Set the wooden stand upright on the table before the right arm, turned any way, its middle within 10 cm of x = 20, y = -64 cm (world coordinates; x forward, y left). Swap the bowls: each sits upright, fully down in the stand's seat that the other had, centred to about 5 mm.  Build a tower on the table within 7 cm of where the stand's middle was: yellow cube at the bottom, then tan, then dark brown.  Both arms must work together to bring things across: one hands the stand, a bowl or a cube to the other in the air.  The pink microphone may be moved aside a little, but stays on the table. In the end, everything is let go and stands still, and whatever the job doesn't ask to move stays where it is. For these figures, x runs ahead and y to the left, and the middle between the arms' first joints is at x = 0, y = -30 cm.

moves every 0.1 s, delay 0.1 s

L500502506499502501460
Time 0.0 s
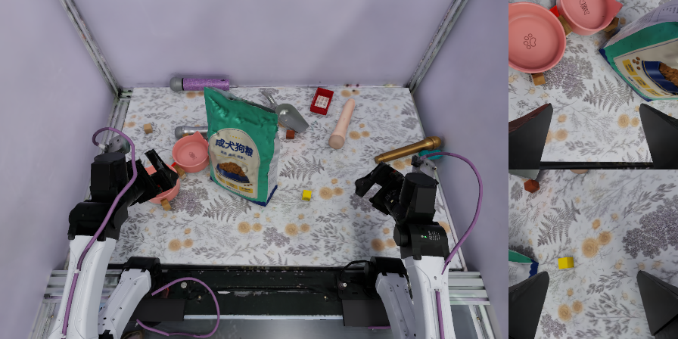C560 R578694347501555584584544470089 L438684350513562577589458519089

L499504512498504502460
L498510529496511505460
L496513544496517508483
L494513563497524511487
L495508576499530512495
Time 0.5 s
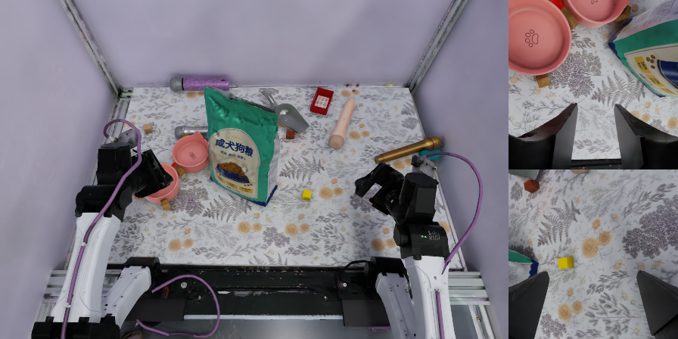C560 R578694347501555584584544470089 L437692356516573567592464518037

L496503585502535513500
L495502587503536513500
L494504586503537514500
L493507583501537514500
L492512574499535513500
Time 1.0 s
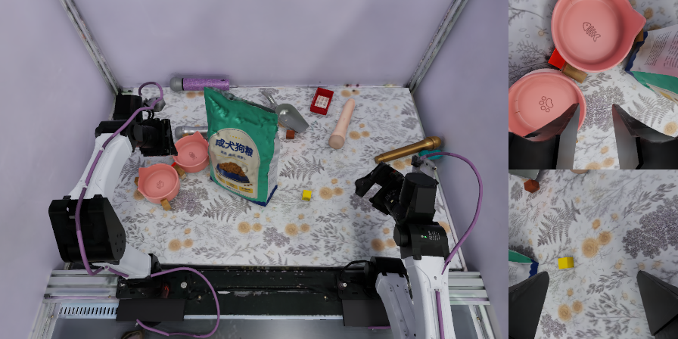C560 R578694347501555584584544470089 L436702386526583550596478486035

L492517564496533512500
L495522542496527510500
L497524526496521507500
L499519508497514504500
L500510503500510502500
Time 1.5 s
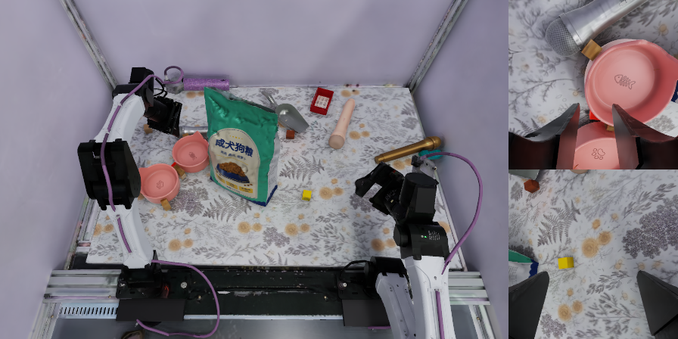C560 R578694347501555584584544470089 L433713409528589536590488458035

L501500503502506500500
L502495503502504500500
L503495503502503499500
L503495503502503499500
L502495503502503499500
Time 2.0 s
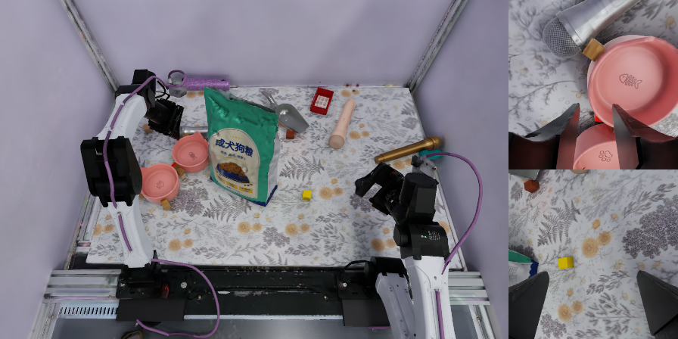C560 R578694347501555584584544470089 L433716409528590534588489454035

L502495503502503499500
L502495503502502499500
L502495503
L502496502
L502496502
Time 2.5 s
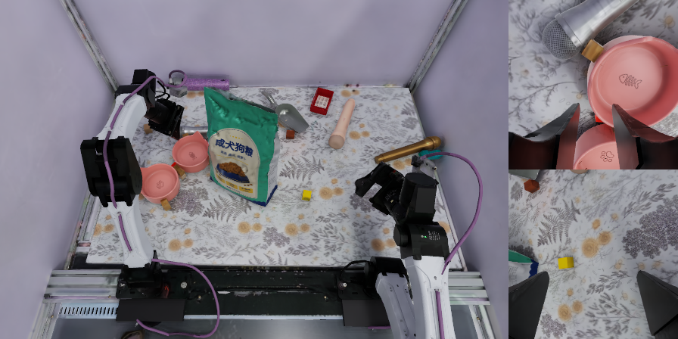C560 R578694347501555584584544470089 L433715409529589534587489453035

L501498501
L500498501
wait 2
L500505500
L500512501
L499524501
L499535499
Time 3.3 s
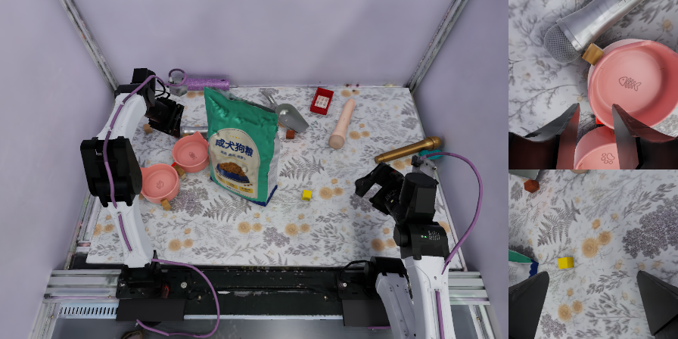C560 R578694347501555584584544470089 L434715410530589535587490452035

L499543496
L500542497
L500536500
L500531500
L499523499
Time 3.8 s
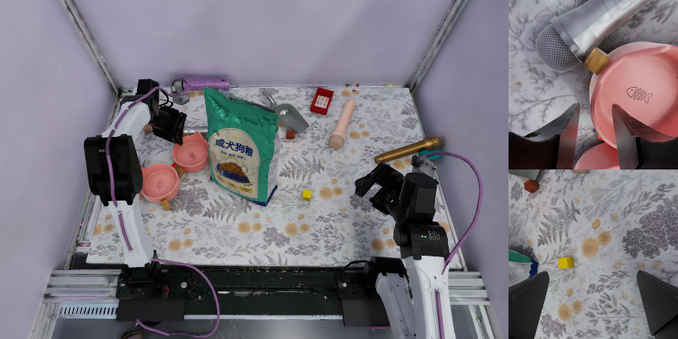C560 R578694347501555584584544470089 L434725410530589535587490452035

L499518497
L500515495
L500514494
L500514493497500500500
L500512493497500500500
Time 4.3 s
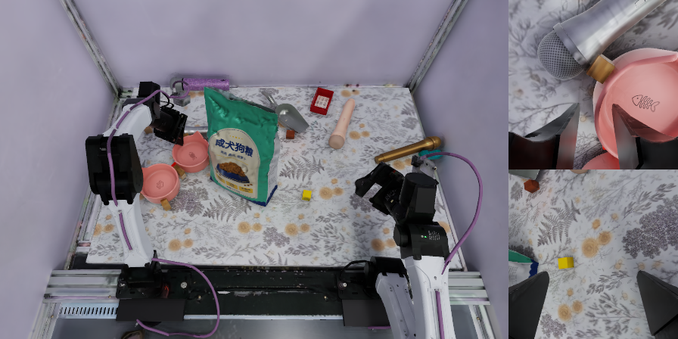C560 R578694347501555584584544470089 L434728411530588537587490452035

L500508496
L500504498
hold
hold
hold
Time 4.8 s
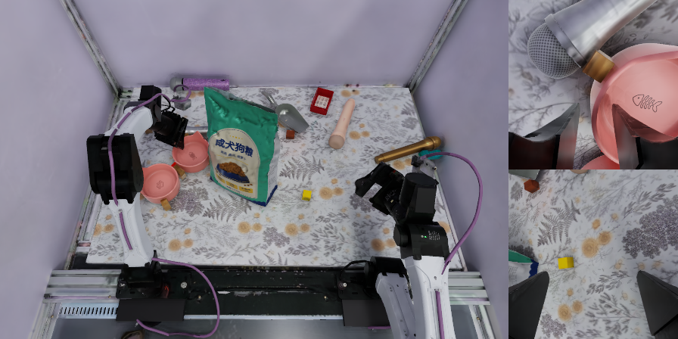C560 R578694347501555584584544470089 L434731410530589535587489452035

hold
R500500500500500500460 L500499500500500500466
R500500500500500500460 L499499500500500500466
R500500500500500500460 L500499500500500500477
R500500500500500500483 L500499499499500500494
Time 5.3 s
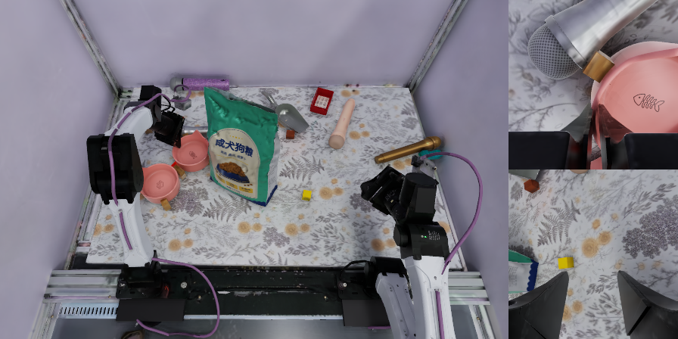C560 R578694347501555584584544470049 L434731410530589535587490452007

R500500500500500500487 L500499499499500500494
L500499499499500500494
hold
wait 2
L500496501498501497494
L501492503497501495494
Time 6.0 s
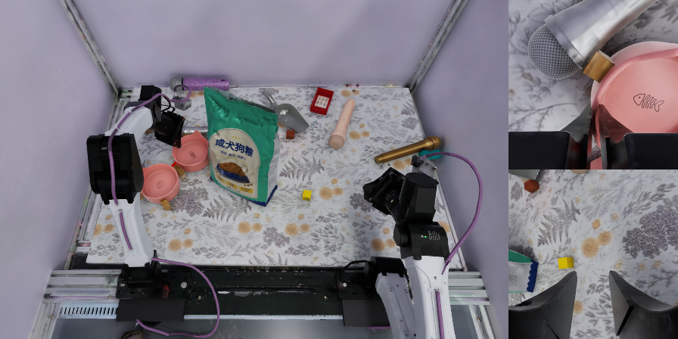C560 R578694347501555584584544470034 L434731410530589535587490451007

L502484504497501495494
L502475503498501495494
L500465502501501496494
L500456503503500496494
L496441503505500497494
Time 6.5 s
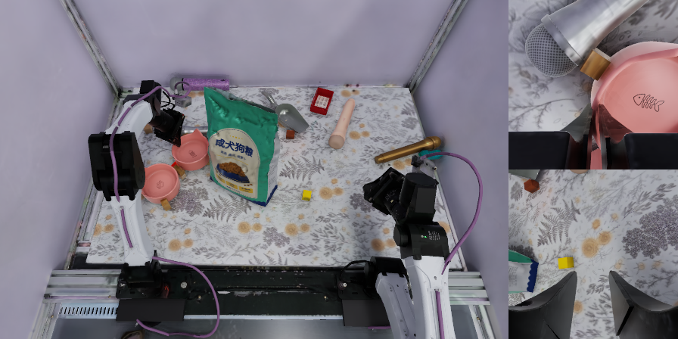C560 R578694347501555584584544470034 L434728410531591529586486451007

L493427501506500499494
L488420490507501500494
L484420476507503500494
L479435448506506500494
L477444429506508499494
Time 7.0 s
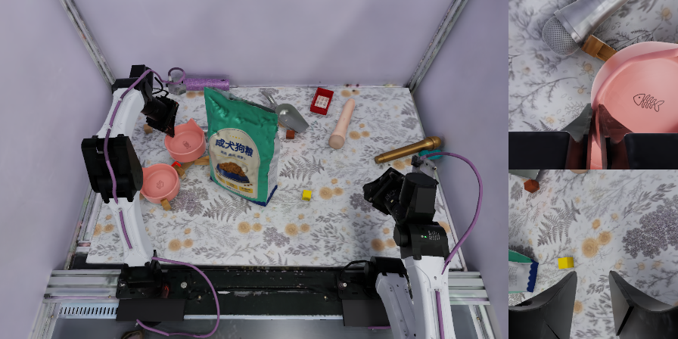C560 R578694347501555584584544470034 L431712407531591528585487449007

L481459416506512499494
L489471410505514498494
R495499497500497498500 L507482415506518497494
R489498494499494497500 L523489419505521496494
R475494486499484493500 L543490427505523496494
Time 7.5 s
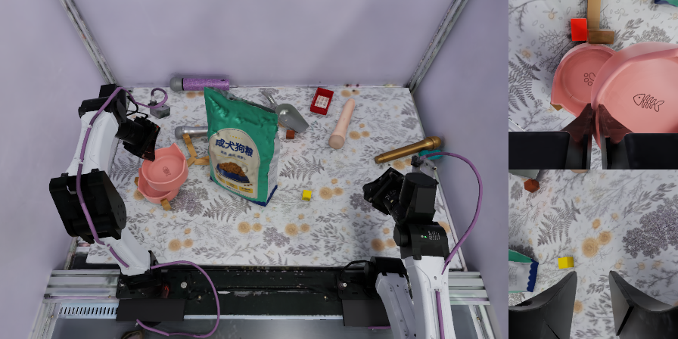C560 R577694347500555583585544471034 L425702376533591525578488439007

R464490478499477488500 L556490434505523496494
R453483470499468483500 L570492441505524496494
R447475466501463479500 L575495445503522495494
R448472465501461477500 L577497452501519495494
R451477466500461475500 L578499458500515495494
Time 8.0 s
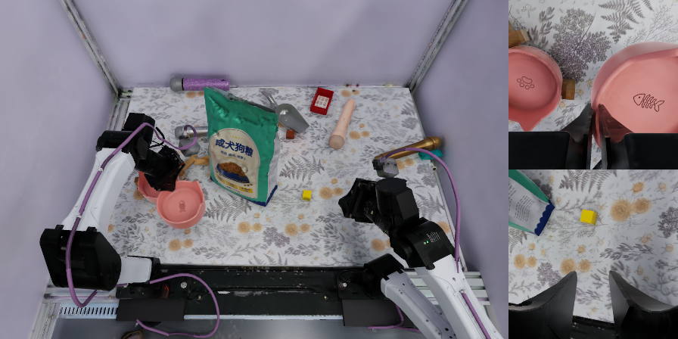C560 R556692336473560575595531510034 L446701351540590516553491416007

R454481468500462473500 L580501468500512496494
R453481469501460473500 L580502477501509497494
R451479469502458475500 L581502487502506497494
R449478468502456476500 L584503495502504497494
R447478467501456478500 L585500503503503496494
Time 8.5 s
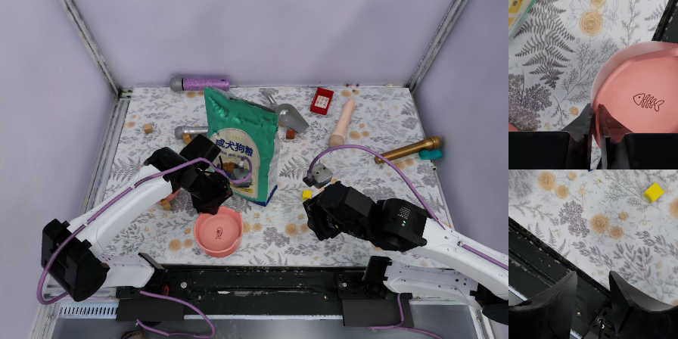C560 R533688322457575550578503562034 L477704334542591499527487405007

R445478464500454479500 L588493509506503493494
R449482464498457481500 L579489510506502492494
R455484465498460483500 L569488509506502492494
R469494472498469487500 L550488508505500493494
R478504478498475490500 L537487507504499493494
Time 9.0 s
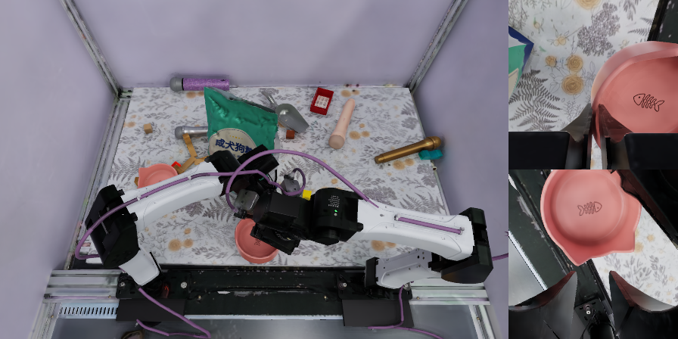C560 R509684310459588525535490593034 L503707332540591495516487402007

R492509486499484494500 L524487507504498493494
R497507491499490498500 L517486508503497493494
R498501494500494501500 L514486508503497493494
R499500496500496501500 L513486508503497493494
R500498496500497501500 L513486507503497493494
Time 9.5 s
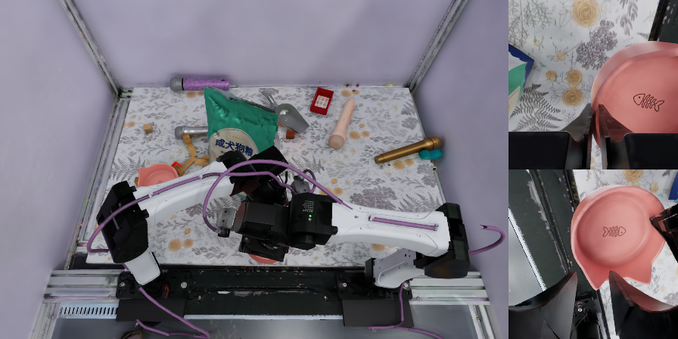C560 R506688307464591518520488597034 L508708333541591495515488402007

R500498497 L513486506503497493494
R500498497 L512487506503498494494
R500498496 L510489505503498495494
R500498497 L505492503502499497494
R500498497 L502496501
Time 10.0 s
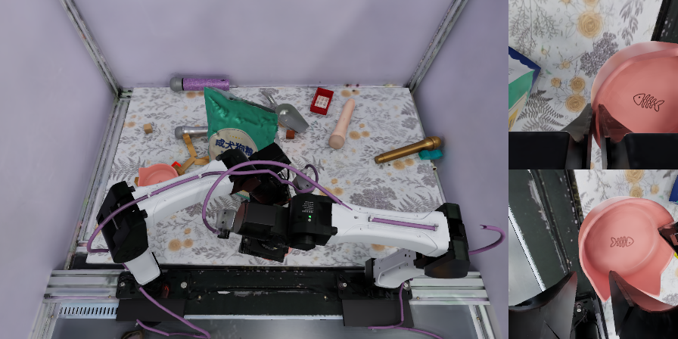C560 R505688306463591518518488598034 L511705334545589498517489402007

R501498499 L499498500
R501498500 L499498500
R501498500 L499498500
R500498500 L499498500
L499498500
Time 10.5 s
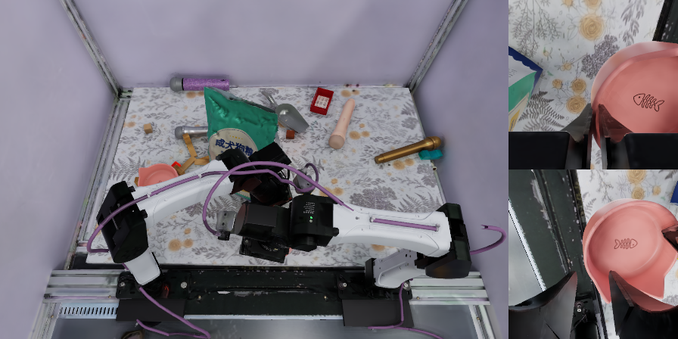C560 R506688306463591517517488598034 L511705335545589498517489402007

L499498500
L499498499
L499498499
L499498499
hold
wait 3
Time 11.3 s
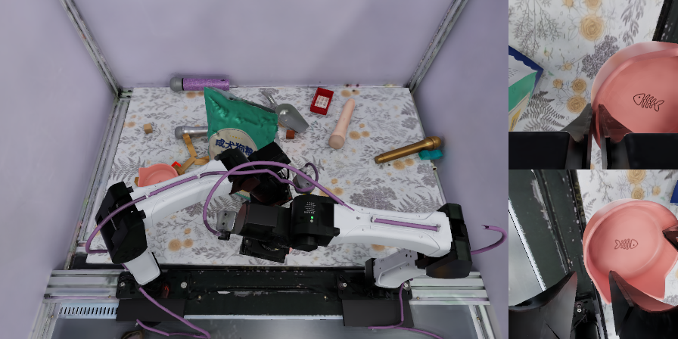C560 R506688306462591517517488598034 L511704335546589499517490402007

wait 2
R500506500
R500513499
R501525498
R502533497
R500533498
R497529499500501503500
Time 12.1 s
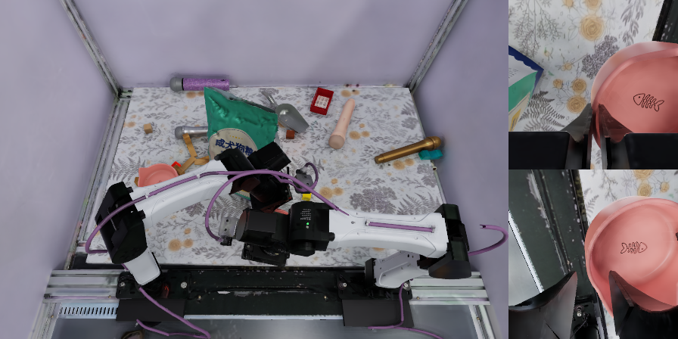C560 R507696305465592517516488598034 L511704335546589499517490402007

R494522500500501504500
R493517500500501504500
R494509500500501504500
R496504500500501503500
R498501499
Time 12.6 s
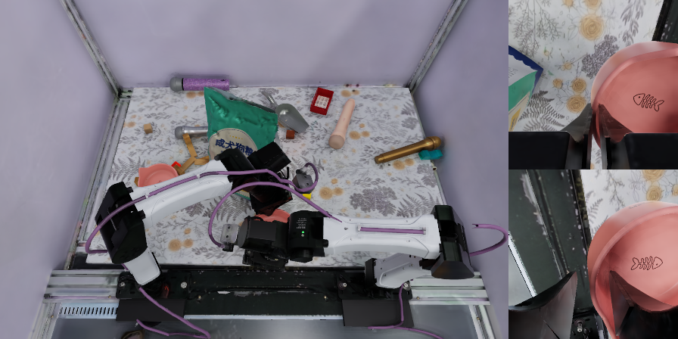C560 R506704305463592517516488598034 L511704335546589499517490402007

hold
hold
hold
hold
hold
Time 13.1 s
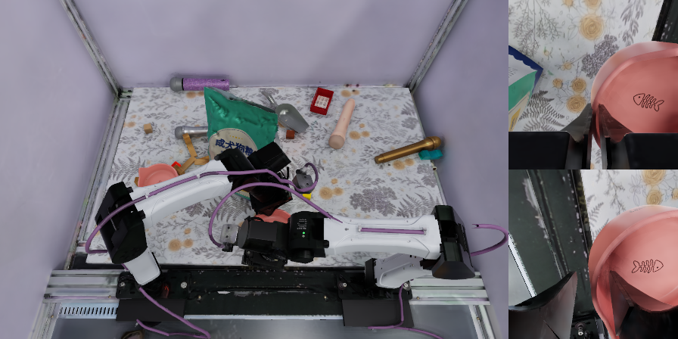C560 R506704305462591517516489598034 L511704335546589499517490402007

hold
hold
hold
R500500501500500500466
R500500501500500500465
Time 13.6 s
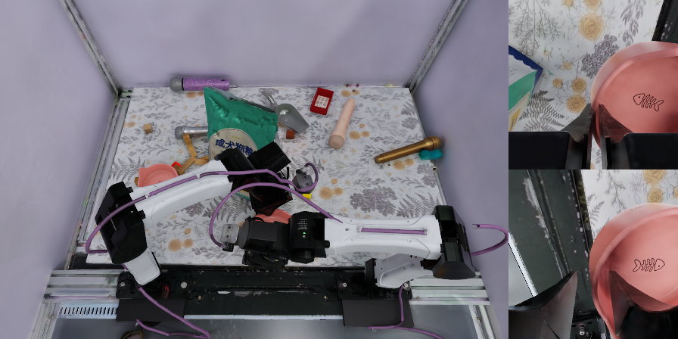C560 R506704304462591517517489598028 L511704335546589499517490402007

R500500501500500500477
R500499502500500500492 L499502502
R500499502500500500492 L499502502
R500499502501500500492 L499502502
L499502502
L499502502
L499502501
L499502501
L499502501
L499502501
L499502501
L499502501
L499502501
L499502501
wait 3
L499502501500500500528
L499501501500500500528
L500501500500500500525
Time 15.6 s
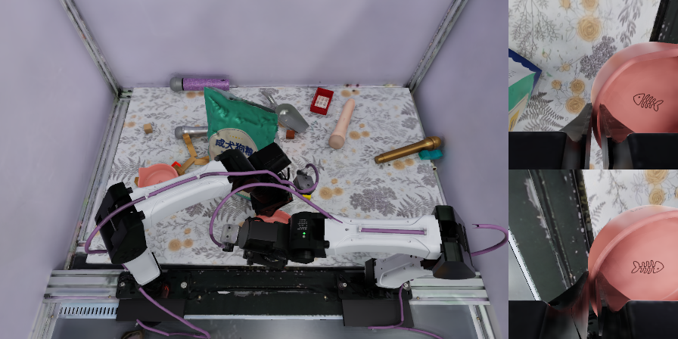C560 R506704304462591516517490598008 L511704334546589498516490402020

hold
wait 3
L500495499
L499488499
L498470499
L498451500
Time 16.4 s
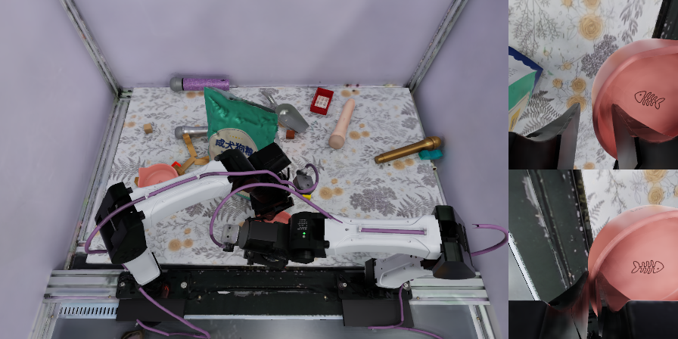C560 R506704304462591517517489598008 L511703334545589499517490402033

L494441500
L487445499498499501500
R505499502500503500492 L467469496496496504500
R511499504500505500492 L451485496495493505500
R530500511500513500492 L433500497495489505500
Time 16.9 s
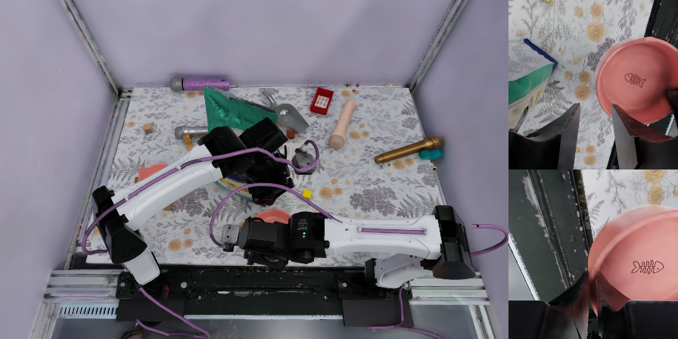C560 R506704304462591517517489598008 L509684337549587503520492402033

R548501517500521499492 L420502497497487502500
R568504529500531498492 L416502499499486500500
R577505536501537497492 L418503501500487499500
R579507544500541496492 L423508507499489499500
R577508548499543495492 L426514512498491500500
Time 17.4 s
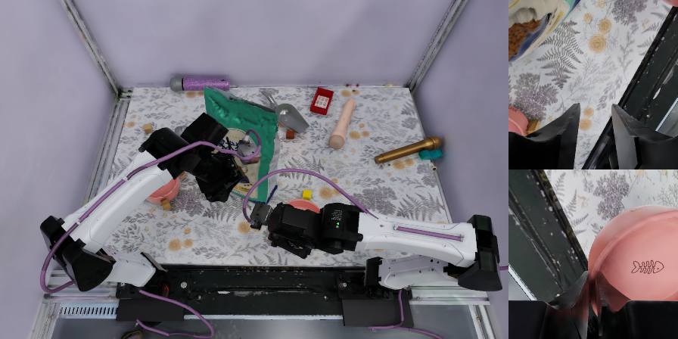C560 R524702314465589529543488589008 L478685340545588513543491410033

R573509552498543495492 L430519520498493500500
R569510552497542495492 L434521525498495499500
R567510551496539496492 L441522532499498498500
R565509549496536496492 L446524538500500497500
R562509548495532497493 L451527543499502496500
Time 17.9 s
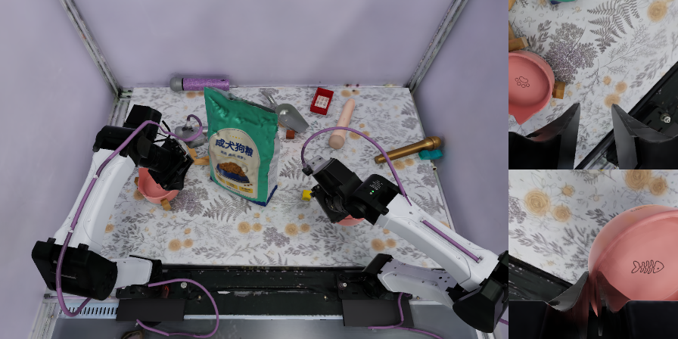C560 R552702336489589544586487549008 L447690352540589522562491422033

R557508550496528499492 L453527548501501496500
R554503554498524501492 L453522554504501495500
R552496559502522503492 L453517559507500496500
R552492562504520504492 L454516559508499496500
R553493563504519504492 L457519555508499496500
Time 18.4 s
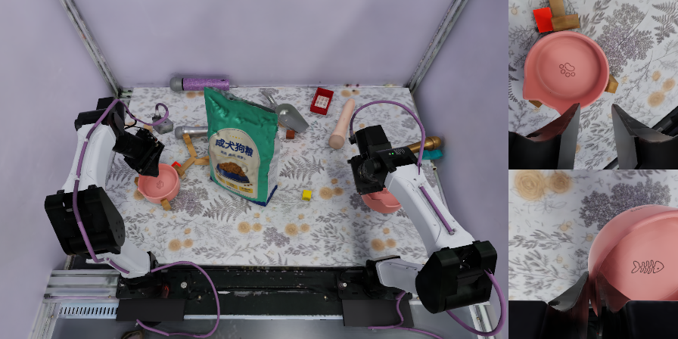C560 R578706354512592538598484508008 L425703370540589522569487429033

R552495560504518503492 L469523543507500496500
R551496557504517503493 L478525534506501497500
R542496549504514503492 L492520522505502497500
R536495543504512503493 L499514516505503497500
R524495532503508502493 L503508510504503497500
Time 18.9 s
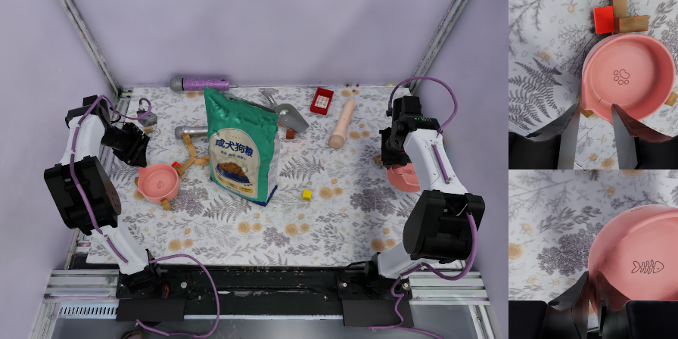C560 R600706373521592534597485482008 L412713382539588527572489432033

R516496524503506502492 L505505505503503496500
R507497515502504502492 L506506501501503496500
R503497510502503502493 L507506499500503496500
R502497507502502502492 L507506498499503496500
R501497506502502502492 L507505498499503496500
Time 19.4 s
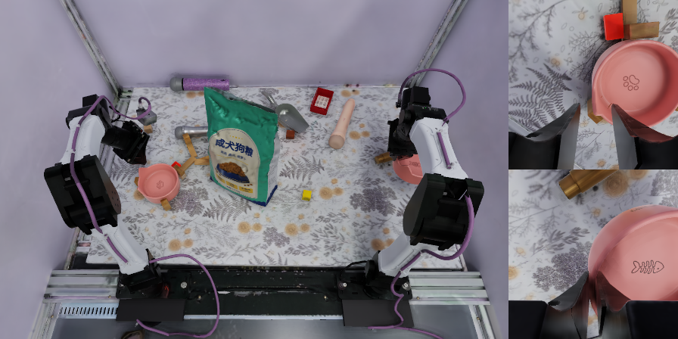C560 R605706379522591534596485478008 L412713385539587530572492431033

R501497506502502502492 L506505498499502496500
R501497506502502502493 L505504498499502497500
R501497506502502502493 L503502498
R500499504501501502492
R498500502
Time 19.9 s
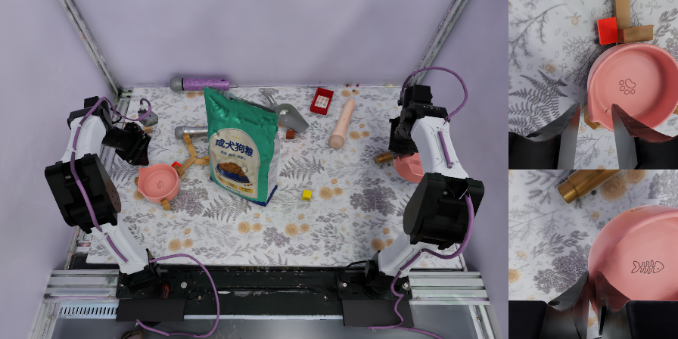C560 R606705380523591535596485476008 L414714385542586529570489429033

R498501501
R498500500
hold
hold
hold
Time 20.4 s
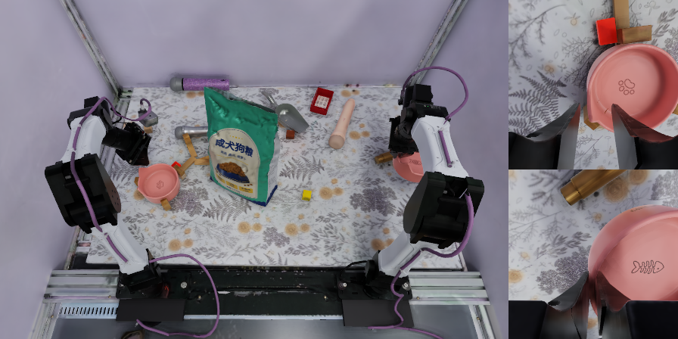C560 R605705380521591535596487476008 L414714385543586528570489429033

hold
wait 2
L499507501
L498513502
L497525503
L496535505
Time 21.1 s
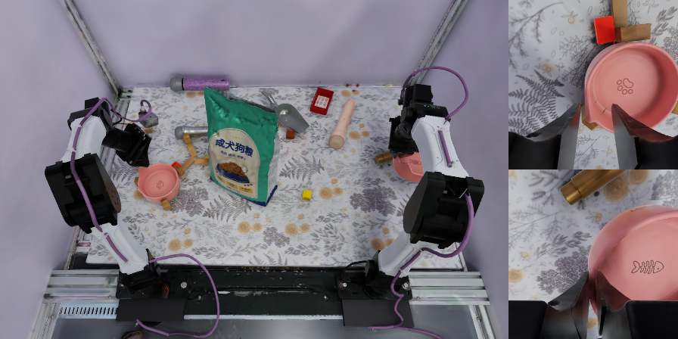C560 R605705380521591535596487476008 L414716384543586527570487429034

L496537506
L496534508503500502500
L496525510504500502500
L496519511505500502500
L496512510504500502500
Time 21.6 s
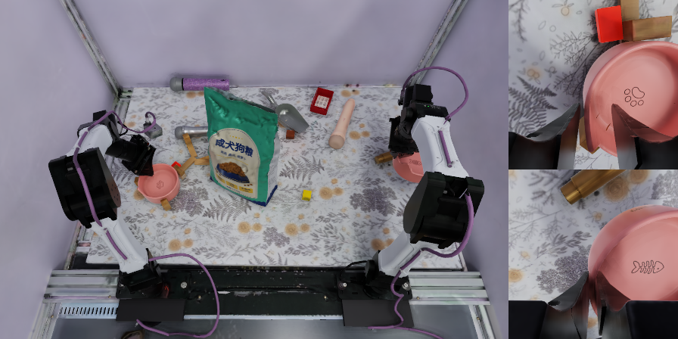C560 R605705380521591535596487476008 L414728383544586525570485430033

L497507507503500502500
L497503506503500502500
L498502505
L498502503
L498502503
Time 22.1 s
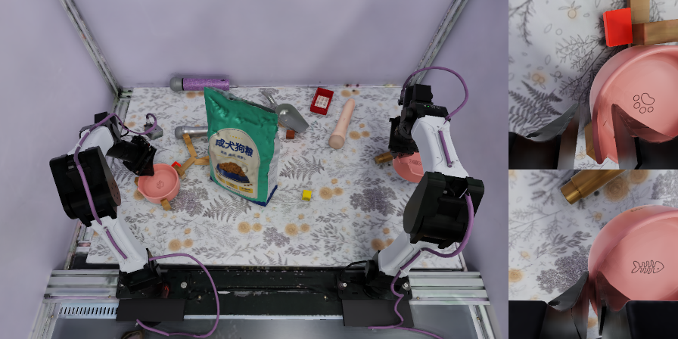C560 R605705380521591535596487476008 L413730384543586527570487430033

L499501502
L499500502
hold
hold
hold
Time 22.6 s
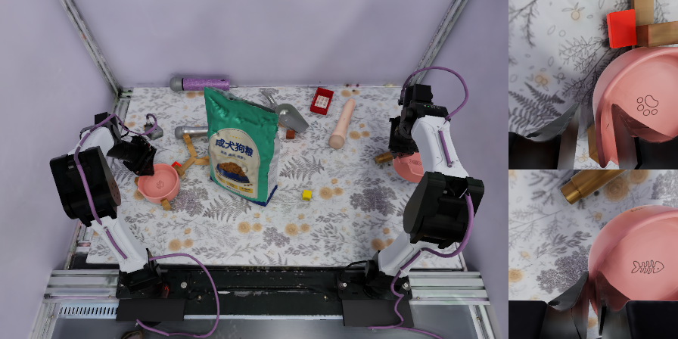C560 R605705380521591535596487476008 L413731385543586528570488430033

hold
hold
L500499499500500500467
L500499500500500500467
L500499500500500500477
L500499500500500500493
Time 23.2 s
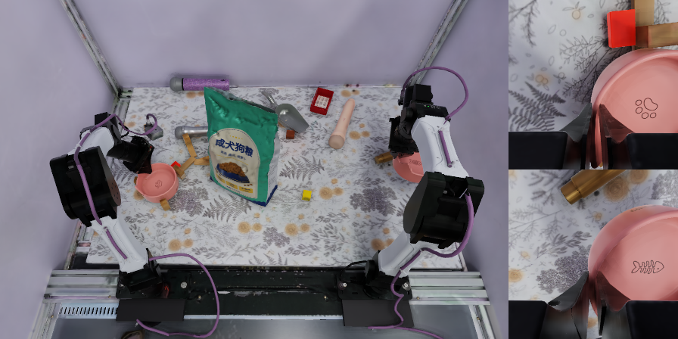C560 R605705380521591535596487476008 L413731385542586528570488430008

L500499500500500500493
L500499500500500500493
L499496500498500498493
L499493501497500496493
L499485501496500496493
L499477502497499495493
L499469503499498496493
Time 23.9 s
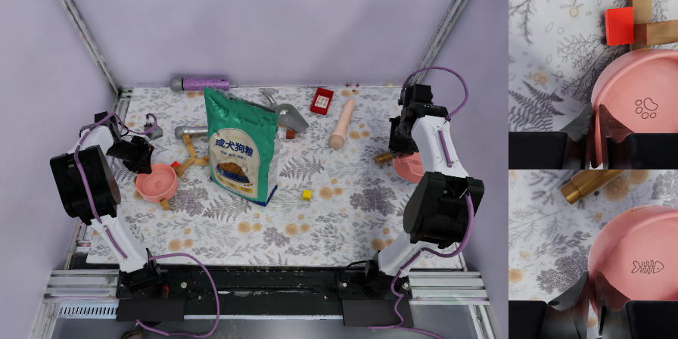C560 R605705380521591535596487476008 L413730385543586526570486430008

L500466501499498496493
L501465501500492497493
L502464502502486499493
L506462506503480501493
L509458511503476503493
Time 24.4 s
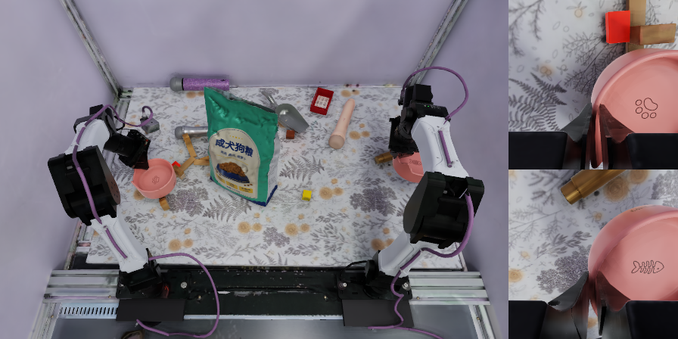C560 R605705380521591535596487476008 L412724385542587526573485434008

L522465526500480505493
L534475539497484506493
L542484553494489507493
L544491560491491508493
L536503550489491507493
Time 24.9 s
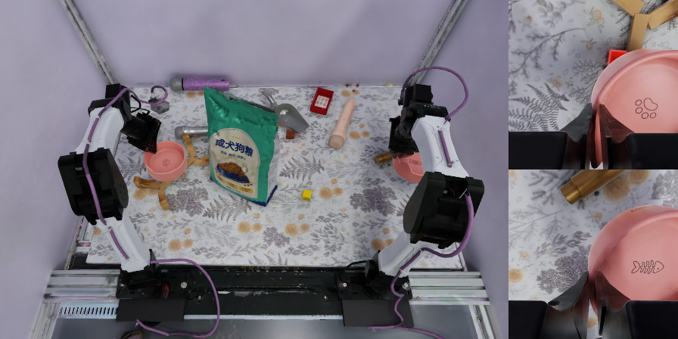C560 R605705380521591535596487476008 L421715397529591531583492445008

L529510537488491507493
L518509518490492505493
L510504508492493504493
L504498503496494502493
L503493502499496501493
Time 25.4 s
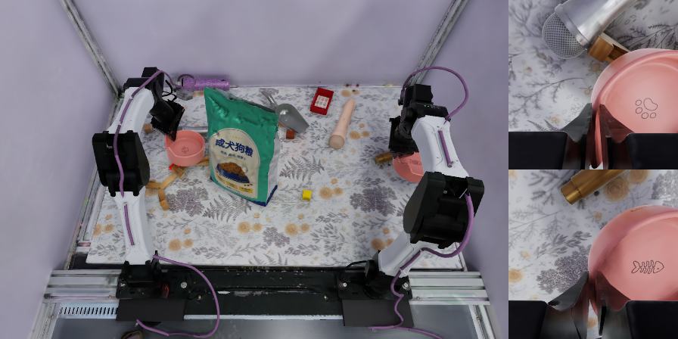C560 R605705380521591535596487476008 L431721410520596521586493449008

L503491503500497500493
L504491504
L504491504
L505492504
L504494504
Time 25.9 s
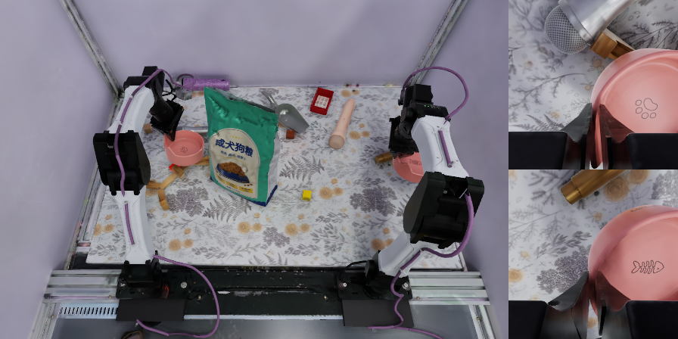C560 R605705380521591535596487476008 L431720409518596520587494451008

L504496503
L503498501
L502500500
hold
hold
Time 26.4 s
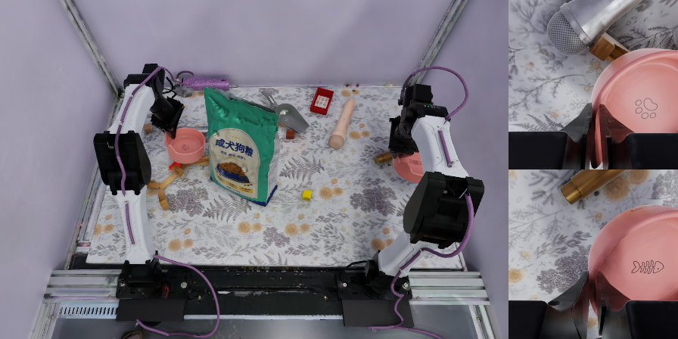C560 R605705380521591535596487476008 L432718410518596521588494452008

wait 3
L502499500500501502493
L505498499499501504493
L506498499499502506493
L506498498498502508493
L503499497498501506493
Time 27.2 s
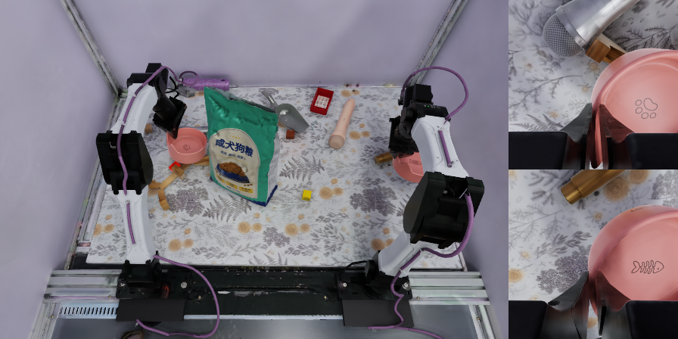C560 R605705380521591535596487476008 L434718410516597520587495451008

L498500497498499505493
L495501497499498503493
L494500498499498503493
L495500499
L495500499
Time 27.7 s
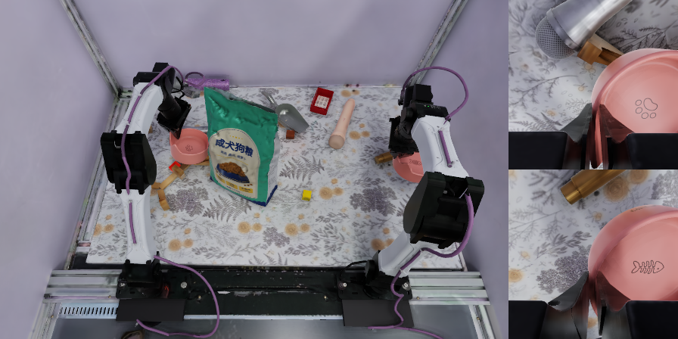C560 R605705380521591535596487476008 L435718410513597519586498450008

L496500500
L497500500
L498500500
hold
hold
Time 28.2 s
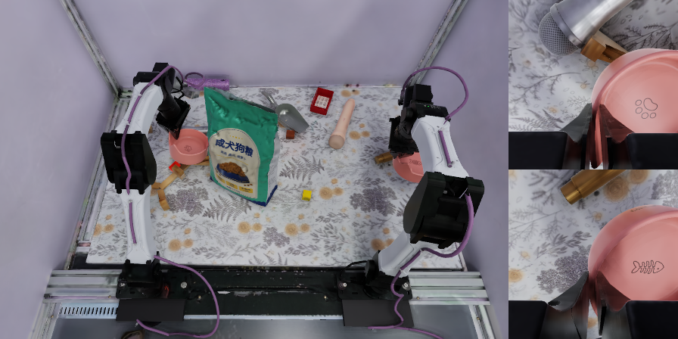C560 R605705380521591535596487476008 L434718410511598518587499451008

hold
L498505500
L497510500
L498514501
L499518501
L500519502
L502518503
L503517505
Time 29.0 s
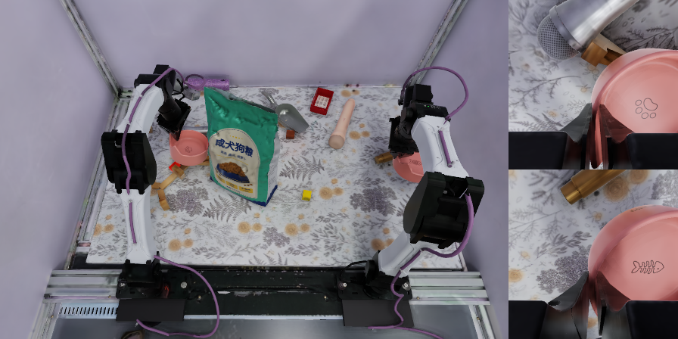C560 R605705380521591535596487476008 L434721410511598519587499451008

L504516505
L505514504
L506512505
L506509505502501499493
L505507506503501499493
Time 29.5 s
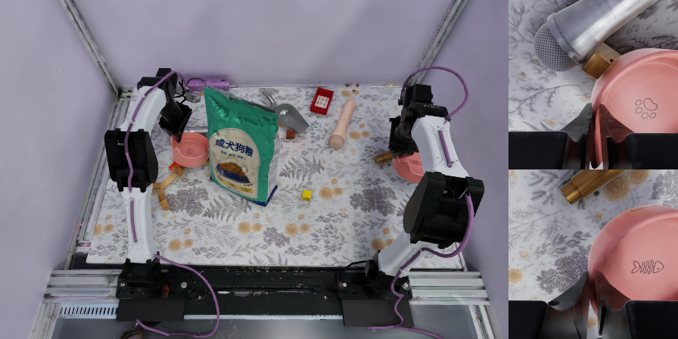C560 R605705380521591535596487476008 L435725411511598517587498451008

L503507505504501498493
L502509502504500497493
L502511499506500495493
L502507499509501493493
L501503500512501491493
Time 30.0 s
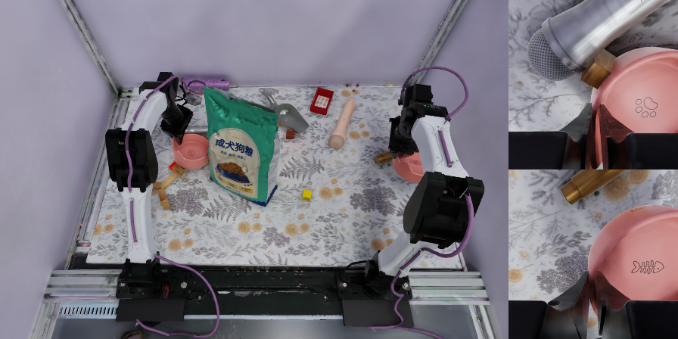C560 R605705380521591535596487476008 L435729411512597519587499452008

L500504500512501489493
L500504500512501489493
L499504499511501490493
L499504499510502492493
L499503498509502493493
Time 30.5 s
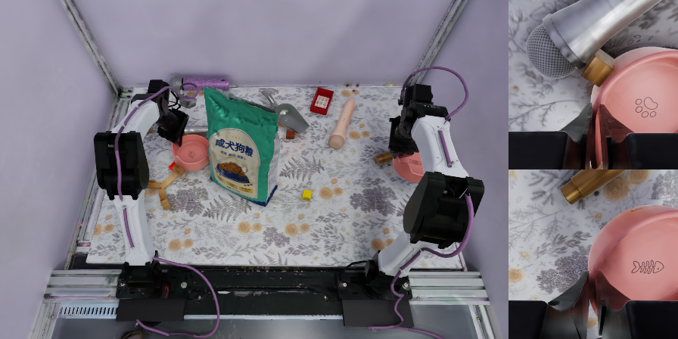C560 R605705380521591535596487476008 L434730411522593530588495453008

L499504498506502495493
L499504498505502497493
L499504498503502498493
L499504498503502499493
L499504498502502499493
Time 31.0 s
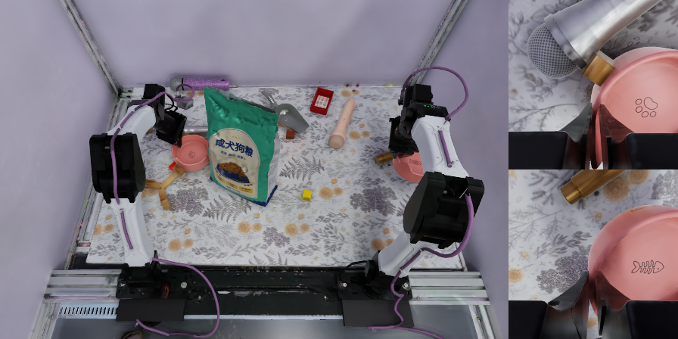C560 R605705380521591535596487476008 L434731411526590535588493453008

L499504497502502499493
L499504497502502499493
L499503497
L499503497
L499503497
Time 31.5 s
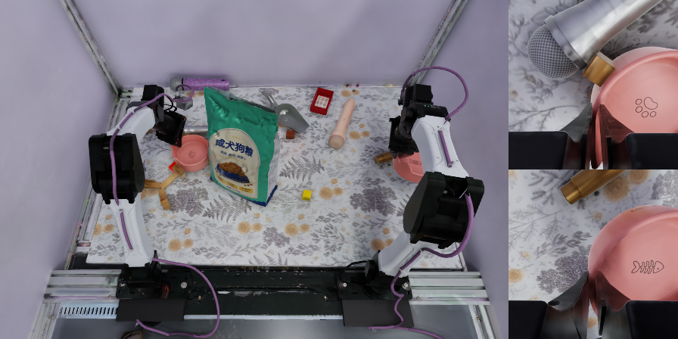C560 R605705380521591535596487476008 L434731411527589536588493452008

L499502497
L499502497
L499502497
L499502497
L499502497
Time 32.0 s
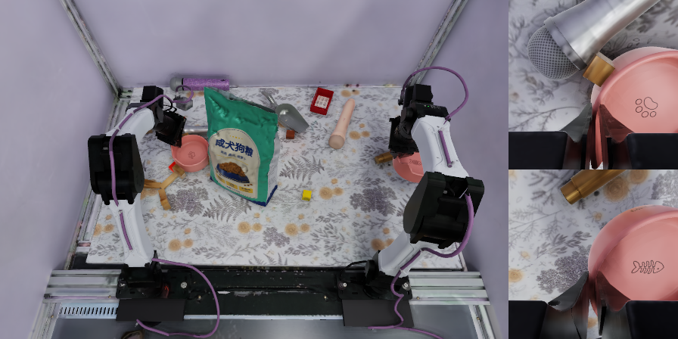C560 R605705380521591535596487476008 L434731411528589537587493451008

L499502497
L499502497
L499502497
L500502497
L500502497498500501540
L500502497498500501540
L499501498499500501540
L500499504501500501512
L500498506503500500508
L500498507
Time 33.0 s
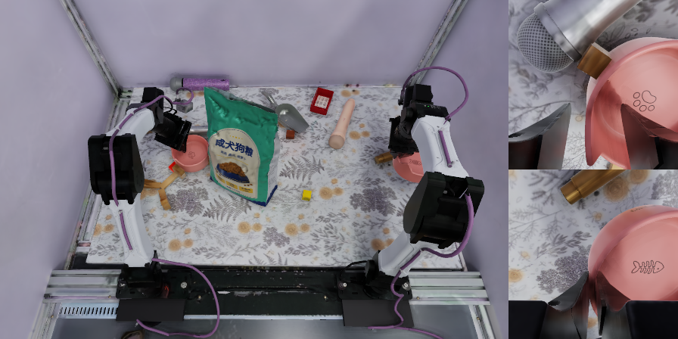C560 R605705380521591535596487476008 L434732408527590534587492451053

L500498506
L501498506
L500498506
L501492504
L501485503
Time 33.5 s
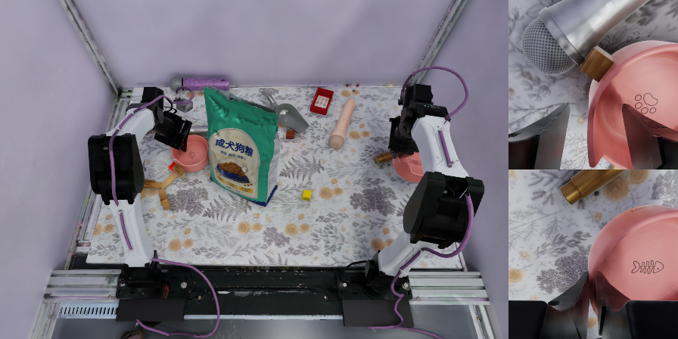C560 R605705380521591535596487476008 L434732409527590535587493451055

L501467502
L501447502
L500435500
L501432494502501499500
L501448473504504498500
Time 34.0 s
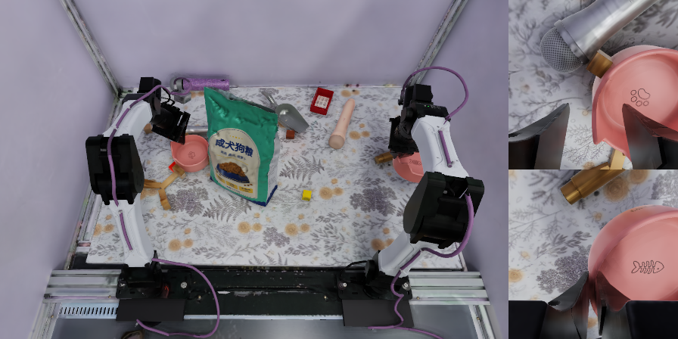C560 R605705380521591535596487476008 L433722412527589537587494451055

L501462457507506497500
L501478439512509494500
L502487434517512492500
L503490446520512492500
L505488461521513492500
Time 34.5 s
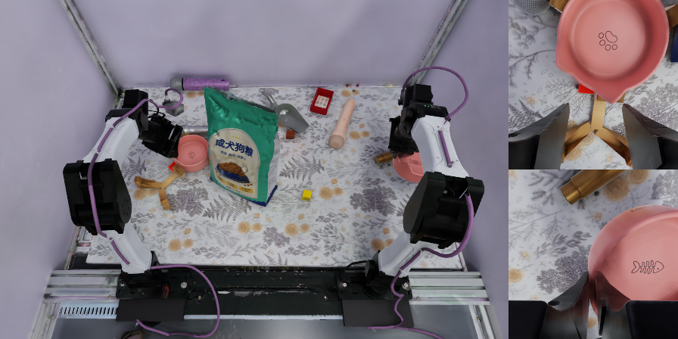C560 R605705380521591535596487476008 L432715390532586540584494446055

L507487481519511494500
L507490490515509495500
L507492498510507496500
L506493501506505496500
L505493503504504497500
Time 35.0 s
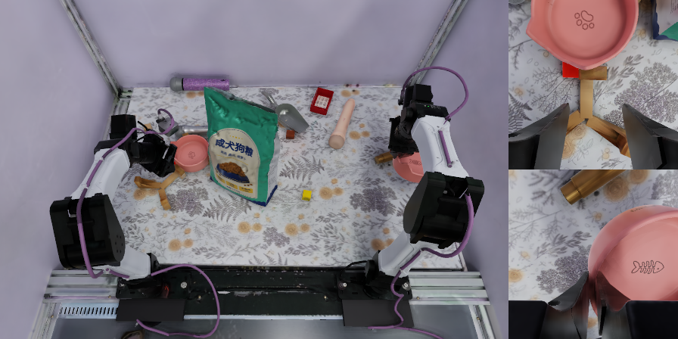C560 R605705380521591535596487476008 L432713380540577549579499438055

L505494502503503497500
L505494501503502497500
L504494501502502497500
L504495500502501498500
L502496500
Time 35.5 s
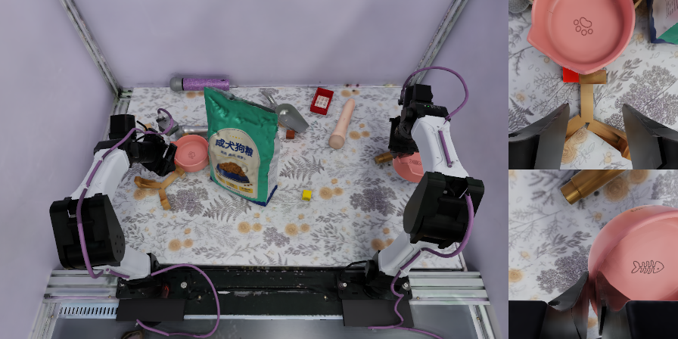C560 R605705380521591535596487476008 L433712381542575550577499436055

L502497500
hold
hold
hold
L500502499
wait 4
L501506501
L503512503500501500500
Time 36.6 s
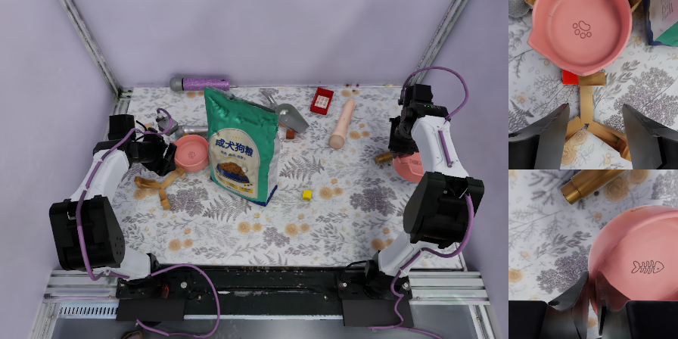C560 R605705380521591535596487476008 L433711381543575551577499436055

L505525507
L506535511
L507543513
L507545514
L506538514
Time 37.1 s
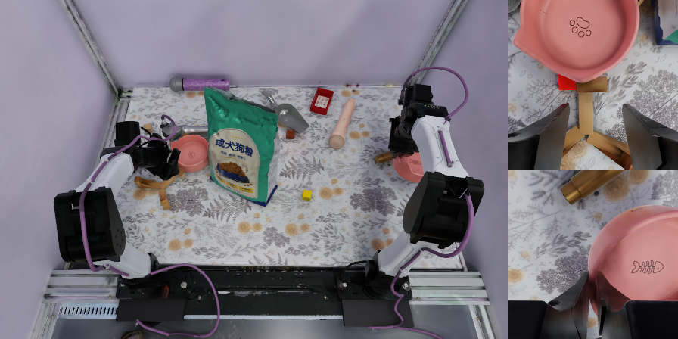C560 R605705380521591535596487476008 L434721382544575550576499435055

L505532514
L504525512
L503521510
L502515507
L501510505
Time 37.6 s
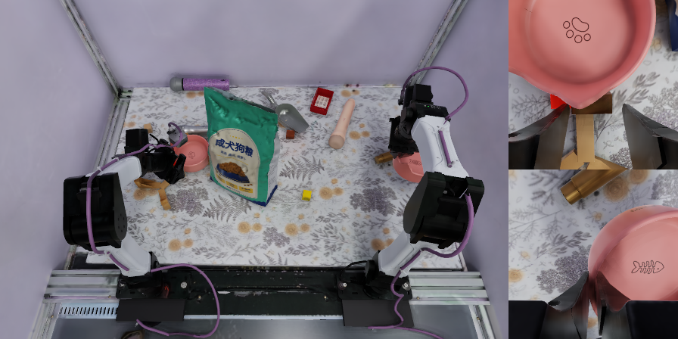C560 R605705380521591535596487476008 L436731385544574551576499435055

L501508503
L501508501
L501509500497499501500
L501509499497499501500
L500508499497500501500
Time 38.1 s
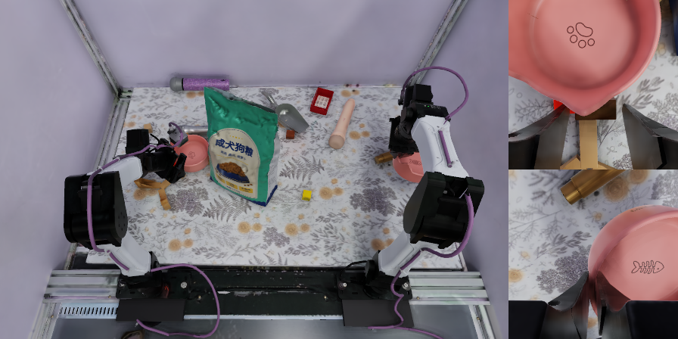C560 R605705380521591535596487476008 L436732386544573552576500435055

L499505500
L499502501
hold
L499498502
L500497502
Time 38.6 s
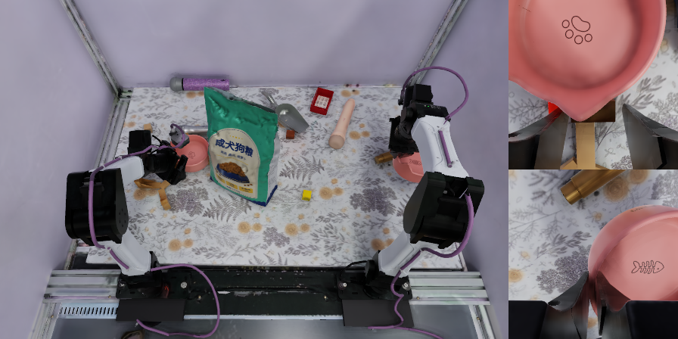C560 R605705380521591535596487476008 L436734385543575550576499435055

L500498501
L500498502
L500498501
L500498501
L500498501
L500498501
L500498501500500500460
L500498501500500500460
L500499500500500500460
L500499500500500500462
L500499500500500500462
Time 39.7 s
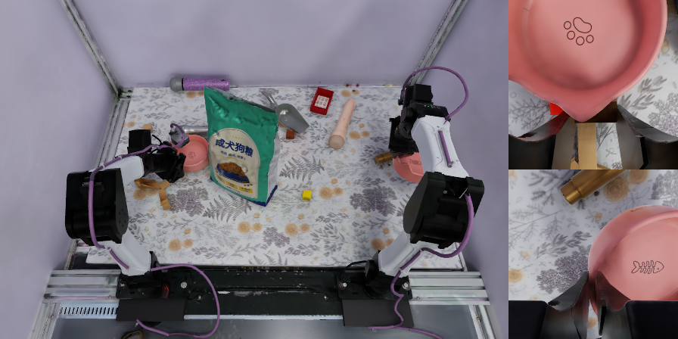C560 R605705380521591535596487476008 L436734386543575550576499435039

L500499500500500500462
L500498499503500497490
L501497499506500495490
L501494498509500492490
L502491497513501489490
L503479497512501490490
L503468497509501491490
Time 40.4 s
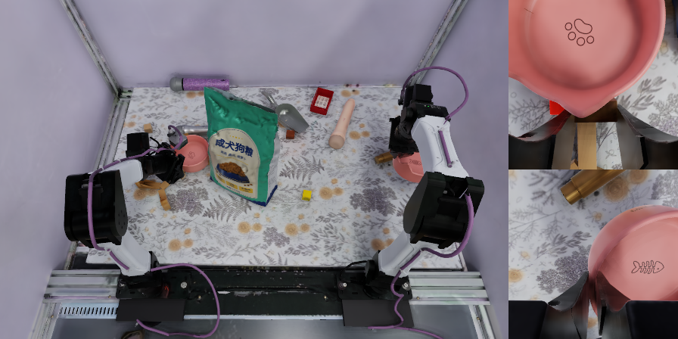C560 R605705380521591535596487476008 L436733385546571554577500436039

L500454497507501493490
L496440499508502494490
L485427497510501495490
L475417498513500496490
L475418486514493497490
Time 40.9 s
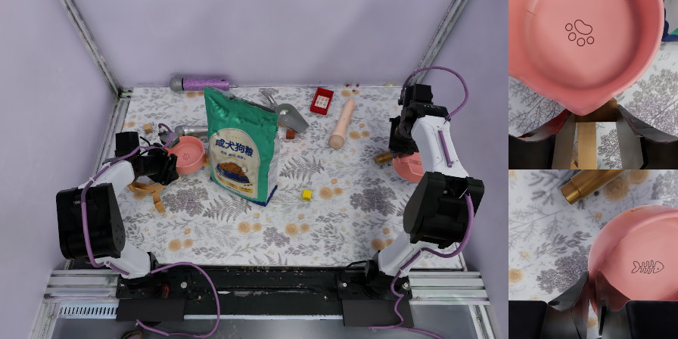C560 R605705380521591535596487476008 L432724380546571553579495439039

L481425473512485497490
L494433458510474498490
L500439450507463498490
L503451446505458498490
L505460447503458497490
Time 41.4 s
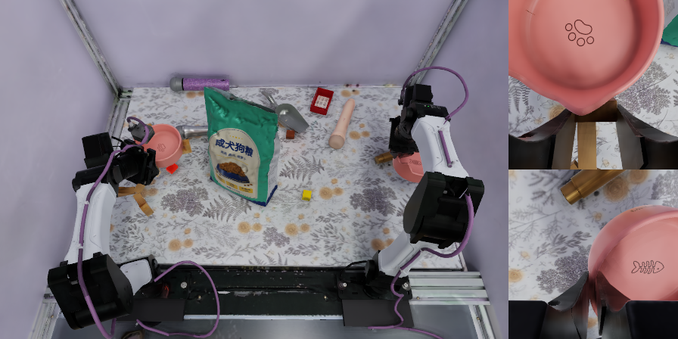C560 R605705380521591535596487476008 L426698366528566570592502461039

L511471452502469496490
L513478455501478497490
L525482457503496498490
L536479460506512498490
L548476461509527497490
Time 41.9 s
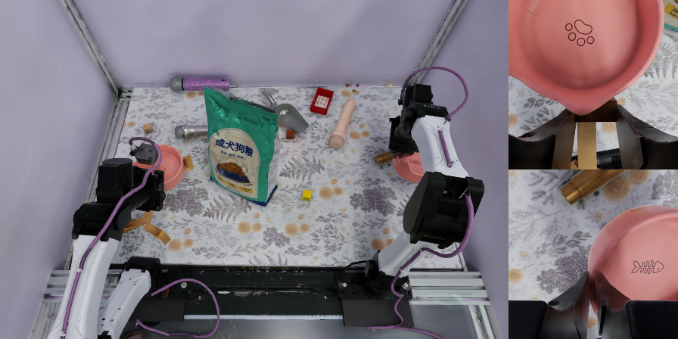C560 R605705380521591535596487476008 L436692343515571569598500478039

L557475463510536495490
L563477464510542495490
L567478463509544493490
L569478465509543492490
L571477467508542490490
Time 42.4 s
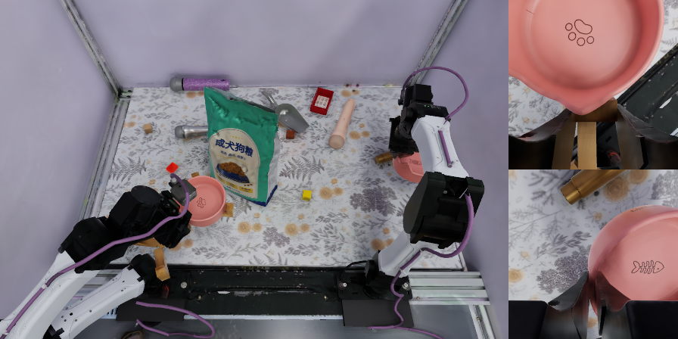C560 R605705380521591535596487476008 L457692320552572547567500426039

L579478477508535488490
L590477487507530485490
L602478502507521482490
L610478512507515480490
L612479524508508479490
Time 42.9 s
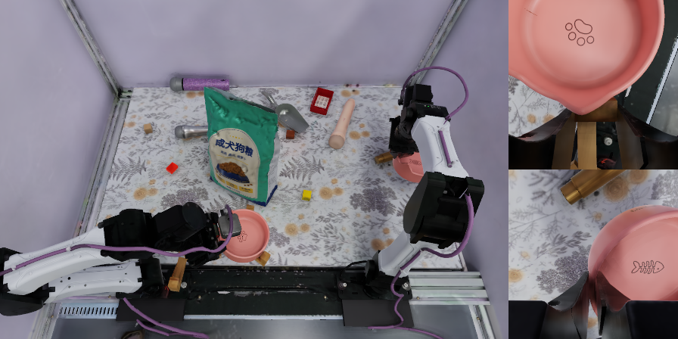C560 R605705380521591535596487476008 L479697308561578516528498404039

L612476532509504477490
L613471537509501475490
L614470539510500474490
L613473539509499475490
L611476539509499476490
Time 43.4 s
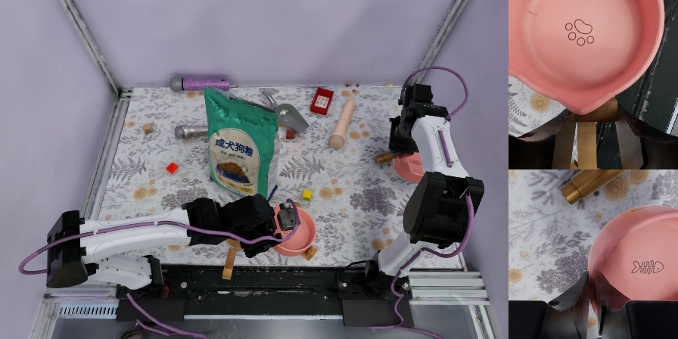C560 R605705380521591535596487476008 L510705315560579514525498403039

L609478538509498478490
L607479538508498478490
L606481537508498479490
L605482536508498479490
L602484535507498480490
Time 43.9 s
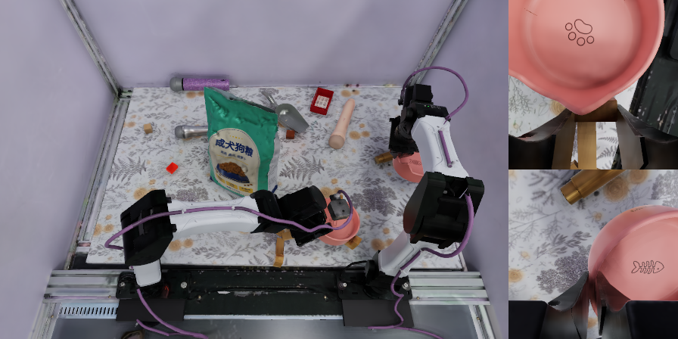C560 R605705380521591535596487476008 L542714325562577514525498403039

L600485534507498481490
L590488530507498481490
L580491527507498482490
L559496521506498484490
L548498518506498485490
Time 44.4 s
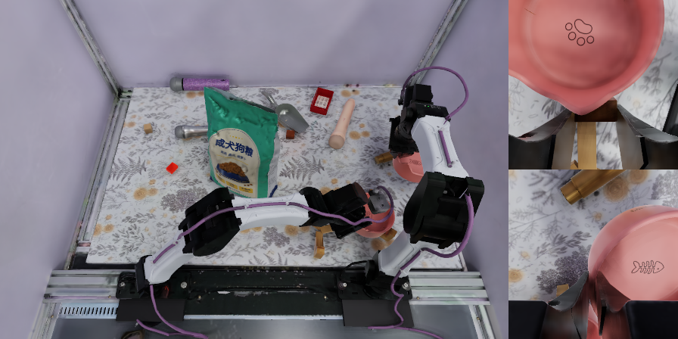C560 R605705380521591535596487476008 L570726333565575515524499403039

L538497515506498485490
L536494514506498483490
L530495511505498485490
L524496509504498487490
L519498508504498489490
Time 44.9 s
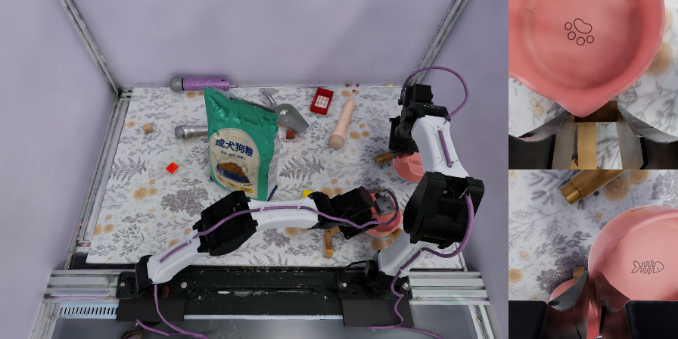C560 R605705380521591535596487476008 L577733335568571517525500403039

L517501507503498490490
L515501506503499491490
L513501506503499492490
L511502505502499493490
L510502505502499493490
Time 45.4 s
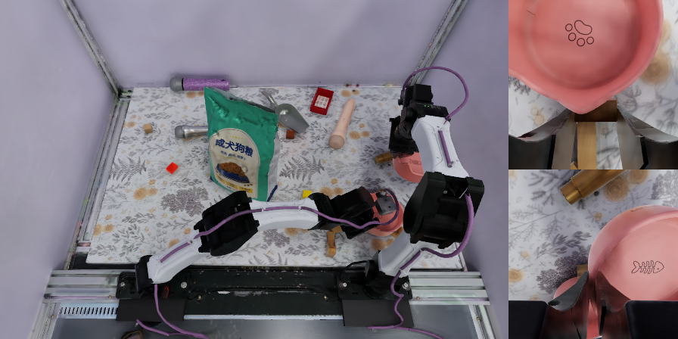C560 R605705380521591535596487476008 L579733336571569518525500403039

L510502505502498494490
L509502505502498494490
L508501504502498494490
L507501504502499495490
L505502503501499497490
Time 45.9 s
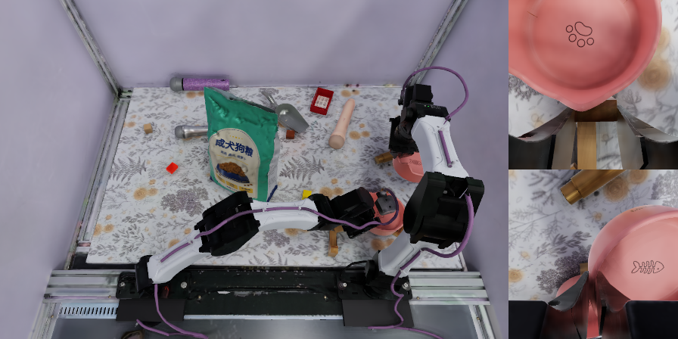C560 R605705380521591535596487476008 L580733337573566519525500403039

L503502502
L502502502
L501502501
L500502501
L499502501
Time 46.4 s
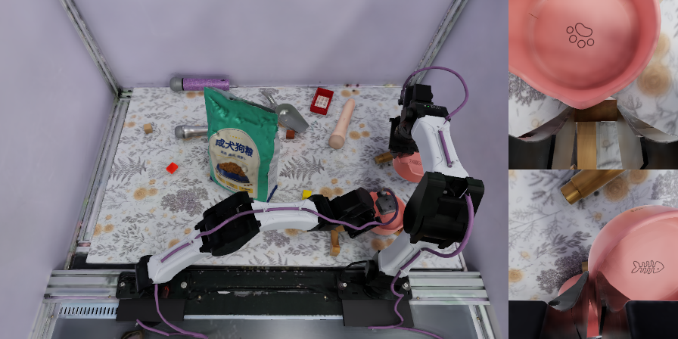C560 R605705380521591535596487476008 L582733337574564519525500403039

L499502501
L498502500
L498502500
L498502500
L498502500
L498502500
L498502500500499501514
L498502500500500501514
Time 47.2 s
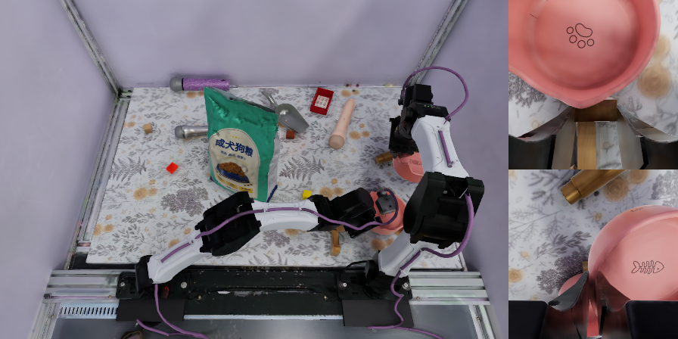C560 R605705380521591535596487476008 L582733337575563520526500403039

L498502500500500501514
hold
L500495499
L501494499
L501494499
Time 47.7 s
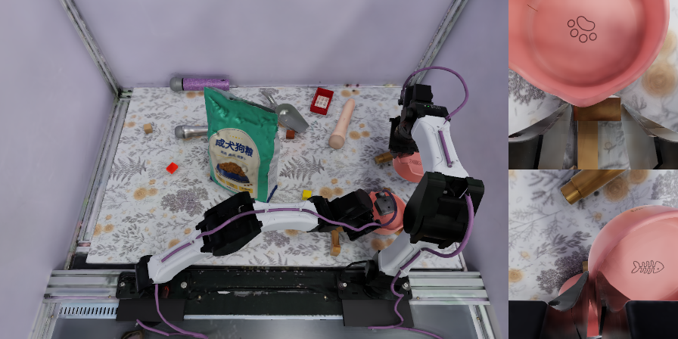C560 R605705380521591535596487476008 L581735337574564521526500404051

L499488498
L496481498
L488464496
L480446494
L463432491501502496500
L451421490502504492500
R494500499 L436431490502506490500
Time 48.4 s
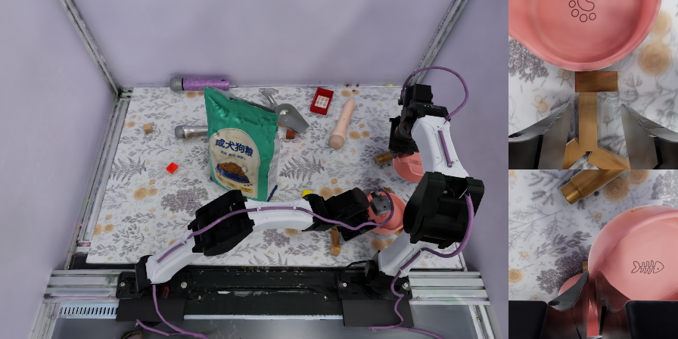C560 R605705380521591535596487476008 L573729335571568520526500404051

R488500497500498501493 L433442493503509487500
R470500493500495501493 L430455496503510487500
R453500488500493501493 L429462496504511487500
R433500481500490502493 L432461493504512486500
R423501477500489502493 L433459490504513485500
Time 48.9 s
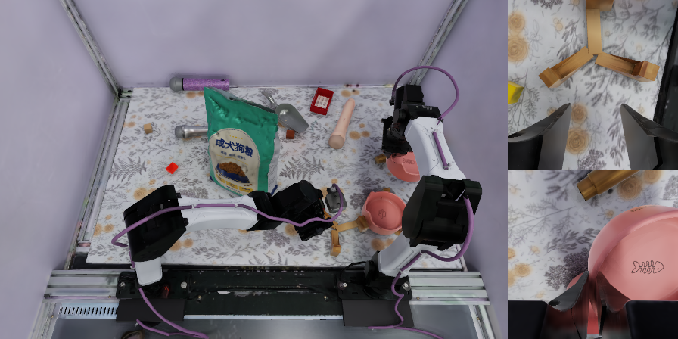C560 R597704380519591537598487482008 L542716331576564515521498402051

R423504471499489501493 L433459489505513485500
R426508466498489500493 L431463488505514485500
R435513455497490497493 L432468487504514487500
R442517446497490494493 L433474485503514490500
R456521435498491489493 L442481484502514493500
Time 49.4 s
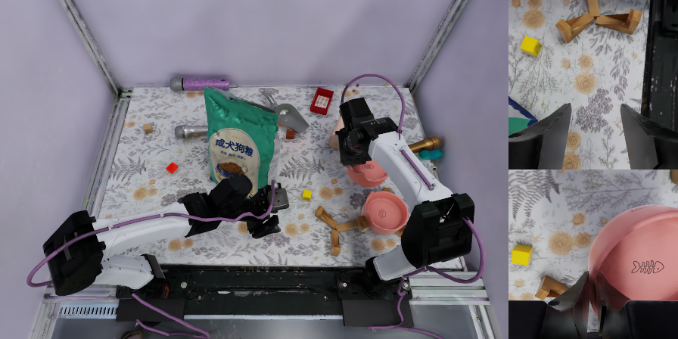C560 R565704370509590543599488504008 L513703329586550510513498401051

R466524429500492486493 L449490481501514496500
R478528430501494484493 L463498481499513499500
R487530433501497484493 L473503482498511500500
R497532447501501486493 L484505484498510501500
R505534458501504489493 L491505487498508501500
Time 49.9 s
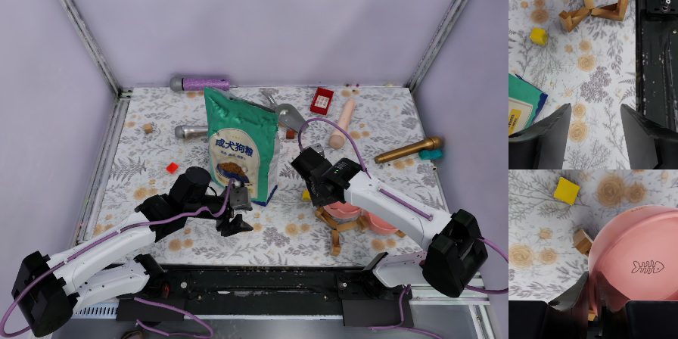C560 R546712345510588546594477524008 L498697327590544505505501400051

R513528472501506491493 L495504490499506500500
R515522482502507493493 L497502492499505500500
R513512491502506494493 L497502494499504500500
R512508495502504495493 L497500495500503500500
R513506496501503494493 L497500496
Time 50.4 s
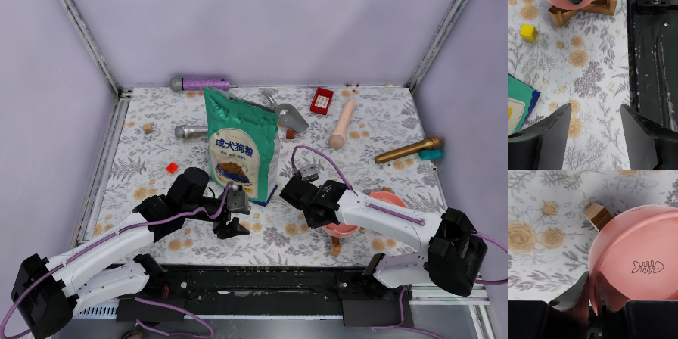C560 R545719336514588546594474522008 L496699325590544501501499400051

R514507496501502493493 L498500497
R515507495500502493493 L499500498
R515507495500501493493
R514506495499501493493
R510503496499501495493
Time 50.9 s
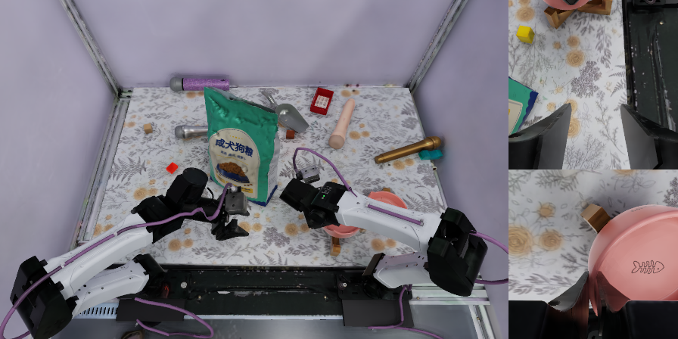C560 R546720336516587547594472519008 L496698324590544499499500400051

R506501498499500496493
R504501498
R503501498
R502502498
hold
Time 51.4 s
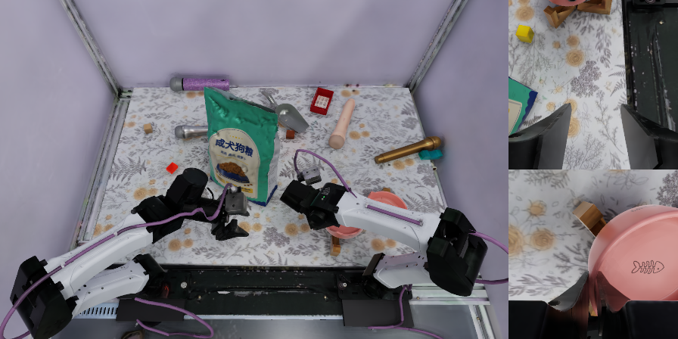C560 R548720336519586547593469519008 L496698324590544499499500400051

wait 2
R500501497
R500500495
R500500493
R500500492
R501504495
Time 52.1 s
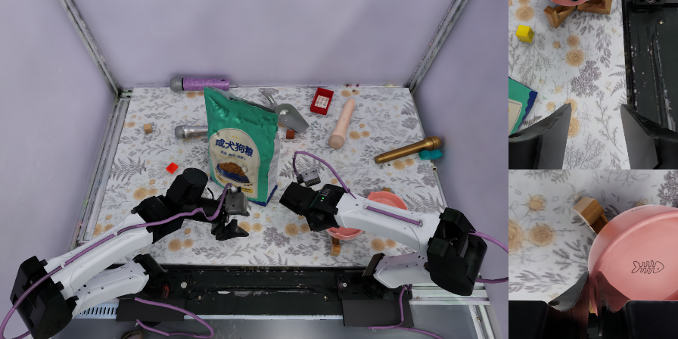C560 R548720334519586547593468520008 L496698324590544499499500400051

R501508497
R501511499
R498513501501502502493
R494512502502502503493
R490511503502501503493
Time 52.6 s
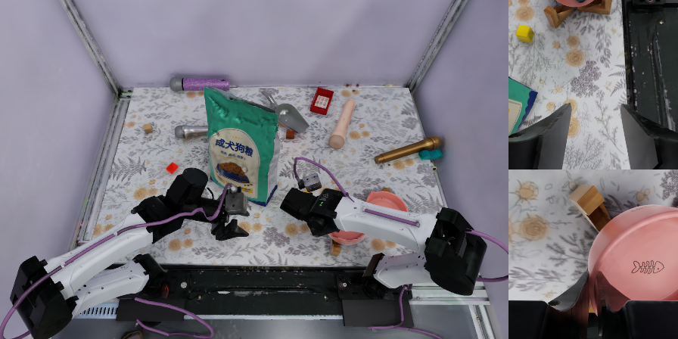C560 R550724332521587545592467521008 L496698324590544499499500400051

R488508502502501503493
R486506502502501503493
R487504501502501503493
R488503501502502502493
R489504502502502502493
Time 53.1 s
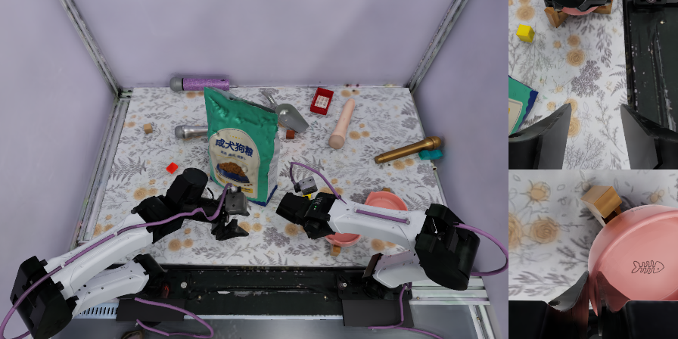C560 R547727332521587546592467521008 L496699324590544500500500400051

R489505502501502503493
R491506502501502504493
R492507503501502504493
R494509502501502504493
R497511501
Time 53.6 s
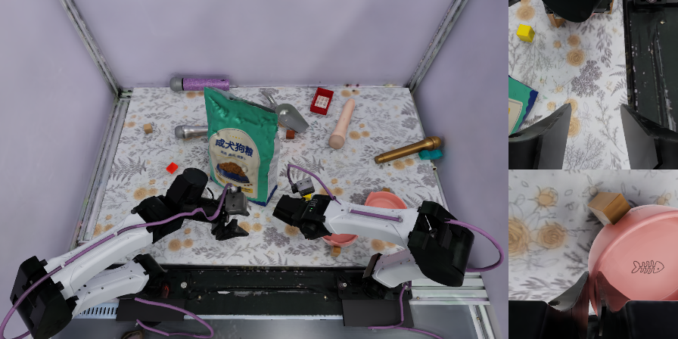C560 R546729332521586547592467520008 L496699324590544500500500400052

R498508501499501506493
R497504502498501509493
R497501502496501513493
R495498501495500516493
R494496500495499517493
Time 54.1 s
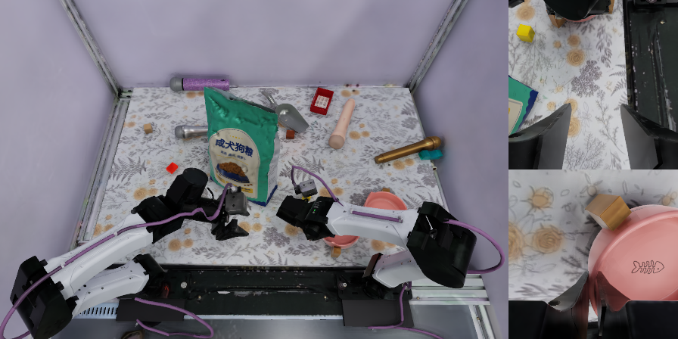C560 R547731332518587546594471518008 L496699324590544500500500400052

R494497499495498516493
R496499499495497513493
R498499500495497511493
R498500501496497509493
R498500501497497507493
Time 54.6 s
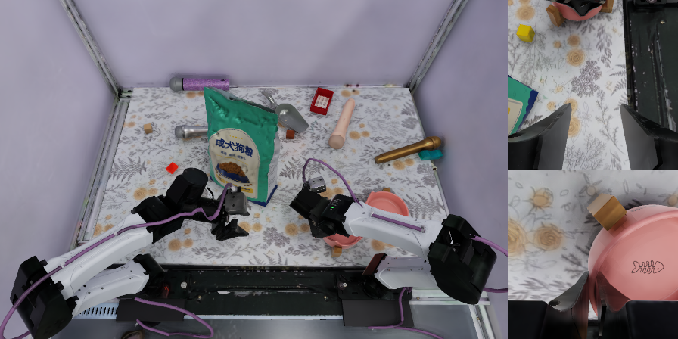C560 R548731333507590543597484518008 L496699324590544500500500400052

R497501501498497505493
R496502501498497505493
R495501501499498505493
R494500501499499505493
R494500501499499505493
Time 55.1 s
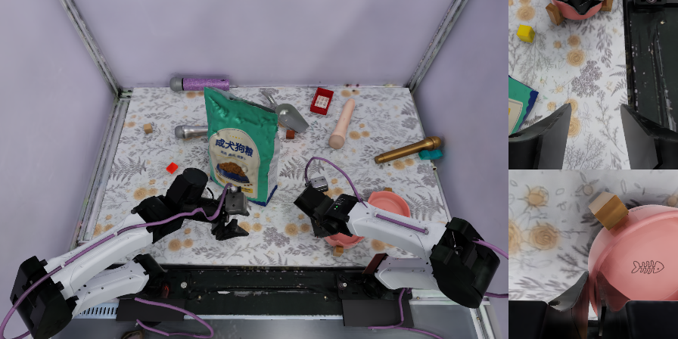C560 R549731333506591542597485519008 L496698324590544500500500400052

R494500501499499505493
R494500501499499505493
R494500501499499505493
R495500500499499504493
R495500500499499503493
R495501499
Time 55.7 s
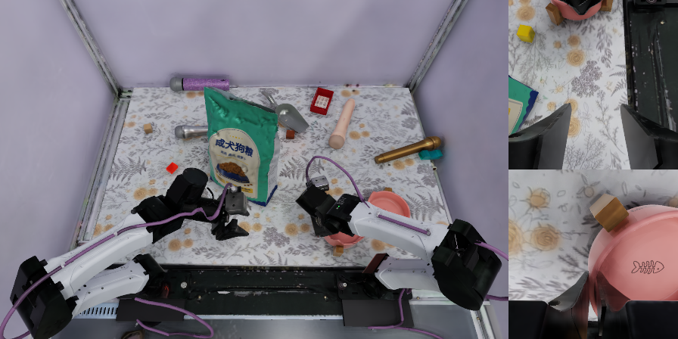C560 R549731333504591542597487520008 L496698324590544500500500400052

R495501499
R496501499
R497501499
R498501499
hold
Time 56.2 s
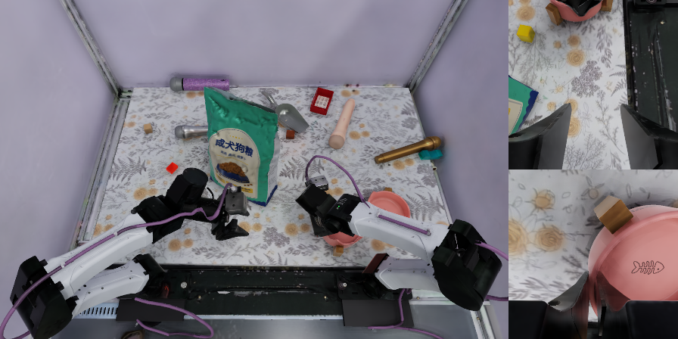C560 R548731333502591542597489520008 L496698324590544500500500400052

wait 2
R500500499500500500537
R500500499500500500537
R500500499500500500533
hold
R502500501
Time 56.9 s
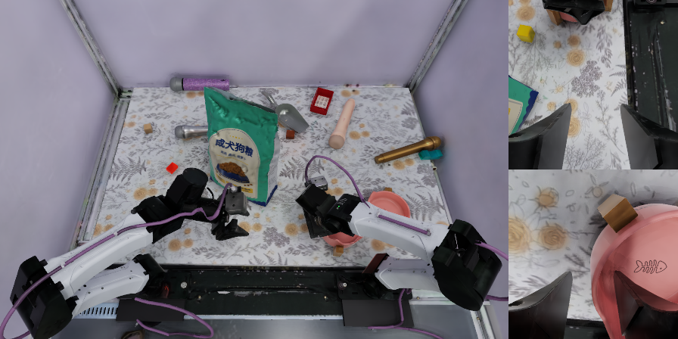C560 R548731333501591541597490521043 L496698324590544500500500400052

R502500501
R502500501
R501493501
R501486501
R501467501
R500448502
R497436507502501501500
R498436508501502501500
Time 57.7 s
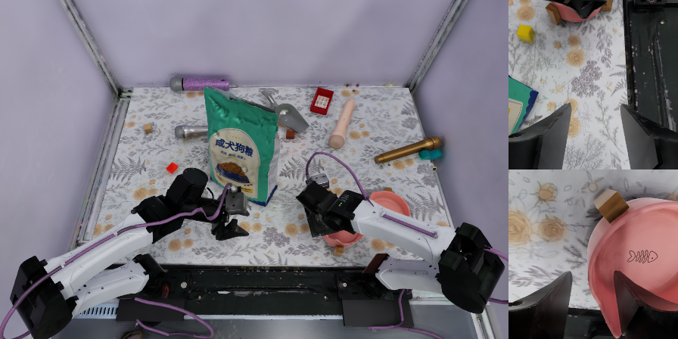C560 R548724333501591541597490521043 L496698324590544500500500400052

R501456516498507500500
R501473526495512500500
R495489547493520502500
R487497562493524504500
R481505567495525507500
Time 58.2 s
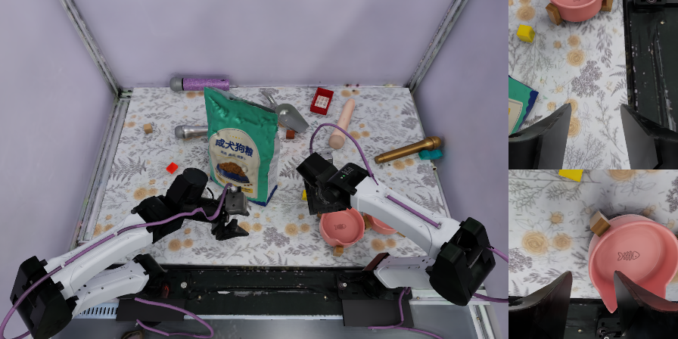C560 R547712343506592538599491508043 L496698324590544500500500400052

R479511565497524509500
R482520548500518509500
R484525535502514508500
R487520521503508507500
R490515514503505506500
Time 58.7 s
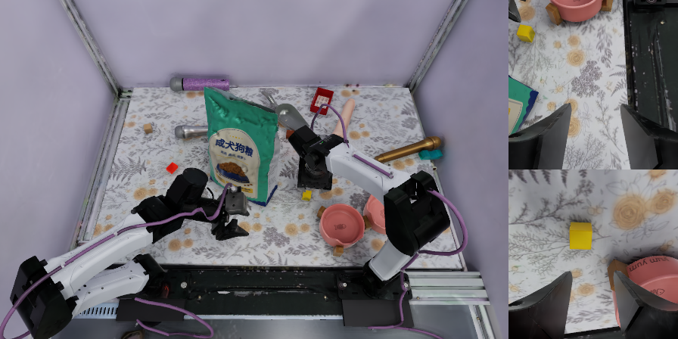C560 R542722361510595530599494485043 L496698324590544500500500400052

R495510508502504504500
R498507505501503502500
R499504504500503502500
R500503502
R501503501
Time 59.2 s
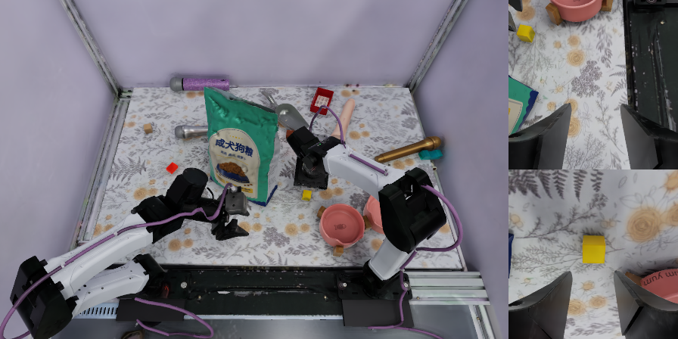C560 R540724364508594533598498482043 L496698324590544500500500400052

R501503501
R501503500
hold
hold
hold
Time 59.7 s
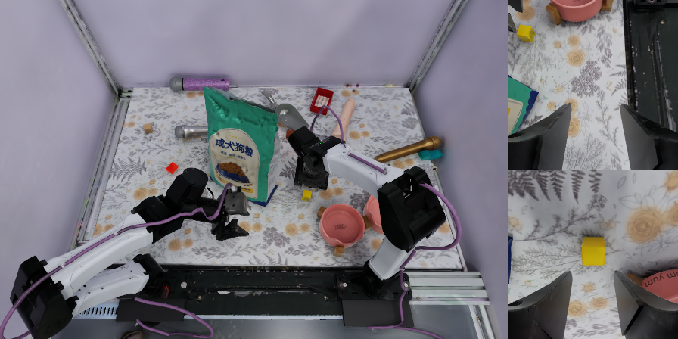C560 R541725364508595532598499480043 L496698324590544500500500400052

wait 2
R501505501
R501510501500499499500
R501518502
R500524502
R500525503
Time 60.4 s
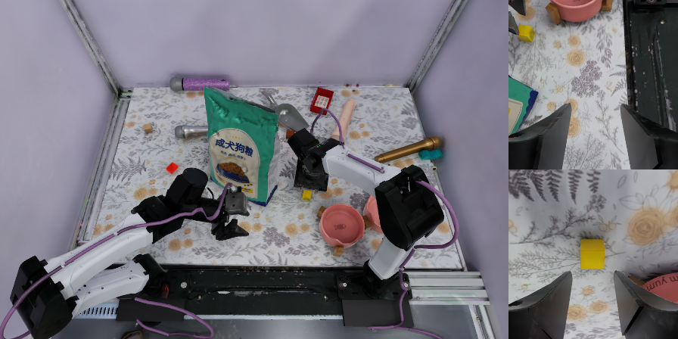C560 R541728363508595531598498480043 L496699324590544500500500400052

R499523504
R498517506503498501500
R497513507503498501500
R498507506503498501500
R498502505
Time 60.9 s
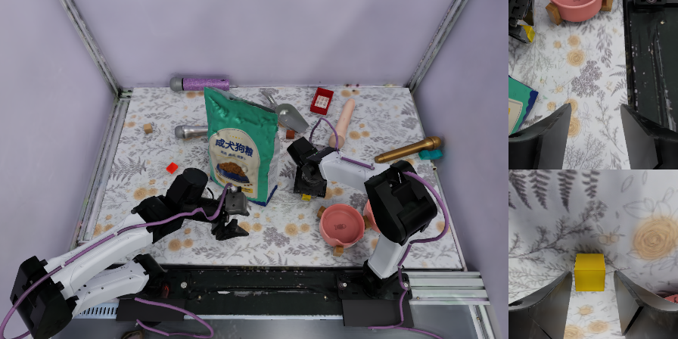C560 R541737363508595530598498480043 L496699324590544500500500400052

R499500503
R499499502
hold
hold
hold
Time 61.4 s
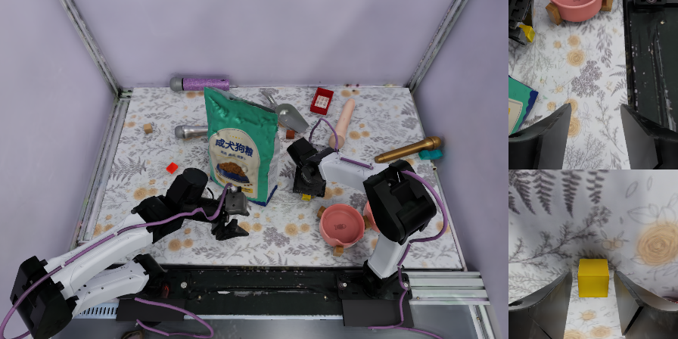C560 R541737364508595532598499480043 L496699324590544500500500400052

R501499501500498499460
R500499501500499500460
R500499501500499500467
R500499501500500500475
R500499501500500500475
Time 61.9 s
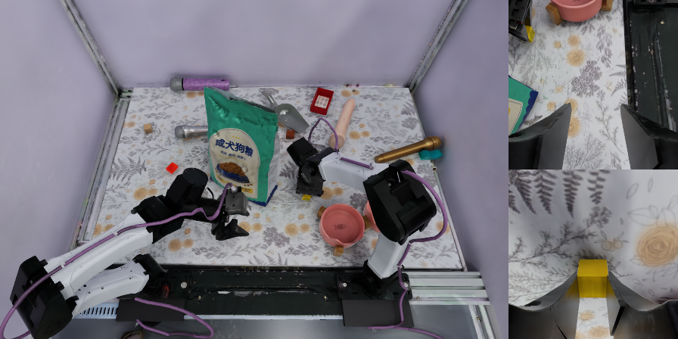C560 R541737364507595532598498482025 L496699324590544500500500400052

R500499501500501500475
R500492501
R500485501
R503471498500500502490
R506457495501500503490
R512436490503499508490
R516421485504499513490
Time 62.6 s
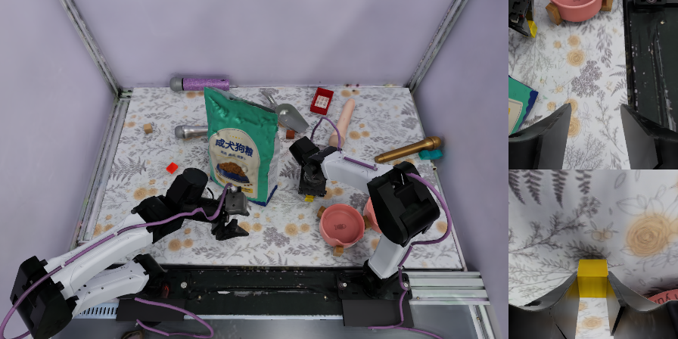C560 R543734362508595529598498481026 L496699324590544500500500400052

R513421477504497522490
R508429470503495529490
R494446464503492539490
R484461458502489546490
R469476451501487551490
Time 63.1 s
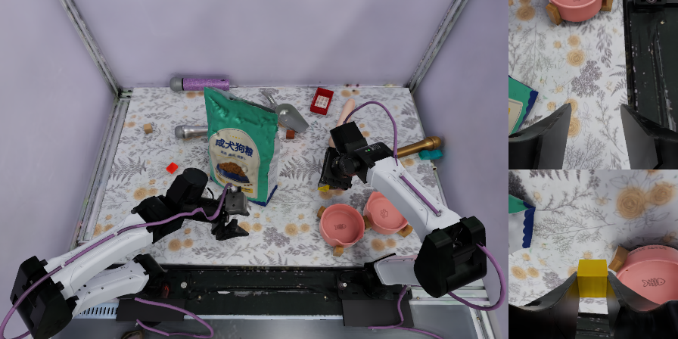C560 R549707356480590539594529481026 L496699324590544500500500400052

R455477454503485555490
R434478457506485554490
R421478459507487552490
R414480464507490544490
R411480468506493538490
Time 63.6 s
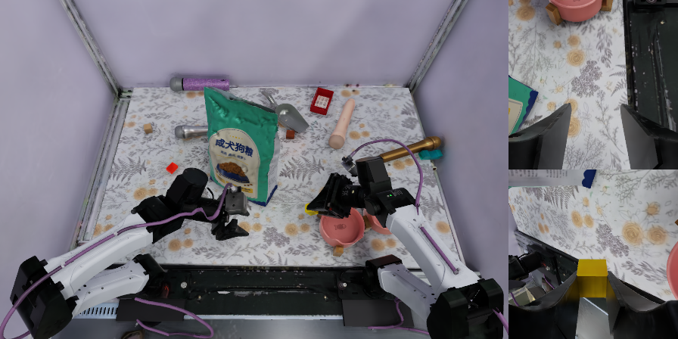C560 R535708337433565535567574490025 L496699324590544500500500400052

R423478481506498531490
R436478492506503527490
R454477504505507522490
R467476509505508518490
R479476510505507514490
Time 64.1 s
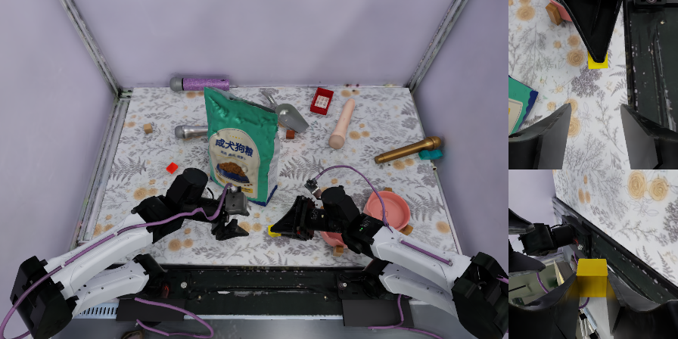C560 R511710325415545528546589496026 L496699324590544500500500400052

R487477509505505511490
R493484506504503508490
R495489503502502506490
R496492501502501505490
R496493500501501504490
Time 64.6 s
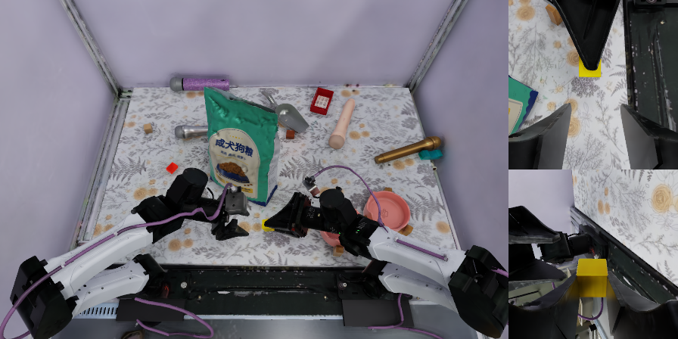C560 R508706327413537533539592498026 L496699324590544500500500400052

R497494500501500503490
R497495499
R499498500
hold
hold
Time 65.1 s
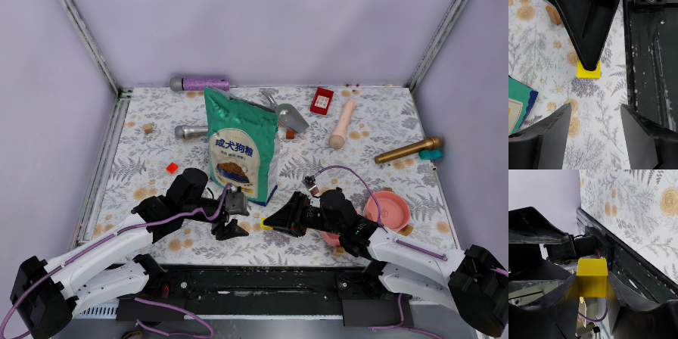C560 R507704327412534534536593498026 L496699324590544500500500400052

hold
hold
L507503501499501500500
L513506501499503500500
L524509503499503500500
L532509504499503499500
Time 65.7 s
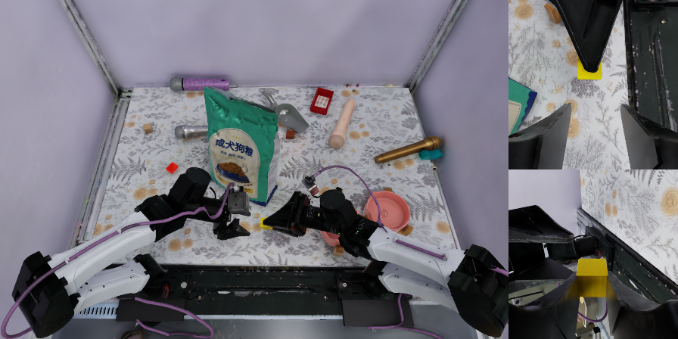C560 R507704328412534534536593498026 L497701325589545498499498400052

L531503505
L527496507502499497500
L518488508504498495500
L513485508504498495500
L509485508504498496500
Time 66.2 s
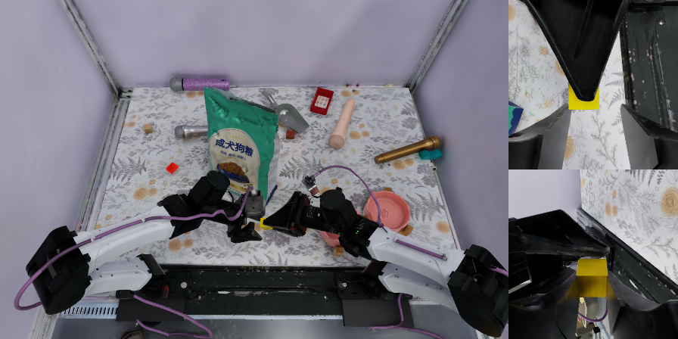C560 R507704328412534534536593498026 L505706324588547493495495400052

L507487507503498497500
L506488507503498497500
L506488506502499497500
L505489505502499498500
L504492503
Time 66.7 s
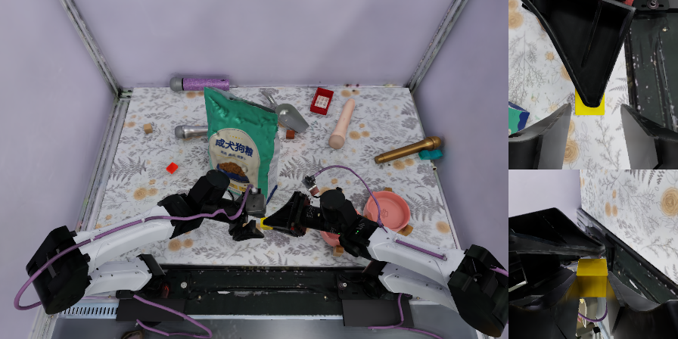C560 R507704328412534534536593498025 L506704325589545495496497400052

L502497502
hold
L499502500
hold
hold
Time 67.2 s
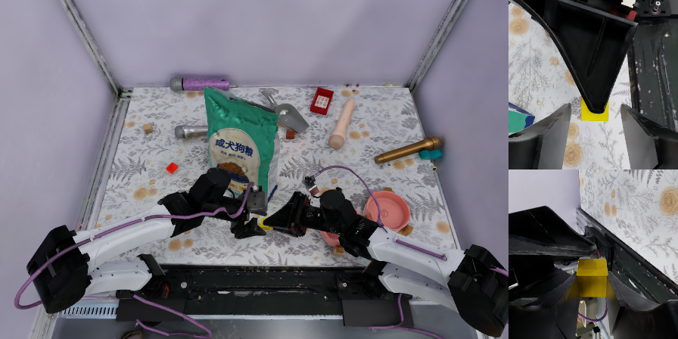C560 R507705327413534534536593498025 L507702326590544496497498400052

hold
L499501499500500500460
L499501499500500500460
L499501499500500500460
L499501499500500500477
L499501499500500500477
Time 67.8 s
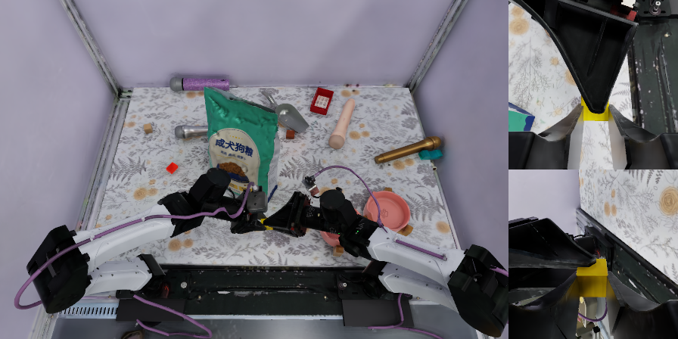C560 R507705327413534534536593498025 L507702326590544496497498400024

L499501499500500500477
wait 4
R500500500501500500518
R500500500501500500518
R500500500501500500517
hold
hold
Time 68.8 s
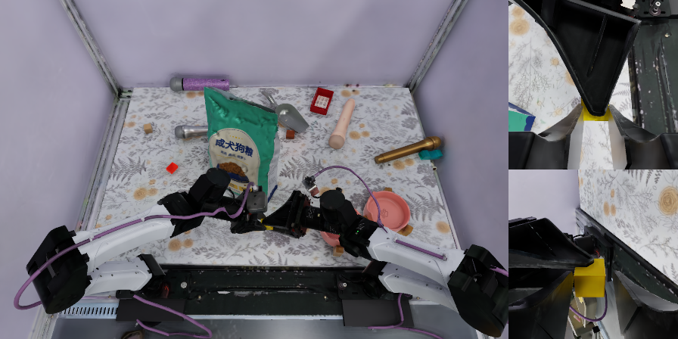C560 R507705327413535534536593498042 L507702326590544496497498400024

hold
hold
R505496500
R512494500
R529488501 L495501500
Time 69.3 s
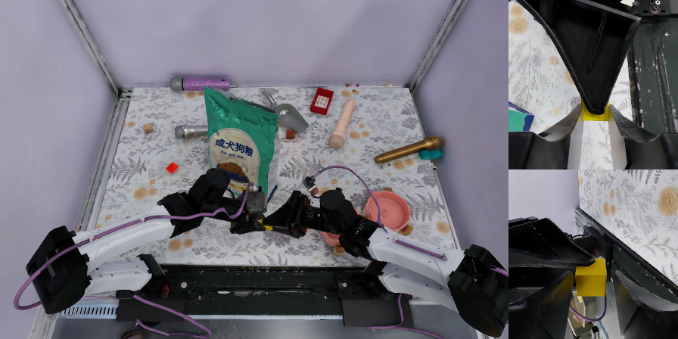C560 R507705327413534534536593499042 L507703326590544496497498400024

R545484502500500498500 L489503500
R556488510503500491500 L472507501500499500490
R558494514504499483500 L458509503499497501490
R559496522507498475500 L447509507498489504490
R560493528510498471500 L444507507497483507490
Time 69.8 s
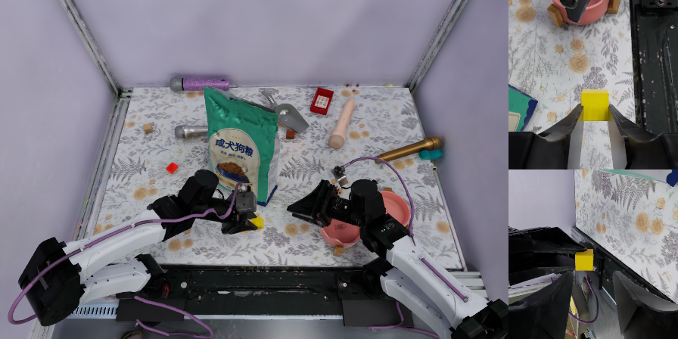C560 R526699336419537547542591502042 L499704328590544502503499400024

R561495532512497468500 L437507509495474510490
R561498534513498467500 L429510515493465514490
R552500544512498467500 L422516522490457516490
R544501555511500467500 L419521524487453517490
R528502568509503468500 L421527532484452516490
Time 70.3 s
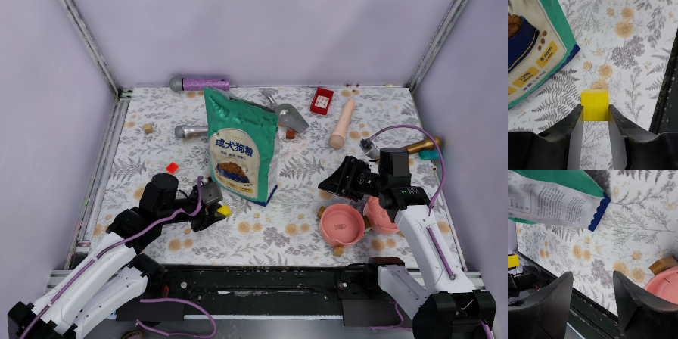C560 R549699353440558556573568507042 L476701335580548536540502408024

R518502579508506469500 L425528538485452514490
R506502585506508472500 L435530548486454511490
R500500590506510474500 L444530556489457508490
R498498594507512475500 L452530564492459505490
R497497593507514476500 L455528571496459504490
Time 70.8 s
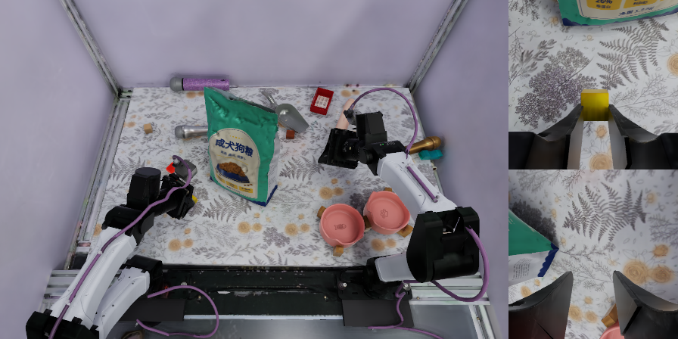C560 R552707380466575556592538505042 L451713350542567561583498444024

R497497592506514476500 L460525570500462503490
R497498591505515477500 L464522569503465503490
R493503581503514479500 L474518559506474502490
R488510569501514480500 L482518551508482501490
R476519544499512484500 L489511540510489500490
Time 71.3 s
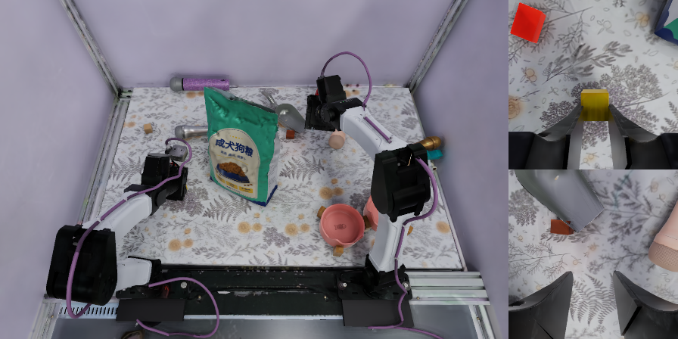C560 R546711415493578563599512497042 L440731368514577562598499480024

R466524526499510488500 L493508531509493500490
R464523508499508493500 L494506521507495500490
R466518501500507496500 L494507512504496500490
R478508501502507499500 L494506507502497501490
R487500504503507500500 L494504505
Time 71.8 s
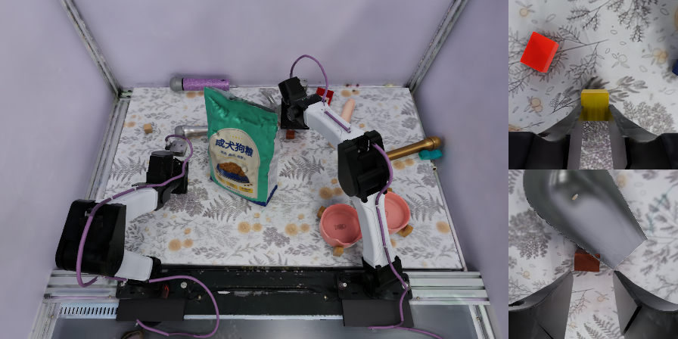C560 R531725423505580560600498494042 L440734376511572569599499485024

R495493507504507501500 L493503504
R499490508504506501500 L494504502
R499489508504505501500 L494505501
R499488508503505501500 L494505501
R498488508503504501500 L494505500
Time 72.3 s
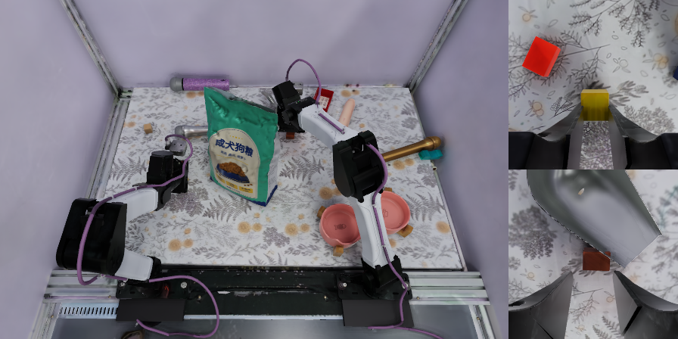C560 R530726422507580560600497491042 L439734377510571570599500486024

R498488507503504501500 L495502500
R500491504502503500500 L497500501
R501496500
hold
hold
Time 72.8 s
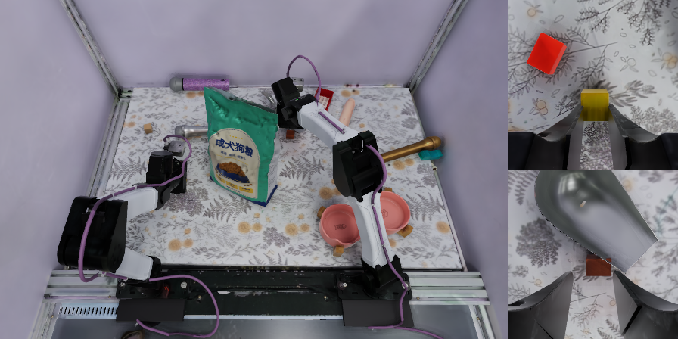C560 R529723425509578562599499488042 L438735377508572569599500488024

hold
hold
hold
hold
L500500500500500500521
L500500500500500499521
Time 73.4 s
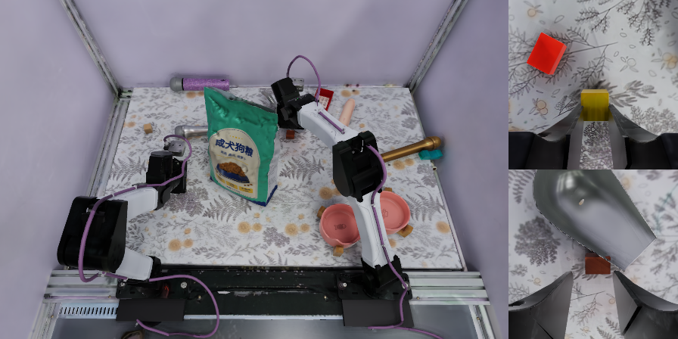C560 R529723424509578562599498487042 L438735377508572569599500488025

L500500500500500499520
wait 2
L502500500
hold
L501493500
L501485500
L500469502
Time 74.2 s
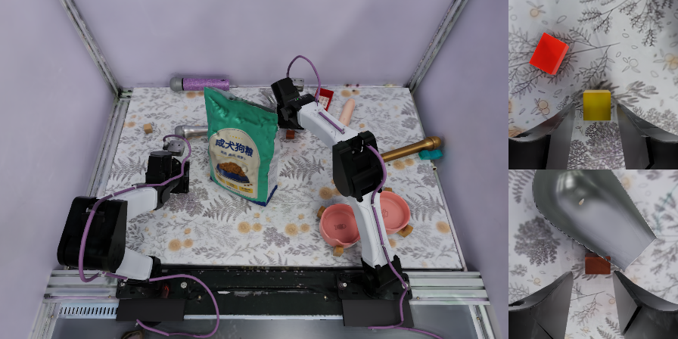C560 R529724424509578562599498487042 L438736377508572569599500488044

L499452505
L490448522502498500500
L481458532501496500500
L467478544497494500500
L460493553495493501500
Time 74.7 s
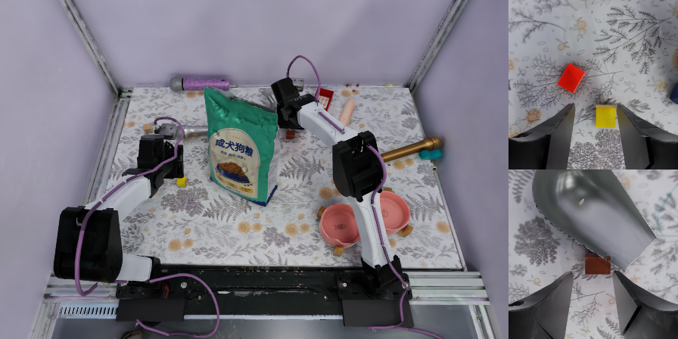C560 R529724424509578562599498487042 L434721385505568573600500493044

L456496562495493501500
L457492566497493501500
L457486569499494500500
L457485569499494500500
L458489565498494500500
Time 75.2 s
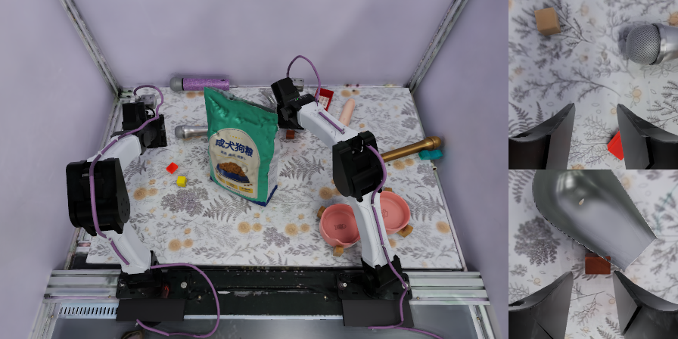C560 R529724424509578562599498487042 L416720411495571570600500507044

L460495561497493500500
L469507546496495500500
L476517533495495500500
L487521514495497500500
L494518505496498500500
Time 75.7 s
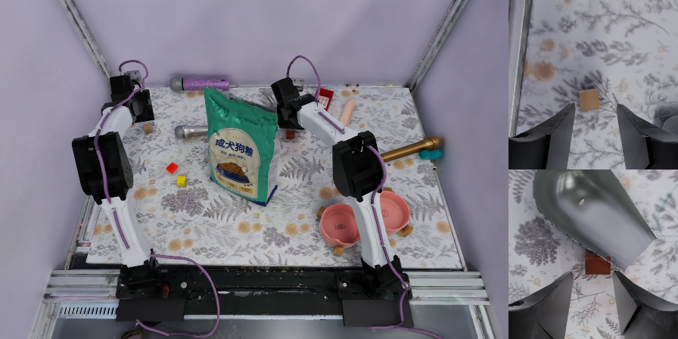C560 R529724424509578562599498488042 L402722434490571570599500515044

L497507500
L498498501
L498496501
L498496501
L497496501
L497496501
L498496501
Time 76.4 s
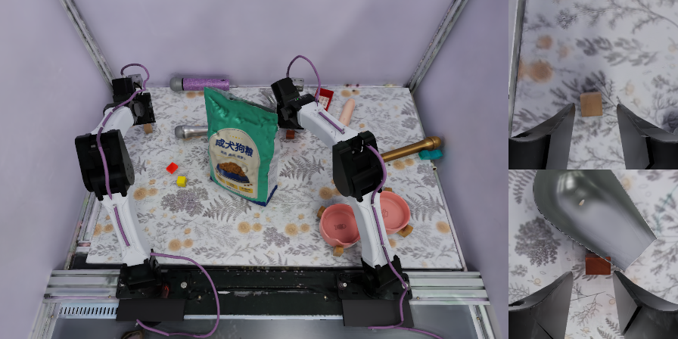C560 R529724424509578562599498488042 L401726435490573567599500515044

L498496501
L499496501
L499496501
hold
hold
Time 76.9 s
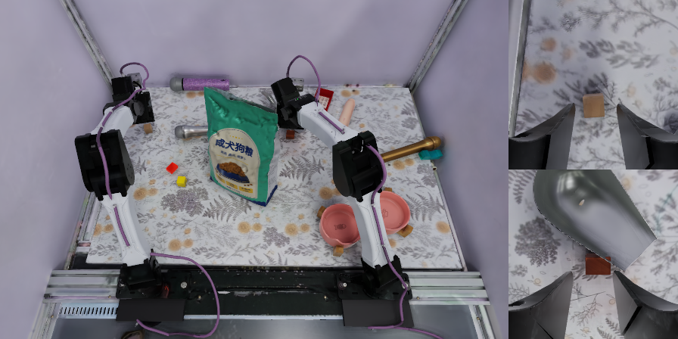C560 R529724424509578562599498488042 L401725435488573568599501516044

hold
hold
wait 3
L500505500501499500500
L499510499501497500500
L499518499501496500500
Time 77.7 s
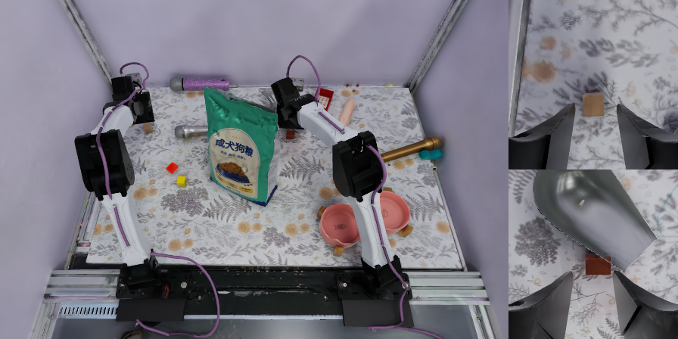C560 R529724424509578562599498488042 L401725435488573567599500517044

L499528498500496500500
L500534496499497500500
L501538497
L501533497
L501526498
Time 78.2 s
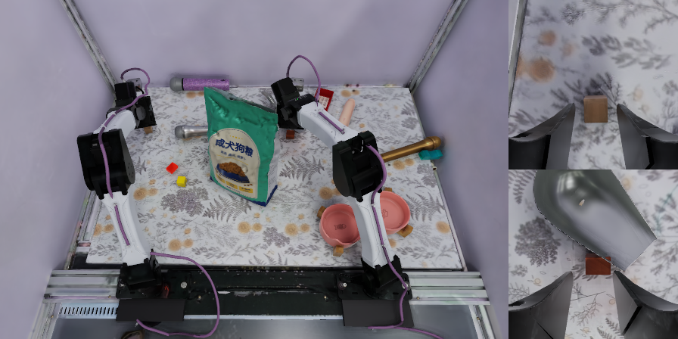C560 R529724424509578562599498488042 L400732435486573567598500520044

L501517499
L502512499
L502511498
L502512497
L502512496
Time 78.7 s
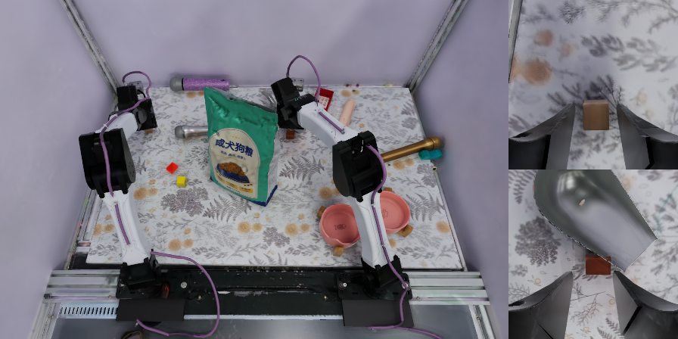C560 R529724424509578562599498488042 L400734435486572568598500521044

L502513495
L502512496
L502508498
L502503500
L501499501
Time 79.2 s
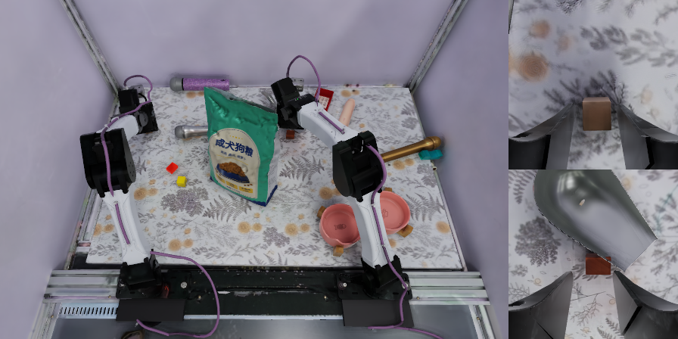C560 R529724424509578562599498488042 L400738434485573567598500521044

L501497501
L502497501
L502498500
L502498500
L502498500
L501498500
L501498500
L500498500
L500498500500500500460
L500498500500500500460
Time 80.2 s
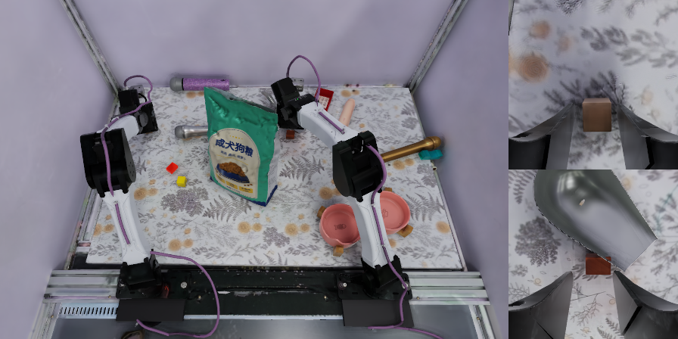C560 R529724424509578562599498488042 L400738434485573567598500521038

L500498500500500500468
L500498500500500500477
L500498500500500500477
L500498500500500500477
L500493500
L500487500
L502476497
L504466493
L509455482
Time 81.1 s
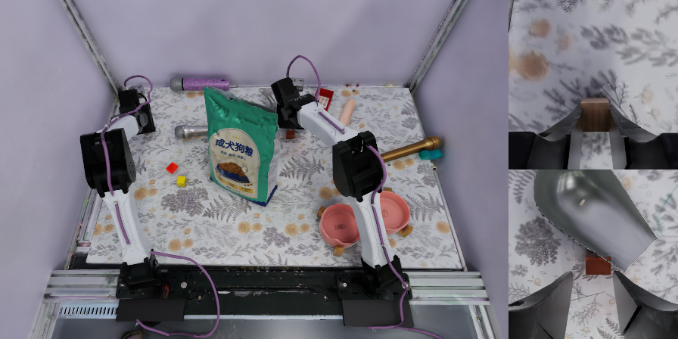C560 R529724424509578562599498488042 L400738433485574566598501521024

L514446475
L524452458503504500490
L532464445502508500490
L536484436501511500490
L538493437502514500490
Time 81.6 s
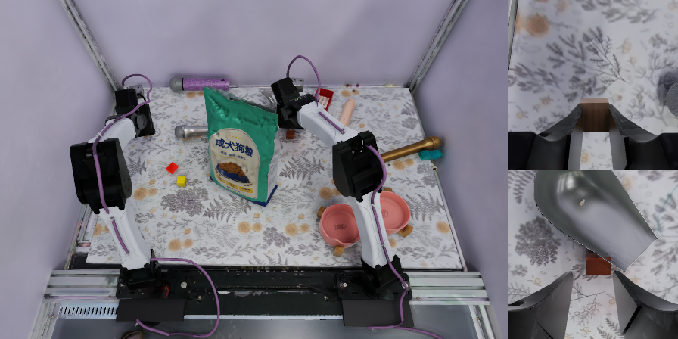C560 R529724424509578562599498488042 L406725418487575565598501519024

L539496441504517500490
L540496444506518500490
L538493449507518500490
L536493453507518500490
L530494463506516500490
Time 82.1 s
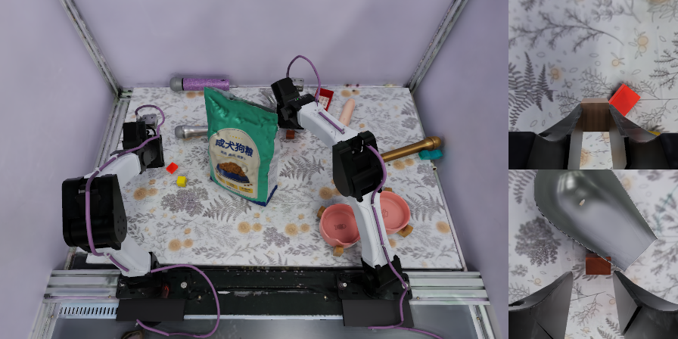C560 R529724424509578562599498488042 L420726390497576565600500504024

L526496470505514500490
L519497480504511500490
L515498487504509500490
L510497495503507500490
L507498500503506500490
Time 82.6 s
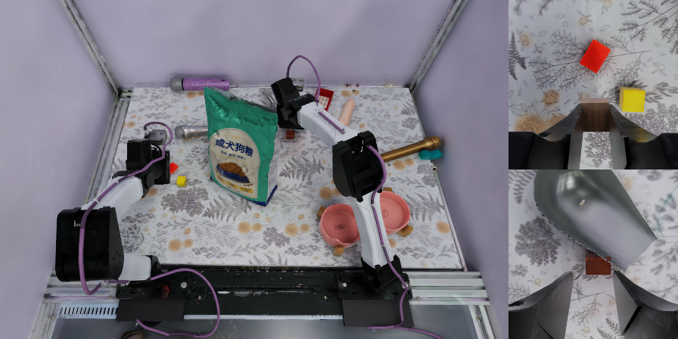C560 R529724424509578562599498488042 L427726378505574567600500493024

L506497502503505500490
L505497503502505500490
L505497502502505500490
L505497503502505500490
L504497503502504500490
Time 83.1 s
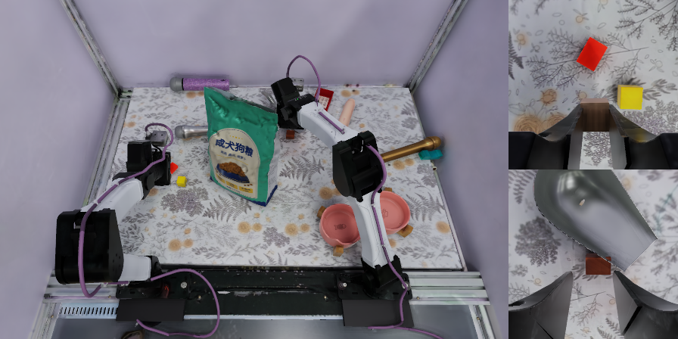C560 R529724424509578562599498488042 L428726378506574567600500491024

L503497502502503500490
L502498502
hold
hold
hold
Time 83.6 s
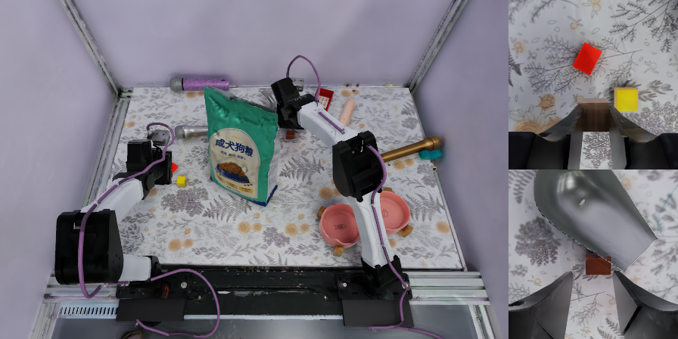C560 R529724424509578562599498488042 L429725379508573568599500488024

hold
L499501499
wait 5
L505502499
L511503499
L520504499
L525504501
L520507502500496500490
L513510503500494500490
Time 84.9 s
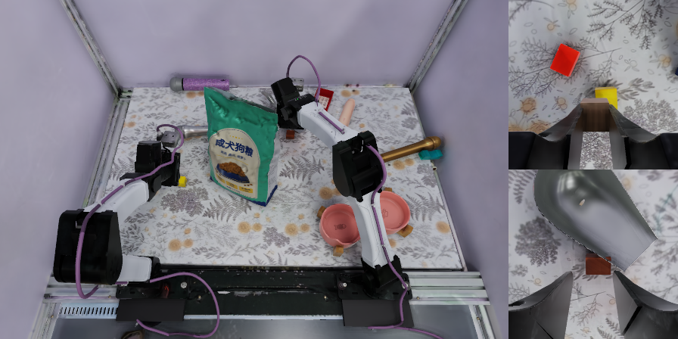C560 R529724424509578562599498488042 L436726378512573568598500483024

L503513503500493500490
L498516502499494500490
L496514502499495500490
L496512503500495500490
L497508503500496500490
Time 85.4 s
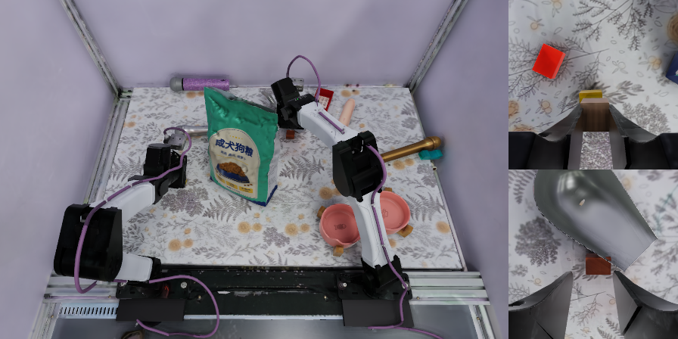C560 R529724424509578562599498488042 L439729378511573568599500484024

L497507503500496500490
L497505503499496500490
L497505502499496500490
L497506501499496500490
L496505501499496500490
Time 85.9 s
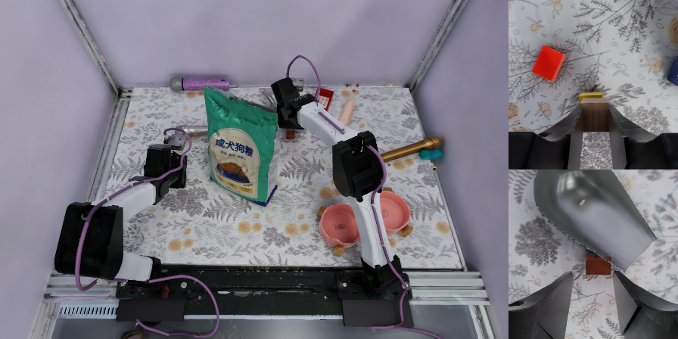C560 R529724424509578562599498488042 L439730378511572569599500485024

L497505501499497500490
L498503500
hold
hold
hold
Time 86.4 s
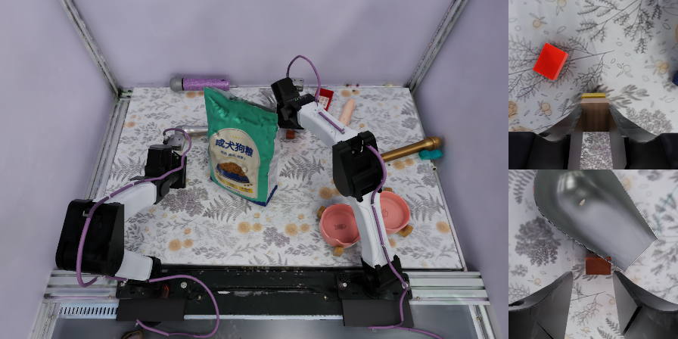C560 R529724424509578562599498488042 L438731378509573568599500488024

hold
R500504498 L500500500500500500529
R501509496 L500500500500500500529
R502514493 L500494497500500500527
R504520490 L499488494
R504519490 L499471486
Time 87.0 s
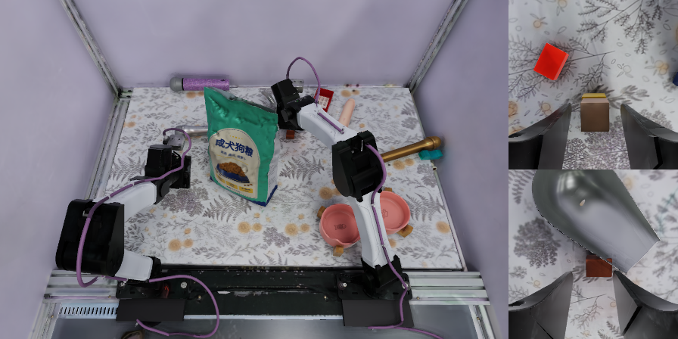C560 R529726424509578562599498488042 L438731378508573568599500488052

R502511494 L498455479500501500500
R499504499503500502500 L505450470501507500500
R499504500503500502500 L511452464502513499500
R499504500 L524462450501524499500
R499504499 L534469438501534499500
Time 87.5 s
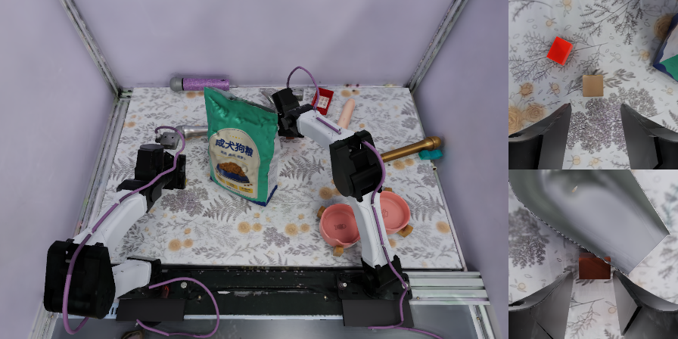C560 R530733422509579561599498488042 L439716371511568572599500485052

R500504499 L543472428501542499500
R500507498 L548478421501547499500
R501508497 L555486421500549498500
R501510496 L561491424499551497500
R501511496 L569496433500550495500
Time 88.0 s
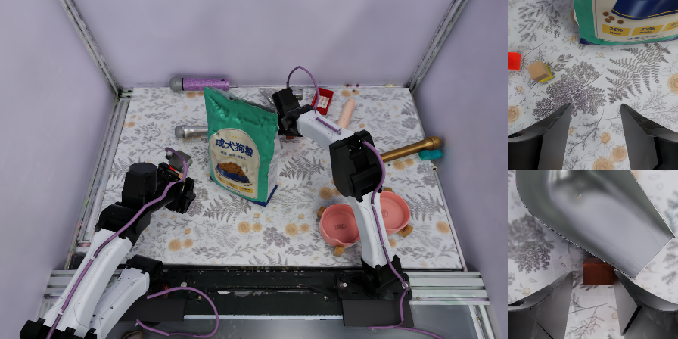C560 R529732424508577563599499488042 L455701349546559566581501442052

R502511495 L574497442501549493500
R502511495 L575498452502545491500
R502511494 L574495462504542489500
R502512494 L565492473506535489500
R502511494 L557489480507530488500
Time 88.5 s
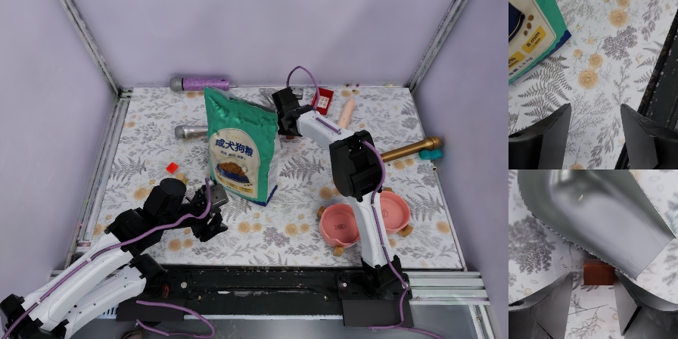C560 R529732424508577564599500488042 L482701328579554529536497407052

R502510495 L542487486507522489500
R501507496 L531486489507517490500
R501504498 L519487493505512492500
R500503499 L511491495504509495500
L506494495503507497500
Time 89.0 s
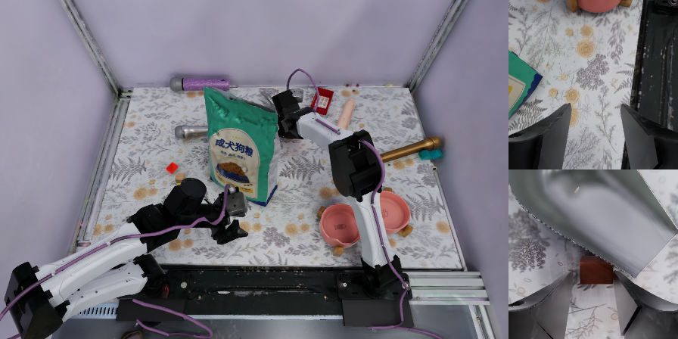C560 R530734423509578562599499488042 L494700325587547514517498401052

L504496495502506498500
L503496495502505498500
L503497495502505498500
L502497496501504499500
L501498497501503499500
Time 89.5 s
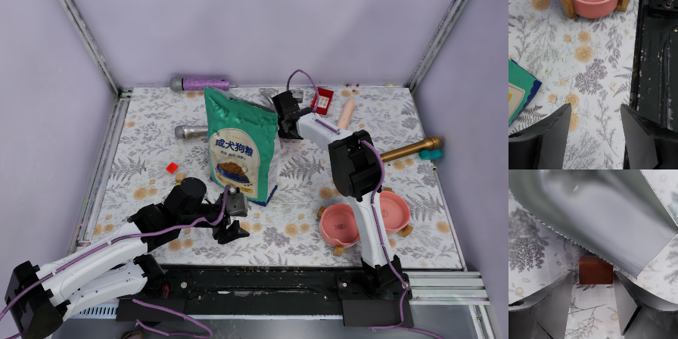C560 R530735423509578562599499488042 L495699324589545512514499401052

L500499498
hold
hold
hold
hold
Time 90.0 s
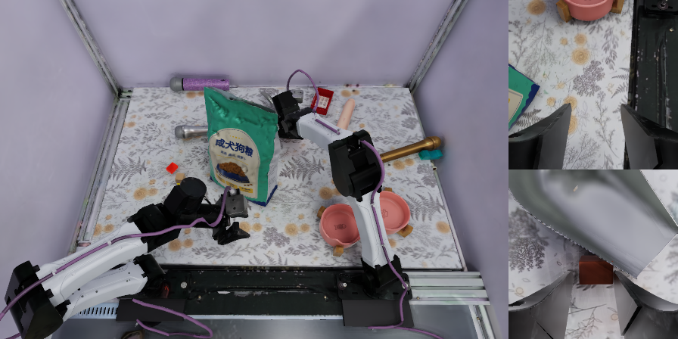C560 R530735423509578562599499488042 L496699324589544510511499401052

R500499500500500500460
R500499500500500500460
R500499500500500500470
R500499500500500500471
R500499500500500500471
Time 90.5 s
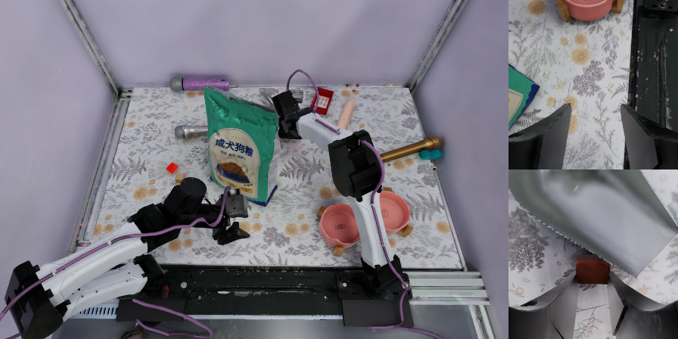C560 R530735423509578562599499488029 L496698324589544510511500401052

R500499500500501500471
R501496497
R503494494
R503483494
R503471494
R506457493
R508443493
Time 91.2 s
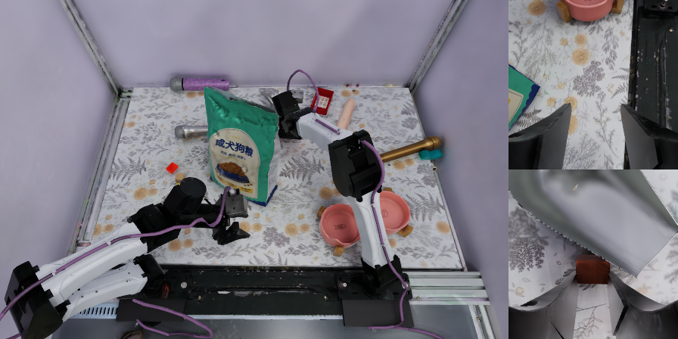C560 R530735422509579561599498487029 L496698324589544510511500401052

R523433493502499503490
R537426493505499506490
R552427486505498509490
R567436478503499510490
R556452462502497514490
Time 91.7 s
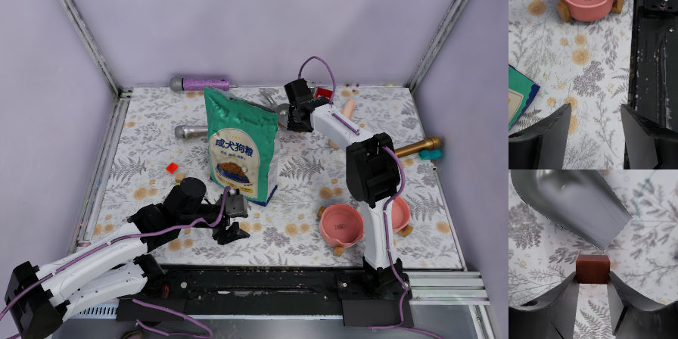C560 R539718418505579561599503487029 L496698324589544510511500401052

R537463448501494518490
R510471432502492523490
R491472428504491527490
R482473426506491530490
R479474427506493532490
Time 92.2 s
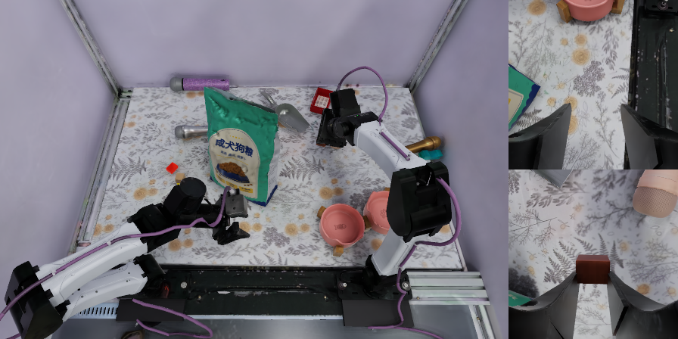C560 R552709394487580558597524489029 L496698324589544510511500401052

R480475428506494533490
R480477428505495533490
R479478427504495533490
R478479426504495533490
R470482427503494533490
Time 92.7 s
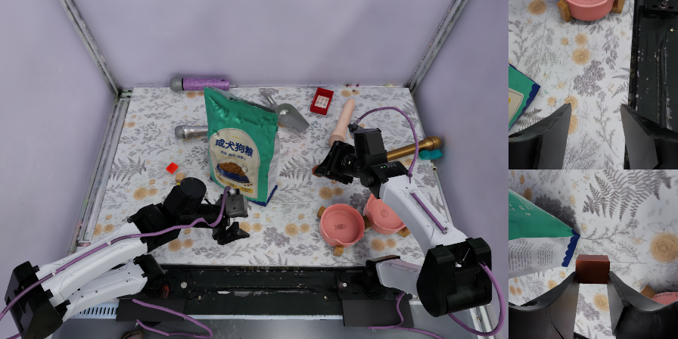C560 R546704364458568560583556495029 L496698324589544510511500401052

R463486428502494533490
R449491436501494531490
R438495441499494530490
R435498456499497527490
R439498471499502525490
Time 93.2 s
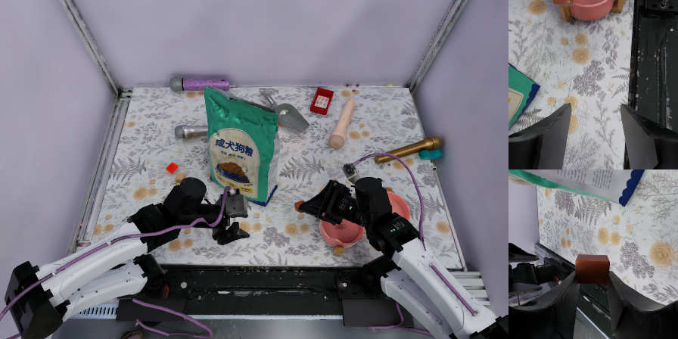C560 R529703334430547553558581505029 L495698324589544510511500401052

R450495488500508522490
R458489498502511521490
R471483508504512518490
R480481511505511516490
R490479513505509513490
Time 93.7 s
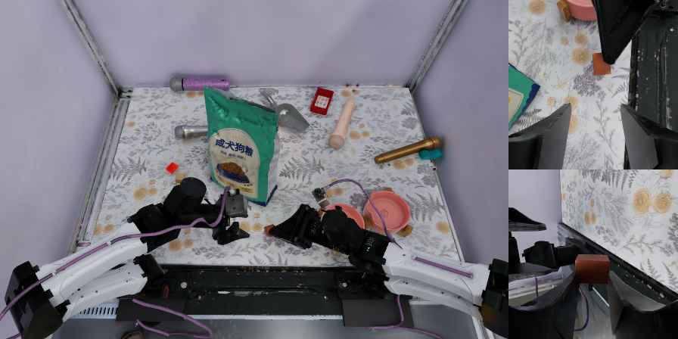C560 R511708323421539548545589502029 L495698324589544510511500401052

R496482511505507511490
R500487509504505508490
R501492506503504505490
R502495505503503503490
R502496504502503502490
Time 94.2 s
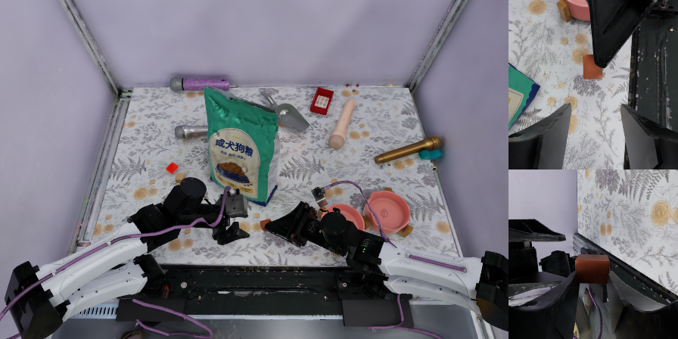C560 R509705325421531553538593502029 L495698324589544510511500401052

R502497503502502502490
R501498502
R501498500
R500498500
hold
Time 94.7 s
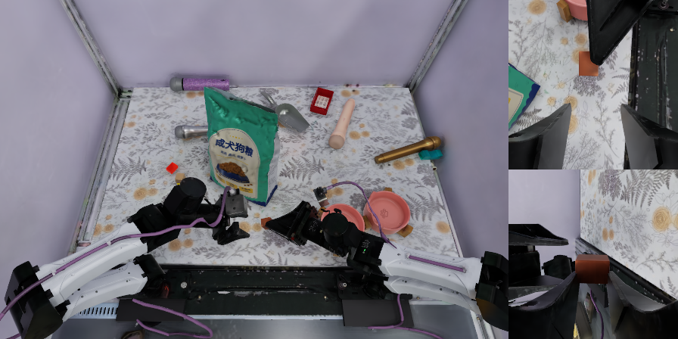C560 R509704326422529556536593502029 L495698324589544510511500401052

hold
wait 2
L507503502
L513506504500501500500
L523509508500502500500
L532509511
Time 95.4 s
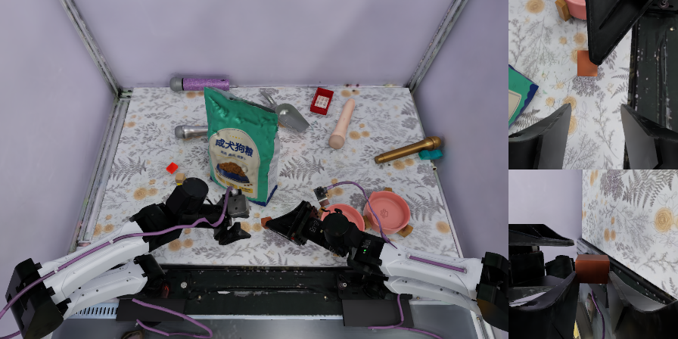C560 R509703326422528556536593503029 L497700324589545509511499401052

L531503511503501498500
L529494511504500496500
L521484511505500494500
L516480511505499493500
L512481509505499494500
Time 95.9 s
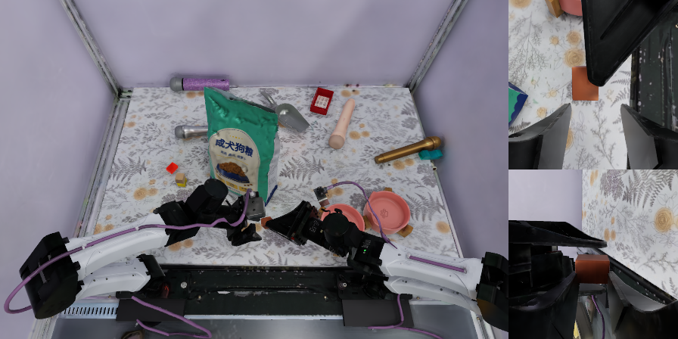C560 R509703326422528556536593503029 L504707324587549506508497400052

L510483507504499494500
L509484506504500495500
L508485506503500495500
L507487505503500496500
L505491504502500497500
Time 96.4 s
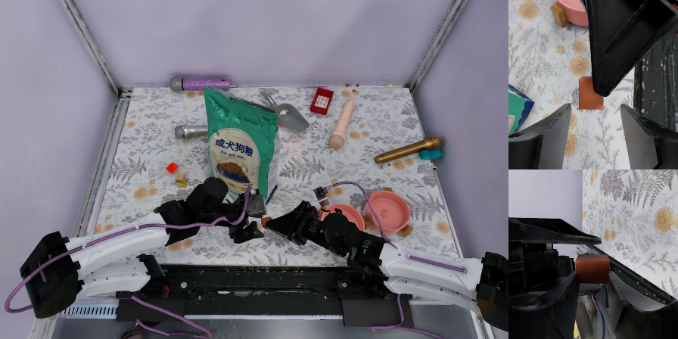C560 R509703326422528556536593503029 L505704326589546507509499400052

L503496502
hold
hold
hold
hold
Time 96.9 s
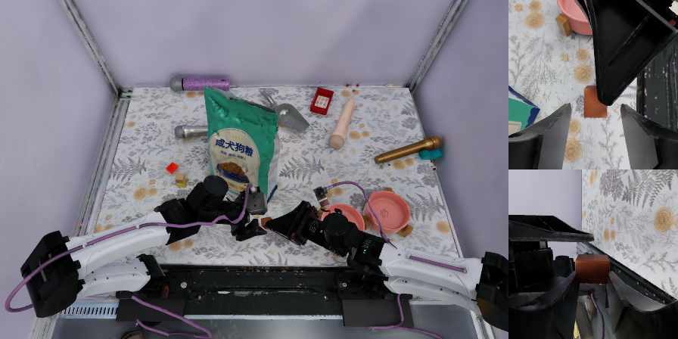C560 R509704326422528556536593503029 L507702327590544508509500400052

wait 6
L499501499500500501460
L499501499500500501460
L499501499500500501460
L499500500500500500480
L499500500500500500480
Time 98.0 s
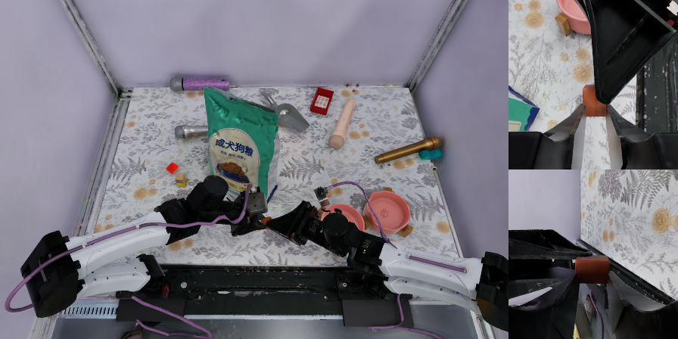C560 R509704327423529557536593502029 L507702327589544508509500400021

L499500500500500500480
L500500499
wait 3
R499499499500499500514
R499499499500499500512
R499499499500499500511
hold
hold
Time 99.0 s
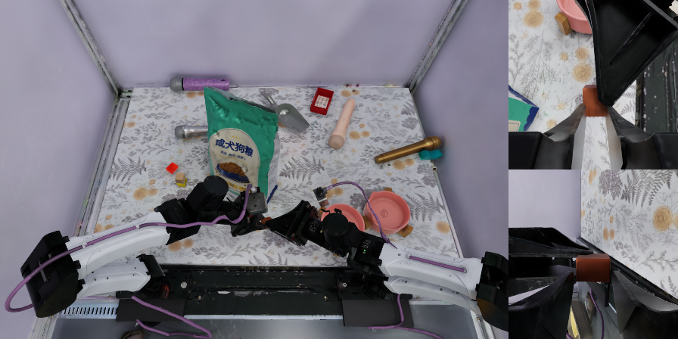C560 R509704326422529555536593502040 L507702326589544508509500400020

hold
R506497502
R512494503
R529489505501501499500 L494502500
R544484507502501497500 L487503499
R553488508503500488500 L469508499500498501490
R554496504503498479500 L452516498498496503490
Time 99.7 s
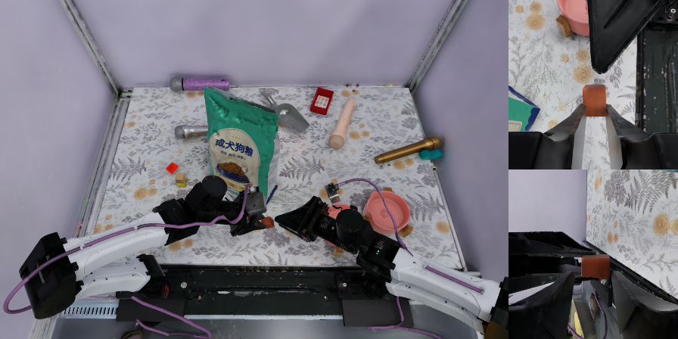C560 R518699329423525559533594504040 L506700326590543509509501400020

R556502501504495465500 L437522504496487507490
R560510497504493455500 L432522507493480510490
R566510496506492449500 L426521513490472514490
R570512496506492446500 L418524518488464517490
R569514496505492446500 L414530526485458519490
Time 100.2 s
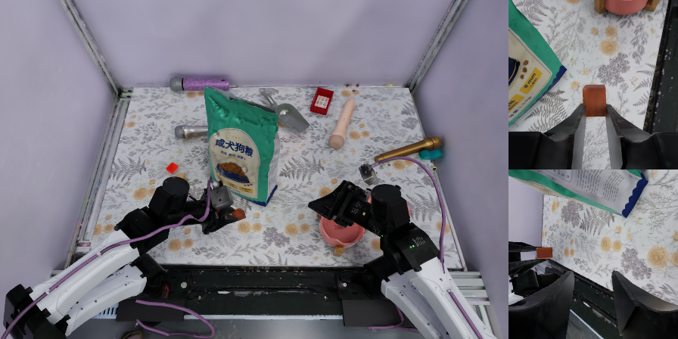C560 R541693335440545566567574510040 L484699332585543530532502405020

R569513496506492448500 L414528530484454518490
R560509496506492454500 L423526540484452515490
R554506499506494460500 L431528547485451512490
R541503499504496470500 L443531554485452508490
R532500501503498477500 L451529560488452506490
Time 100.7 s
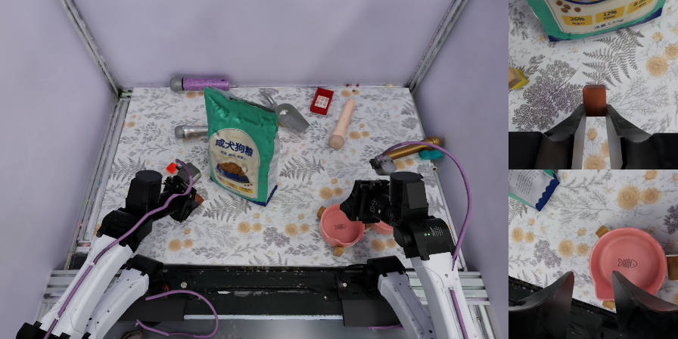C560 R561695336466566568594529518040 L456707346549563560578499438020

R522498501502499485500 L461519559494457504490
R514497501502500491500 L467509557500461503490
R510496501502501494500 L474499546504469501490
R508495501501502496500 L479495537505476501490
R507495501501502497500 L485495524505484500490
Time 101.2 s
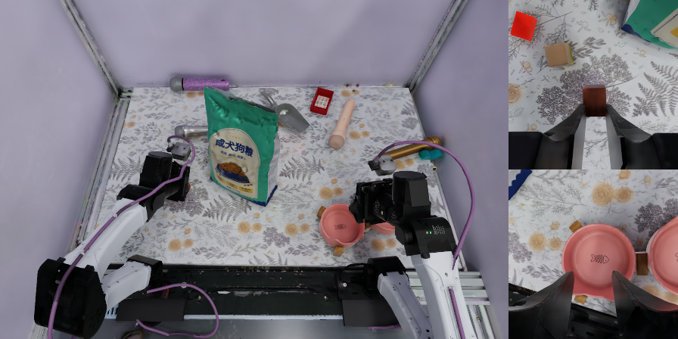C560 R566696336473569567596516522040 L445717362517574565597500476020

R506495500501503498500 L489496515504489500490
R505495501501502498500 L491497509503493500490
R503497500 L492499507502494500490
R502498500 L493499506501495500490
L493500506501495500490
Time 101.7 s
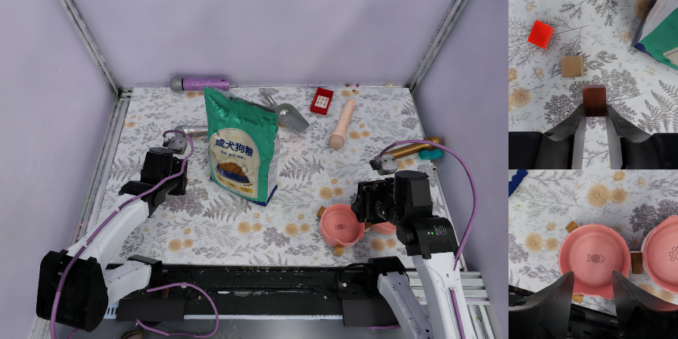C560 R568695336475569568597513521040 L444716366511572568599500484020

L494500505501496500490
L496500504
L499499502
hold
hold
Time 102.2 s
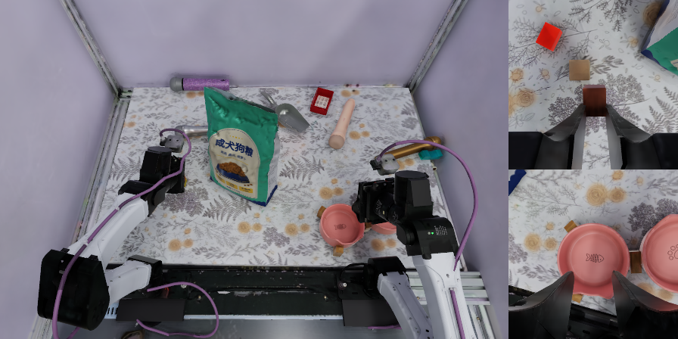C560 R568695336476569568597513521040 L442716367508572569599500488020

hold
L498501505
L496502509
L493503518
L491503523
L494505522501503500490
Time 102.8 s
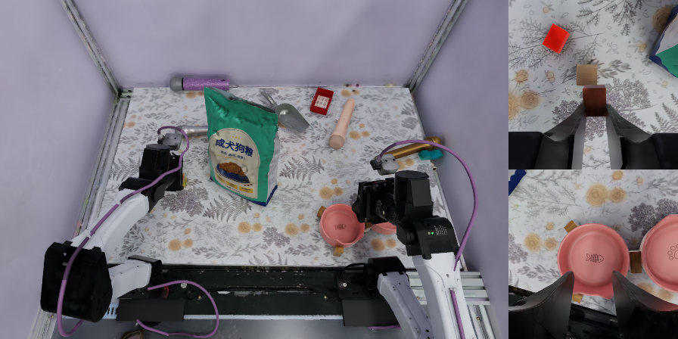C560 R568695336476569568597513521040 L439717370506573569600500491020

L498507517501505500490
L502507509502506500490
L504507505502506500490
L504506502502505500490
L504510499500505500490
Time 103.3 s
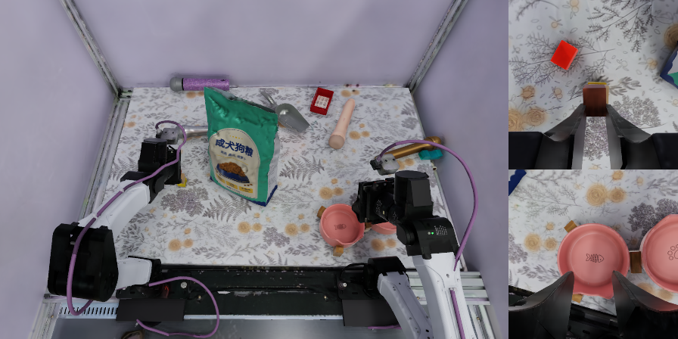C560 R568695336476569568597513521040 L437719376505571570600500492020

L503512495498505501490
L503512493498505501490
L503512492497504501490
L503511491497504501490
L502512490497504501490
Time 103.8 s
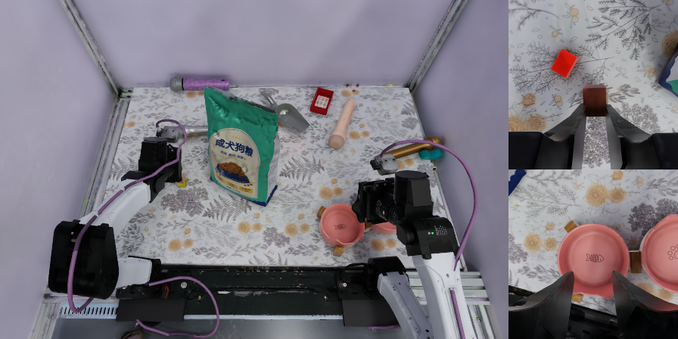C560 R568695336476569568597513521040 L438719378506570571600500491020

L502512490497504501490
L502511491497504500490
L502506494498503500490
L502502498
L501502498
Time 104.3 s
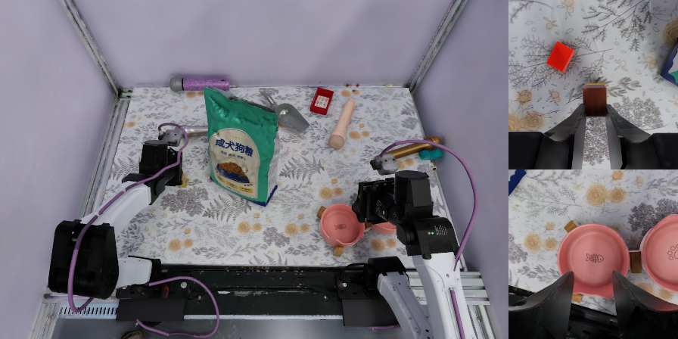C560 R568695336476569568597513521040 L438721376508571570599501488020

L501501498
L500502498
L500501498
L500501498
L500501498
L500501498
L500501498
L500501498
L500501498
L500501498499500500533
L500501498499500500533
L500501498499500500530
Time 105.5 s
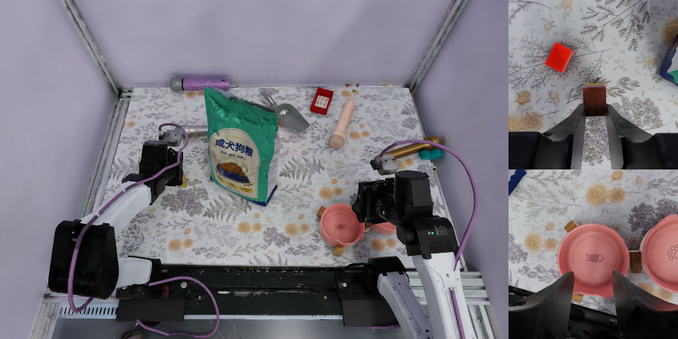C560 R568695336476569568597513521040 L438722376508572569599501488035

L500498501
L500496503
L500496504
L500496504
L499491501
L499485498
L498469490
L497454484
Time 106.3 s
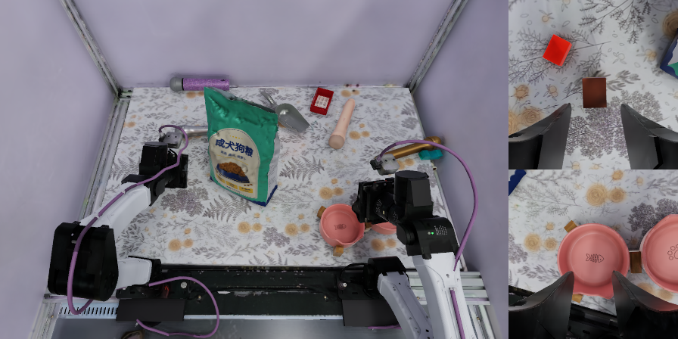C560 R568695336476569568597513521040 L438722374508573568599500487052

L496445471
L495444461
L494460453
L494474452495499501500
L496487463494500501500
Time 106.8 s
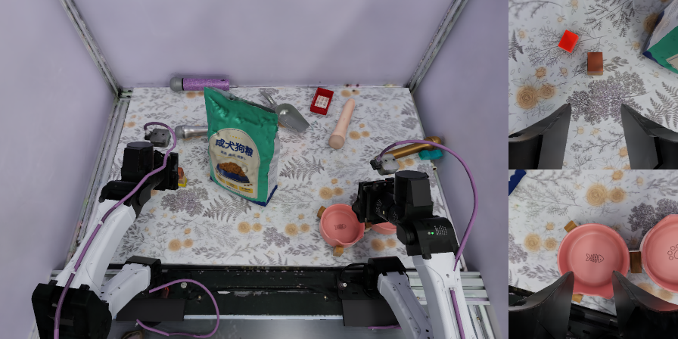C560 R568695336476569568597513521040 L437702363509568573599500487052

L497493473494500501500
L499495486495500501500
L500495494
L501494499
L501493502
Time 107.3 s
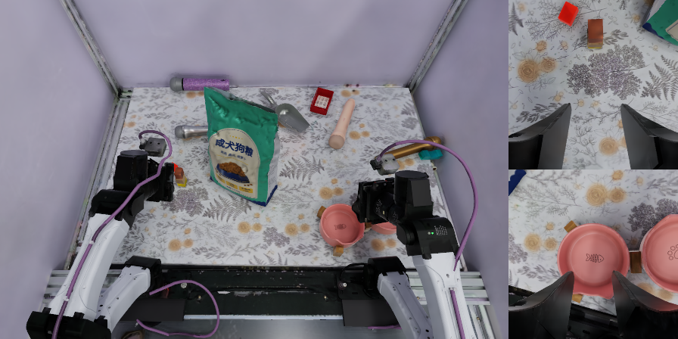C560 R568695336476569568597513521040 L435701354508572568599500487052

L501493503
L501492503
L501493504
L501497502
hold
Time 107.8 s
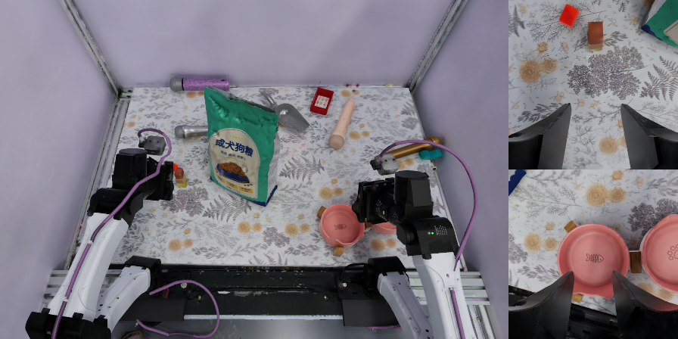C560 R568695336476569568597513521040 L435699355509572569599500487052

hold
hold
hold
hold
hold
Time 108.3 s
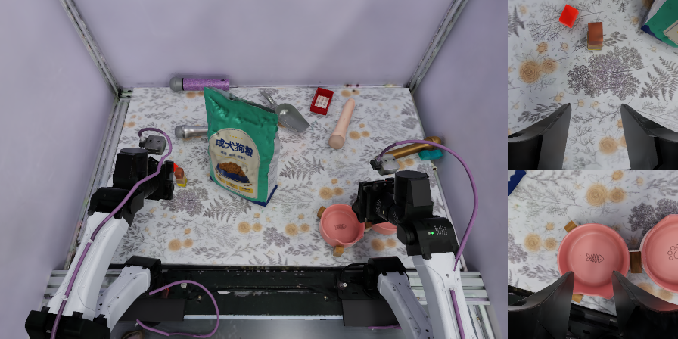C560 R568695336476569568597513521040 L436699355508572569599501488052

hold
hold
hold
hold
hold
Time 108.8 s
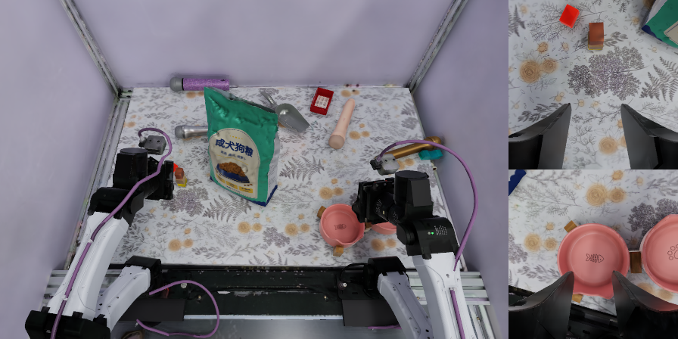C560 R568695336476569568597513521040 L435699355508572569599501488052

hold
hold
hold
hold
hold
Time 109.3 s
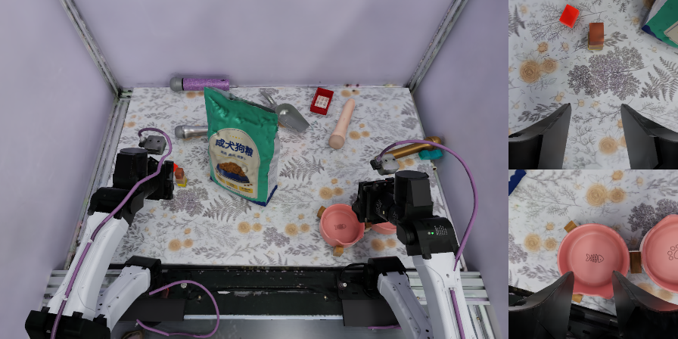C560 R568695336476569568597513521040 L435699355508572569599501488052

hold
hold
hold
hold
hold
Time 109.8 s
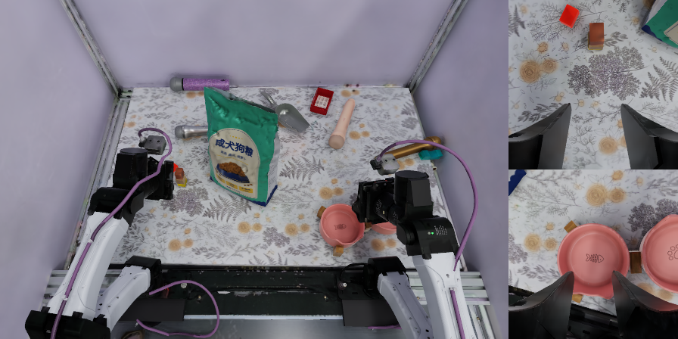C560 R568695336476569568597513521040 L435699355508572569599501488052

done
